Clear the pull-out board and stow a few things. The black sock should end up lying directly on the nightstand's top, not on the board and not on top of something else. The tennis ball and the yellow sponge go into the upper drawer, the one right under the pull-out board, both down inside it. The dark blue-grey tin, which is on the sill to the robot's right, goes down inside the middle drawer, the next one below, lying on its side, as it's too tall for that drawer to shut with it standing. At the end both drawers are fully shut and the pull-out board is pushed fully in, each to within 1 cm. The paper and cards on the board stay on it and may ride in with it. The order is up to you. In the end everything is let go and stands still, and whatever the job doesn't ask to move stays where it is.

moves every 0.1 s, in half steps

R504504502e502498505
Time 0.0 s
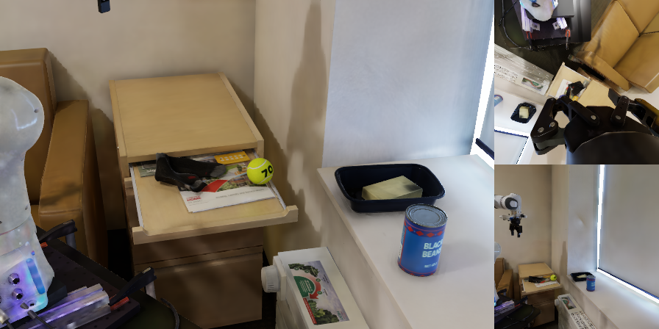C530 R423585538492599515431484570089e373523423

R517512511496498495500e506490519
R533528522491494491500e514480541
R557546537486488484500e526470570
R579564555480482478500e539460602
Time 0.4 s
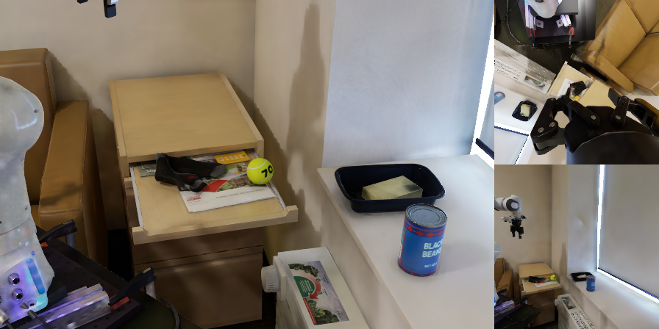C530 R427589540496599511428489569089e375521427

R596582571476476476500e553456630
R605600585474468477500e573458654
R607618597472462481500e592464668
R602636606473454483500e610478678
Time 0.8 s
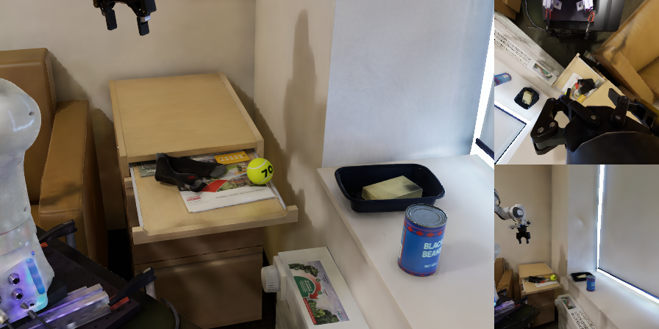C530 R440605549508600498418508557089e384516445

R594652613474448489500e627494680
R580666619478444495500e637514677
R563676621483442502500e646532670
R544680623487440507500e649552658
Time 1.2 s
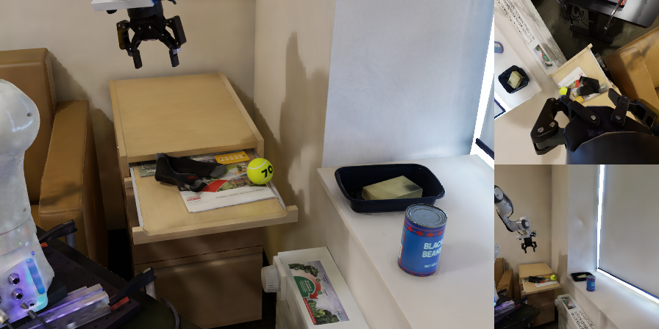C530 R451629564514599490406516531089e401516468

R524680621493442512500e650568640
R505672618502444517500e649580620
R490660613507448522500e643588598
R482642603511454522500e630592580
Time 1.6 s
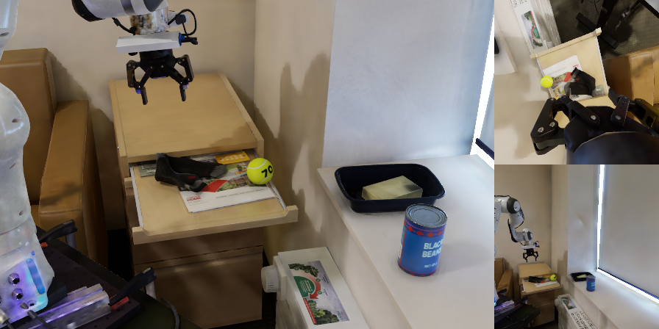C530 R450656578509599491401510504089e420526486

R476620593514460521500e614588563
R475596582515468519500e595580548
R478570567514476516500e575566533
R486544552511482513500e552548521
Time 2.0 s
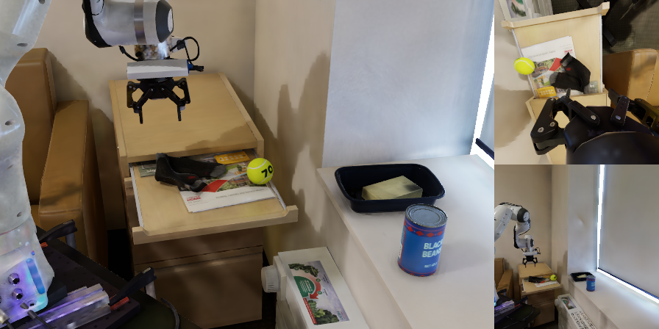C530 R446671588501600497401501489089e433536493

R496520534508490506500e531528510
R503504524505494503500
R505496516504496500500
R507494513
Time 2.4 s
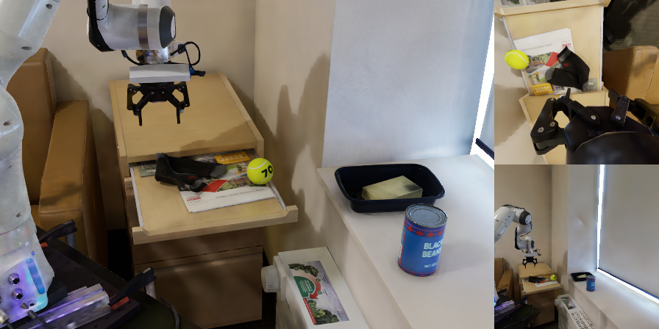C530 R445673590499600498401498486089e436540495

R507494508
R508496506
R506498506
R503500504
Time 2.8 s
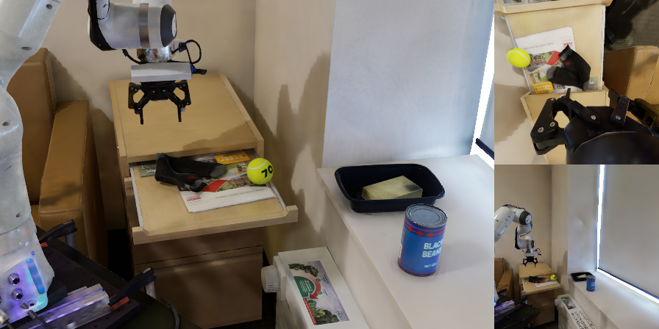C530 R446673591499600499401499485089e437540495

hold
hold
hold
hold
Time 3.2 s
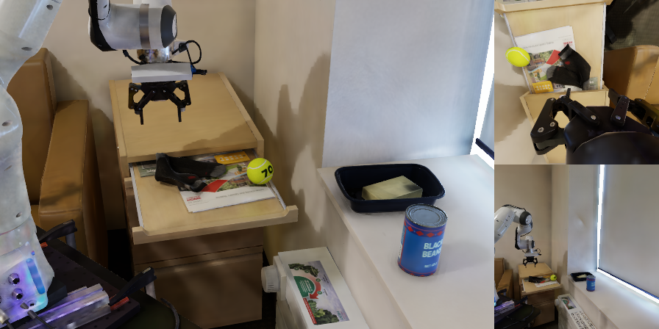C530 R445673591499600500401499485089e437540495

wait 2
R500528504500498500500
R497558510
R497576514500496500500
R495594518
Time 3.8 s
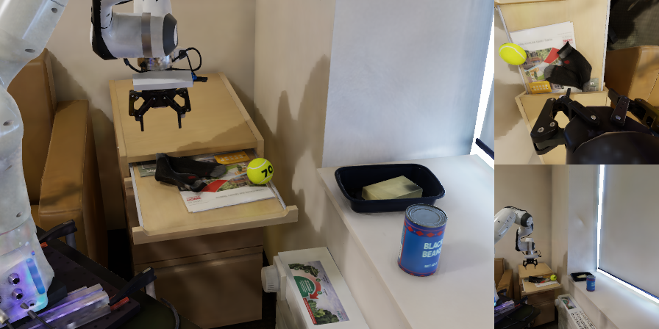C530 R445679592498600500402498482089e439544497

R496598520
R498594521498500499500
R500566518
R503556515
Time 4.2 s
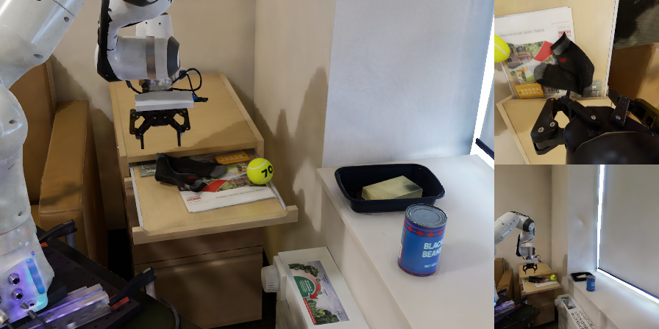C530 R444692594497600500402497480089e442552503

R505546512
R506542510500504496500
R505532507500504496500
R504530505500504496500
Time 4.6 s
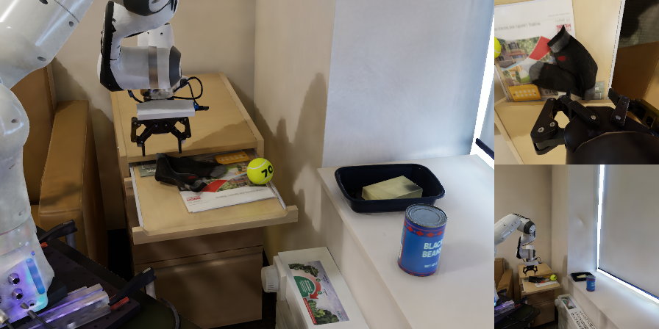C530 R444698595497600500402497480089e443556505

R504526505500504496500
R504526502498504495500
R504526502498504495500
R504524502498504495500
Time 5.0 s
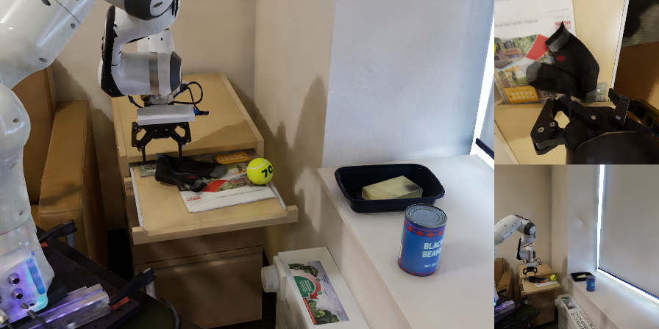C530 R444701595497600500402497480089e443558506

R504524502
R505522503
R505516503
R505512503
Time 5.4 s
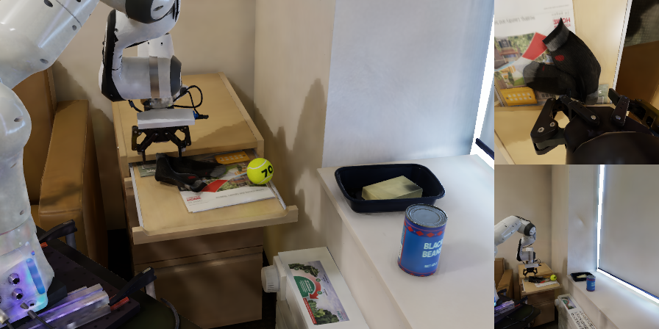C530 R444703595497600500402498479089e443560507

R504508500
R504504500
R504504500
R504504500
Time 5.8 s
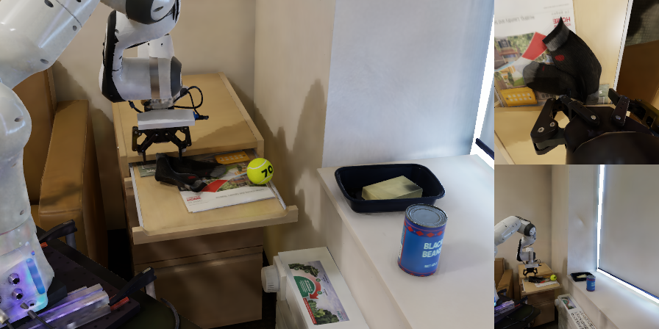C530 R444704595498600500402498480089e443560508

R503502499
hold
hold
R503498499
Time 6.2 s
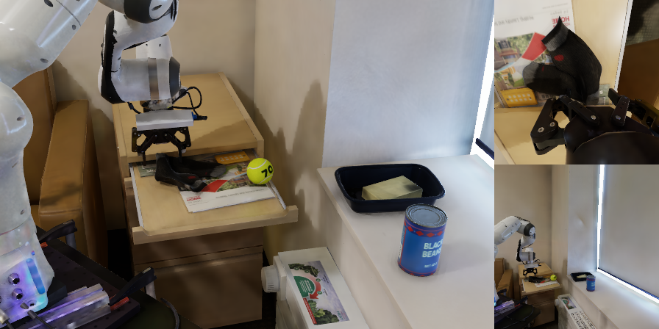C530 R444704595499600500402499481089e442560509

R504498497
R504498497
R501496498
hold
hold
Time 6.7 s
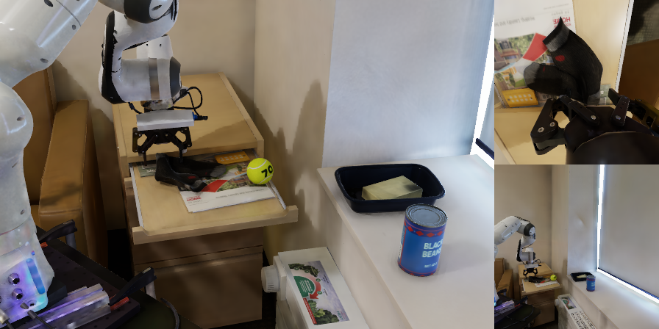C530 R445704595499600500402499481089e442560509

R498496499499500502460
R499496497499500502460
R499496497499500502460
R499498497499500502460
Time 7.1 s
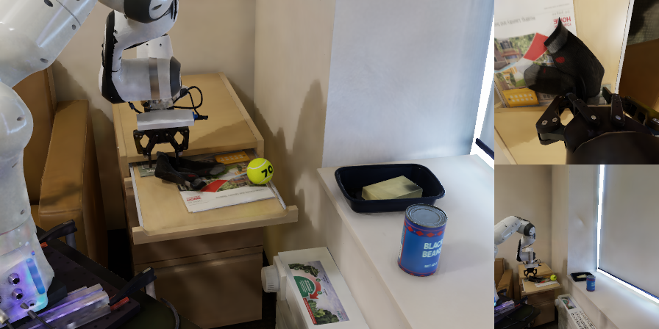C530 R445704595500600500402500482062e442560509

R497498496499500502460
R496500495499500502460
R496502495499500502460
R496502495499500502463
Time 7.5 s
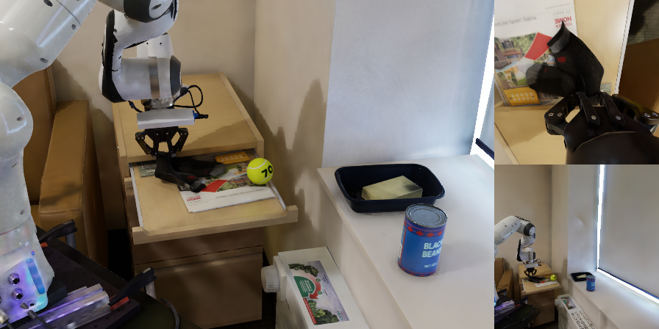C530 R445703596500600500402500482028e442560509

R497504494499500502471
R497506492499500502473
R498506490499500502477
R498506490499500502477
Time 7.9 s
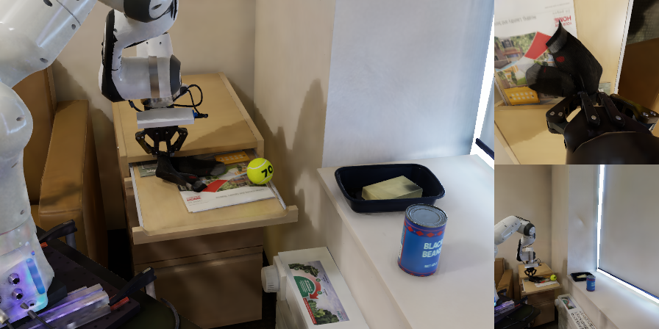C530 R445703596500600500402500482022e442560508

R497506492499500502477
R497506492
R497506492
R497506494
R497506494
R504462497
R509418500
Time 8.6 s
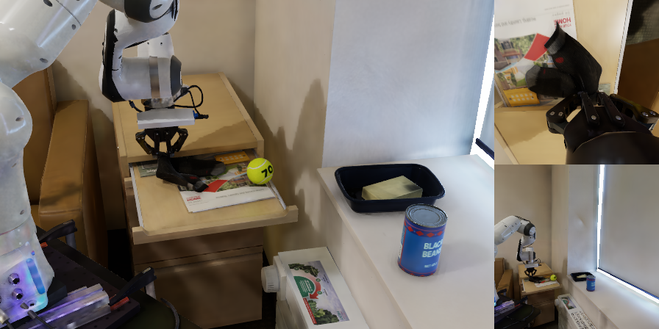C530 R445703595498600500402498482022e442559507

R515376501
R525340509
R527322512499498493490
R527320514500498491490
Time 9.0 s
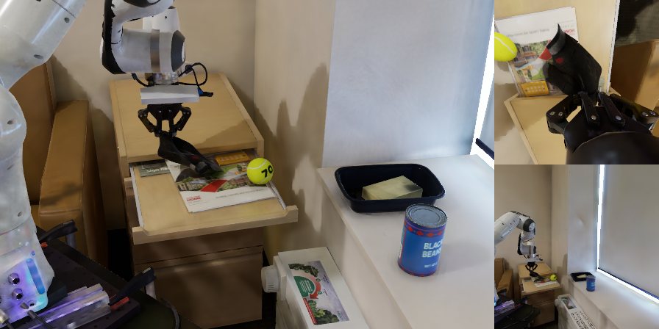C530 R447685596496600500402497482021e442550501

R523334537501502485490
R522350561504506480490
R516390585507510474490
R512424606510514473490
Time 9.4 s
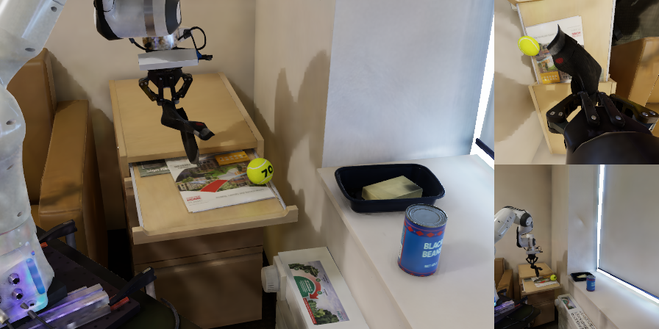C530 R450667602504600502401504484021e436542498

R512450615509514471490
R516472619511516467490
R519484627511516467490
R519494630512516468490
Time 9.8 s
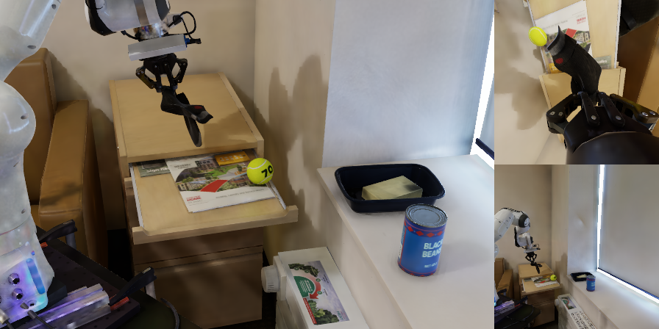C530 R449664615517598505402517490021e430545506

R518498634512516468490
R517500635512518468490
R517500635512518468490
R498510628513516475490
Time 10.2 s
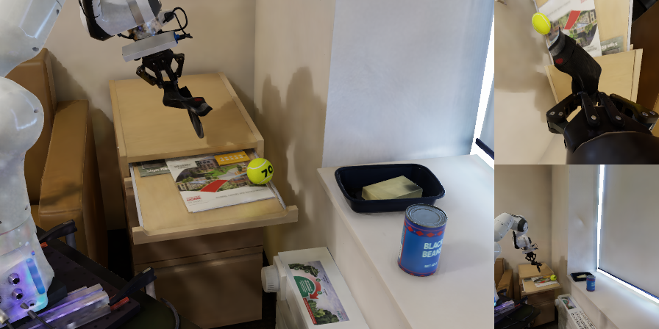C530 R449666628529595507405530497021e425554515

R482522619513514480490
R479524600510510485490
R468532582509508491490
R459536569509506496490
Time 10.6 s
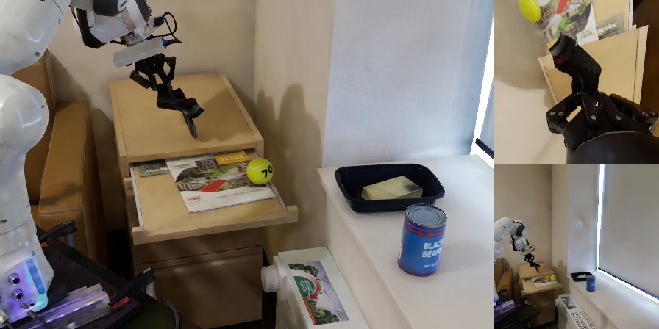C530 R443673638532594509405533500021e421564523

R464530556508506497490
R459538548507504504490
R454544548506504510490
R462534546508504511490
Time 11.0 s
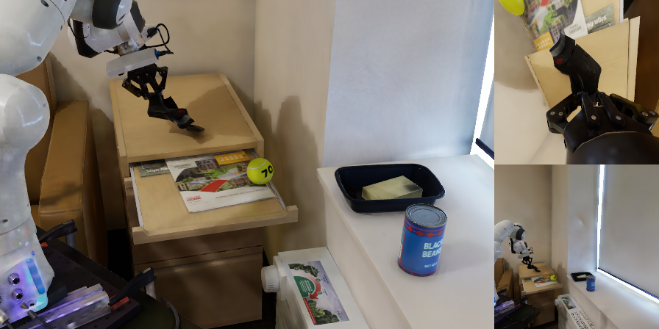C530 R436681641529595508404529501021e419571526

R462538546507504517490
R467536546507502522490
R469534545508502524490
R478526542508500520490
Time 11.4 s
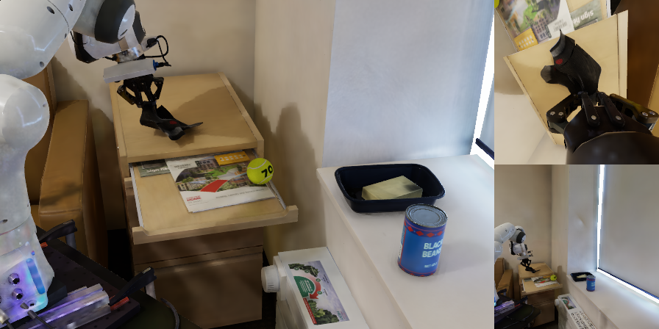C530 R431688642520598507402520502021e420577527

R487522541508500520490
R490518540507500517490
R491514538508500515490
R494510537509502514490
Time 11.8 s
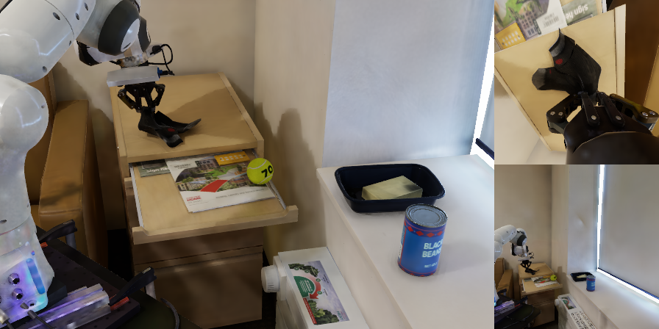C530 R429692643512599507401512501020e422581528

R493510535507502513490
R494508533507502513490
R494510533507502513490
R498504530506502510490
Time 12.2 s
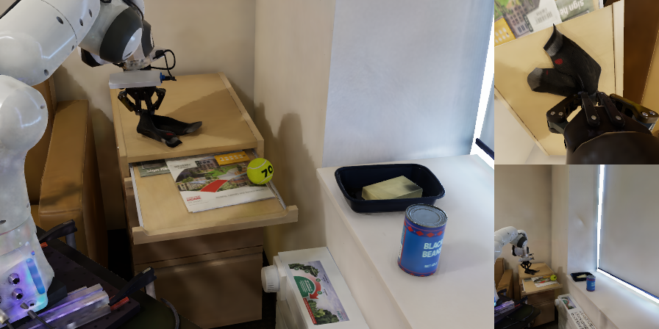C530 R428695643506600508400506502020e423584528

R500500530506500506539
R500494530505500503539
R501494528505502503539
R500494525505502503530
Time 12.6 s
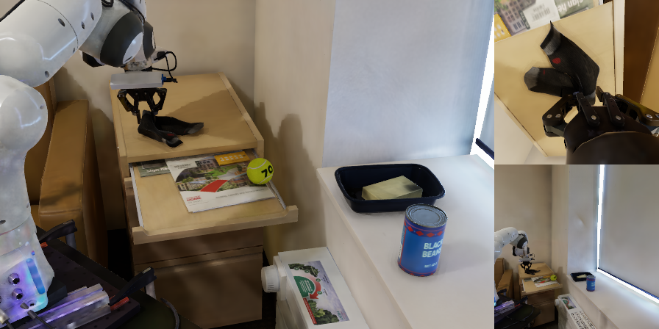C530 R428695644504600508400504501043e423586528

R503492524504502500521
R502492522504502500512
R502494517
R502496510
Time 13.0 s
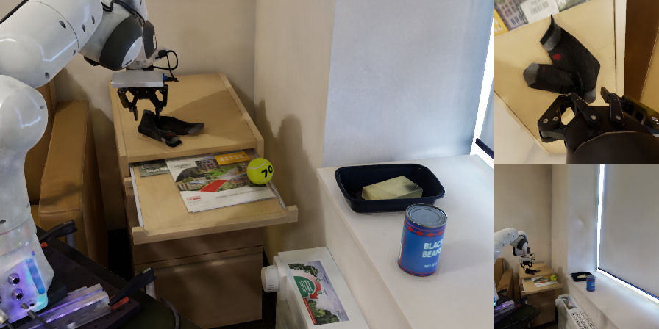C530 R428695647503599510400503502060e423588528

R500498504
hold
hold
R502500496
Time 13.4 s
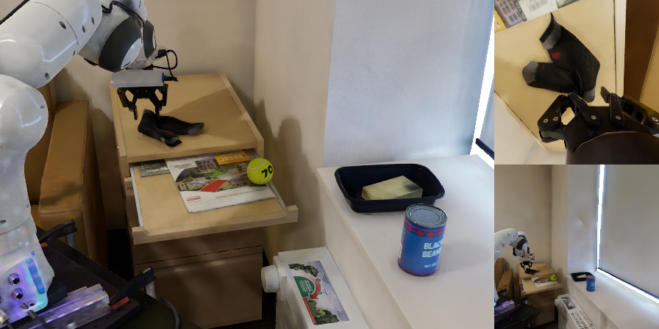C530 R428695647503599511400503502060e422588528

R503500495
R503500495
R503500495
R503500495
R502500496
R502500496
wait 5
R499452497
R498404495
R487400468502514492460
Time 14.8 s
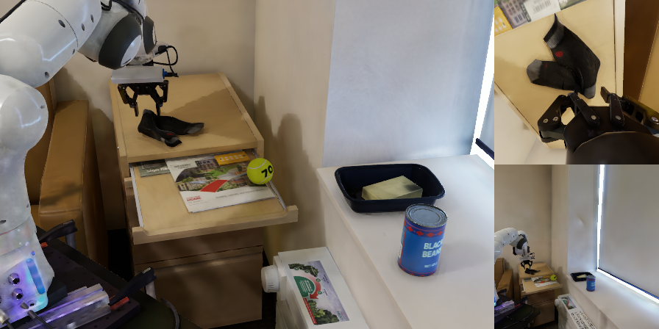C530 R429690648504599511400504503058e422585528

R473412436505528487460
R463452403508540481463
R462488387510546476473
R476502404509534482483
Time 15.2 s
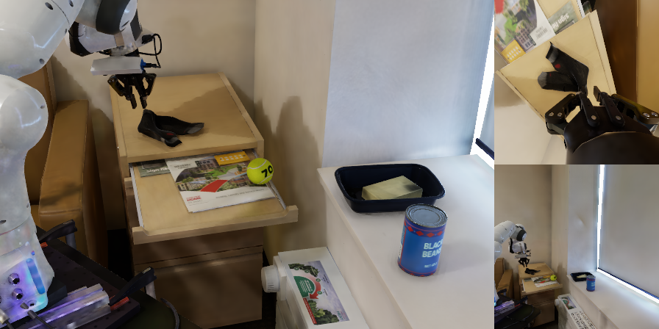C530 R424683640515598512403512521023e421570525

R476506404509534482493
R474502407513538480500
R478494430513528484500
R467494426514530482500
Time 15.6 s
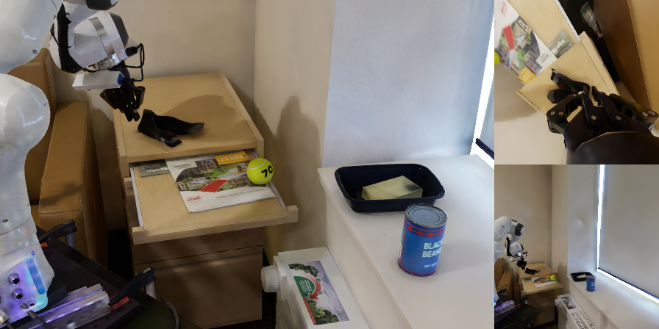C530 R421686628526596511410520538019e416561522

R462494421517534482500
R469492438514528487500
R462496430515530485500
R460496427516534483500
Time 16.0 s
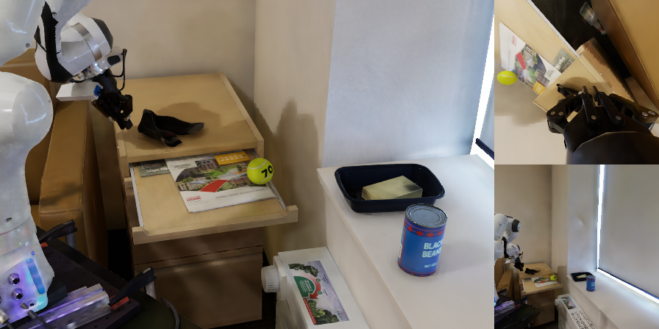C530 R418688619536593510420525554019e410555521

R467496442514526487500
R463498433513528484500
R462498426514534482500
R471494439510526485500
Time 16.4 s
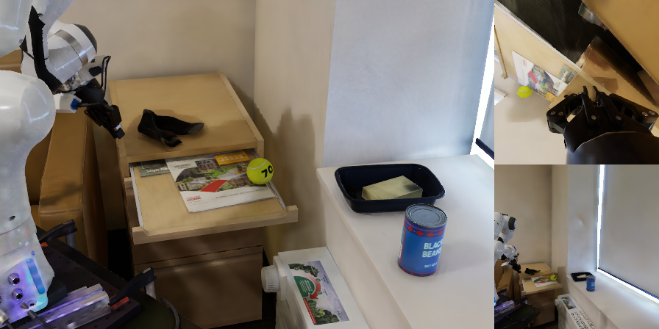C530 R414690609545589508432528568019e403552520

R469510438510526485500
R473524436511526483500
R477530440510524485500
R482550452508516489500
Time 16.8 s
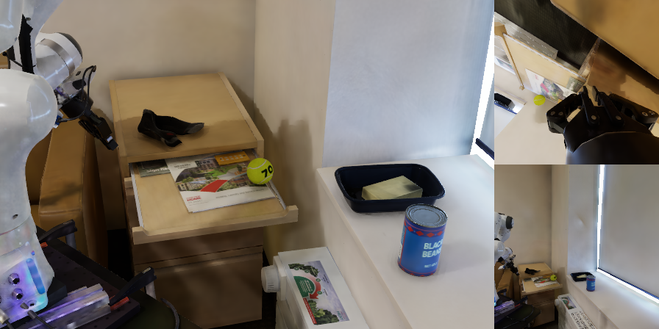C530 R411694600552585504444530577019e398552520

R490570468508510493500
R497588476506506497500
R496576486
R491580495
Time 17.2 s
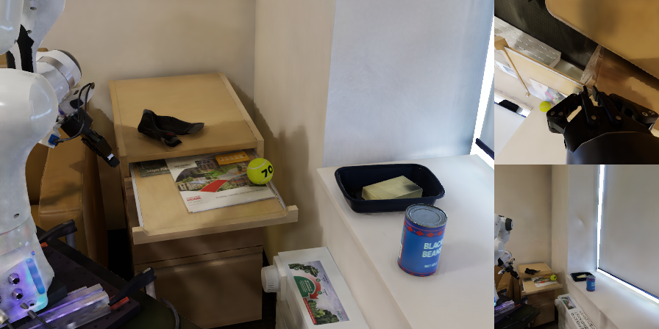C530 R413703594556583502450532580019e396556523

R489578508504496505500
R486578513506496506500
R484574517506496506500
R482566517506496506500
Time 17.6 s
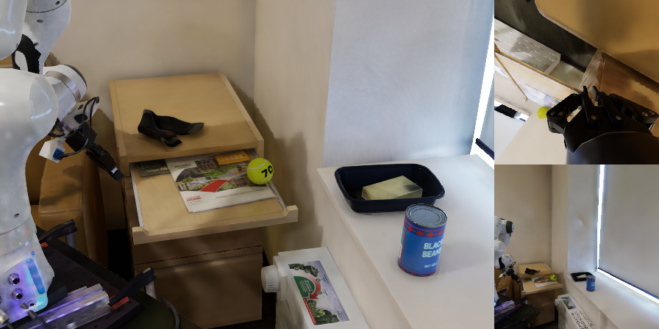C530 R415712592556583502450532581020e397561526

R481556519506494506500
R482548522506494506500
R482542522506494506500
R480538521504496505500
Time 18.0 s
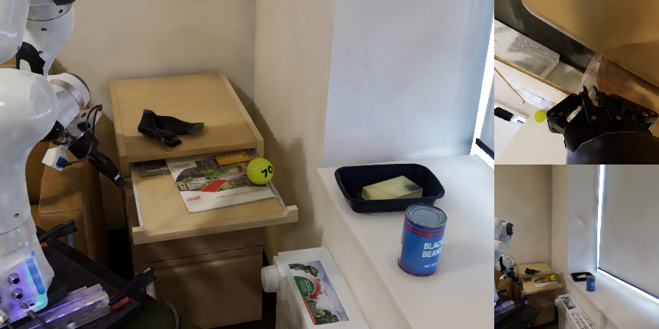C530 R416716592556583502450532580020e397565527

R480538521504496505500
R479538518504496505500
R482538517504496505500
R480532517506496506500
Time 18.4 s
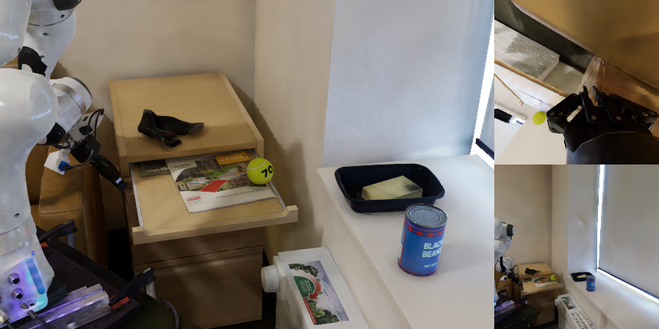C530 R417719593556583501450532581020e397568528

R477526517506494506500
R477520517506494506500
R477518517506494506500
R477516517506496506500
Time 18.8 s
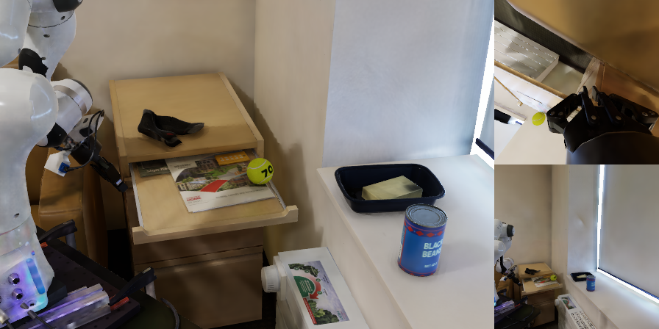C530 R417720593556583502450532580020e397568529

R477516517506496506500
R482516513504496505500
R486512509
R492508503
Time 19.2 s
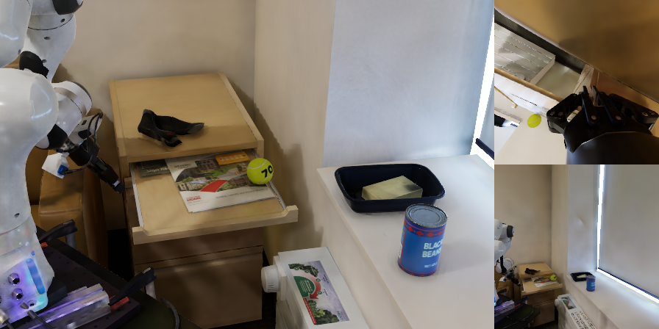C530 R414722595554584505448529580020e396570529

R497502501
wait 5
R509498500
R519498503
R528498506
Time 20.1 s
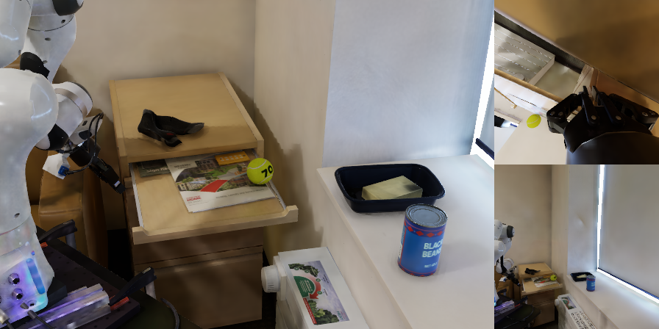C530 R415722595555584505448529580020e397570529

R533498506
R525500500
R523498492
R524498485
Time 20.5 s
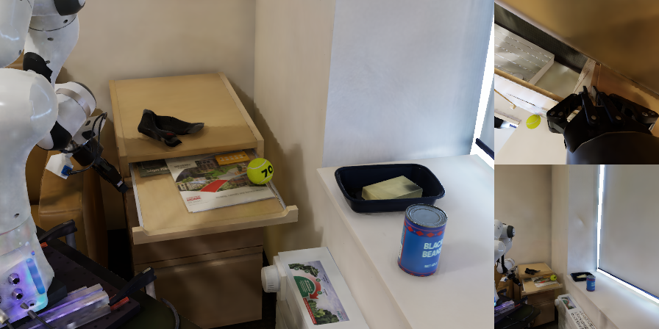C530 R416723596554584506448528580020e397570529

R524496481
R525496475
R526492473
R520492470
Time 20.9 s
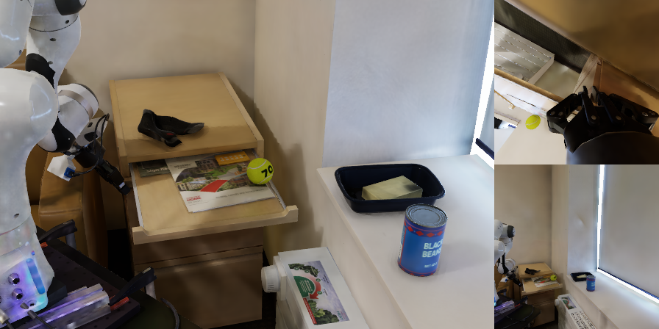C530 R418723595554584507447528580020e398570529

R519490465
R526490439494504499500
R530488414491506500500
R535488392488508501500
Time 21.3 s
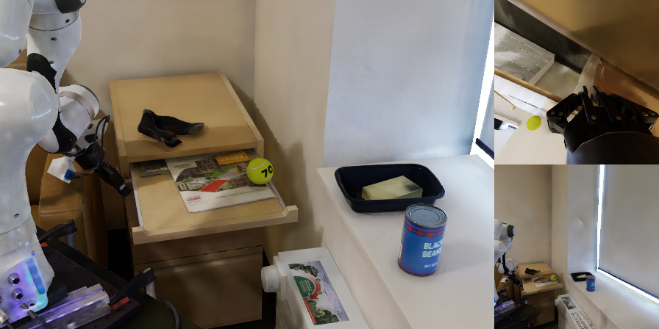C530 R419723592554584507446528580020e398569529

R538486377487510500500
R540486372487510500500
R539484371487510500500
R538482373486508501500
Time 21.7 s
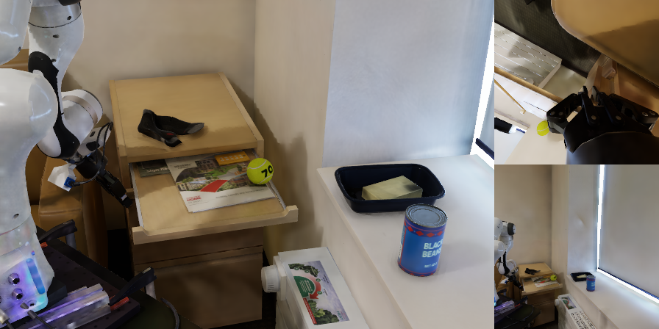C530 R422724579553585501449531580020e400565527

R537480375486508501500
R536480376487508502500
R537478379488508501500
R533478382491508500500
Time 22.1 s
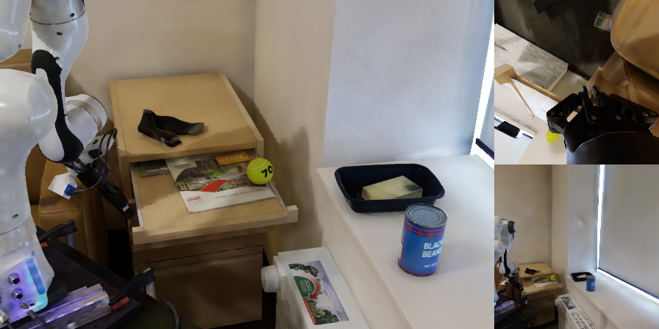C530 R425724566552585496450534579020e401561525

R531478385491508500500
R530480392494506499500
R528480395494504499500
R524480407
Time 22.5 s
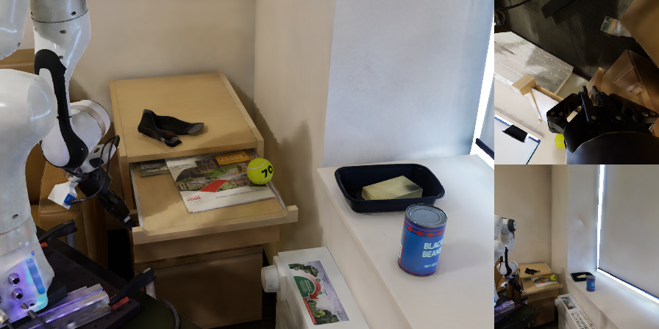C530 R428724554552585494450536579020e402559524

R522480416
R499474434
R477468449
R470424462
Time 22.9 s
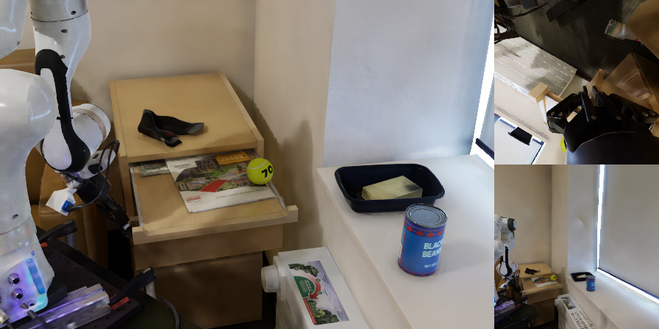C530 R427723546551585492451537579020e402556522

R472380472500502500500
R490340481503506504540
R501360485502504501540
R515352481503506506540
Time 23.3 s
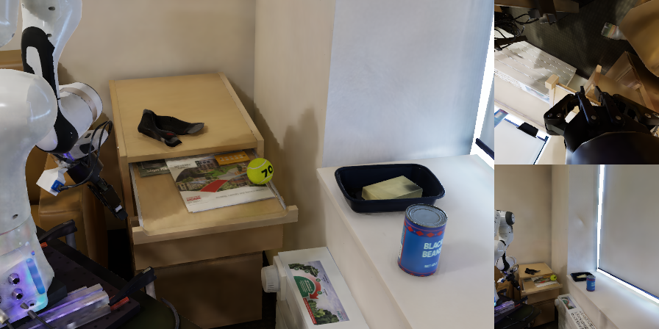C530 R425709547549587494452533581036e402543514

R526350477503508511540
R530340477505510516540
R522374480504506514539
R512412477504502509530
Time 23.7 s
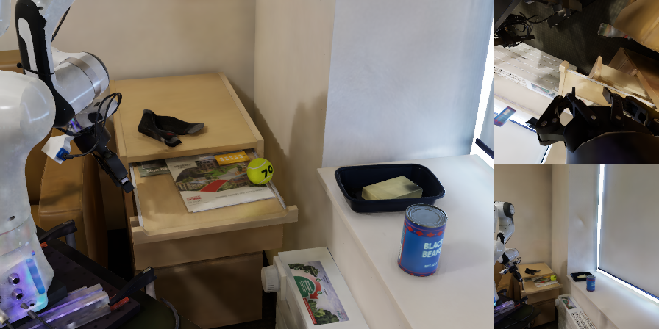C530 R429691548544590496454527584074e405531500

R499452472500500504520
R489478474497500505511
R490488481
R494490486
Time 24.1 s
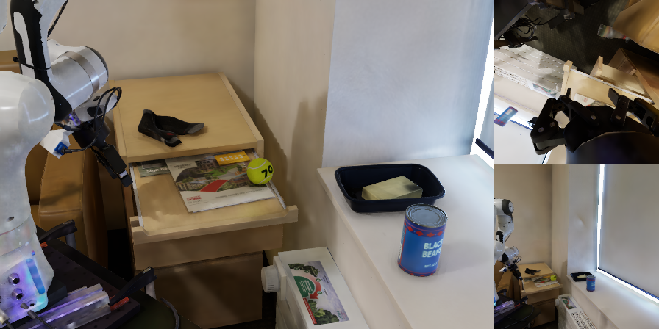C530 R429688545543590495453526584089e405527495

R498488490
R501488494
R502490496
R500494500
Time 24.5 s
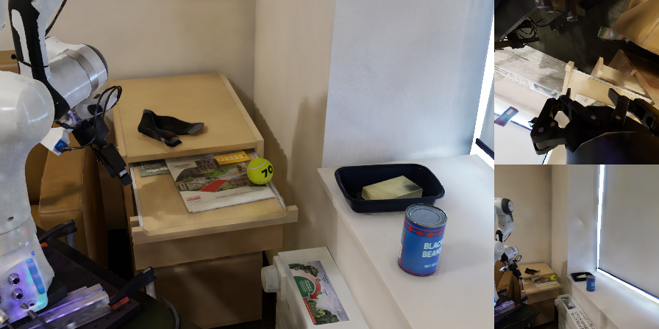C530 R429686544542591495453526584089e405526494

hold
hold
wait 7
R505504507e503506508
R523506526498502499500e514512516
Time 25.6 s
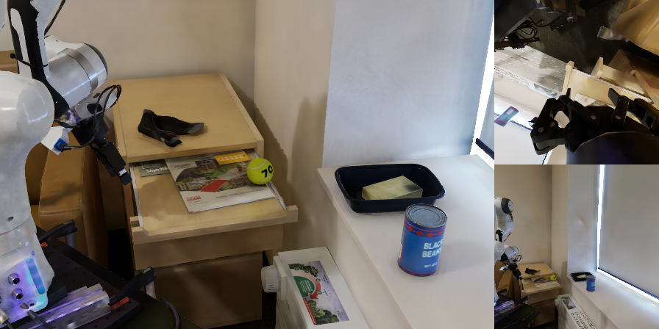C530 R429686545542591495453526584089e406526493

R549508553497506501500e534524529
R583512582494508503500e559538542
R616518606492512507500e586556552
R640526621492516511500e611572556
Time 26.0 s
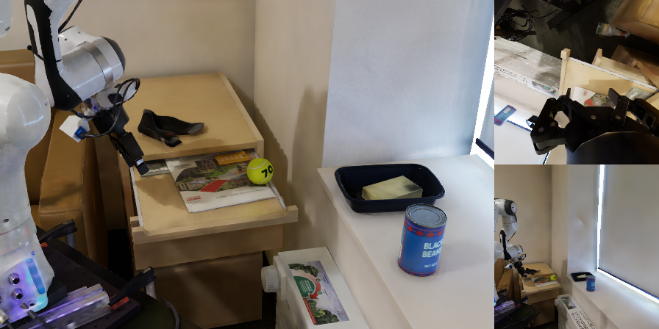C530 R440684555539592492456526586089e412529495

R655532627492520519500e634586550
R667534625495522527500e649598538
R678532617500524534500e660606519
R686524603507524538500e662610497
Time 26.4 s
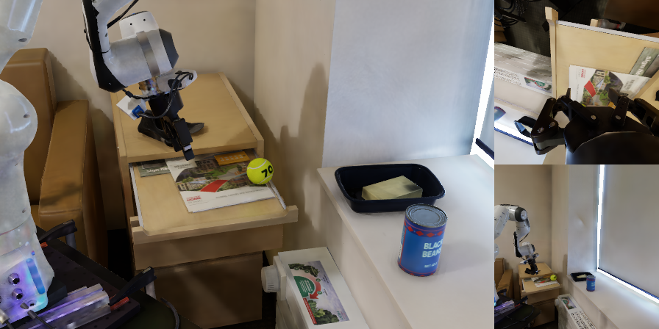C530 R465684571526596489463520591089e431538497

R689514584513526539500e656610478
R681506564518524539500e641606464
R664500546520522535500e621598460
R632500533518518530500e594584464
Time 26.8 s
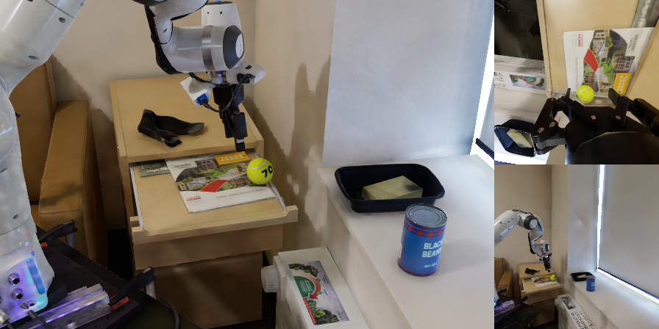C530 R494682578508600498472505596089e450549491

R584504524511514522500e566568478
R537512520503508515500e539550495
R504518518499504511500
R490518515496502507500
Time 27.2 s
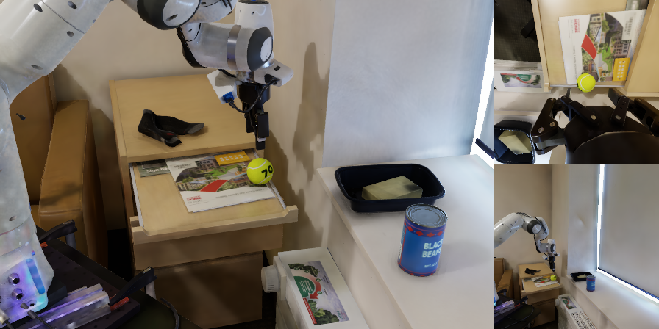C530 R503681581501600503476497597089e457555487

R489518508495502504500
R493516501494502503500
R496516498494502503500
R498514499
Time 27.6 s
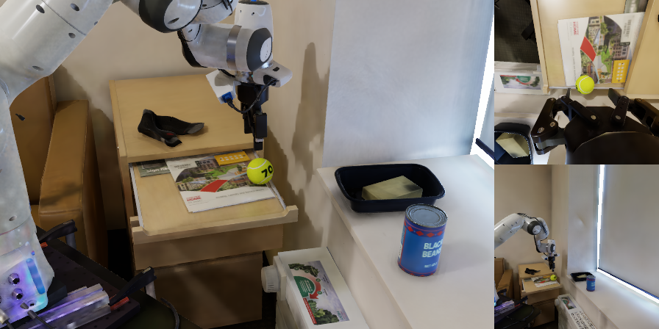C530 R502682581500600502476498597089e457556488

R499510502
R502506501
hold
hold
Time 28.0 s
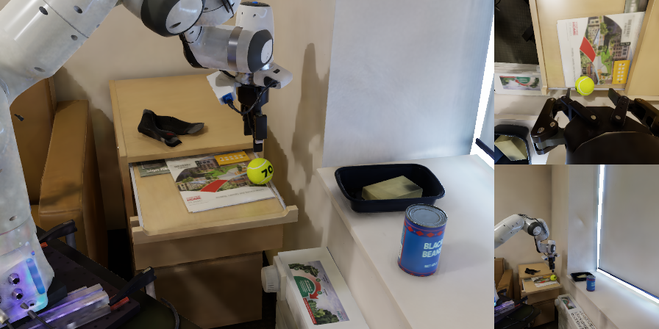C530 R501683582499600501476499597089e458558489

hold
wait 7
R512524502
R524550506
R533570511
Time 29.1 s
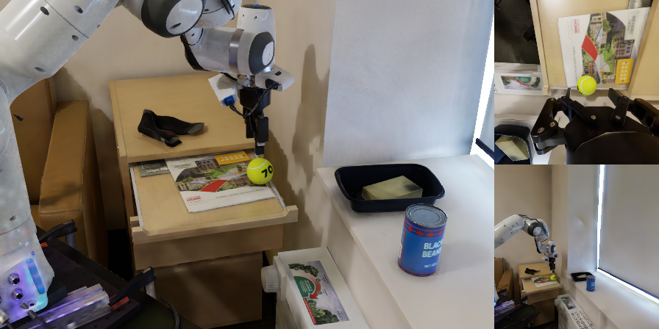C530 R503685580500600500477500597089e458559490

R528582515
R525586518
R519582519505496498500
R517572520506494497500
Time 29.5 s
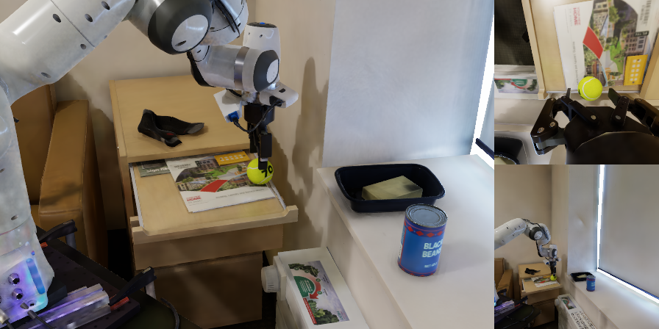C530 R505696580498600498479501598089e460567493

R513562518506494497500
R512542515506494497500
R512536515505494496500
R513530514505494496500
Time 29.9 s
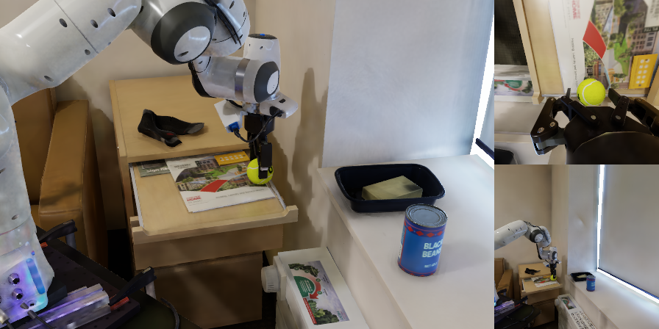C530 R505702581498600499478501598089e461571494

R513530514505496496500
R511532513506496497500
R511534513506496497500
R510534512506496497500
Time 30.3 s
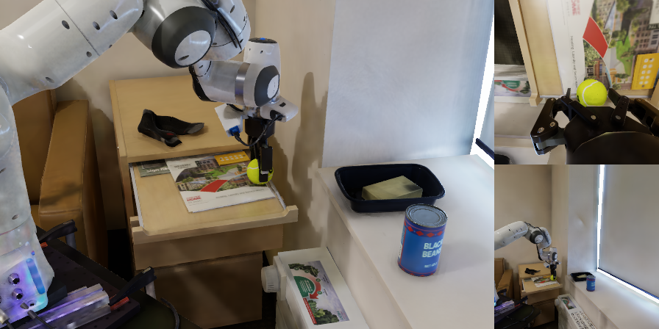C530 R505704581498600499478501598089e461573495

R510532512505496496500
R510526512505494496500
R509518514505496496500
R509514514506496497500
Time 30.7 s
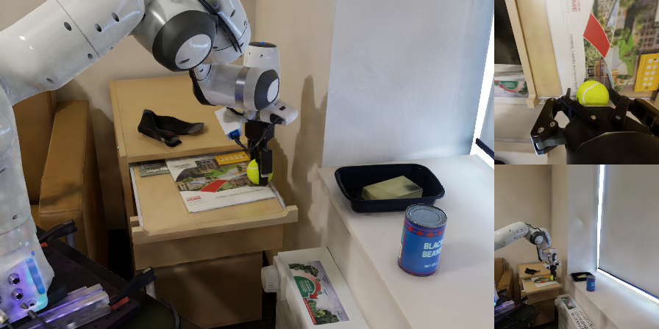C530 R505706581499600498478501598089e461575495

R510512512506496497500
R509512509505496498500
R506512506
R504510505
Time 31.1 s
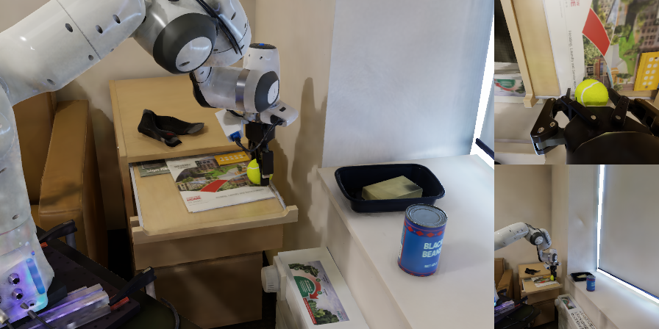C530 R506708582500600500477500597089e461576495

R503506504
hold
hold
R497496501
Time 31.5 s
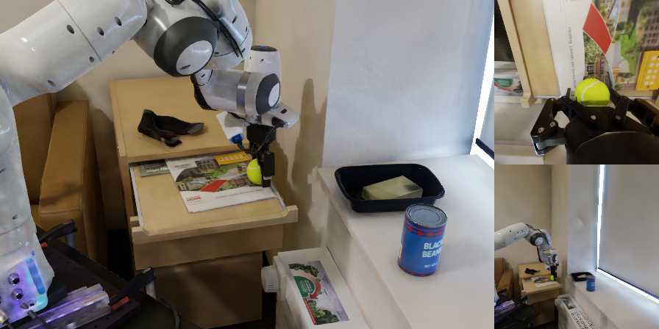C530 R507708582500600501477499597089e462577495

R497496501
R496498500
R496498498
R496500498
R497500496
R497500496
R497500496
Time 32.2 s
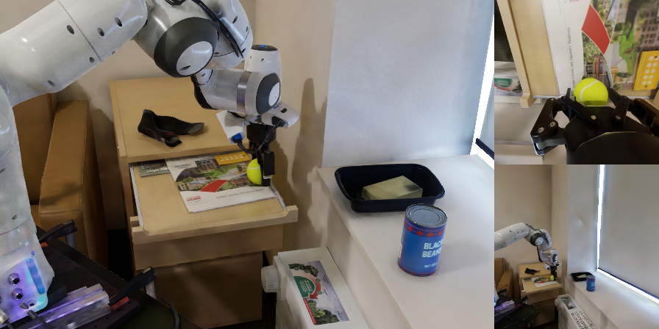C530 R507708583499600501476499597089e462577495

R497500496498500499460
R497500496498500499460
R497500496498500499460
R497498496498500499460
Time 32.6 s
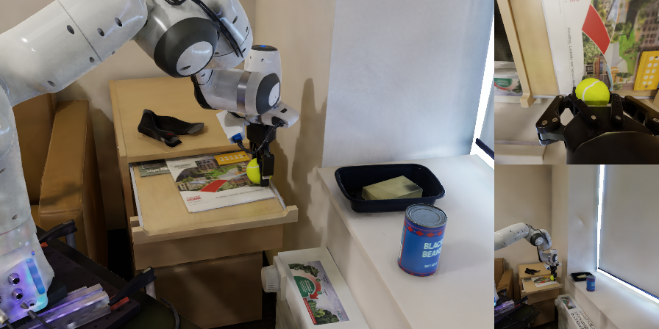C530 R507708583500600501476499597066e462577495

R497498496498500499460
R497500496498500499460
R497500496498500499460
R497500496
R497500496
R497500496
R497500496
R503464472499502497490
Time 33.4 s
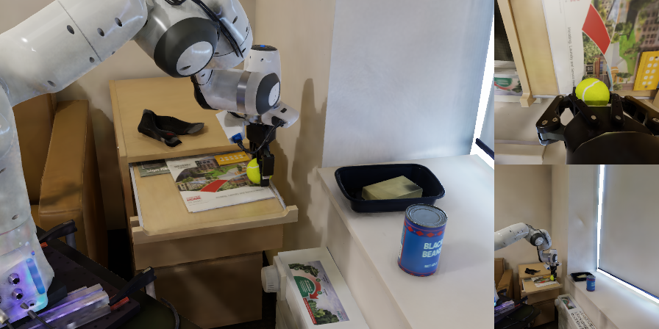C530 R507708583500600501476499597066e462576495

R512430447500502496490
R521432421502502492490
R530442405504502488490
R529462398507500488490
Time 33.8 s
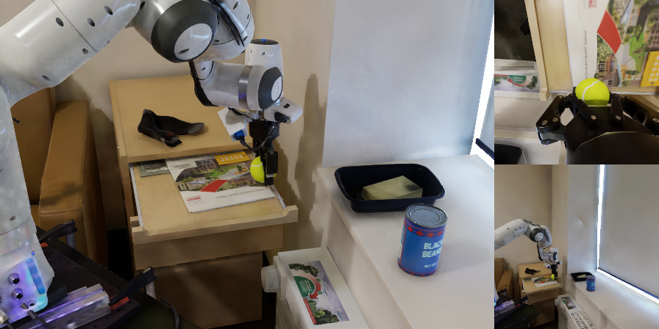C530 R510702573503600500476501597066e462568489

R519480422506500489490
R515486424507500488490
R518486428507500486490
R523482422507500486490
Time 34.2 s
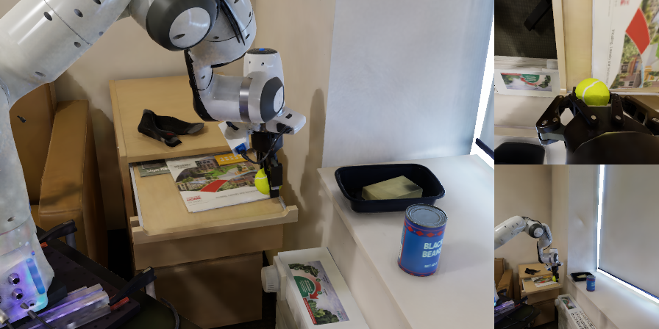C530 R512703560508600501476501597066e463562483

R521480439508500489490
R523478435508500489490
R527478433509500487490
R529478423507500486490
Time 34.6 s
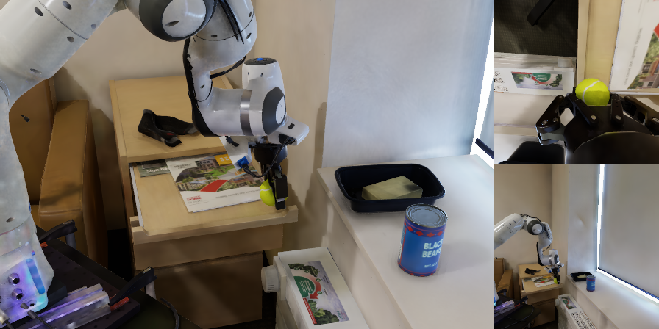C530 R515703548513599502476501597066e462557479

R522478441508500489490
R523478440508500489490
R526480437509500487490
R531482428508500484490
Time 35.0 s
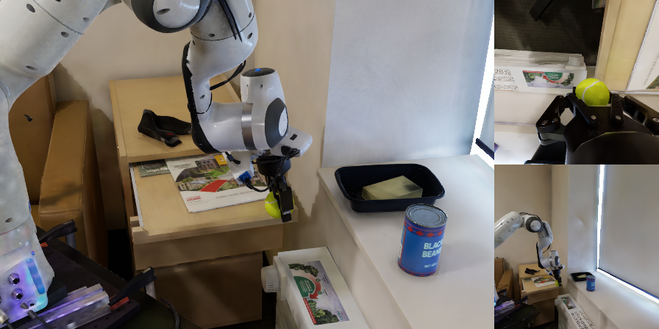C530 R519704536518598503476501597066e462554476

R526480446508500489490
R538500463507500483490
R550518483505500478490
R548522498502500479490
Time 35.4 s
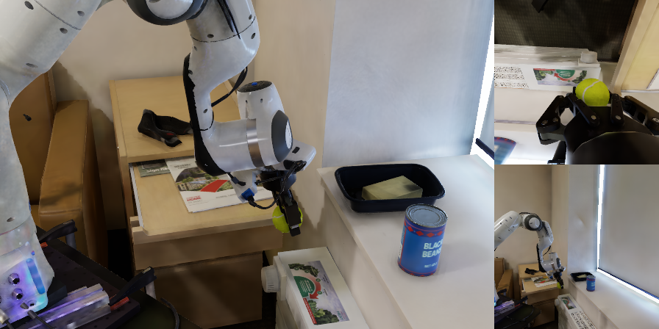C530 R523705526525597503477503597066e461554477

R546532529501500480490
R548540559503500481490
R539534580504498484490
R527526591506496489490
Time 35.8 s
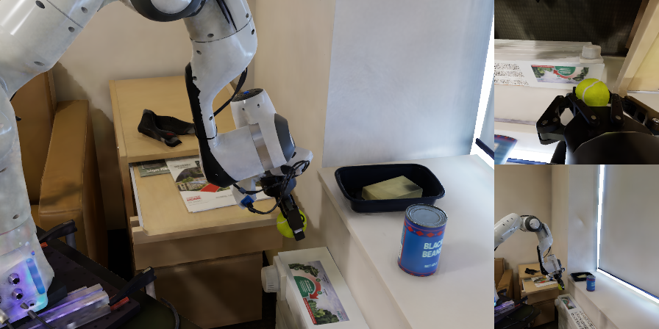C530 R525709529532595501479506598066e459557485

R515516605506496494490
R510508609505496496490
R503506619506498497490
R499504631506498497490
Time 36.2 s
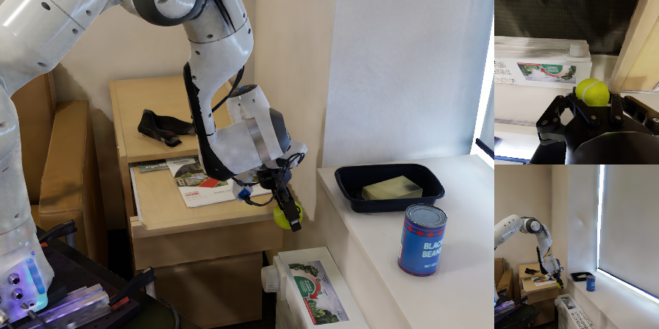C530 R524710540533594501478506597066e458560490

R501504614505500498490
R500504615
R499504617
R503504601
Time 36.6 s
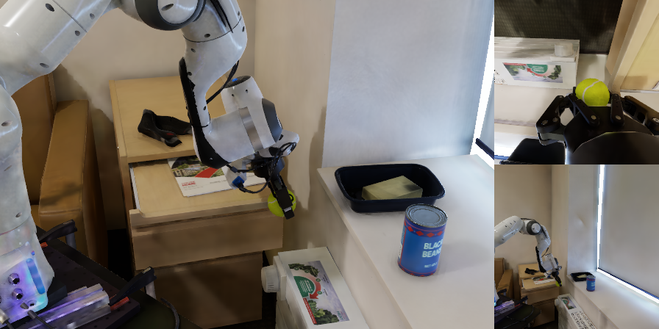C530 R521710552534594501479506598066e457563494

R502506607
R499506613
R501506600
R498506610504496500490
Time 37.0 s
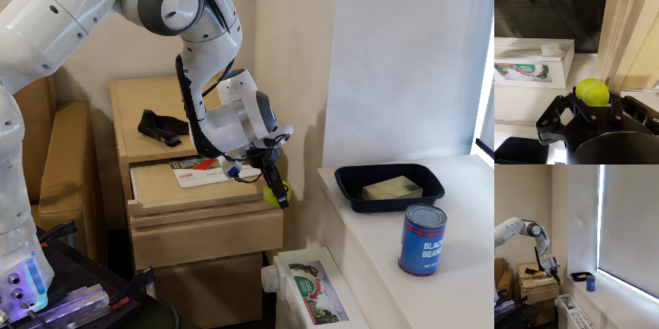C530 R519711563534594501479506598066e456566498

R497506616504496500490
R500506602
R498506610504496500490
R496506615506496501490
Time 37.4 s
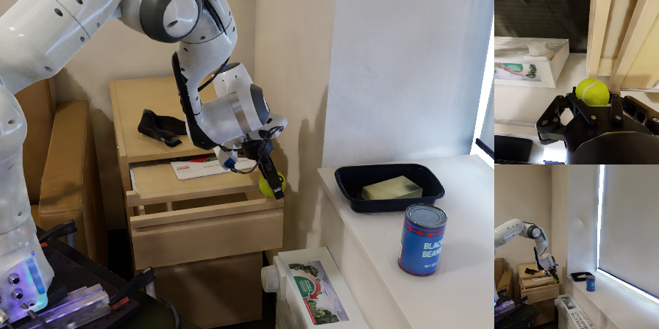C530 R517711573534594501479506598066e455569502

R498506603506496501490
R496510611514494503490
R493512616522492505490
R500512595520492504490
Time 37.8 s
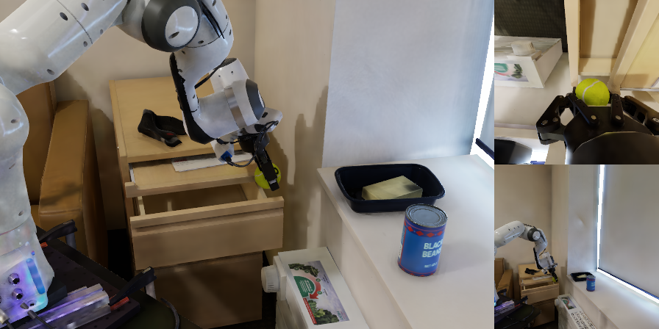C530 R514711585534594505477503597066e454574504

R497514600528488506490
R496516602534486509490
R497514596532488508490
R496514593529488509490
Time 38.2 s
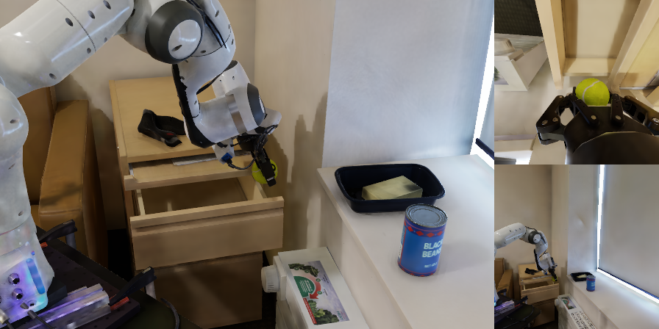C530 R513713594531594517473492596066e455579505

R496510584526490507490
R496508580524492506490
R500506564520494506490
R500504559516494504490
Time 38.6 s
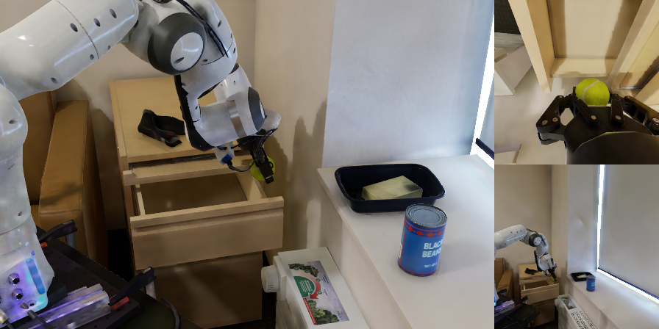C530 R511714600529593523471485595066e456583505

R502502556512496502490
R503500554512496502490
R503500554510496503490
R503498554510496503490
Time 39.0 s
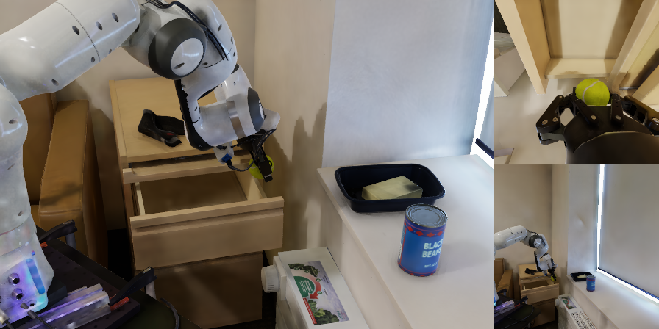C530 R511714603528593525471483594066e456585506

R503498554508498502490
R503498549508498502490
R505498541506498501490
R508498536
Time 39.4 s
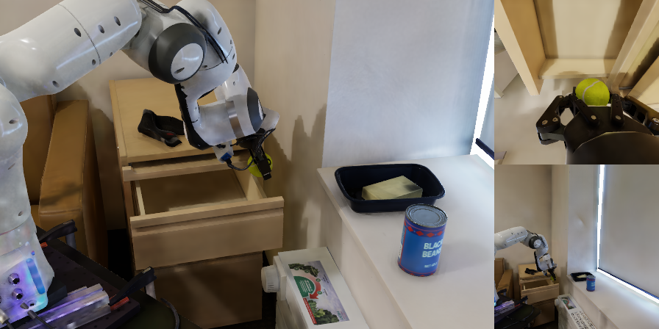C530 R510715606528592527470482594066e456586506

R508498531
R509498530
R508498527
R509498525
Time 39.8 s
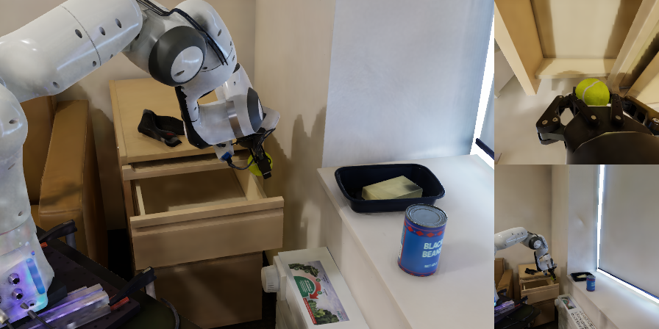C530 R510715607527592528470481593066e456588506

R509498518
R507496513
R501496512
R498496512
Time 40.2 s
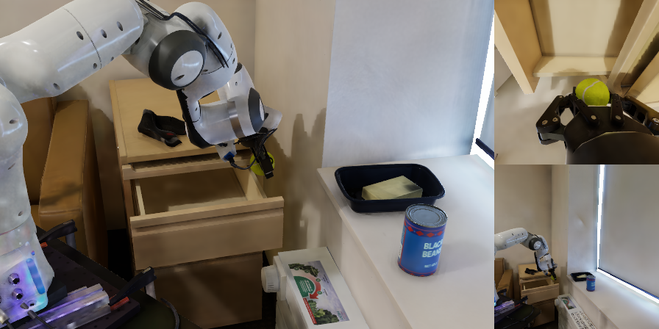C530 R511715608527592528470481593066e456589507

R496494512
R496494512
R496494512
R496494512
R496494512
R496494512
R496494512
R496494512
R484492487499500502490
R474490464495502504490
R451492443490502511490
R427494423483504516490
R429492420480504517490
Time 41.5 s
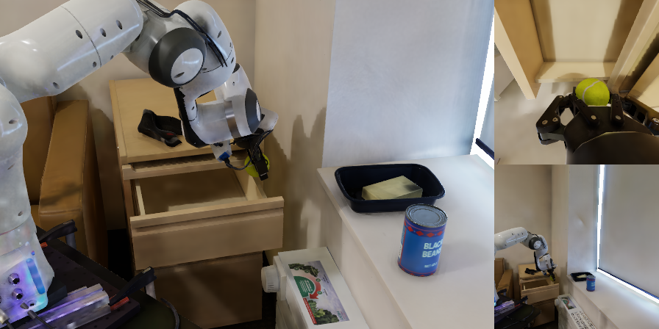C530 R506716607524594526471482594066e456587506

R425500411475506518490
R423508405470506523490
R427512407470506523490
R442534417473504522490
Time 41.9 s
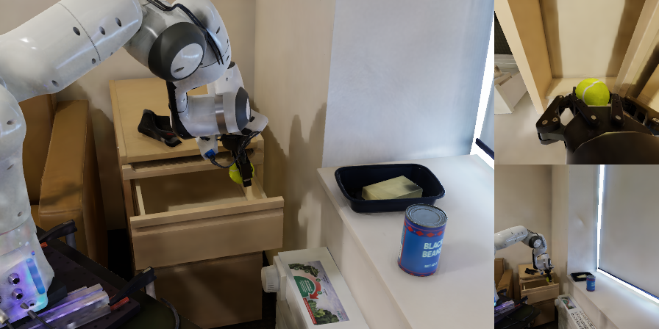C530 R495719601514598515475489596066e456584506

R457556427475502521490
R470568437479500518490
R479586450482500517490
R489592460484502517490
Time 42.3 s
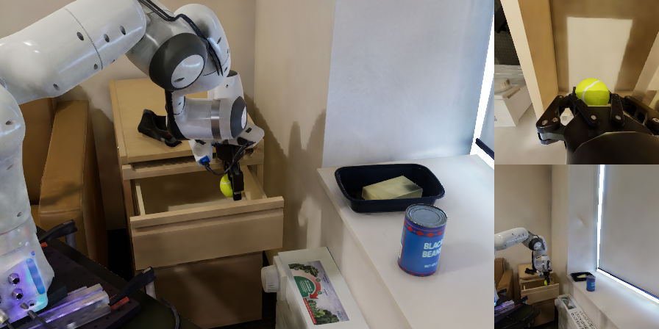C530 R489728595505600506475495597066e456589506

R497590471486502513490
R503566477491502509490
R508556481493502505490
R509548482494500503490
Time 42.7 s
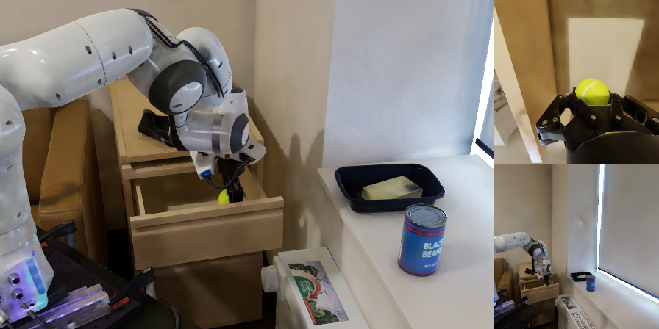C530 R488738594500600504476496597066e456599506

R509542482493500501490
R508532481494500499490
R508528481494500499490
R509526480494500499490
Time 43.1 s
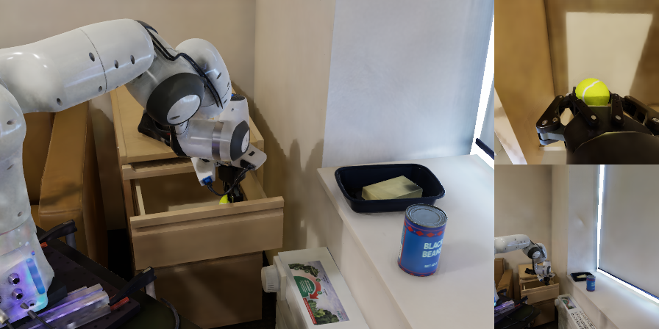C530 R488743594499600504476496597066e455604507

R509524478494500499490
R508524477494500499490
R508524477494500499490
R507524479494500499490
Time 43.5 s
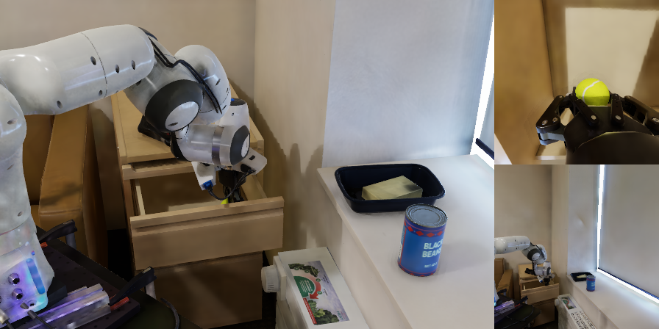C530 R488746594499600504476496597066e454607507

R507520479494500499490
R507516479494500499516e491502509
R508510477494500499516e494496508
R509506478492500498516
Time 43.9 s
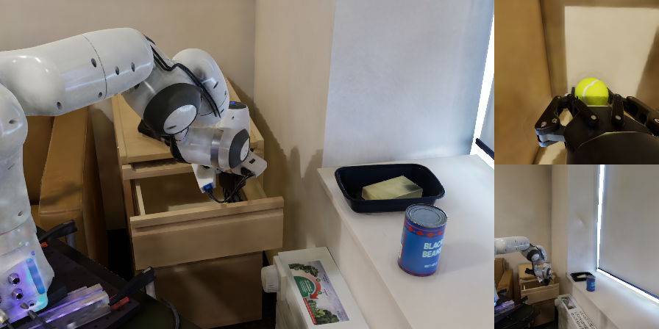C530 R488747595498600504476496597076e453609508

R511502479493500496510
R511504474493500496500
R510504472493500496500
R509504475495500497500
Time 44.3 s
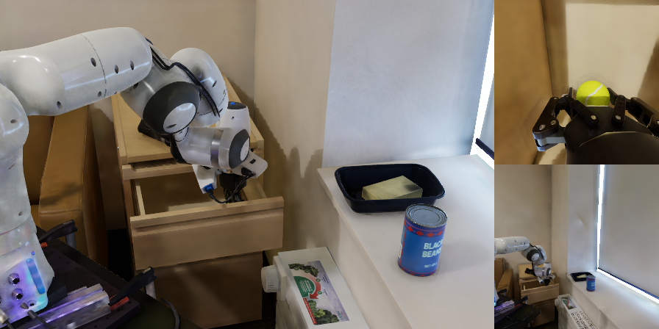C530 R489748594500600502476498597081e453610508

R503500481
R497496489
R495494493
R494492494
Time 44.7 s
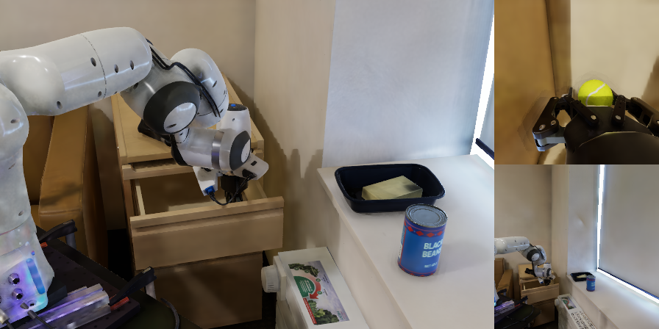C530 R489749592500600501476499597081e453609508

R496492495
R497492496
R499494497
hold
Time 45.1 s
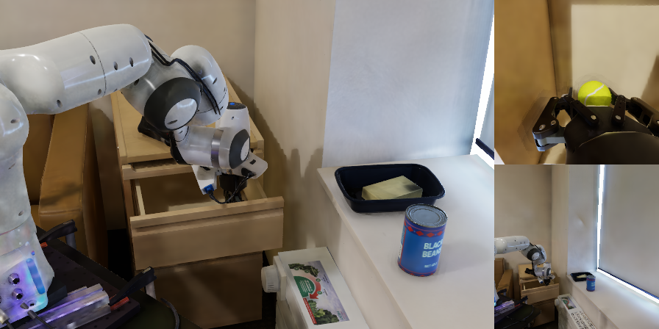C530 R489748592500600501476499597081e453608508

hold
hold
hold
R501502503
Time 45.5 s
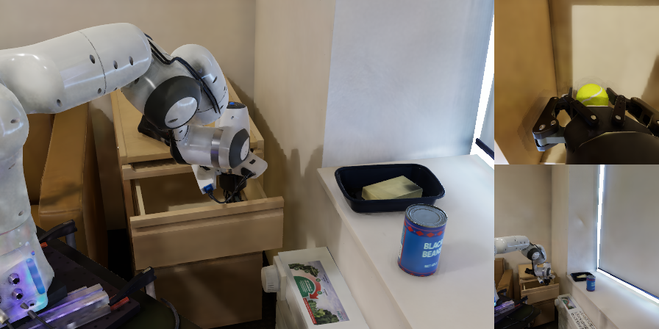C530 R489748591500600500476500597081e453607508

R503502504
R503502504
R503502504
R500502504
R500502504
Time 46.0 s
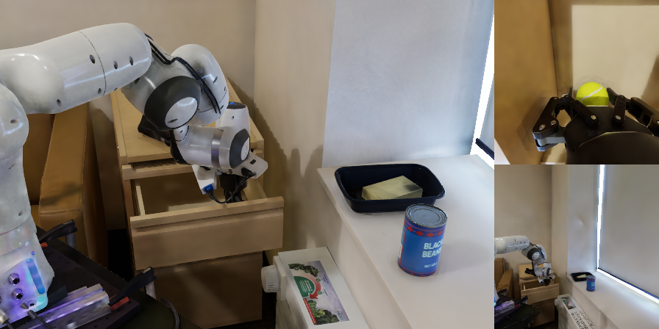C530 R489747591500600501476499597081e453607508

R500502504
R500502504
hold
R499456502
R499410502
R498366499
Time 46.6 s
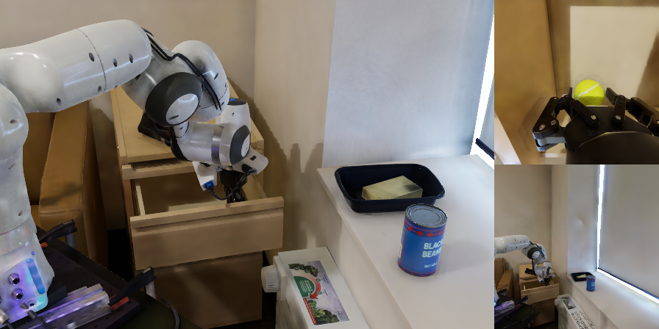C530 R490743593500600503477497597081e454603508

R497338492
R496326478495496502500
R491328461492494503500
R494336438490486502500
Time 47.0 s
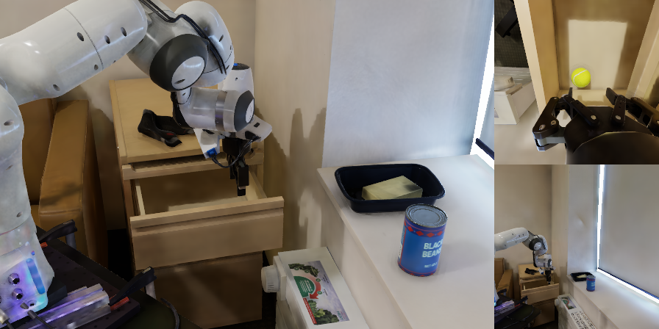C530 R492720595501600505475495597081e457585504

R498342422490478502500
R507356397490466502500
R513368380490456502500
R520386368491450500500
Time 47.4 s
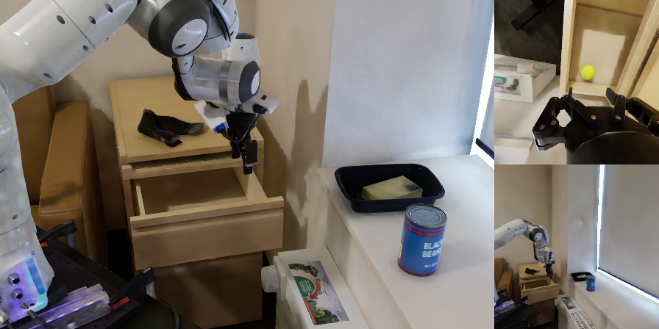C530 R495700585500600504461496592081e459567494

R523398363493444501500
R523406363493442501500
R525406366494440499500
R535406369493444496500
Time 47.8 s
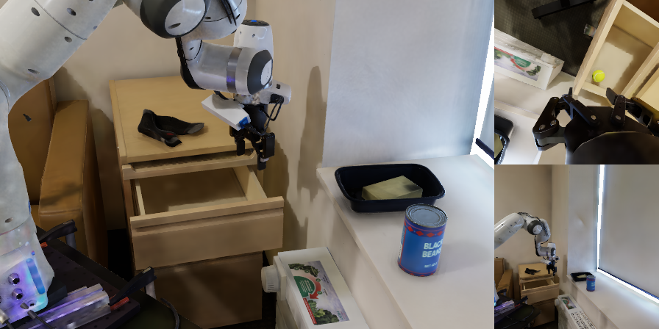C530 R501687567498600504438496579081e460554479

R545404372493448496500
R552414389493460496500
R556426407495470497500
R556436423494480499500
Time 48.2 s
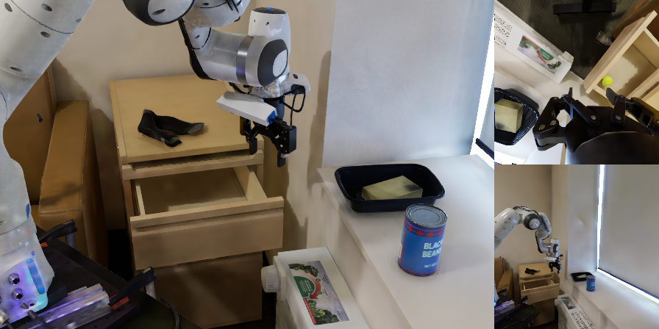C530 R511677551500600503425498566081e459546467

R535452451496486500500
R541456461495494502500
R553456465496498503500
R571452460497502501500
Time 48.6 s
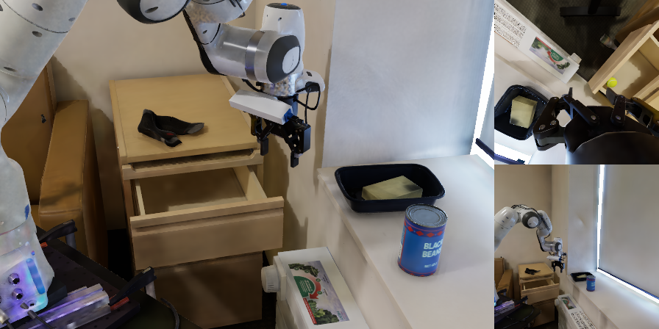C530 R517673544499600502424498565081e458544463

R562456472
R570458474497506501500
R575462478497512501500
R586462478497516501500
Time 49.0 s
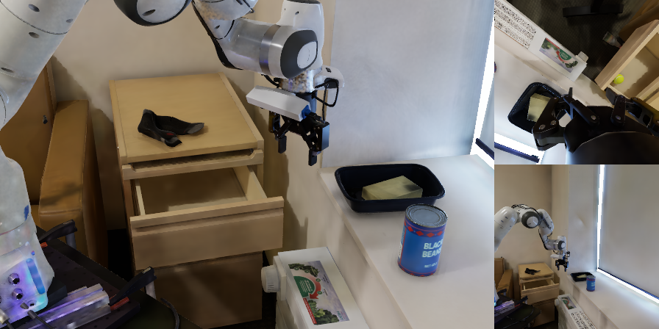C530 R527669539501600501427500568081e459544460

R573470486499512502500
R577476487500514504500
R583482488500516504500
R594482484500520504500
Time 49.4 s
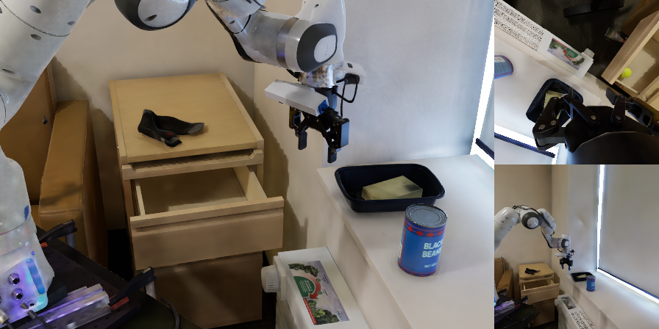C530 R537665535501600501433500574081e460546460

R577486491500516504500
R580488495500516504500
R584486495500518504500
R590484493500520504500
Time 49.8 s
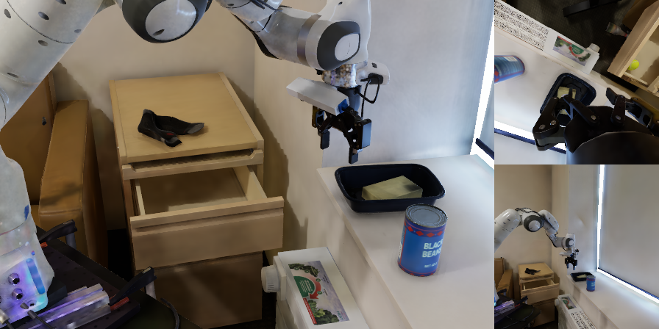C530 R548663531501600501440500580081e463550460

R577486495500518504500
R570490496500516504500
R560492498500516504500
R555492499500514504500
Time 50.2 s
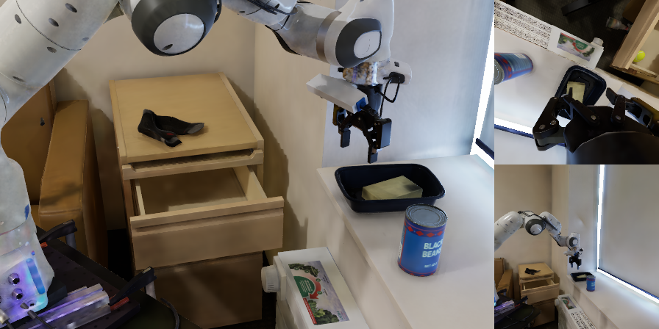C530 R557662529501600501446500584081e466555461

R549492501500512504500
R542494502498512504500
R537496504498510504500
R530496502498508504500
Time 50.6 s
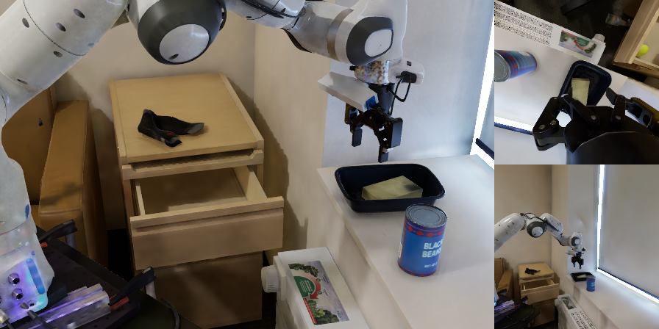C530 R562661528501600501450500586081e467558462

R529496502500508504500
R527496501500508504500
R528496499501508503500
R522498501499506502500
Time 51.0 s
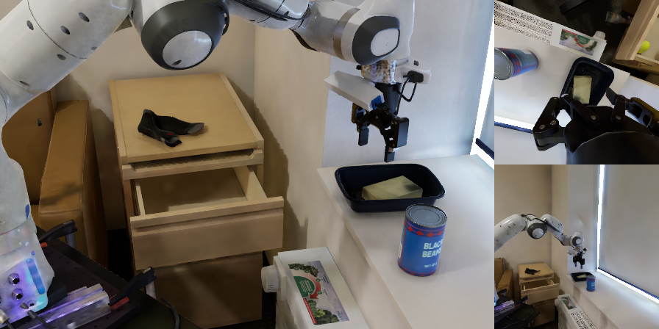C530 R565660527501600501452499588081e468560463

R514498503498506504500
R509500505498504504500
R506498506
R507498504
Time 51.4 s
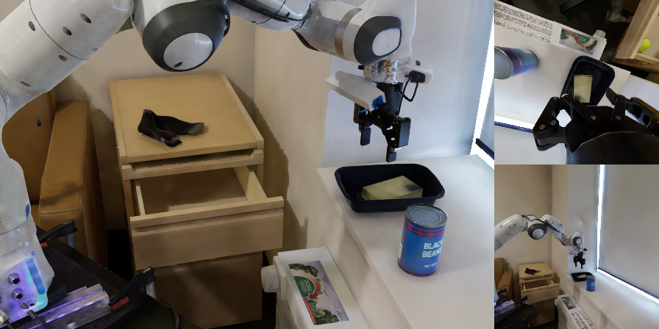C530 R566660527501600501452499588081e469561464

R506498501
R508500502
R505500503
R504500502
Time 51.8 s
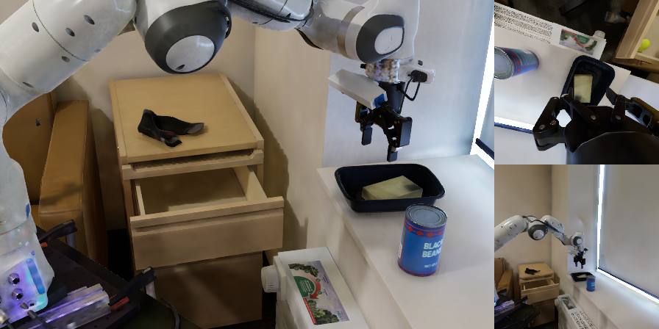C530 R566660528500600501454499589081e469562465

hold
hold
hold
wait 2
R521516507
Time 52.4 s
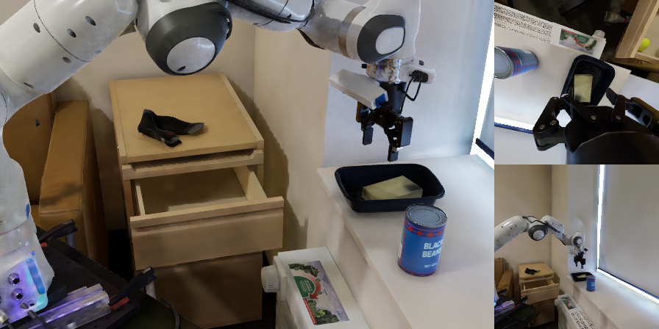C530 R567660528500600501454499589081e469564466

R543534516500502500500
R566552526
R558548524
R546554520
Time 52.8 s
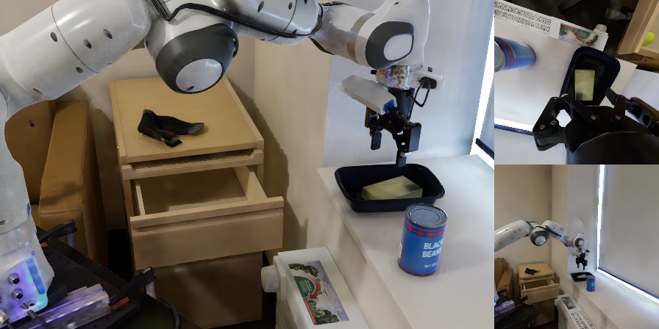C530 R572665530499600500455500589081e472573471

R535556512
R525554504
R521554500
R515554497
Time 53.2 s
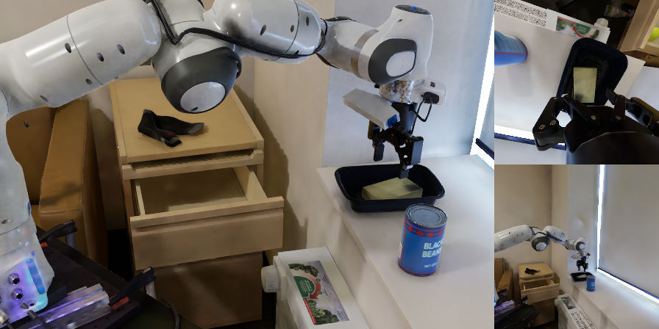C530 R574673532498600501456498590081e473582474

R514554496
R513552498
R516548499
R518540500501498494500
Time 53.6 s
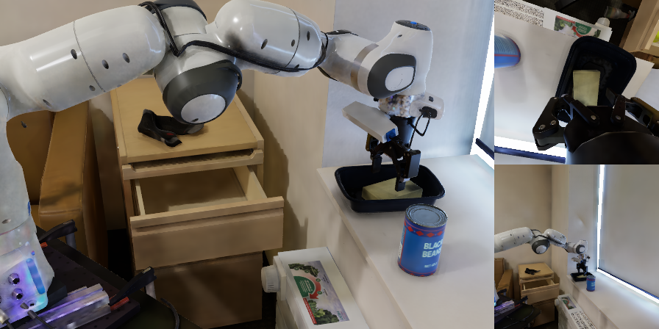C530 R574680531496600501456498590081e473587475

R521528500501498494500
R521524500501498494500
R521522500499498493500
R519524499499498493500
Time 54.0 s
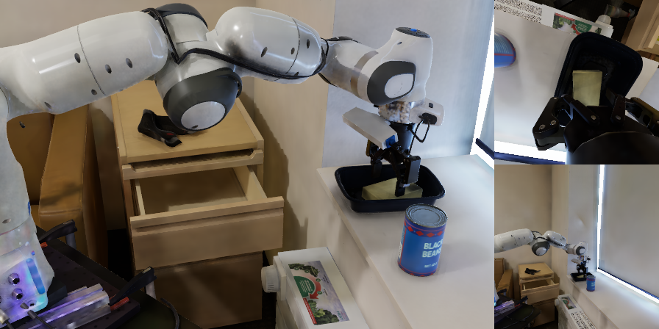C530 R574683531496600501456498590081e473590476

R516526499499498493500
R517526498501498494500
R517522498501498494500
R520516497502498492500
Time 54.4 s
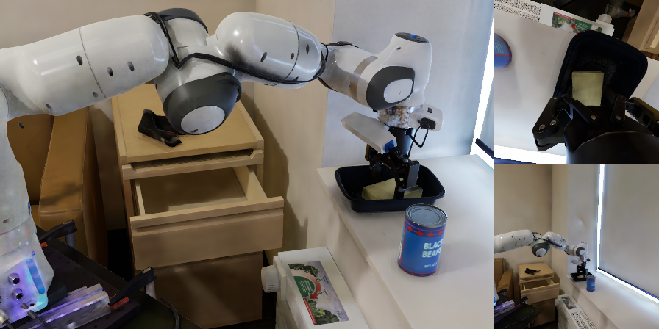C530 R574686531496600501456498590081e473592477

R519512499500496491500
R519508499499496493500
R517506498499496493500
R515506497499496493500
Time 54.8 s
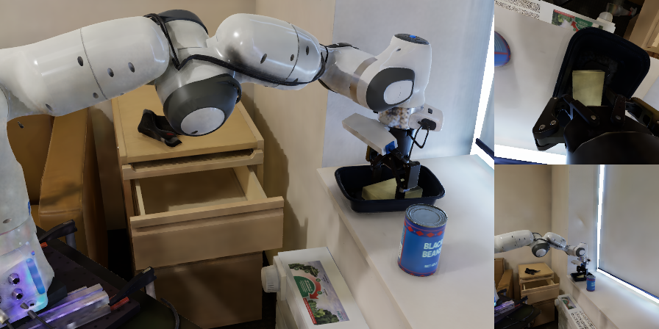C530 R575686532497600501456498590081e473592477

R513506498501498494500
R508506497
R502504496
R500502496
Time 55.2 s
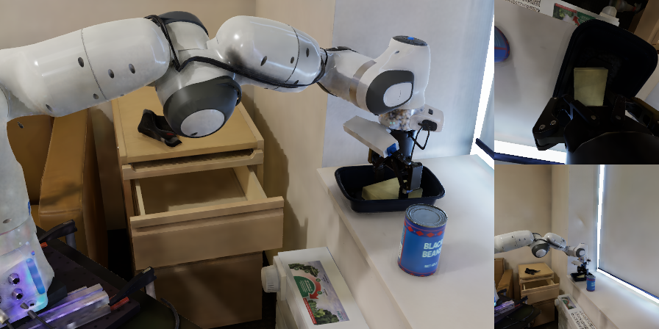C530 R576687531500600501455499589081e473593477

hold
R496498498
R496498500
R495498502
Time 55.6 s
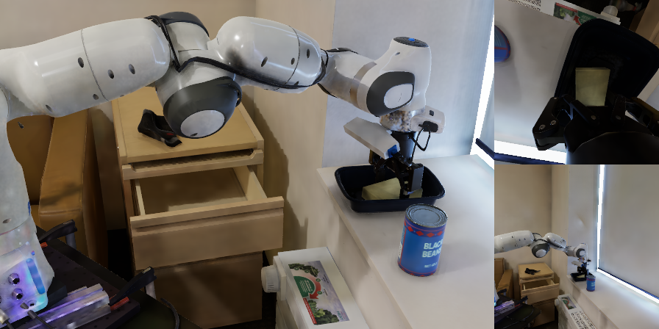C530 R577688531500600501455499589081e473593477

R495496502
R496496503
R497494501
R497494501
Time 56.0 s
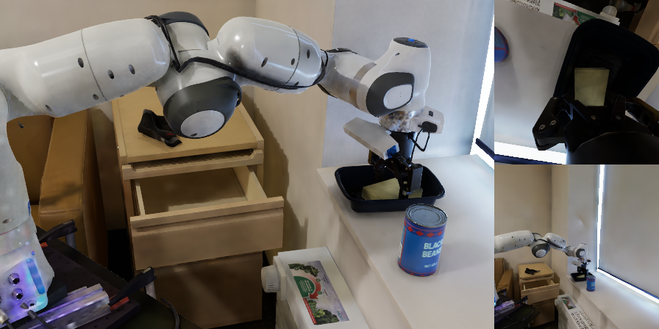C530 R576688531500600502455498589081e473593476

R498494499
R498496499
R498498499
R498498499
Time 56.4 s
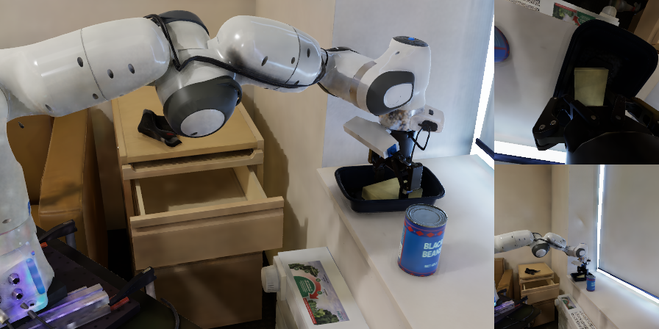C530 R576687531500600502455498589081e473593476

hold
hold
R499500497497500501460
R499500497497500501460
R499500497497500501460
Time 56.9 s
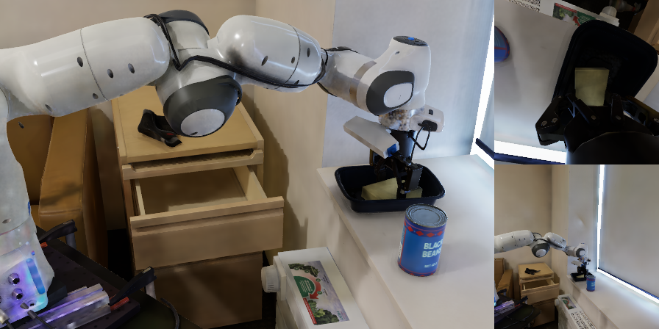C530 R576687531500600502455499589064e473592476

R498500499497500501460
R498502499497500501460
R498502499499500502460
R498502499499500502460
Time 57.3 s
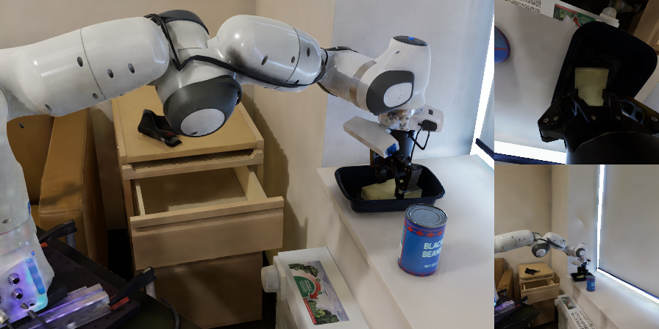C530 R576687531499600501455499589058e473592476

hold
hold
hold
R504502502
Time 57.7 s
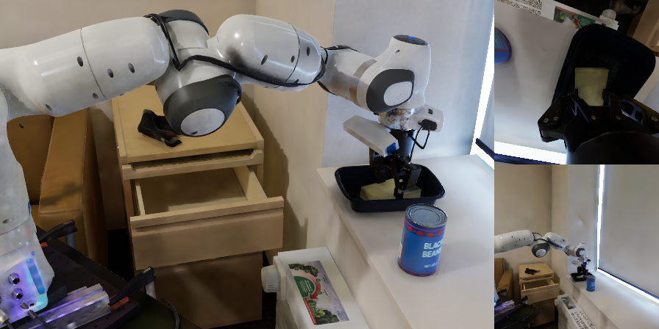C530 R575687531499600500455499589058e473592477

R504474500
R504446500
R495420502
R482402504
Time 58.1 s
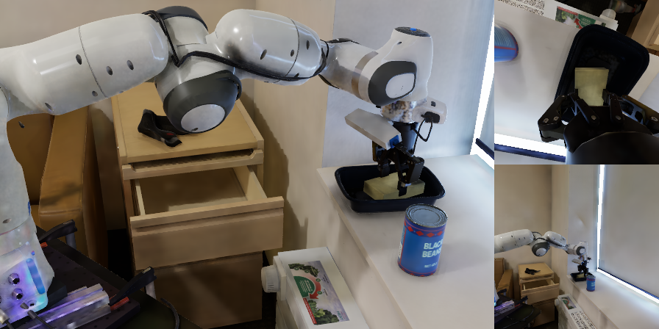C530 R577681531500600500455500589058e473589476

R451408508
R421424508501498503490
R398438505
R413460497
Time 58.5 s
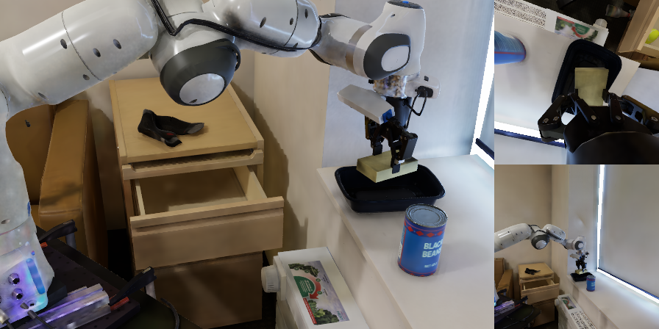C530 R571670534500600500453500588058e472577473

R406476493502484501490
R400488492502470501490
R397496493503456499490
R400498492501448498490
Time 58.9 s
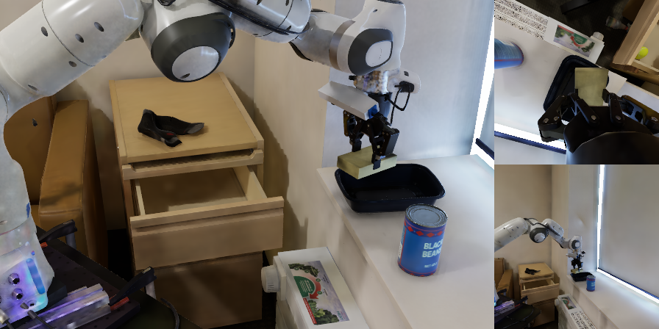C530 R560669535498600500442499581058e470566467

R405496491502444496490
R409496493502444496490
R411494494503444495490
R412494494505442496490
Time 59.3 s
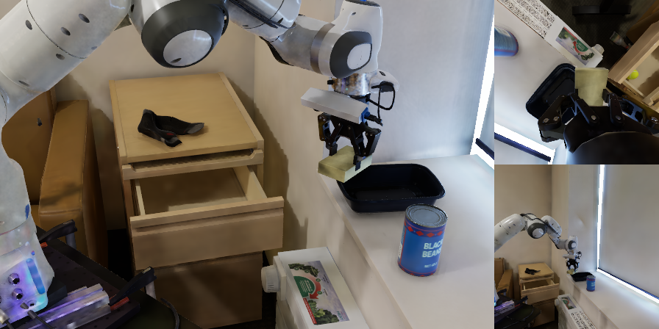C530 R549670535497600499422498562058e467559463

R414492495505442496490
R416492496505442496490
R418492497505442496490
R418492497506442494490
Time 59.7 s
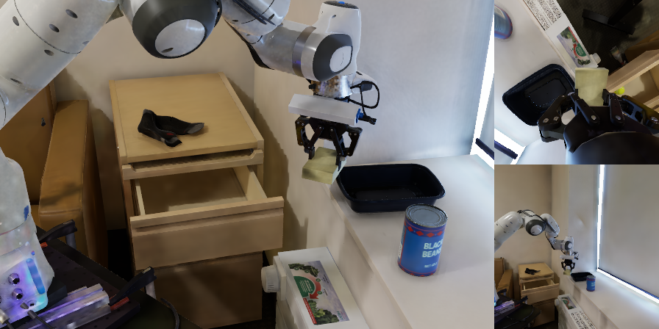C530 R539671535496600499407497538058e465554459

R418492497506442494490
R418490497506442494490
R416490501506444494490
R415492503506444494490
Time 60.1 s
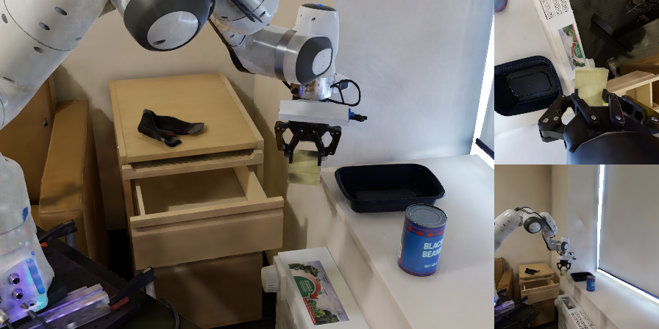C530 R528673535496600498401496510058e463550456

R411498514504448493490
R406502525506452494490
R410502529506460494490
R414506538506468494490
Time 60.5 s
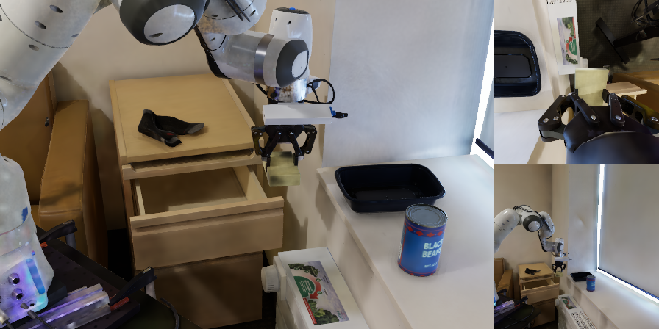C530 R515676539496600498401495488058e462548456

R419508543506476494490
R419510550506478494490
R439504542506486492490
R441506548506492492490
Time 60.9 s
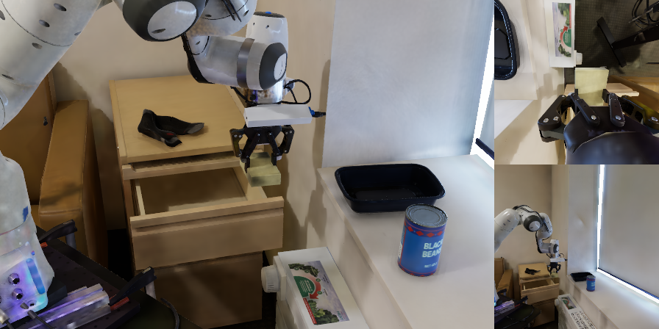C530 R505679545496600497403495478058e461548459

R441510552506496492490
R435516558506498494490
R449512550506498494490
R446516555507500495490
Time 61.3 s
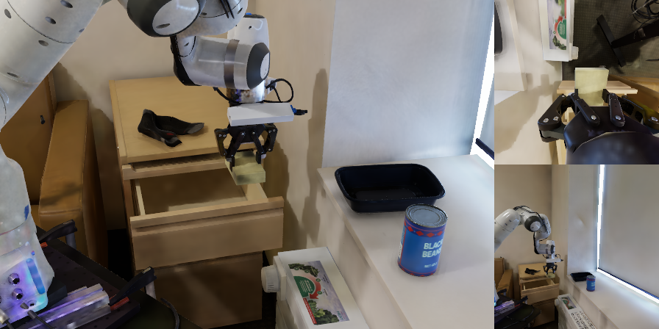C530 R497682551497600496403496476058e461548464

R443520560509502496490
R435528567509502496490
R446522555508502497490
R444524559508502497490
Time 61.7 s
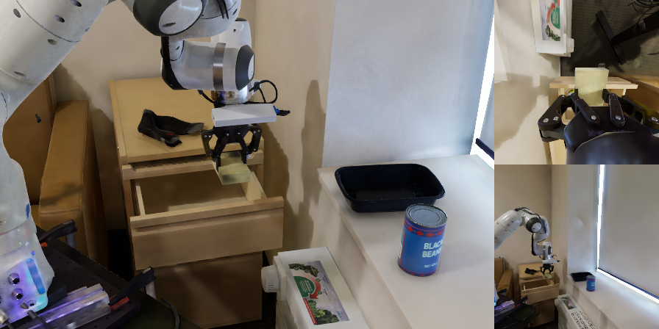C530 R488686558498600496403497476058e461550469

R444522563510502498490
R438526574510502498490
R453520563510502498490
R451522567510502498490
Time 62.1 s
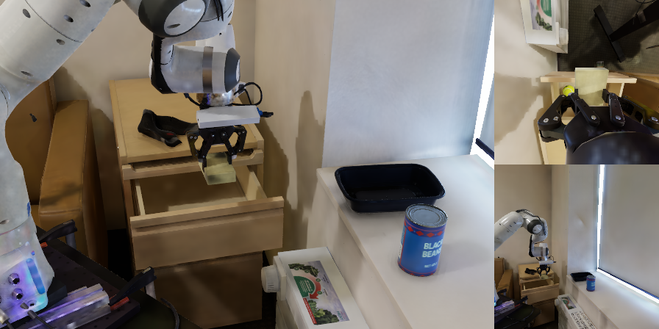C530 R480690564498600496403497475058e461552475

R449524570510502498490
R441528577510502498490
R451522567510502498490
R450528569510502498490
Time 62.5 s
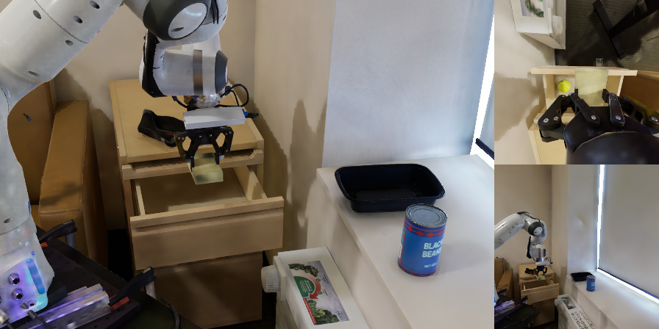C530 R472694571499600496403498475058e460556482

R450534569510502498490
R444542572509504500490
R454534562509504500490
R461548556511502501490
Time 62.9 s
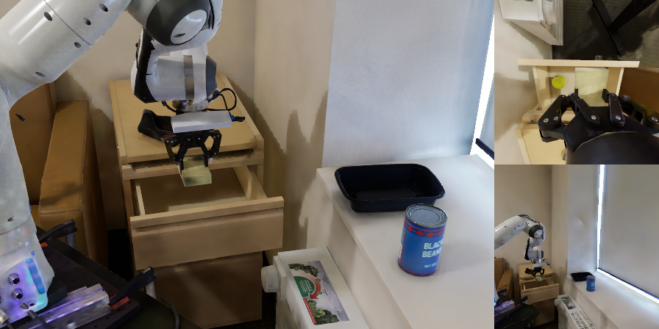C530 R465699578499600495403498475058e459561489

R467560553511502501490
R470566548511502501490
R475580543511502501490
R479588539511504501490
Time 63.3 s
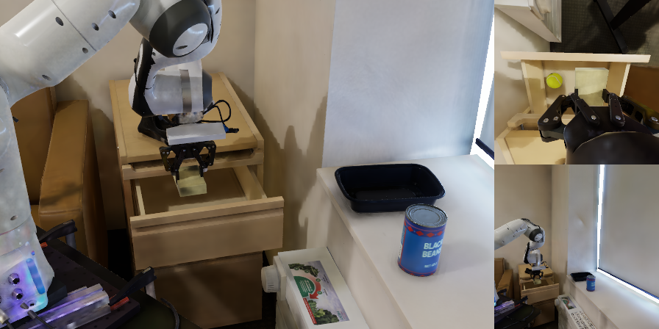C530 R462710581500600495403499475058e459568494

R485580533511504501490
R489584530510504503490
R490586531510502503490
R490578531510502503490
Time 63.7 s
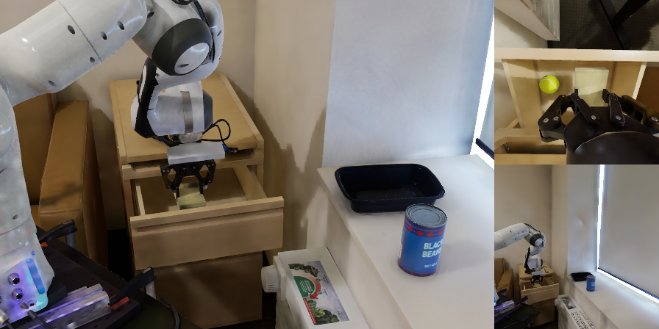C530 R462723581500600495403498475058e460577498

R490582531511502501490
R489584530511502501490
R489570530511502501490
R489564530511502501490
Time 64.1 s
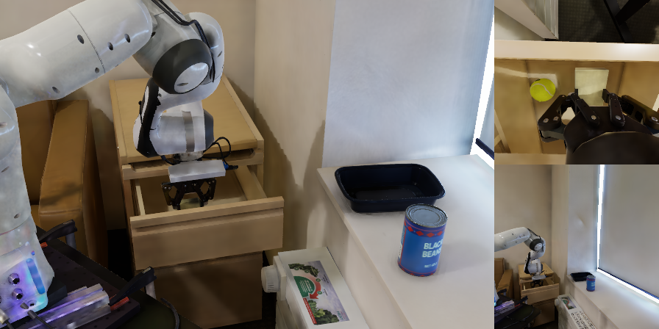C530 R462735581500600495403499475058e459587501

R489554530511504501490
R490546531511504501490
R489530530511504501490
R490526528512502502490
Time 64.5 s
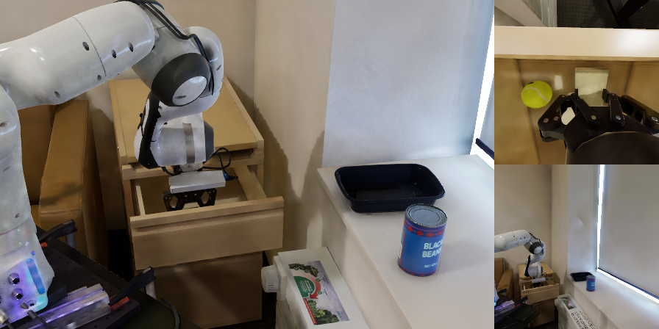C530 R462742582500600495403499475058e459593503

R488522527510502503490
R489520526510502503490
R488520523510502503490
R488520523510500503490
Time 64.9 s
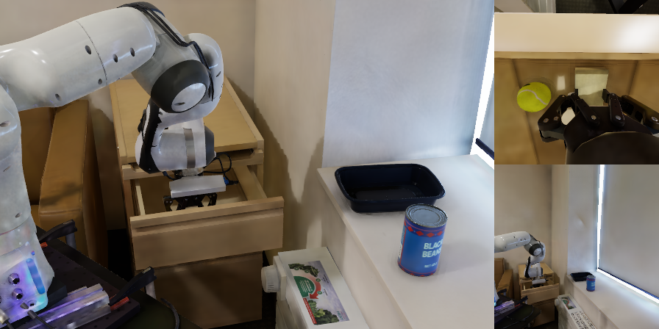C530 R462745582500600495403499476058e458596504

R488518523511500501490
R487518525511500501490
R487512525511500501523
R487506525510500503523
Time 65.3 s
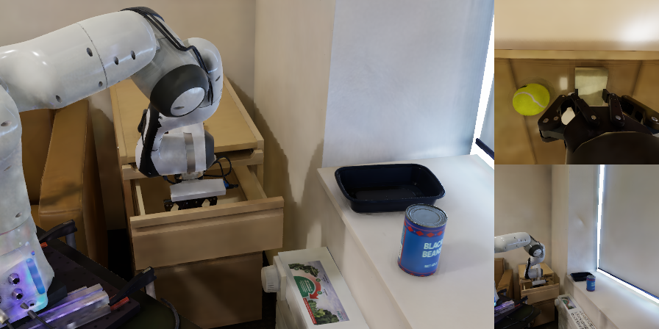C530 R462747582500600495403499476061e458598504

R486504522510500503523
R486502522510500503517
R486500522510500503508
R486498522510500503500
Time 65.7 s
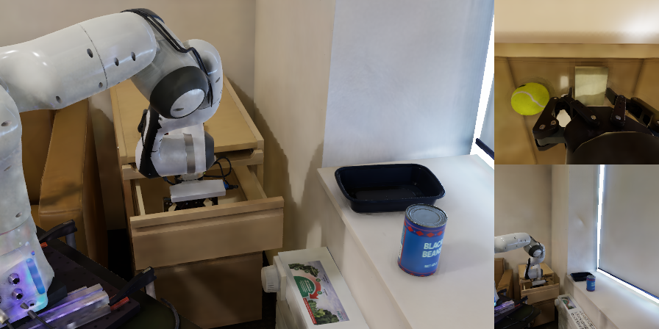C530 R462748583500600497403499476081e458599504

R489498517508500502500
R493498510
R495500504
hold
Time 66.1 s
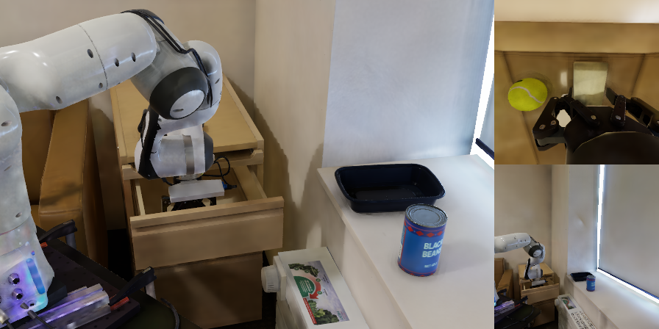C530 R461748585499600500403499476081e458599504

hold
hold
hold
hold
hold
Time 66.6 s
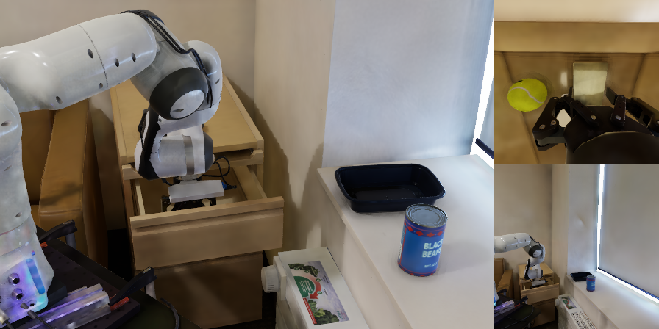C530 R460748585499600500403499476081e458599504

hold
R499452497
R499406497
R501362489500500500508
R501330476497500501508
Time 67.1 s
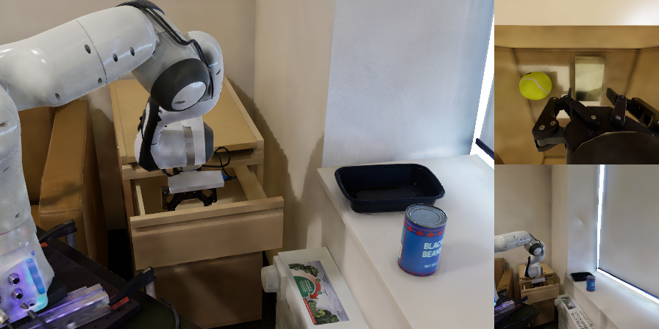C530 R461739588499600503403500477086e459593503

R501364464493500501506
R500366439491500500500
R497366424491500500500
R499386404492502498500
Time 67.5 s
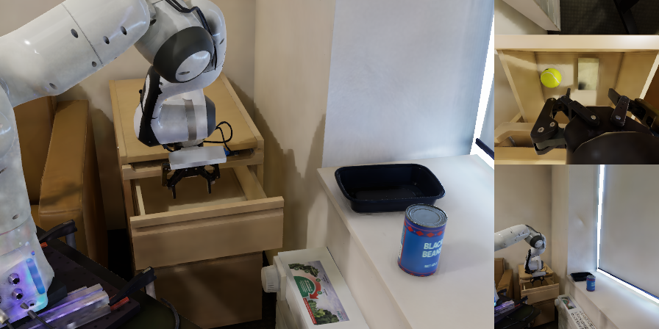C530 R463721585500600504403501477089e461578497

R505404387494504494500
R511424377495506493500
R511446377498506490500
R515460377501506489500
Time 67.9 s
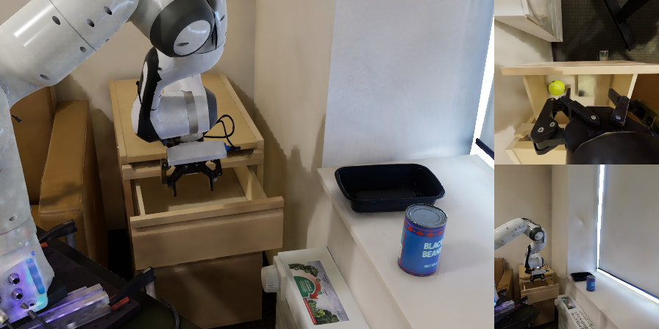C530 R465713571503600504402504480089e461565489

R516468380504506488500
R509470410503506490500
R509488419507508490500
R511506424512508490500
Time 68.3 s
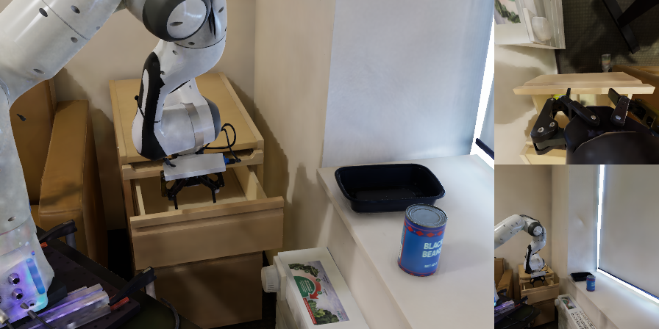C530 R468713558508599507402509484089e461559485

R511520427512508490500
R507542447514510494500
R504558475518510496500
R500576500523510499500
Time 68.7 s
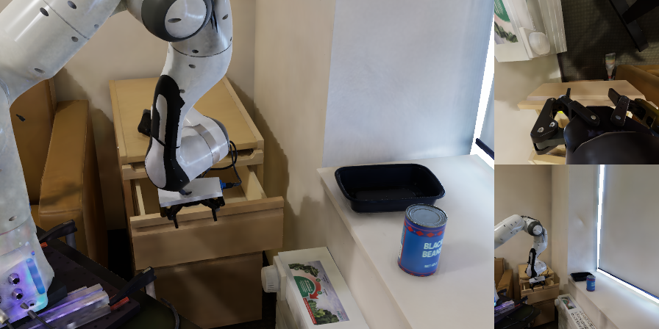C530 R468720548512598515401513489089e462561484

R501566516518508500500
R500574534519510503500
R500578552520510504500
R504560552520508501500
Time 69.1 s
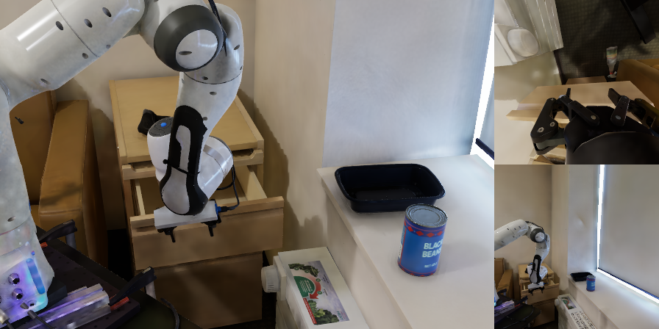C530 R466730549510597522401512493089e467572484

R507542565513506500500
R504524579508506497500
R492508596511504497500
R478502606514504496500
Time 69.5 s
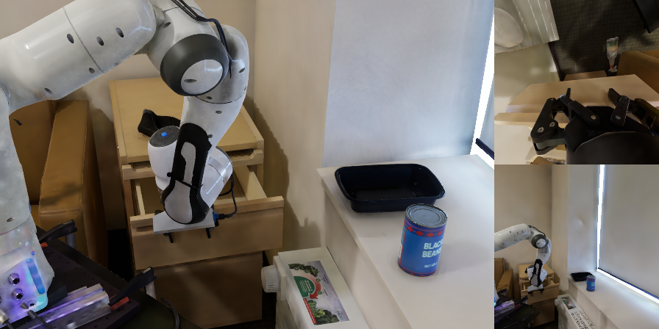C530 R464735556509596527401511496089e469580483

R479502591514506496500
R468502599517506498500
R461504604519506499500
R468502591516506499500
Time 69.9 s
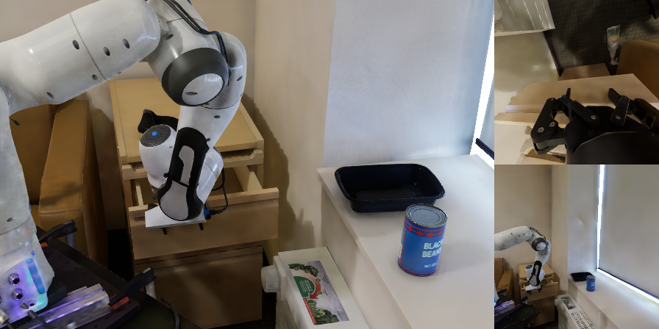C530 R458735566509594533401511497089e469585485

R464502598518506500500
R464500603518506500500
R471500593516506499500
R468500599518508500500
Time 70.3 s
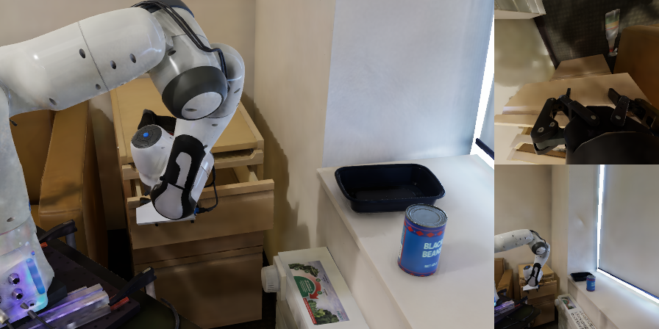C530 R452736576508592539400509499089e469591487

R466500602519508499500
R470498595517508498500
R474498592514506499500
R482498585512506499500
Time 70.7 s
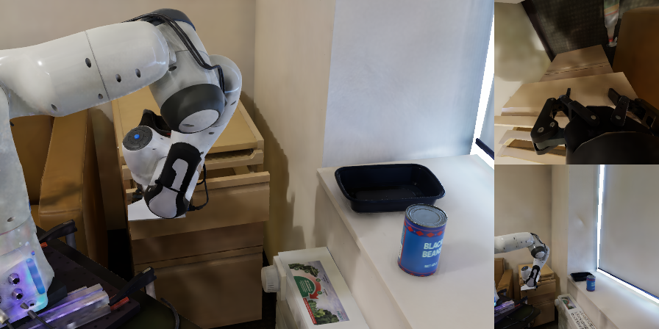C530 R446737585508589545400508501089e468596488

R492496575510506498500
R498494569506506497500
R503494563505506496500
R505492559505504496500
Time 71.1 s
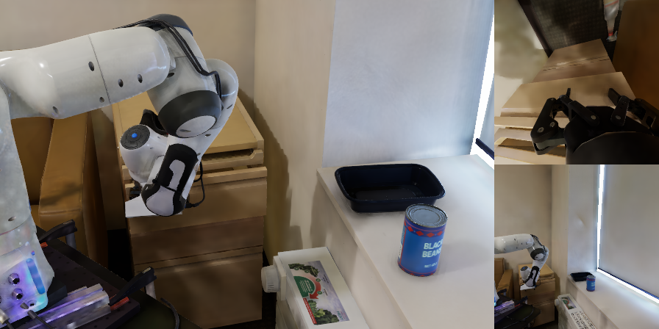C530 R444737591507588547400507501089e467599491

R506492548503506495500e481500531
R508492545502506496500e480498533
R508492545502506496500
R508492540
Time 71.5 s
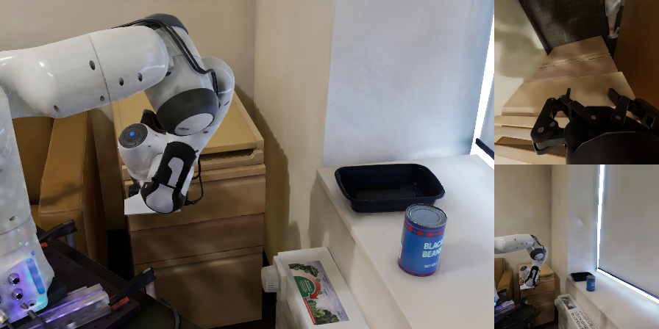C530 R443737595508587548400508502089e465600494

R509492539
R509492539
R510492537
R510494532e484494526
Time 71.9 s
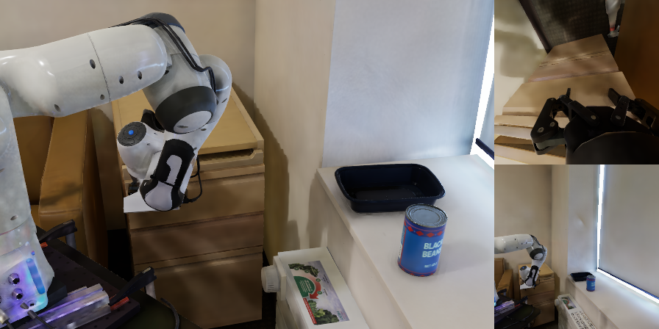C530 R442737597509587548400509502089e464600496

R512494529e486494522
R514492525
R512490524
R513488523
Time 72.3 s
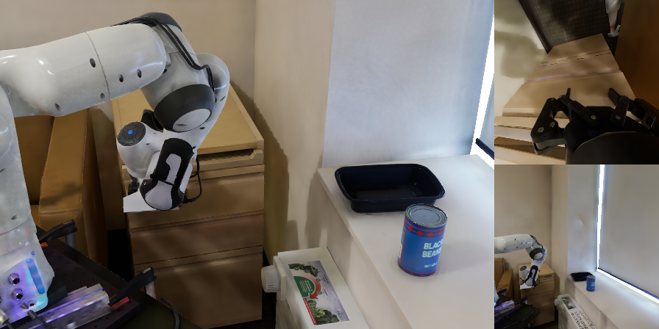C530 R442737598509588548400509503089e463600497

R514488521
R511488517
R510490512
R510490512
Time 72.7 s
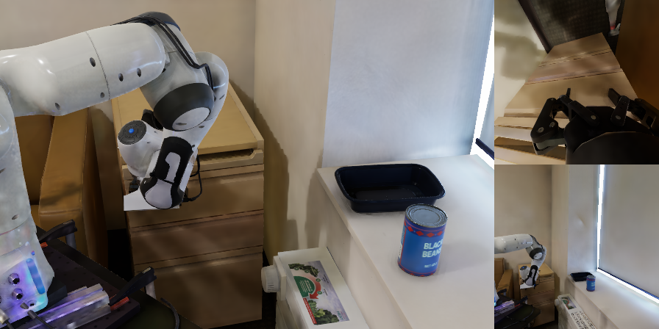C530 R443737599509588547400508504089e463600498

R510490512
R508490511
R508490511
R505490512
R505490512
R505490512
R505490512
R505490512
R505490512
R505490512
R505490512
R505490512
R491504486502500501500
R478516464501502503500
R479518462
R453530457502502505500
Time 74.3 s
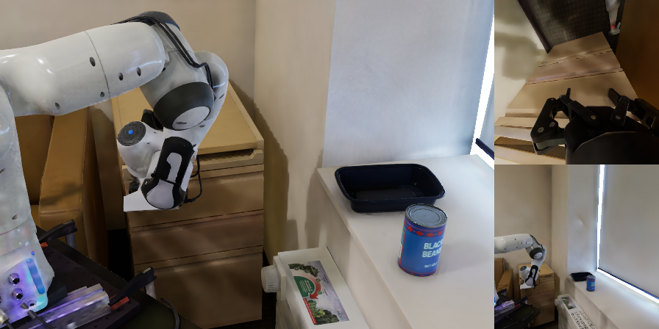C530 R442737598509587548400508505089e462600498

R430542452502504505500
R410552448502506505500e505538487
R423544457500506504500e503532490
R434554472501508503500
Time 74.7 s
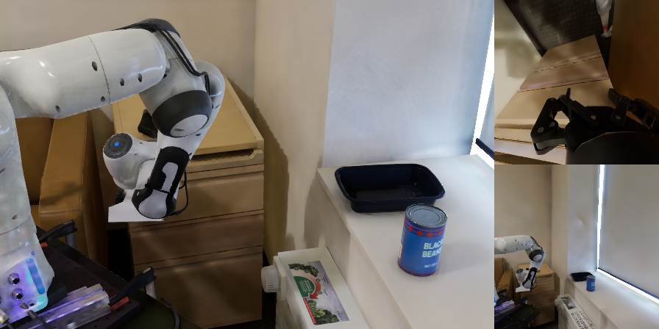C530 R433743594508587548400505506089e462604499

R451562485502510501500
R462558491504508500500
R471562498504508500500e478552516
R480562503504508500500e473546522
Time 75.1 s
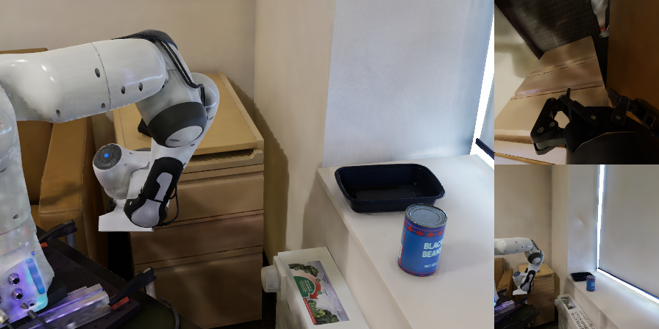C530 R428750594509587549401504510089e459609500

R486558504504508497500
R486552504504506497500
R488548501
R491544495501506498500e474524520
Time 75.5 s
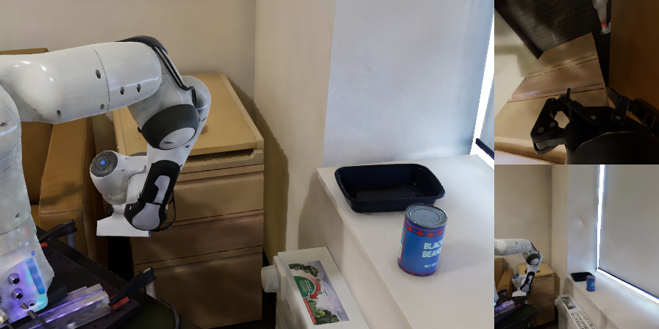C530 R427755598511586550401505513089e455613505

R492544489501506498500e474518523
R489540490
R487536491501504498500
R489534490
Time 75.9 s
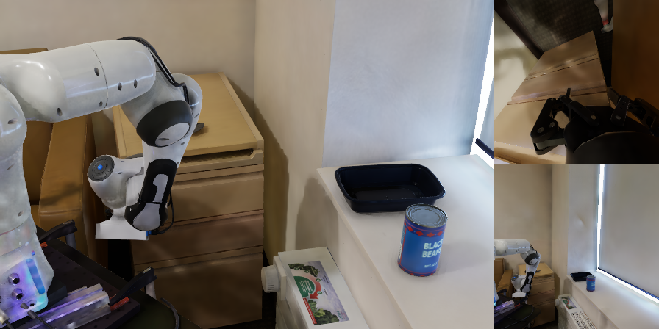C530 R427758600514585550402506516089e451614509

R491532484e480510517
R494530481e485508512
R496526478
R496520478
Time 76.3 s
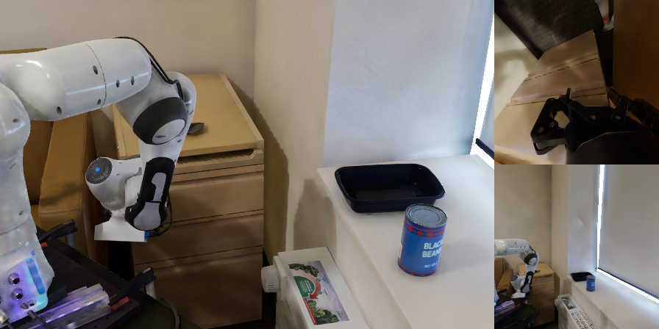C530 R426760601515585551402507518089e448614511

R496518473
R497516471
R496514473
R496512478
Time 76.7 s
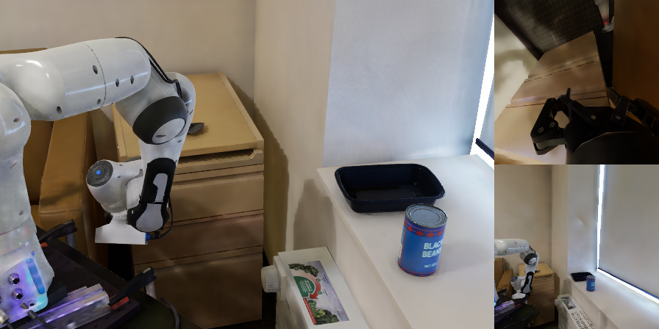C530 R427761599515585550402507517089e448615511

R493506483
R491502491
R493500496
R496498500
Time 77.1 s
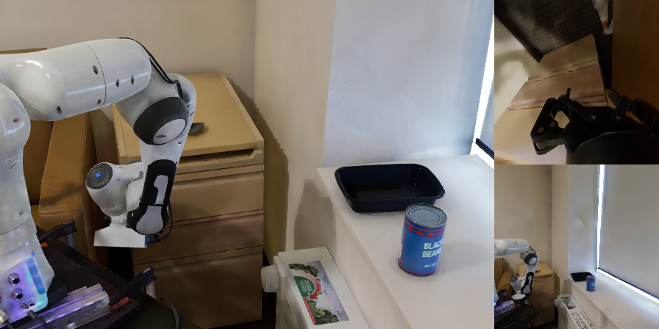C530 R426762597514586550402506517089e448615511

R498498504
R498498504
hold
hold
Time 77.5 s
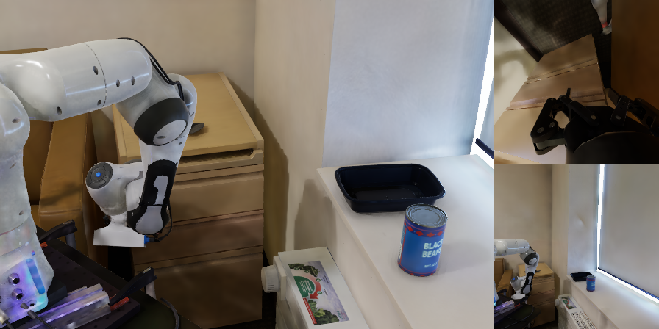C530 R426761597513585550402505517089e449615510

hold
hold
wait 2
R512500504
R518500505
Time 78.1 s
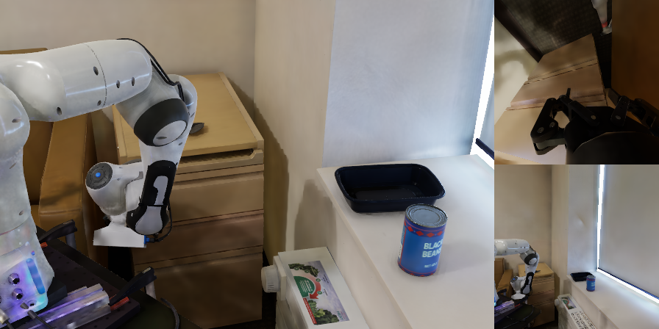C530 R426762597514585550402506517089e449615510

R525500509
R528500510e489496512
R530500511e485494515
R527502512
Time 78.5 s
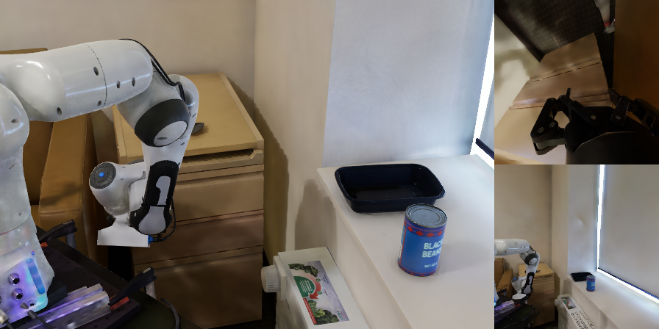C530 R428761598514585550402506517089e449615510

R527502512
R527500510
R529500504
R530500498
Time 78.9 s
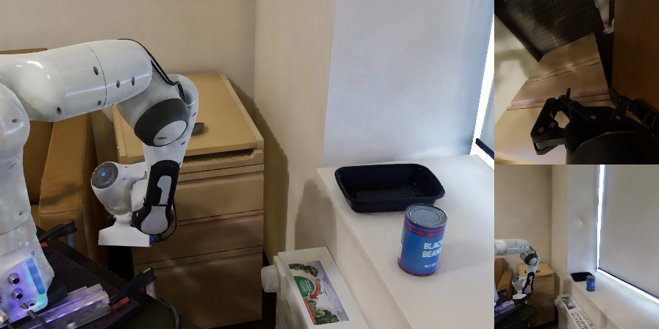C530 R428762598513585550401506516089e449615510

R531500492
R533500486e493482512
R534500482e496478512
R535500476
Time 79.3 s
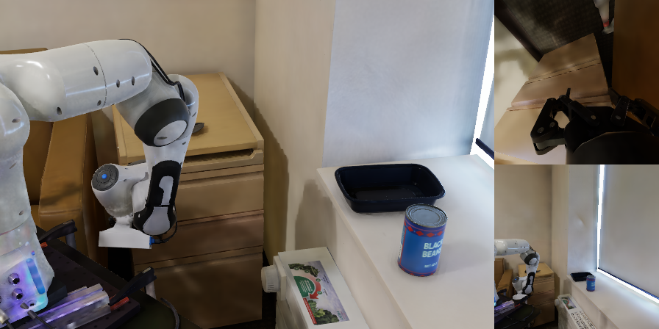C530 R428762597513585551401505516089e449615510

R536496474
R536496470
R538496463
R538496461
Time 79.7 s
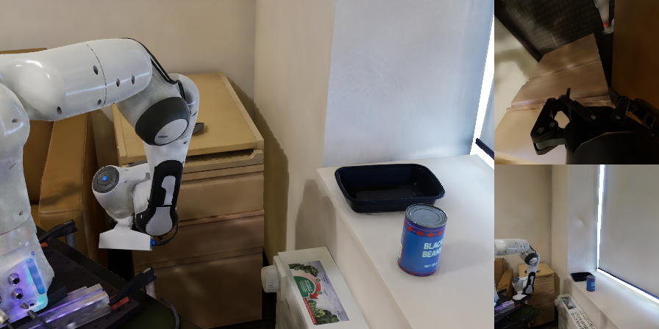C530 R429762596512585552401505516089e449615510

R539496460
R539496460
R543494439491506495500
R547492421483510493500
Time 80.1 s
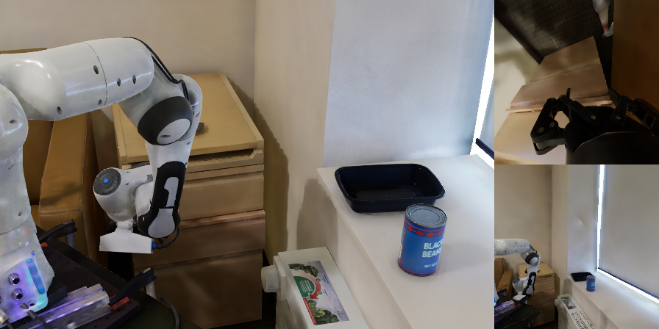C530 R430762592512586551401504516089e451613509

R550490405477514492500
R552486397473516490500
R552482397470514489500
R547476403471512487500
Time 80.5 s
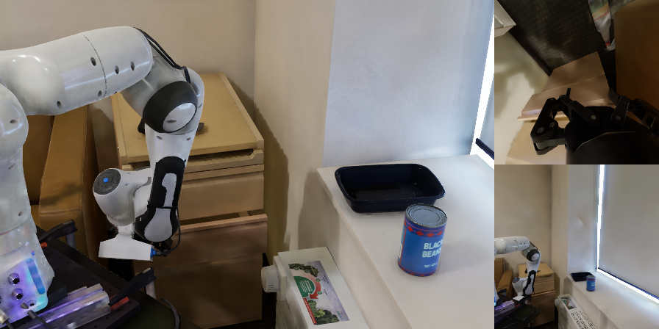C530 R434764578516591539403508522089e453608509

R536470410473512488500
R529468416474510489500
R526468416473510490500
R526468421473510490500
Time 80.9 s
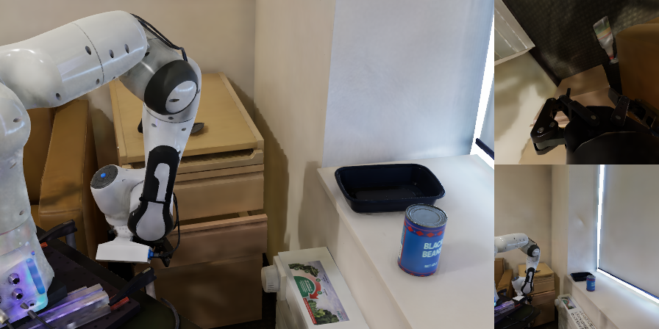C530 R437763565520594526404513526089e452601510

R525468441481508490500
R523470451484506492500
R520472458489506492500
R521474461489506492500
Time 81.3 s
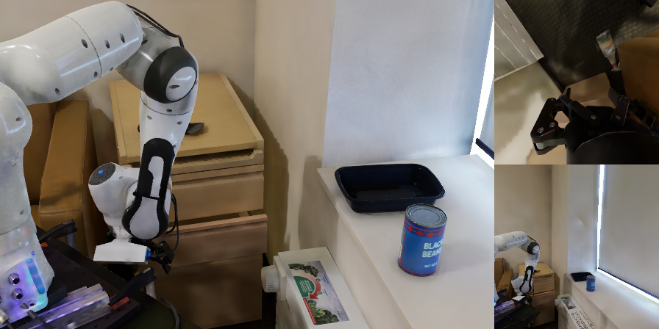C530 R438762557523596518405517528089e451597511

R520474467490504493500
R518476474492504494500
R517476480494502494500
R517476482496502495500
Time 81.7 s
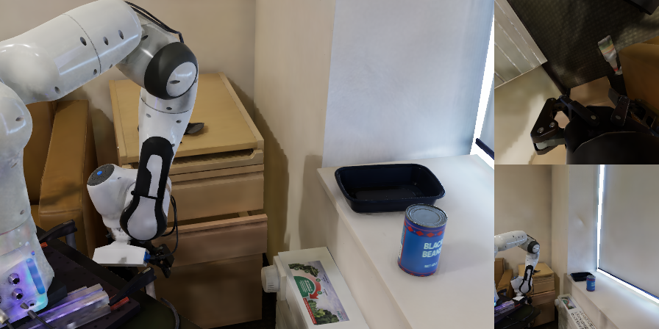C530 R439762552524596515406519528089e451596511

R516478483
R516478483
R516478491
R516478495
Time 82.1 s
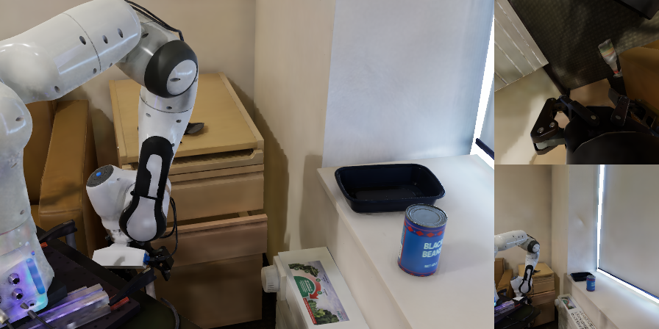C530 R439762549524596514406519527089e452595511

R517478502
R516478504
R516478504
R516478504
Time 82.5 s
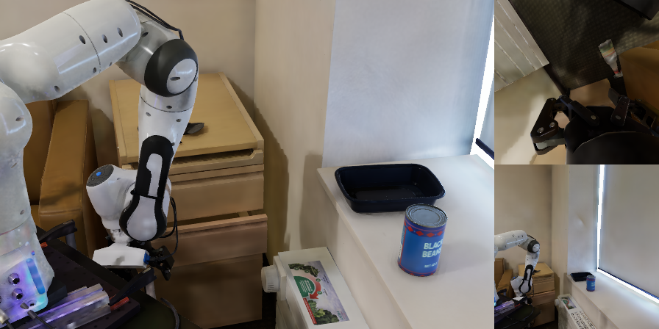C530 R440761549524596514406520527089e452594511

R514480503
R508486502
R502492501
hold
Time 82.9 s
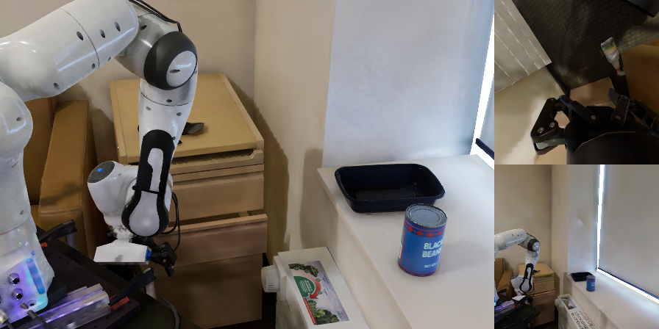C530 R442759549526596514406521528089e451592511

R496504500
R497504501
R500504500
R500504500
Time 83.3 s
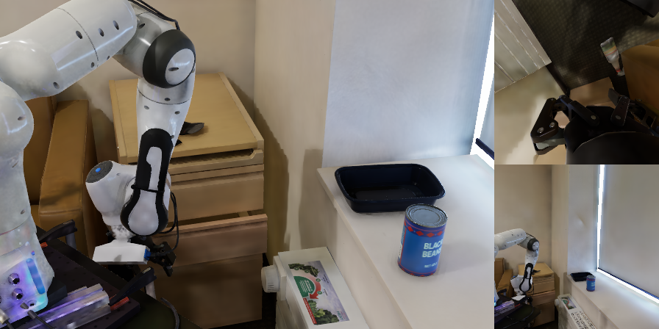C530 R441759549526596514407521528089e450591512

R502504501
R502504501
R501504503
R499504502
R499504502
R485510528508502511500
R469516554513506523500
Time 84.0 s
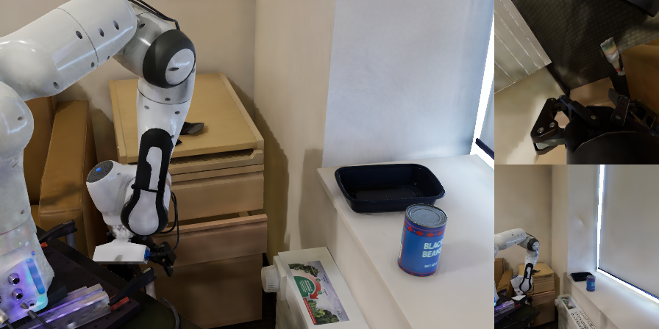C530 R441758551525596514407520529089e451592512

R466518559515508524500
R459524569516510529500
R452530574519510533500
R456530565516510529500
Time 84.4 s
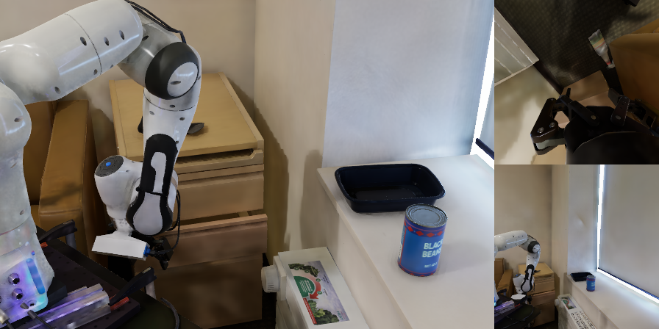C530 R436759560514597520406507534089e452596510

R455532571517510532500
R450534578519510533500
R456530570518510530500
R464528569515508524500
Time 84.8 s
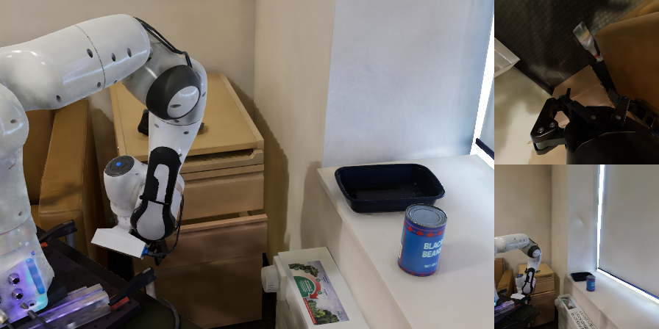C530 R430762570503596526408492539089e454604508

R469524567511504517500
R477520551507502513500
R480516551505500507500
R481514549
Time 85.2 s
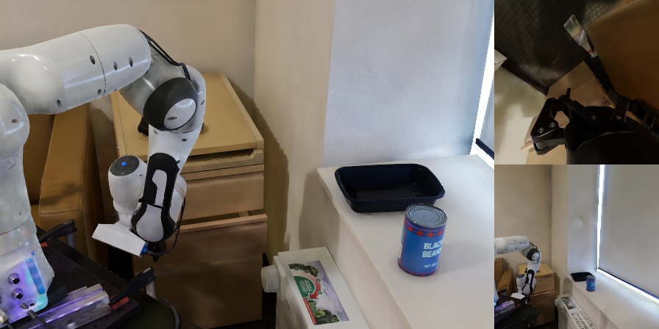C530 R428763577499596529410486541089e452608509

R481512544e461520531
R485512533e464516529
R489512526
R491512522
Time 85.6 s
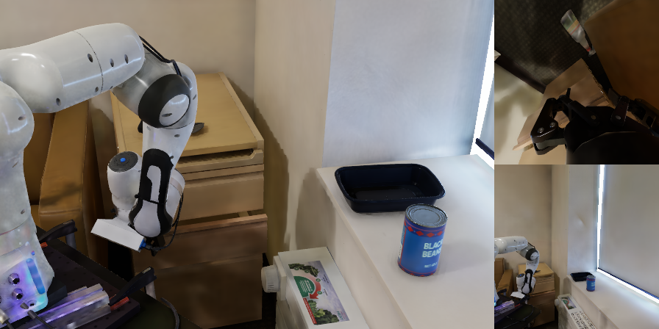C530 R426763583498595530410486540089e448609513

R492512519
R493512517
R492512516
R492514516
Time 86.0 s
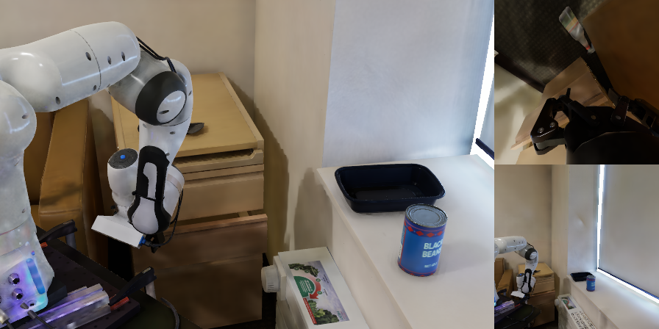C530 R426763586499595530410486541089e445610515

R491514513
R492514507
R493514501e484514509
R493514496e487514507
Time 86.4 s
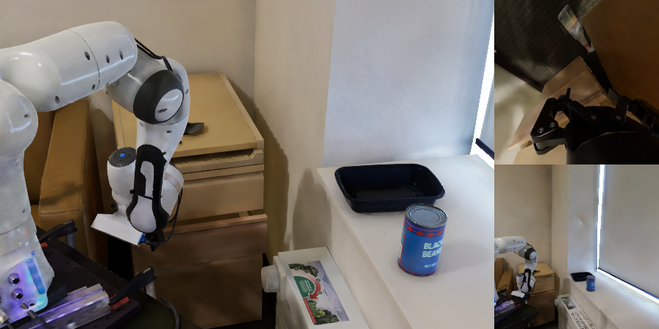C530 R425763588498595530410486540089e444610516

R495514497
R495512497
R495512497
R496508498
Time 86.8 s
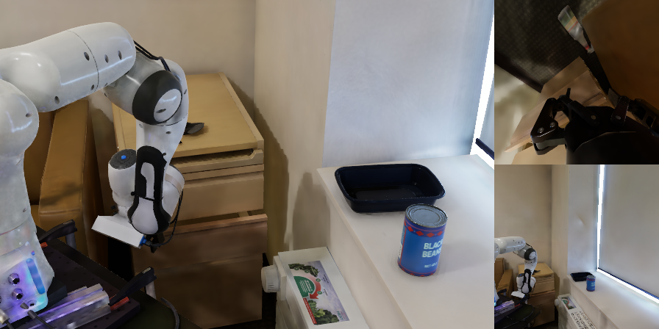C530 R425764587497595530409485539089e443611516

R497506501
hold
hold
hold
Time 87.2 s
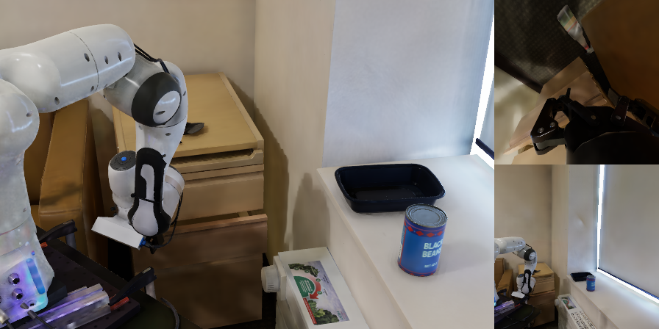C530 R424765587497595530409485539089e442612517

hold
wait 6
R511498501
R520498506
R528498510
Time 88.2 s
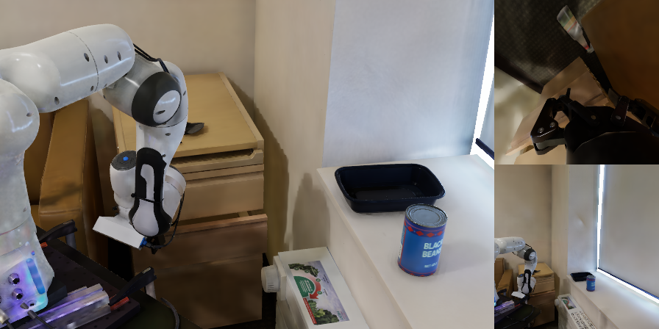C530 R426765588497595530410484541089e442612517

R533498515
R526498502
R525498491
R528498481
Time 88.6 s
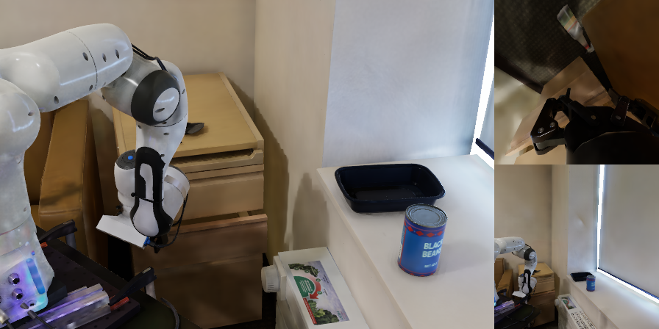C530 R427765588496595530410483540089e441612517

R531498471
R536496453497500494500
R540494437492502489500
R542492420488506485500
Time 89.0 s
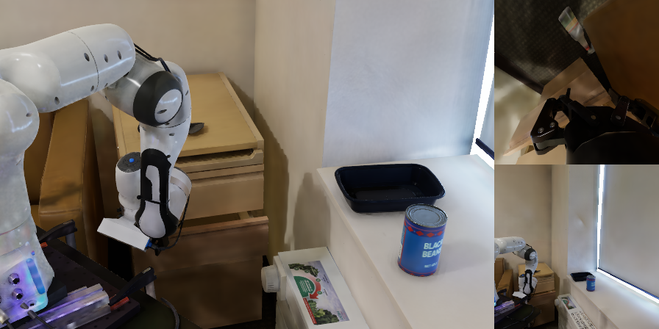C530 R428765585496595530410483539089e443611516

R547488407484506478500
R549486399483508473500
R550484393479506471500
R549482390480506469500
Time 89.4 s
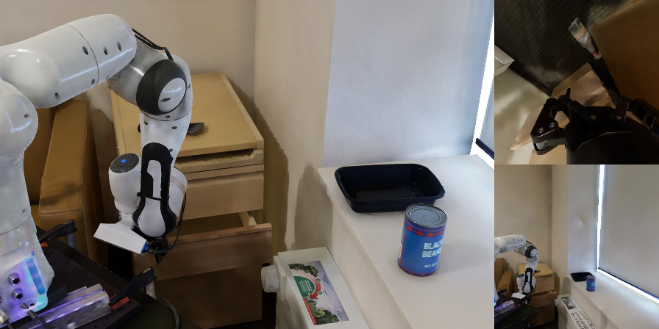C530 R430764574503597524410493543089e445606516

R547480394481506472500
R542480411484504475500
R540480419487502477500
R537480429489502478500
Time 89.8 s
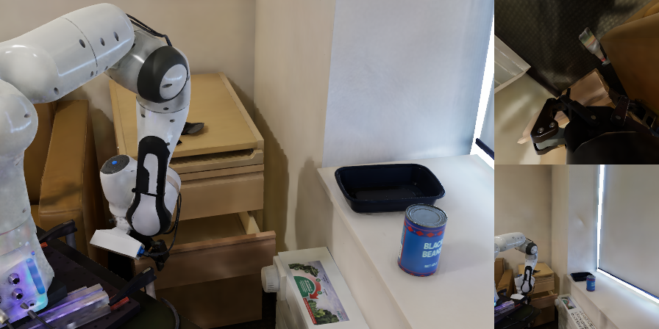C530 R433764564511598517411502546089e446600516

R536480436491502479500
R534482444491500482500
R532482452492500485500
R531484455496498486500
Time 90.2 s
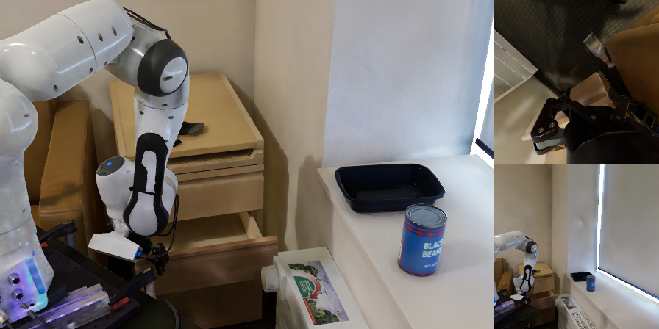C530 R434763559514598514412506547089e446598516

R530484460498498487500
R529484461498498487500
R529484461497498489500
R528484465498498490500
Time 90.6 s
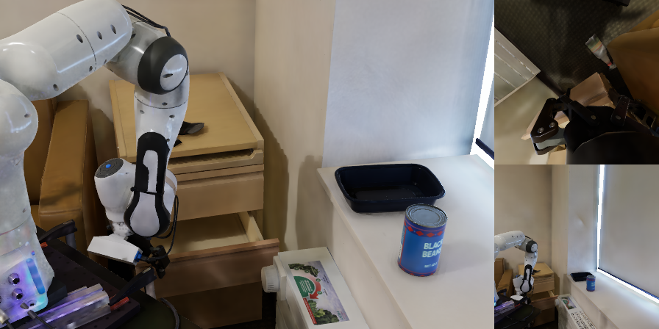C530 R435763556515598513412508546089e446597516

R527486471498498490500
R525486475498498490500
R525486479498498490500
R524486481500498491500
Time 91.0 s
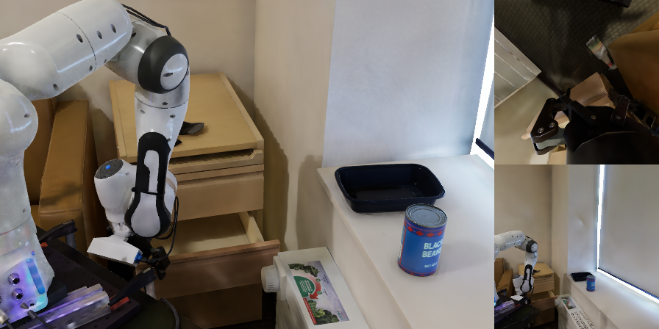C530 R435763555516598513412508546089e446596516

R523486483500498491500
R523486483500500491500
R522486484499500493500
R520486492499500493500
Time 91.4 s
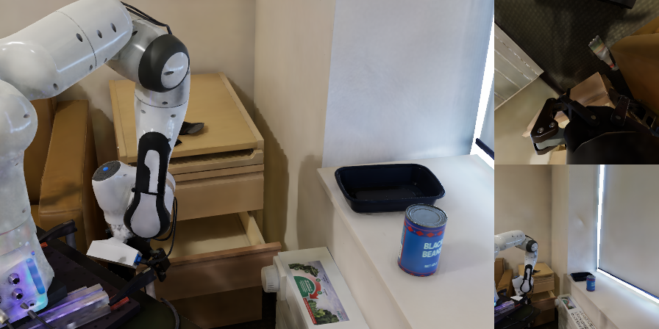C530 R436763552518598512412510546089e447595515

R517488502
R515488510
R514488516
R512490515
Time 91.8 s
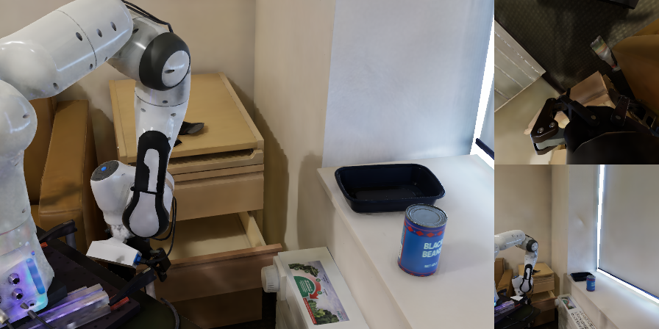C530 R437762551519597512412512546089e447594515

R511494513
R510498507
R508500506
R507500504
R507500504
R507500504
R507500504
R507500504
R507500504
R507500504
R507500504
R507500504
R492486503
R477472501
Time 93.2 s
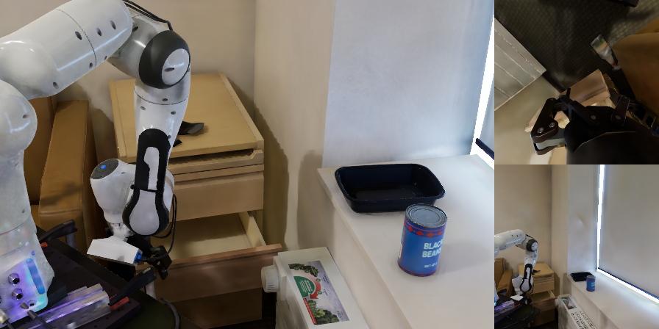C530 R438760552520597512412513545089e447592515

R477436497
R477404492499498502500
R492384485495486497500
R507374479488476493500
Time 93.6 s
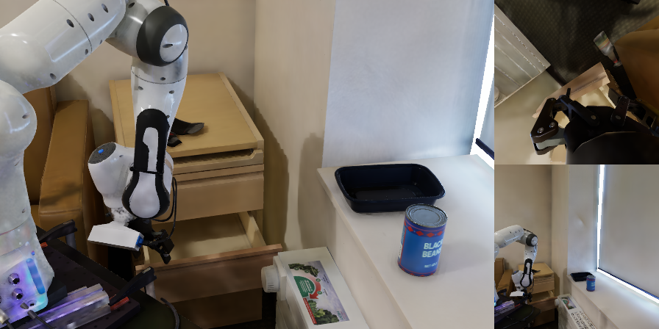C530 R441747553524596514411516543089e446581514

R516378474481464488500
R518386475480456487500e444384495
R513394480477452488500e440394493
R514398482477452488500
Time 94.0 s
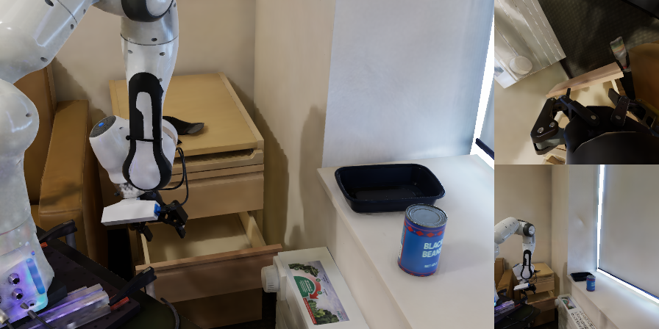C530 R452729550533594511408530523089e440562511

R517404480476452490500
R522406480474452489500
R526412476471454491500
R532416474469456490500
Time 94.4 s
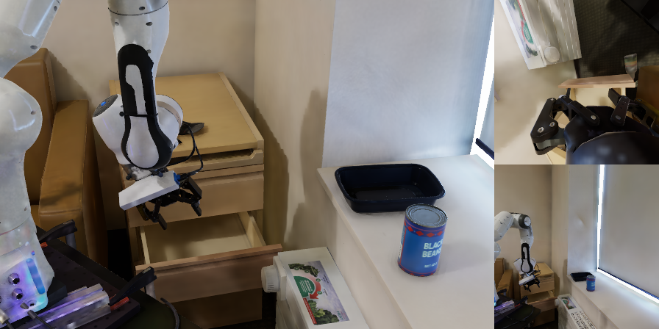C530 R464713545543590506410543498089e434549507

R536424470466458491500
R540430467463458492500
R538444466465464493500
R537454468465468493500
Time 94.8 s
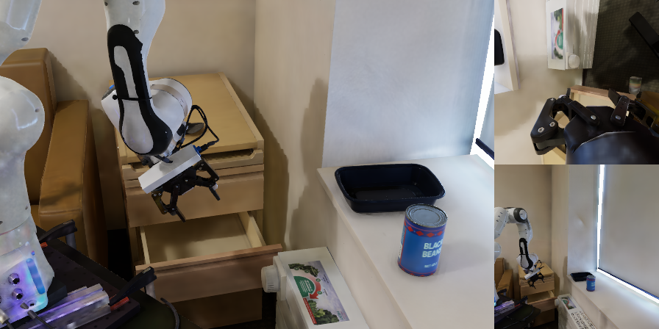C530 R476701537550587498416548475089e429540502

R532466474469474495500
R531470476470474493500
R535472478470474493500
R533476481472476494500
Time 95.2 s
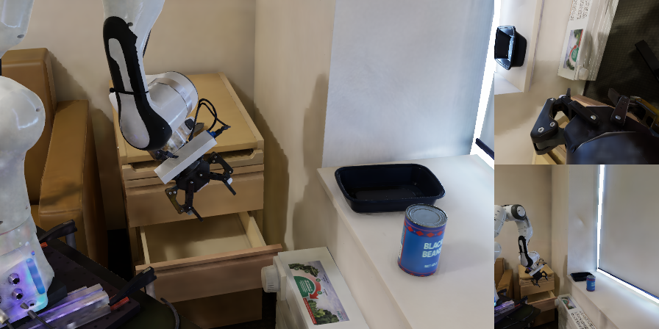C530 R485694529556582490422548459089e427536498

R537474481470478493500
R542472481470476493500
R539474487472478494500
R541474486472476494500
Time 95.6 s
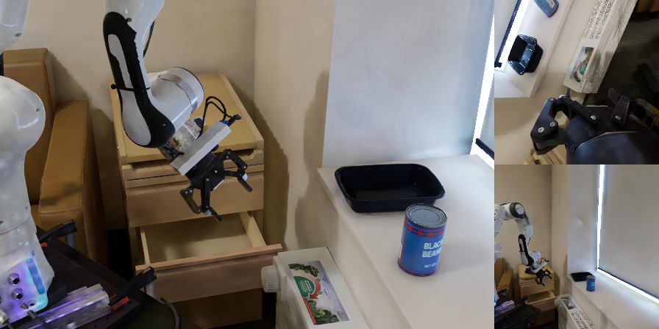C530 R495688521562576483429546446089e427534495

R544474485470476493500
R542476488472476494500
R546474490471476491500
R548474491471474491500
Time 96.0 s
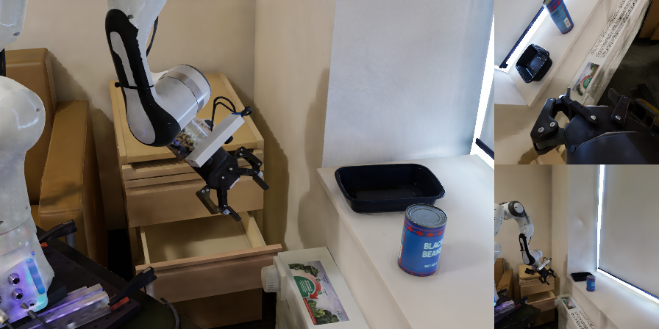C530 R505682513569569476437541434089e427533493

R546476495472474492500e504502500
R550474495472472494500e505502498
R554474492470472493500
R554476492472474494500
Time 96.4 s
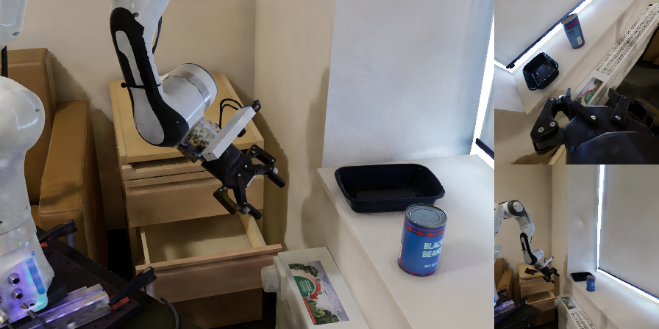C530 R515675507576559473446534423089e427532492

R555476490472474494500
R557476491470474493500
R556478493472476494500
R557478494472476494500
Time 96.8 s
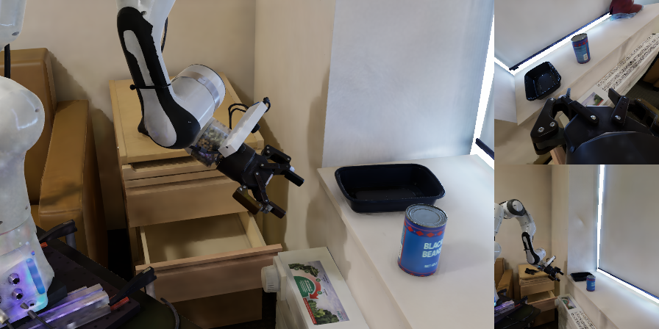C530 R525669499582549471455525414089e428532490

R560478493470474493500
R561480496472474494500
R564484495471476496500
R567486493469476495500
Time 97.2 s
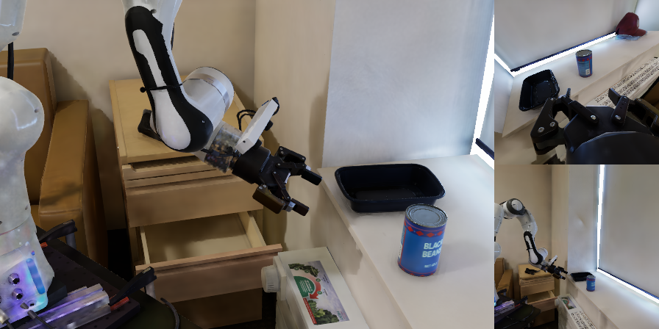C530 R534662492588540472464515408089e430531489

R571488494469476495500
R576500493473478495500
R582516491479482498500
R584528490480484499500e553548524
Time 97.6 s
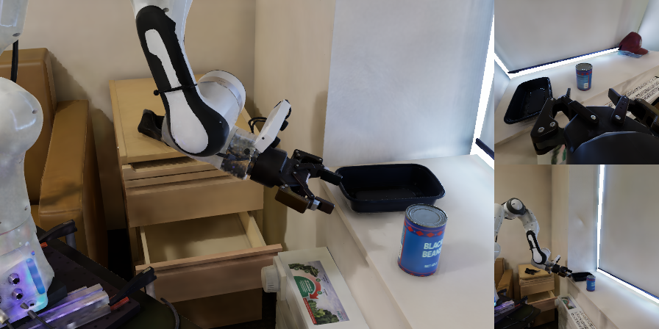C530 R544657484591532475471506404089e432532487

R569536502483486502500e550548526
R562546508488488505500
R553552519492490507500
R549556523494490506500
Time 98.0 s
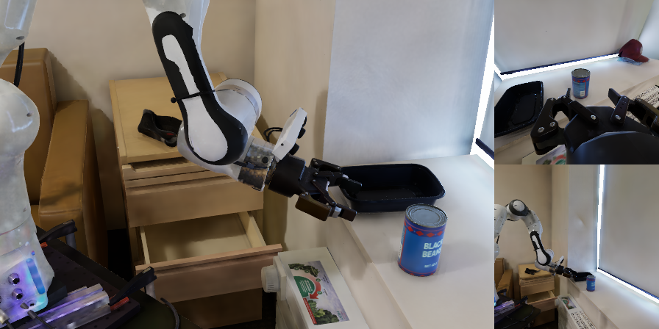C530 R552657478592528475473501404089e437535487

R542558527496490507500
R537560529498492508500
R532558530500492509500
R531556532500492509500
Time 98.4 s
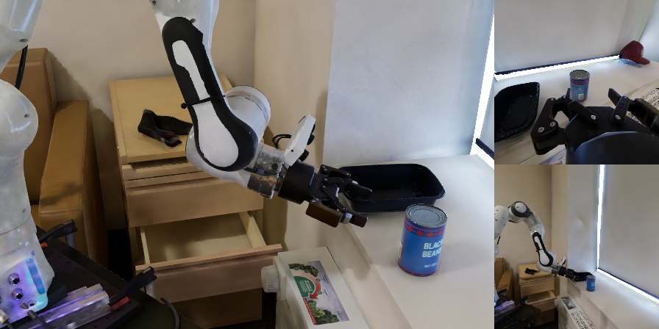C530 R556658476593527475474500404089e440537488

R528556533502492510500
R526556532502492510500
R526556532501492512500
R520554535501492512500
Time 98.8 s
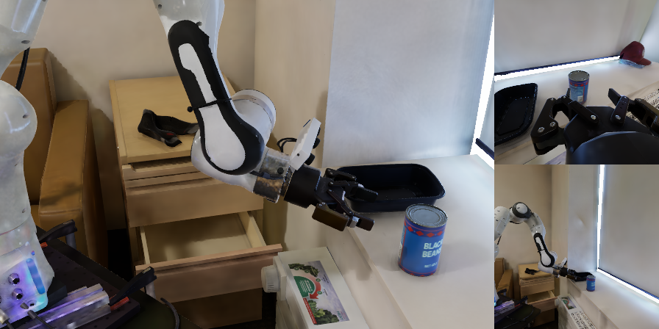C530 R558659474593526475474500403089e441539488

R515554540501494512500
R512552542501494512500
R509552543502494513500
R509552543502494513500
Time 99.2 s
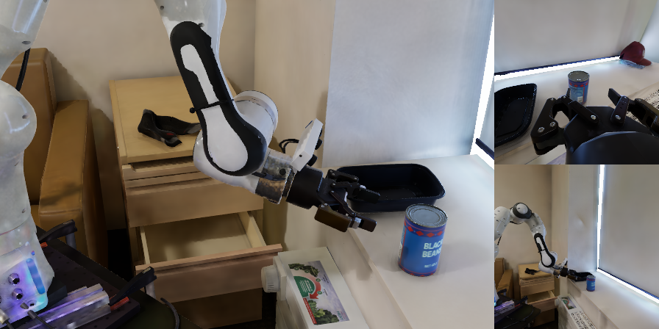C530 R559660474593527475474500403089e442540488

R507552542502494513500
R507544538502494510500
R508534527501496507500
R505520516
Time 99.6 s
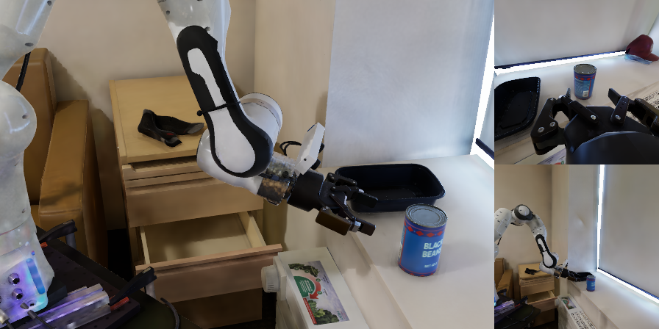C530 R560665479592531478477499403089e444542490

R503508506
hold
R498494499
R496494498
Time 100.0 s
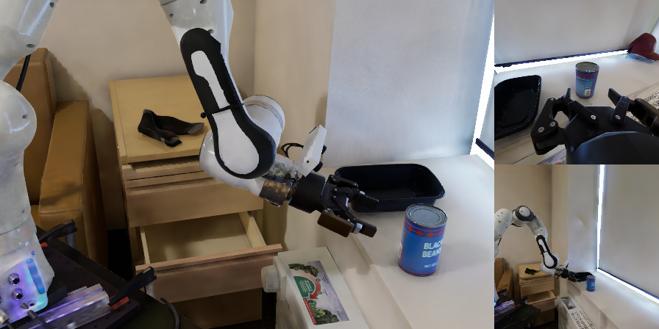C530 R561666480592532478477499403089e445544491

R495494497
R495494497
R495494497
R496494495
R496494495
R496494495
R495494497
R494496499
R496496500
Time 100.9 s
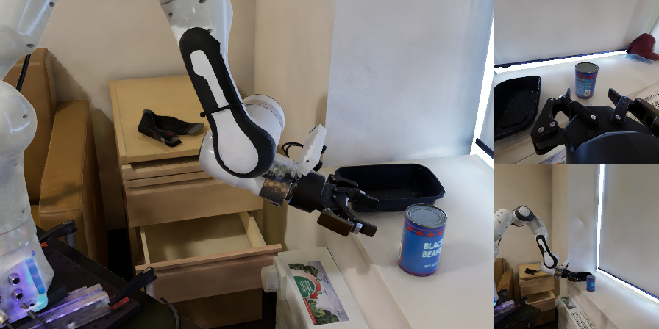C530 R560666479592532478477499403089e444543491

R496496500
hold
hold
hold
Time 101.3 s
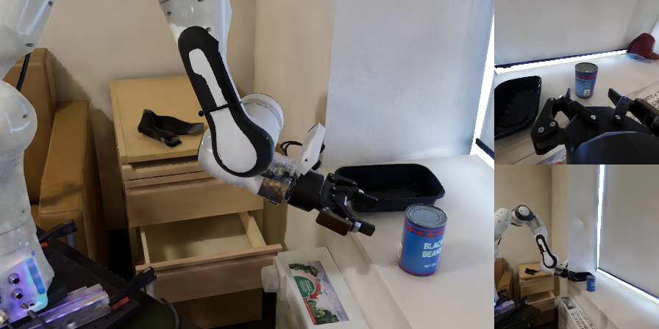C530 R560666479592532478477500403089e444543491

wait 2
R529510493
R553520485
R577528479
R590540480
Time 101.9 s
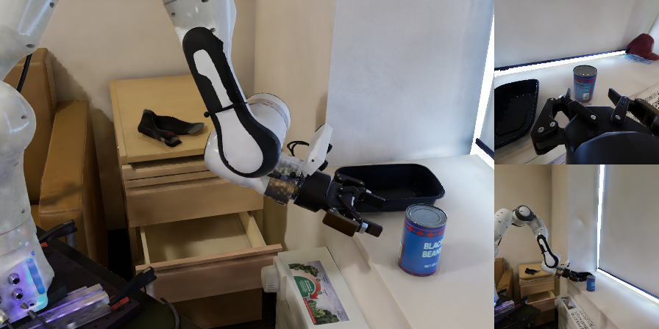C530 R564665477592531476475501403089e446544490

R577542487
R572546493
R566546499497494501500
R563544501497494501500
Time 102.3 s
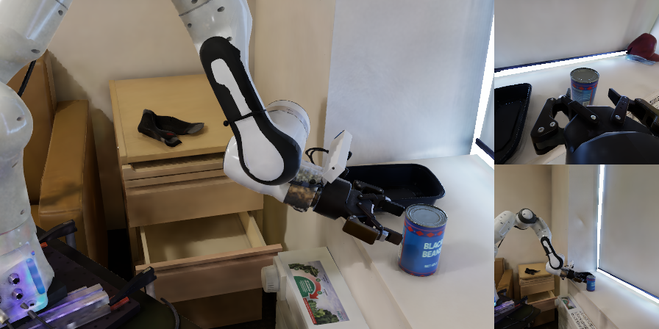C530 R572667474592531475474500403089e450549490

R550540504499494502500
R546538504499494502500
R540536505499494502500
R538536504
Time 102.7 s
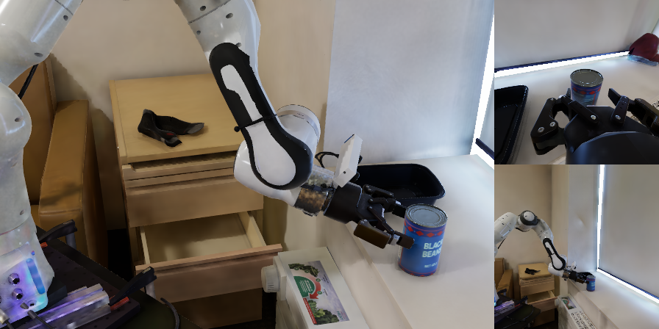C530 R577668474592530475474500403089e453552490

R537536504
R537536504501494503500
R537536504
R534536504
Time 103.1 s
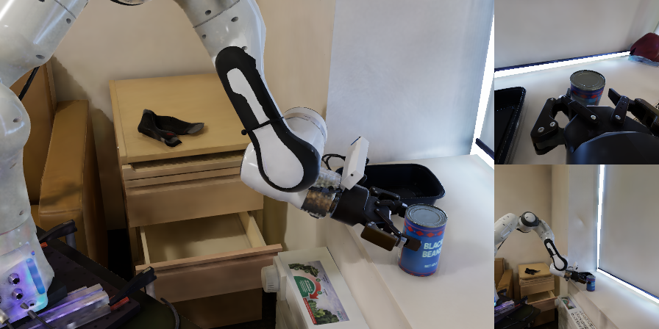C530 R580669473592530475474499403089e455554490

R528534506
R523534508
R518532509
R515532510
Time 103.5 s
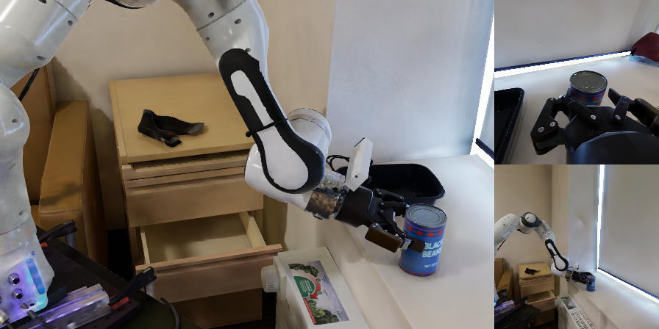C530 R581670473592530476475499403089e456556490

R513530509
R514530507
R513526505
R510520503
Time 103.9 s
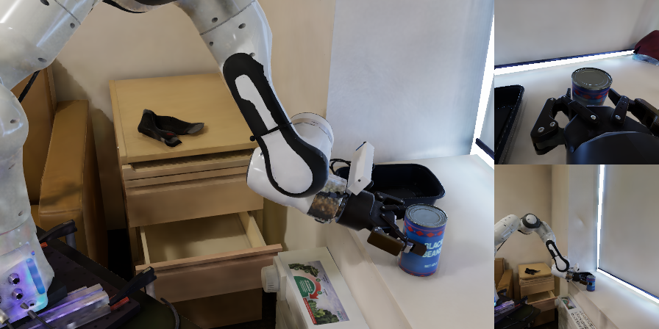C530 R582673473592531477476499403089e457558490

R505510503
R503504504
R498498504
R497496501
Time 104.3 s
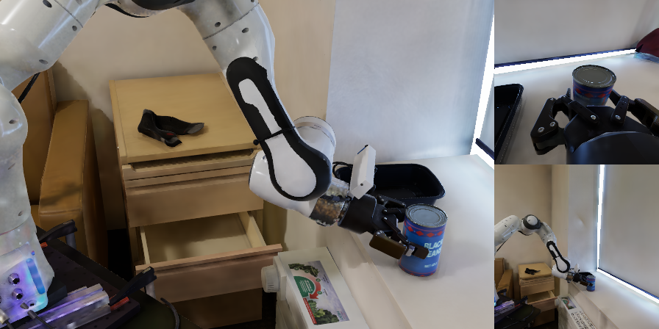C530 R583674474592531478477500403089e458559490

R496496500
R496496498
R496496498
R496496498
R496496498
R496496498
R496496498
R496496498500500500460
R496496498500500500460
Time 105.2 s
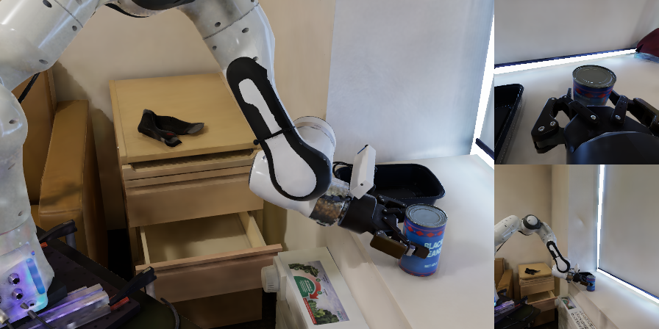C530 R583674474592531478477500403082e458559490

R496496498500502500460
R496496498500502500460
R496496498500502500460
R496496498500502500460
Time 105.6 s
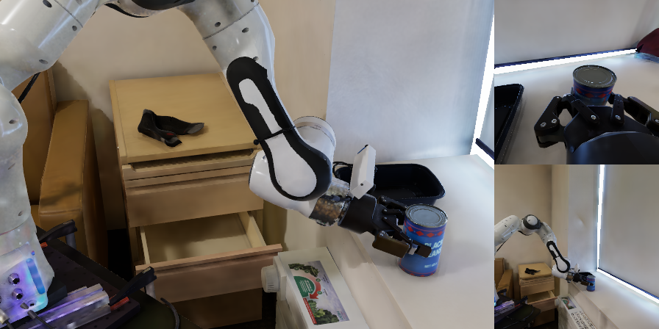C530 R583674474592531478477500403074e458559489

R496496498500502500460
R496496498
R498496499
R498496499
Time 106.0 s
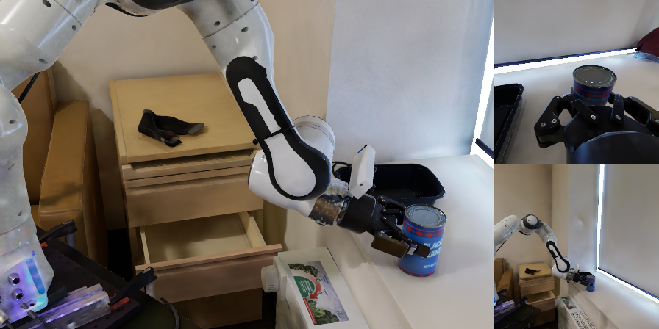C530 R583674474592532478477500403074e458559489

R500496500
R497466501
R494438503
R487410507
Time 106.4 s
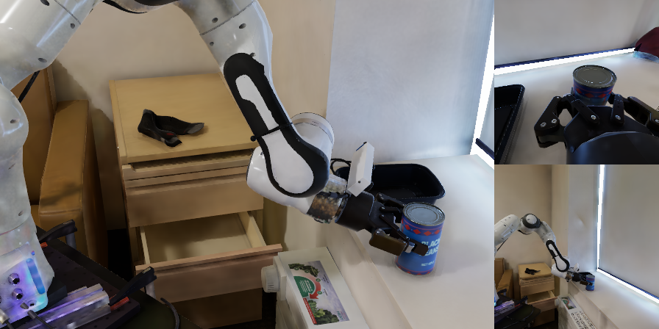C530 R582672474592533477476500403074e456556489

R482392509
R461400518
R440418527
R424436532
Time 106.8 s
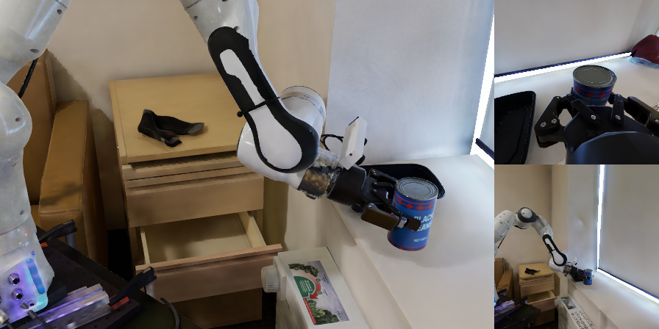C530 R576661477592533478476501403074e449546488

R416448539
R416452539496498495490
R420450537495500493490
R445452523496500491490
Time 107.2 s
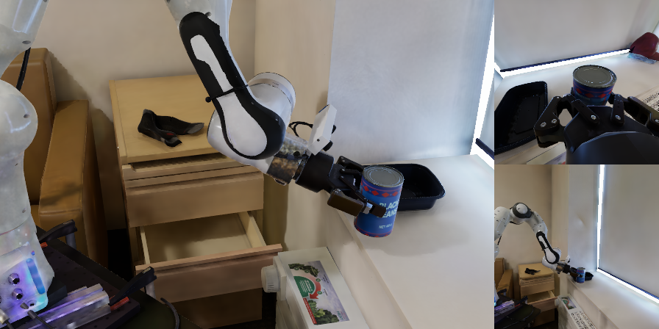C530 R562659484591536478476501403074e441539489

R448456525497502492490
R448458529501504494490
R442460537502504496490
R460462533503502495490
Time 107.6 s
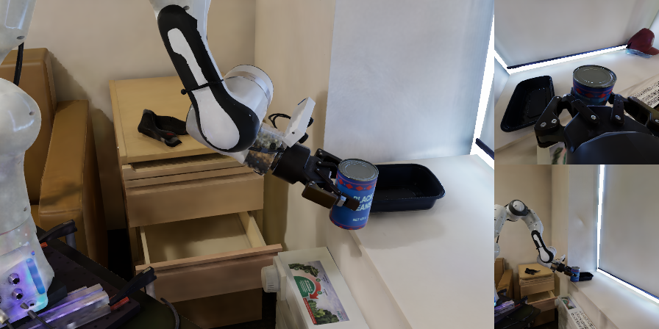C530 R551658489589539478475503403074e435534488

R459468539506504497490
R460474542510506498490
R453482550514508503490
R469480542511506501490
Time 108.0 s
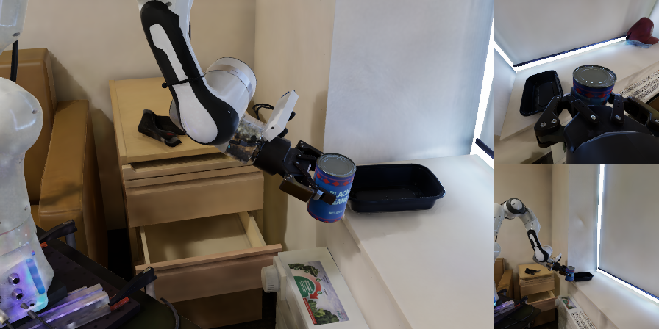C530 R542659496587544478471509405074e431531487

R469486547513506505490
R468494551519508508490
R462502559521510511490
R478496545517506507490
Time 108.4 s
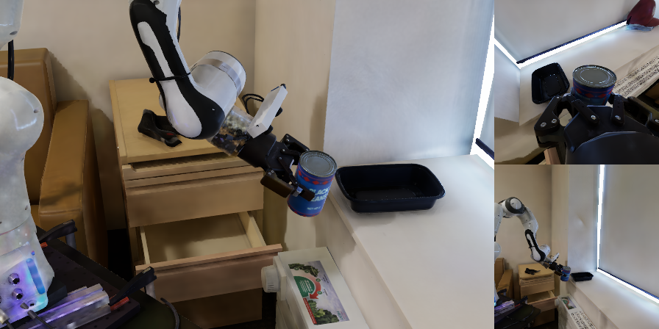C530 R533663503583552478466516407074e429530487

R477498549517508507490
R471502550520510509490
R462508559526512511490
R477500547520508506490
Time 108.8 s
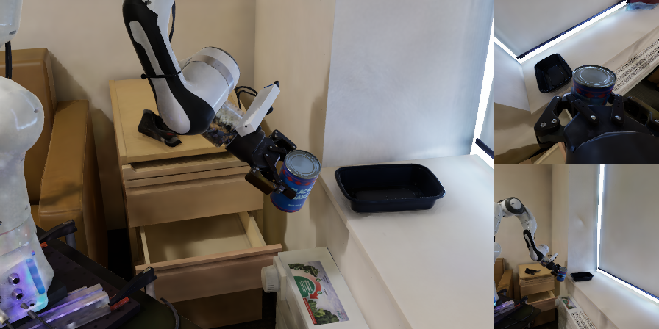C530 R526666511577560480460522411074e427529487

R477500549520508506490
R473504551523510508490
R464510560527512510490
R477502547520510506490
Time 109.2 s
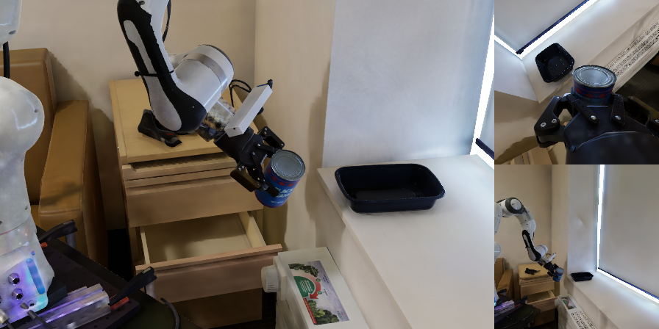C530 R518670518572568484454529416074e427529488

R477504549521510507490e506498494
R472508553523510508490e507500495
R464514560527512512490
R481506544520510509490
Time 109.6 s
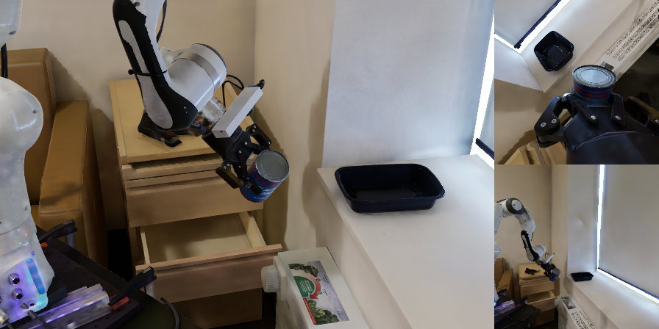C530 R510674526566574489449534421074e426529488

R480510546520512509490
R476514550524512510490
R467520562527514512490
R482516547520510509490
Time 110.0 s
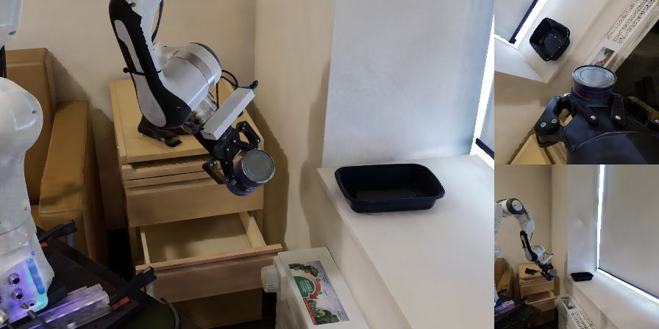C530 R502676533561579494442539428074e426530489

R481522549520512509490
R476528553523512512490
R468536565526514516490
R484528552519510510490
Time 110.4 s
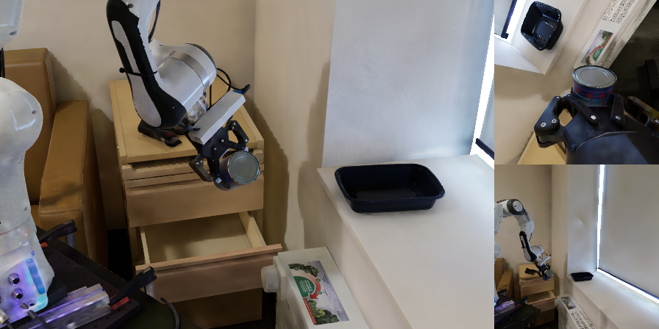C530 R494679540554584500436542436074e426530490

R485530558521512511490
R482534565523512512490
R474538575528514515490
R489532560522510509490
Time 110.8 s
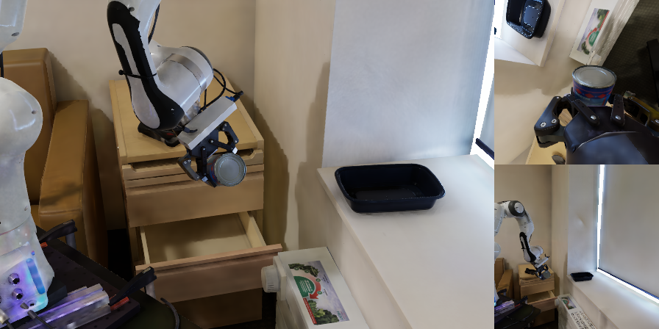C530 R487683547548587507429543444074e427532492

R488536561522510509490
R483542566523510512490
R474548575527510514490
R485540562521508511490
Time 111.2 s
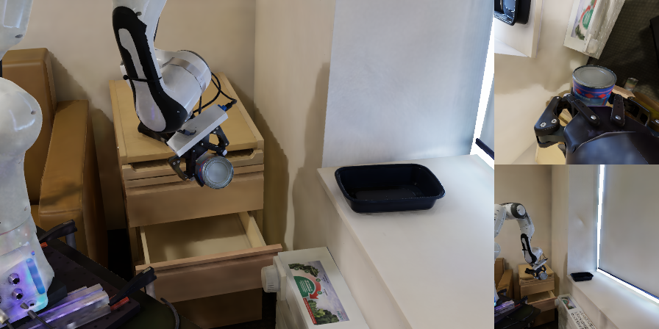C530 R480687554542589514423544453074e429535495

R487548563521508511490
R486556565520508513490
R479566570523510517490
R489558560519508512490
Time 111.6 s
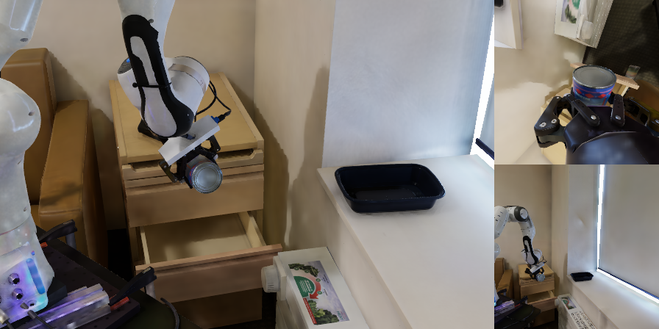C530 R473693561537591520419542460074e432540498

R489566560518508514490
R491574561518508514490
R486582565520508517490
R496570554516506513490e566576512
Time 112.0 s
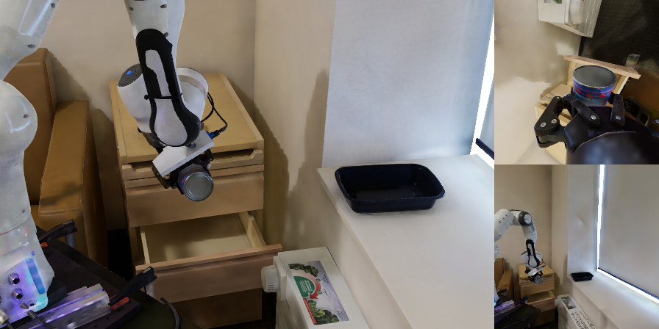C530 R467702567531592525415539465074e438547501

R497578553514506512490
R500586552514508512490
R498594555514508512490
R503580549513508509490
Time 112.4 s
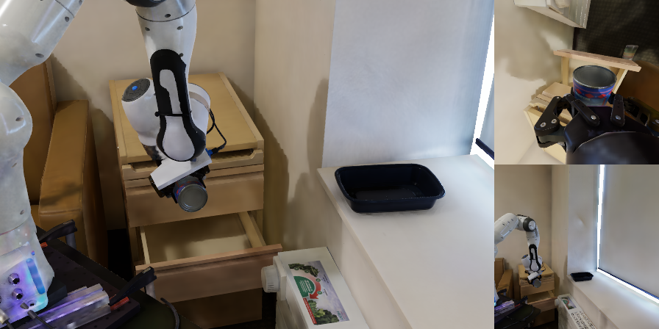C530 R463712571525592529411534469074e445556503

R503586549513508509490
R503590549513508509490
R500598552512508511490
R505582546511508508490
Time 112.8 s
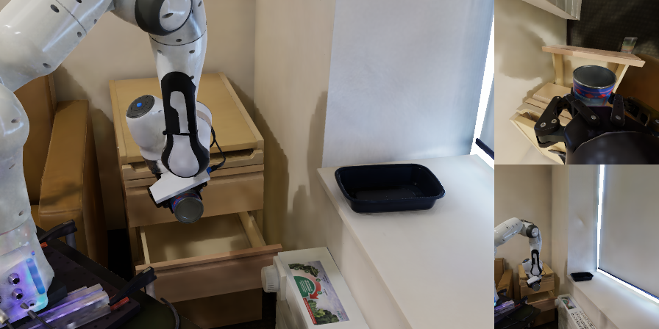C530 R460722574520593531409529472074e451567504

R506588544510508507490
R506594544510508507490
R506602544511508506490
R505612541511506506490
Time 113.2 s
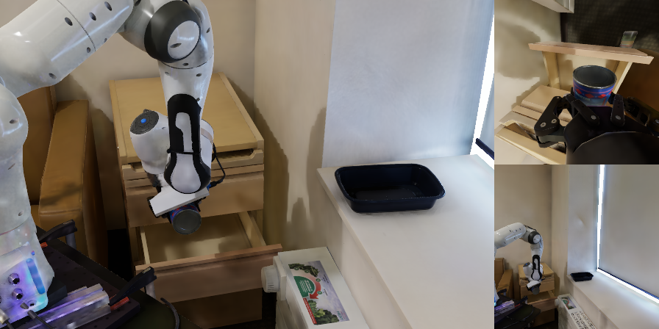C530 R458733578517593533407526473074e454579506

R507618538509506505490
R510610532508506502490
R514612530506506501490
R514614530507504499490
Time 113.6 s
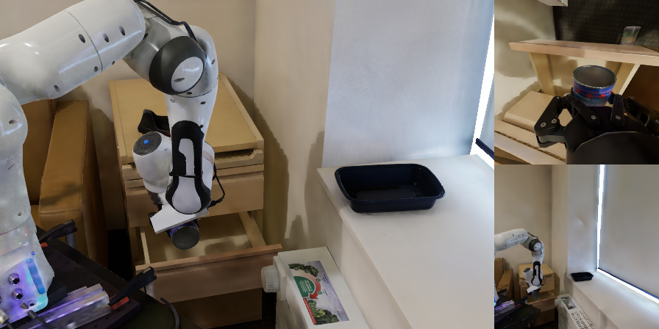C530 R457747580515593534406524475074e456593507

R516606529505504498490e498622495
R515612528
R513610527
R512606524
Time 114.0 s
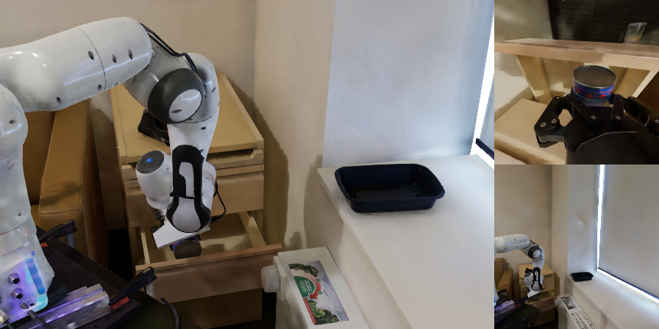C530 R458759582515593535406525476074e455606507

R510582519
R506572519
R506564519
R505560516
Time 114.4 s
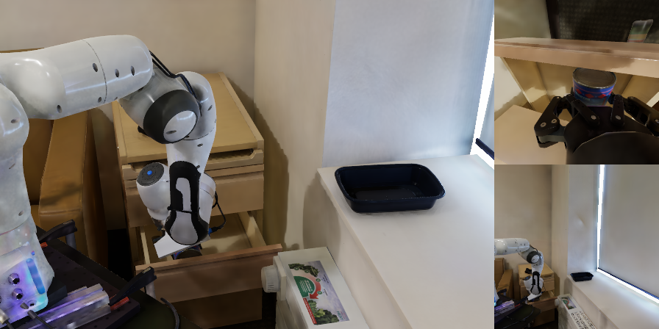C530 R458767584517592535406526476074e452615507

R504550514e469560506
R503548508e469556508
R504546505
R504544505
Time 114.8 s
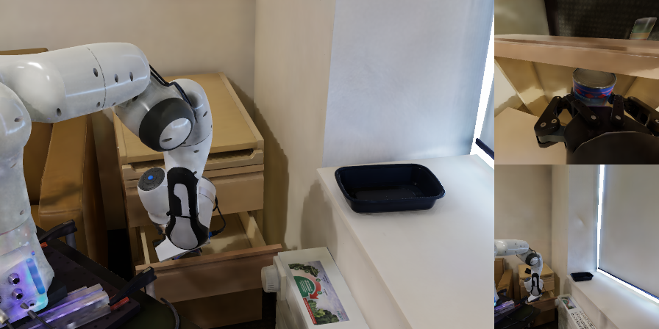C530 R458770586516592535407526476074e450619508

R504544502
R504544500
R503546499
R504540497
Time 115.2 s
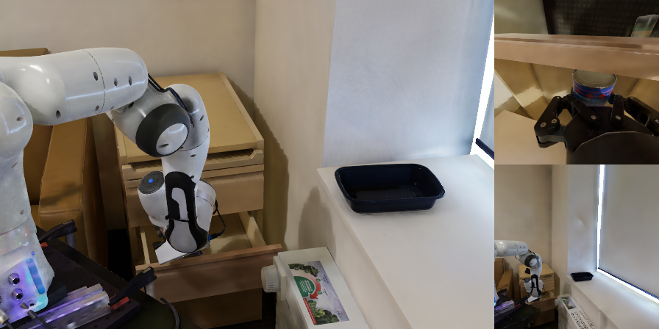C530 R458773587517592536406526477074e448623508

R504536497
R503530495e479534500
R504526493
R506524494
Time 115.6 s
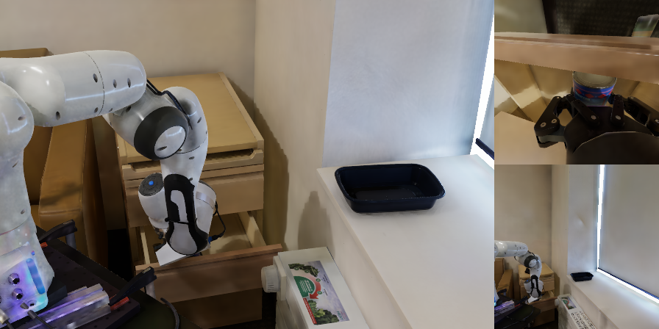C530 R458775587516592536406526476074e446625509

R503522495
R503520495
R500516496
R501510498
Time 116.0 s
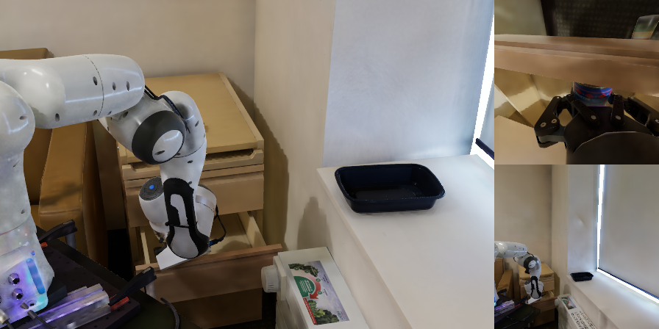C530 R458777586516592536406526477074e445627508

hold
hold
hold
hold
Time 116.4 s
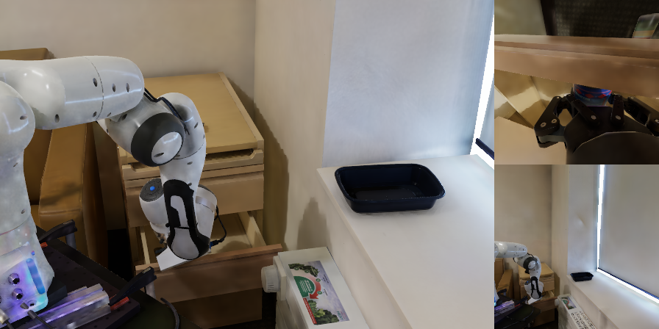C530 R459778587516592536406526477074e444628508

hold
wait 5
R499498497500500500515
R499498497500500500515
R499498497500500500515
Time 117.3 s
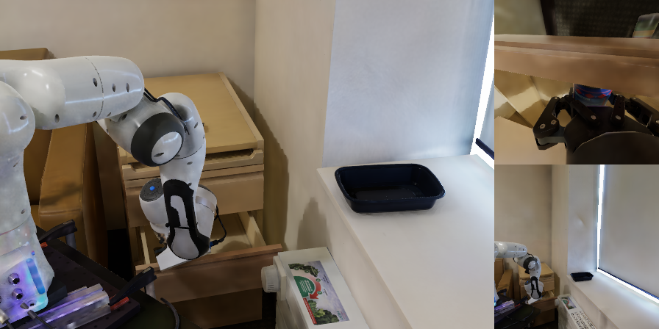C530 R459777587516592536406526477084e444628508

R499498497500500500510
hold
R498500495
R498500495
R498500495
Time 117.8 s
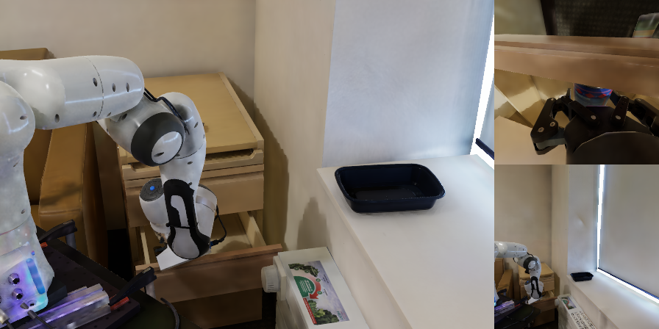C530 R459777587516592536406526477089e444628508

hold
hold
hold
R497472489
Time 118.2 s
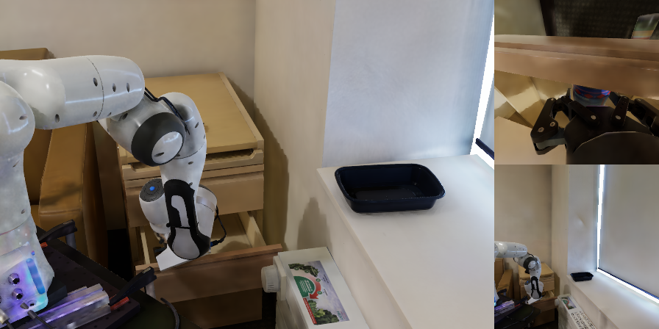C530 R458777586516592536406525477089e445626508

R492446480
R495414475
R499390472
R505368464
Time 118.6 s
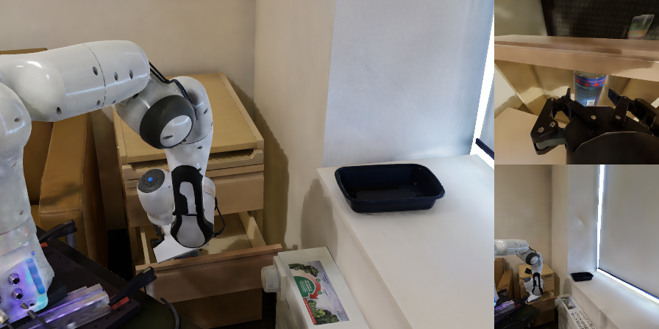C530 R457767584514592537406524477089e451615508

R509354457495504497500
R511382431492510498500
R514416410488514498500
R513448394488518498500
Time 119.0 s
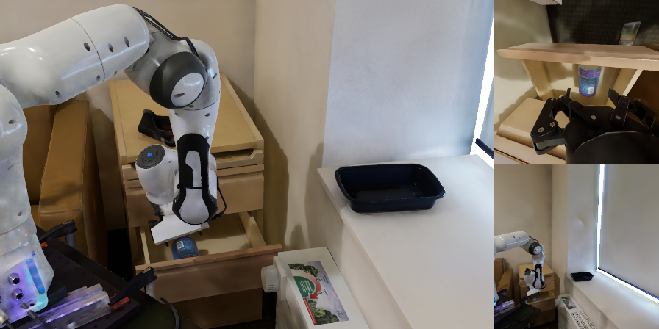C530 R457751577514593535405522479089e456597506

R514474388487520500500
R516486389487520500500
R519490395487520500500
R519490429492516498500
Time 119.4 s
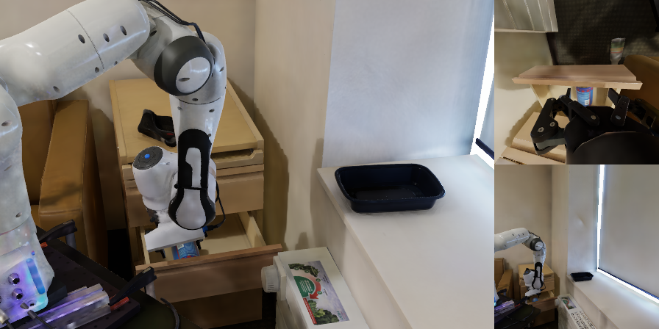C530 R458749559513595527402517486089e460589501

R520512445493514496500
R520536454496514495500
R519550460496512495500
R512572486497510496500
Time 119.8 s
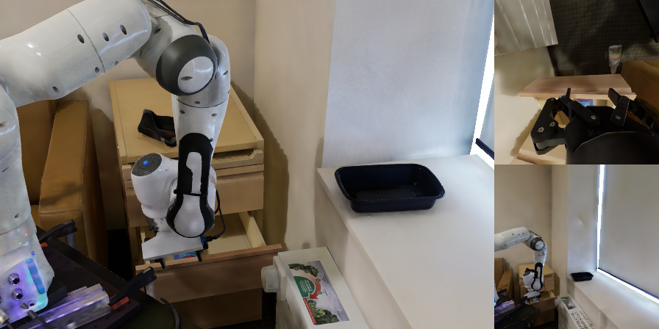C530 R459751550514596523402517491089e462589498

R510592512497506496500
R508586527
R508570549e483578523
R505552564e474562532
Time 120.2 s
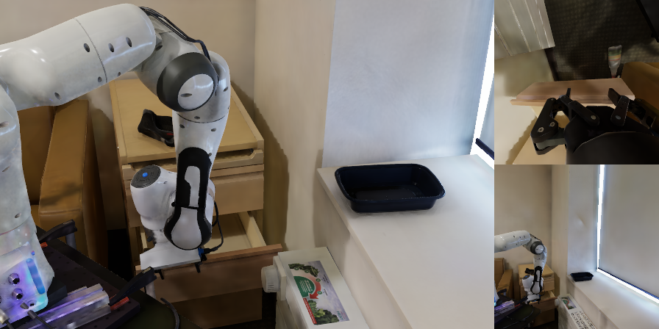C530 R457759551515596522402516493089e462596499

R497538587506502497500
R486530603513500500500
R477528612519500503500
R470530622522502505500
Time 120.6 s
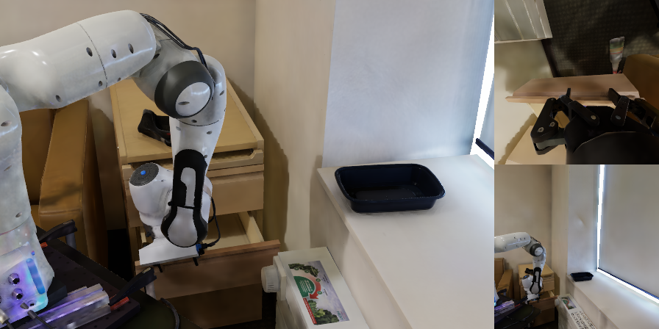C530 R455760561514595526402516493089e460600501

R474528604520502506500
R472528605521504507500
R472528605523506508500
R478526588521506507500
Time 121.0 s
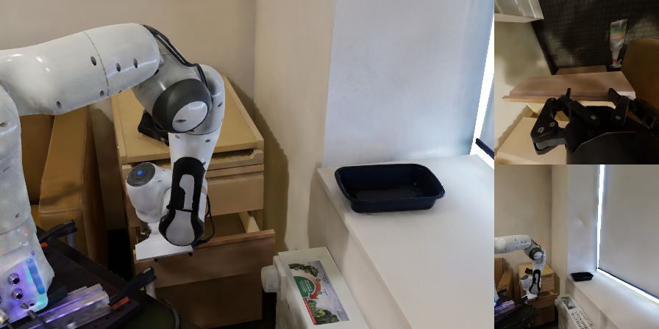C530 R450761573511593535401514494089e460606501

R475526595521506507500
R472526600523506508500e477582501
R478526588519506508500
R477524590519506508500
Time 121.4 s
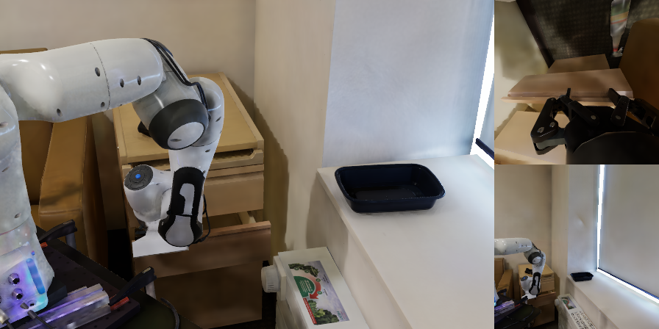C530 R446762583509590543401512496089e459612500

R477524587517506507500
R479522575514506507500
R482522568511504506500
R486522561506504506500
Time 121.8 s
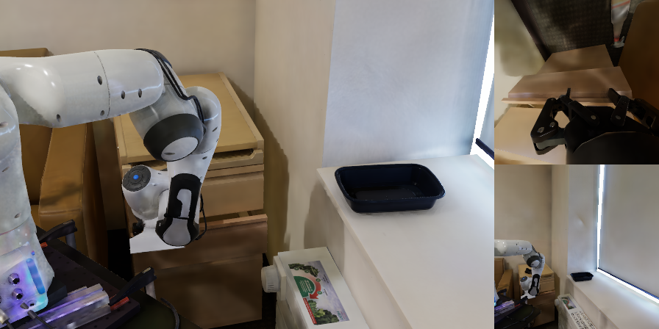C530 R444762591508587548401511498089e457617501

R491520547
R492520545e456530536
R493518544e456526536
R494518542
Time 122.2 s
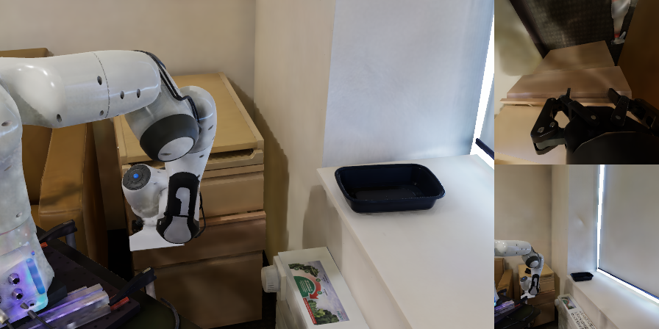C530 R442762595508587549401510498089e454619503

R494518542
R495518540
R494518537
R495518536
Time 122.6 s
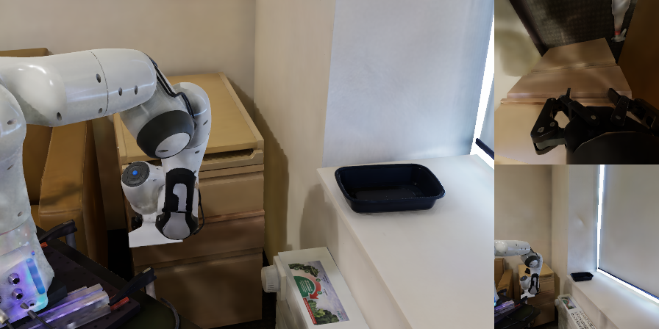C530 R442762598508587549401510498089e451619506

R498518530e461524527
R499518524e465522522
R499518520
R501516519
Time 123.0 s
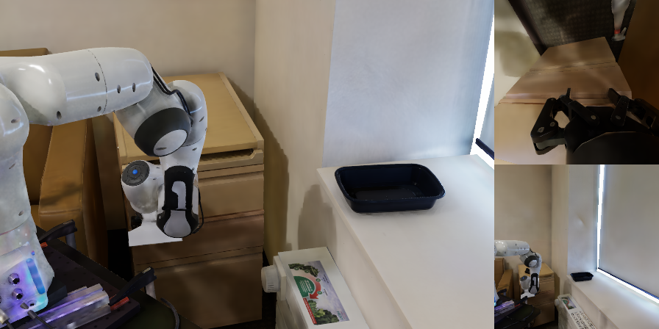C530 R441763600508587549401510498089e449620508

R502514517
R503514515
R505512516
R508508515
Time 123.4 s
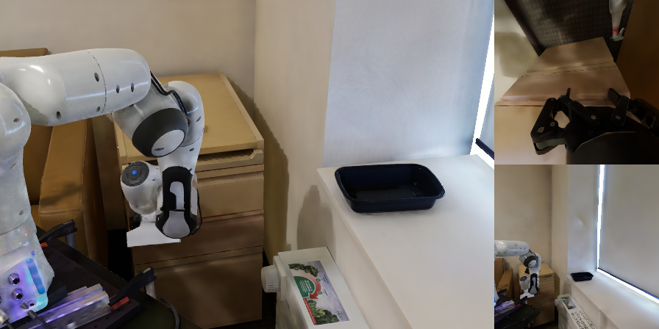C530 R439764600506587548400508498089e447621509

R513504514
R516502508
R516502508
R516502508
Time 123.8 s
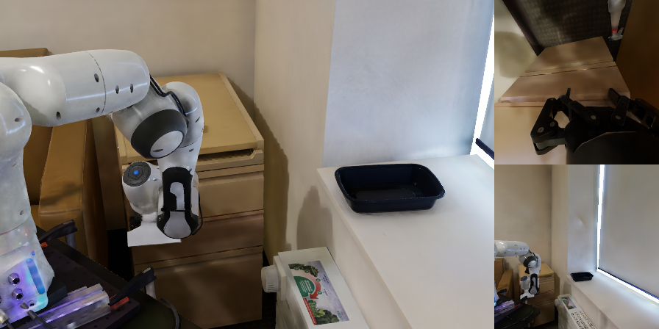C530 R439765601505587549400507498089e447622509

R516502508
R516500508501502494500
R516500508501502494500
R516500508501502494500
R516500508501502494500
R516500508501502494500
R516500508501502494500
R521494482501502494500
R528486456501502494500
R534450427501502494500
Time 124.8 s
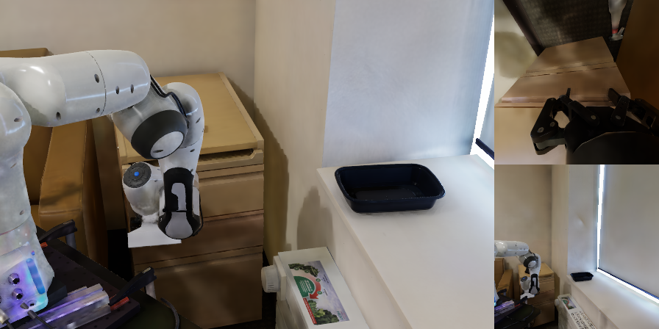C530 R440765599506587549400508498089e448621508

R537414404
R537376395
R531386417e594374425
R525372414499500493500e585366416
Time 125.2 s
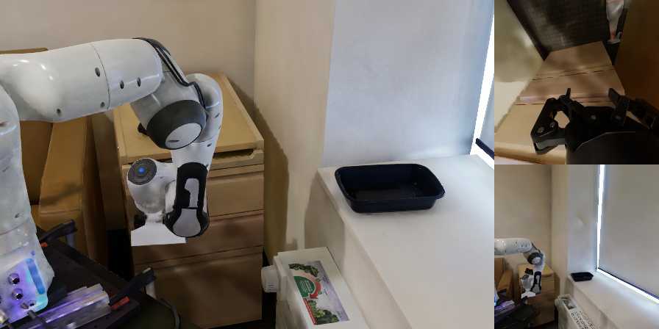C530 R445755590505587549400505501089e459611501

R513404432500498491500
R504430446498496490500
R503454461498494490500
R502466474499494488500
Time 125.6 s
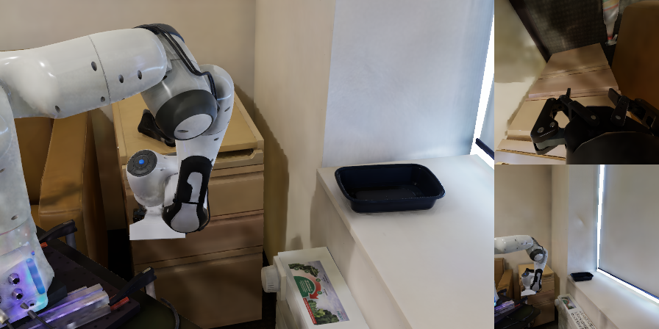C530 R445748584504587549400504501089e464603495

R505472482499496488500
R508474484501496489500
R504476484500496491500
R496484482
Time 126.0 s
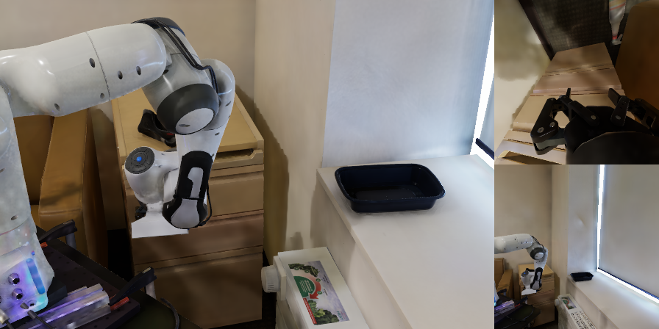C530 R448745584509587549400510500089e465600494

R486494484
R481500488
R484504496
R490504502
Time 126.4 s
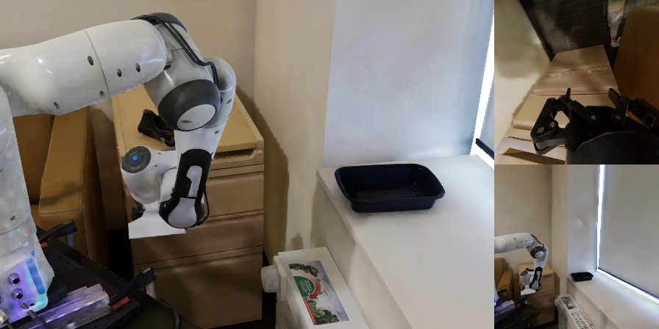C530 R446744582508587549401510499089e466598493

R498504504
R502504505
R502504505
R502504505
R503504504
R502504505
R502504505
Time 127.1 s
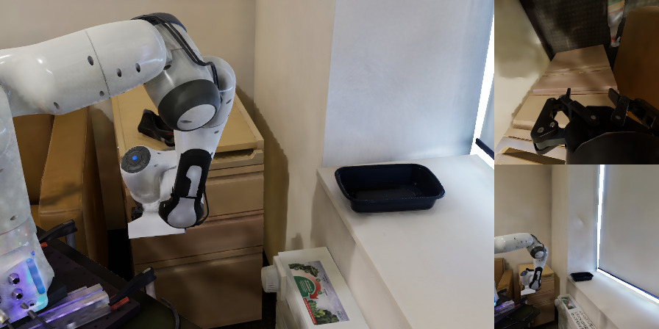C530 R446744582508587549401510499089e466598493

R500504504
R498504504
R496506503
R495506502
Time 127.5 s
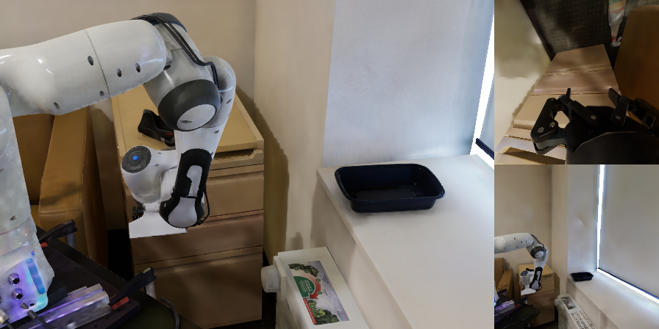C530 R447744582509587549401510499089e466598493

R496506500
R496504500
hold
hold
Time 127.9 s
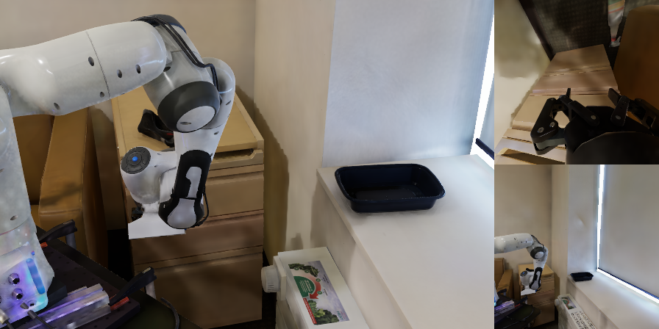C530 R446745582508587549401510499089e465599494

hold
hold
hold
hold
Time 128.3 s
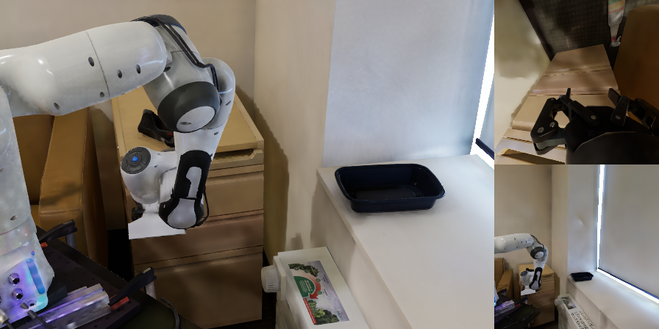C530 R446745582509587549401510499089e465599494

hold
hold
hold
hold
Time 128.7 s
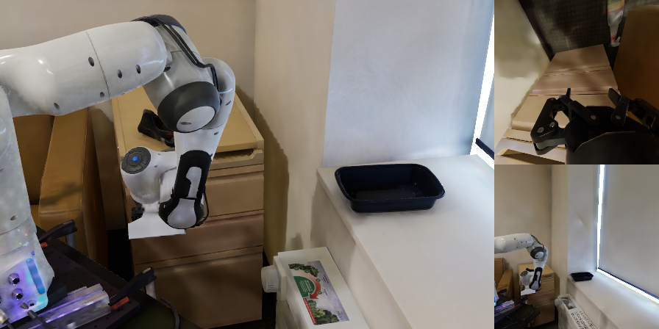C530 R446745582508587549400510499089e465599494

hold
hold
hold
hold
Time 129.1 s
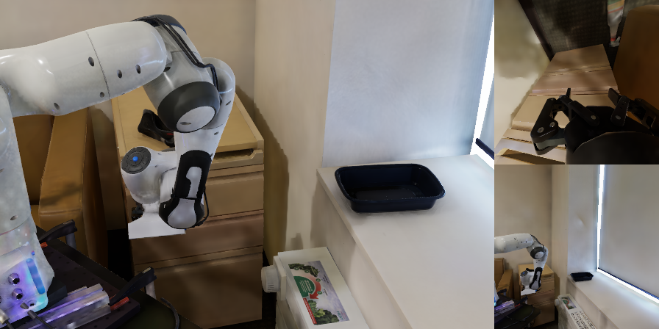C530 R446745582508587549400510499089e465599494

done
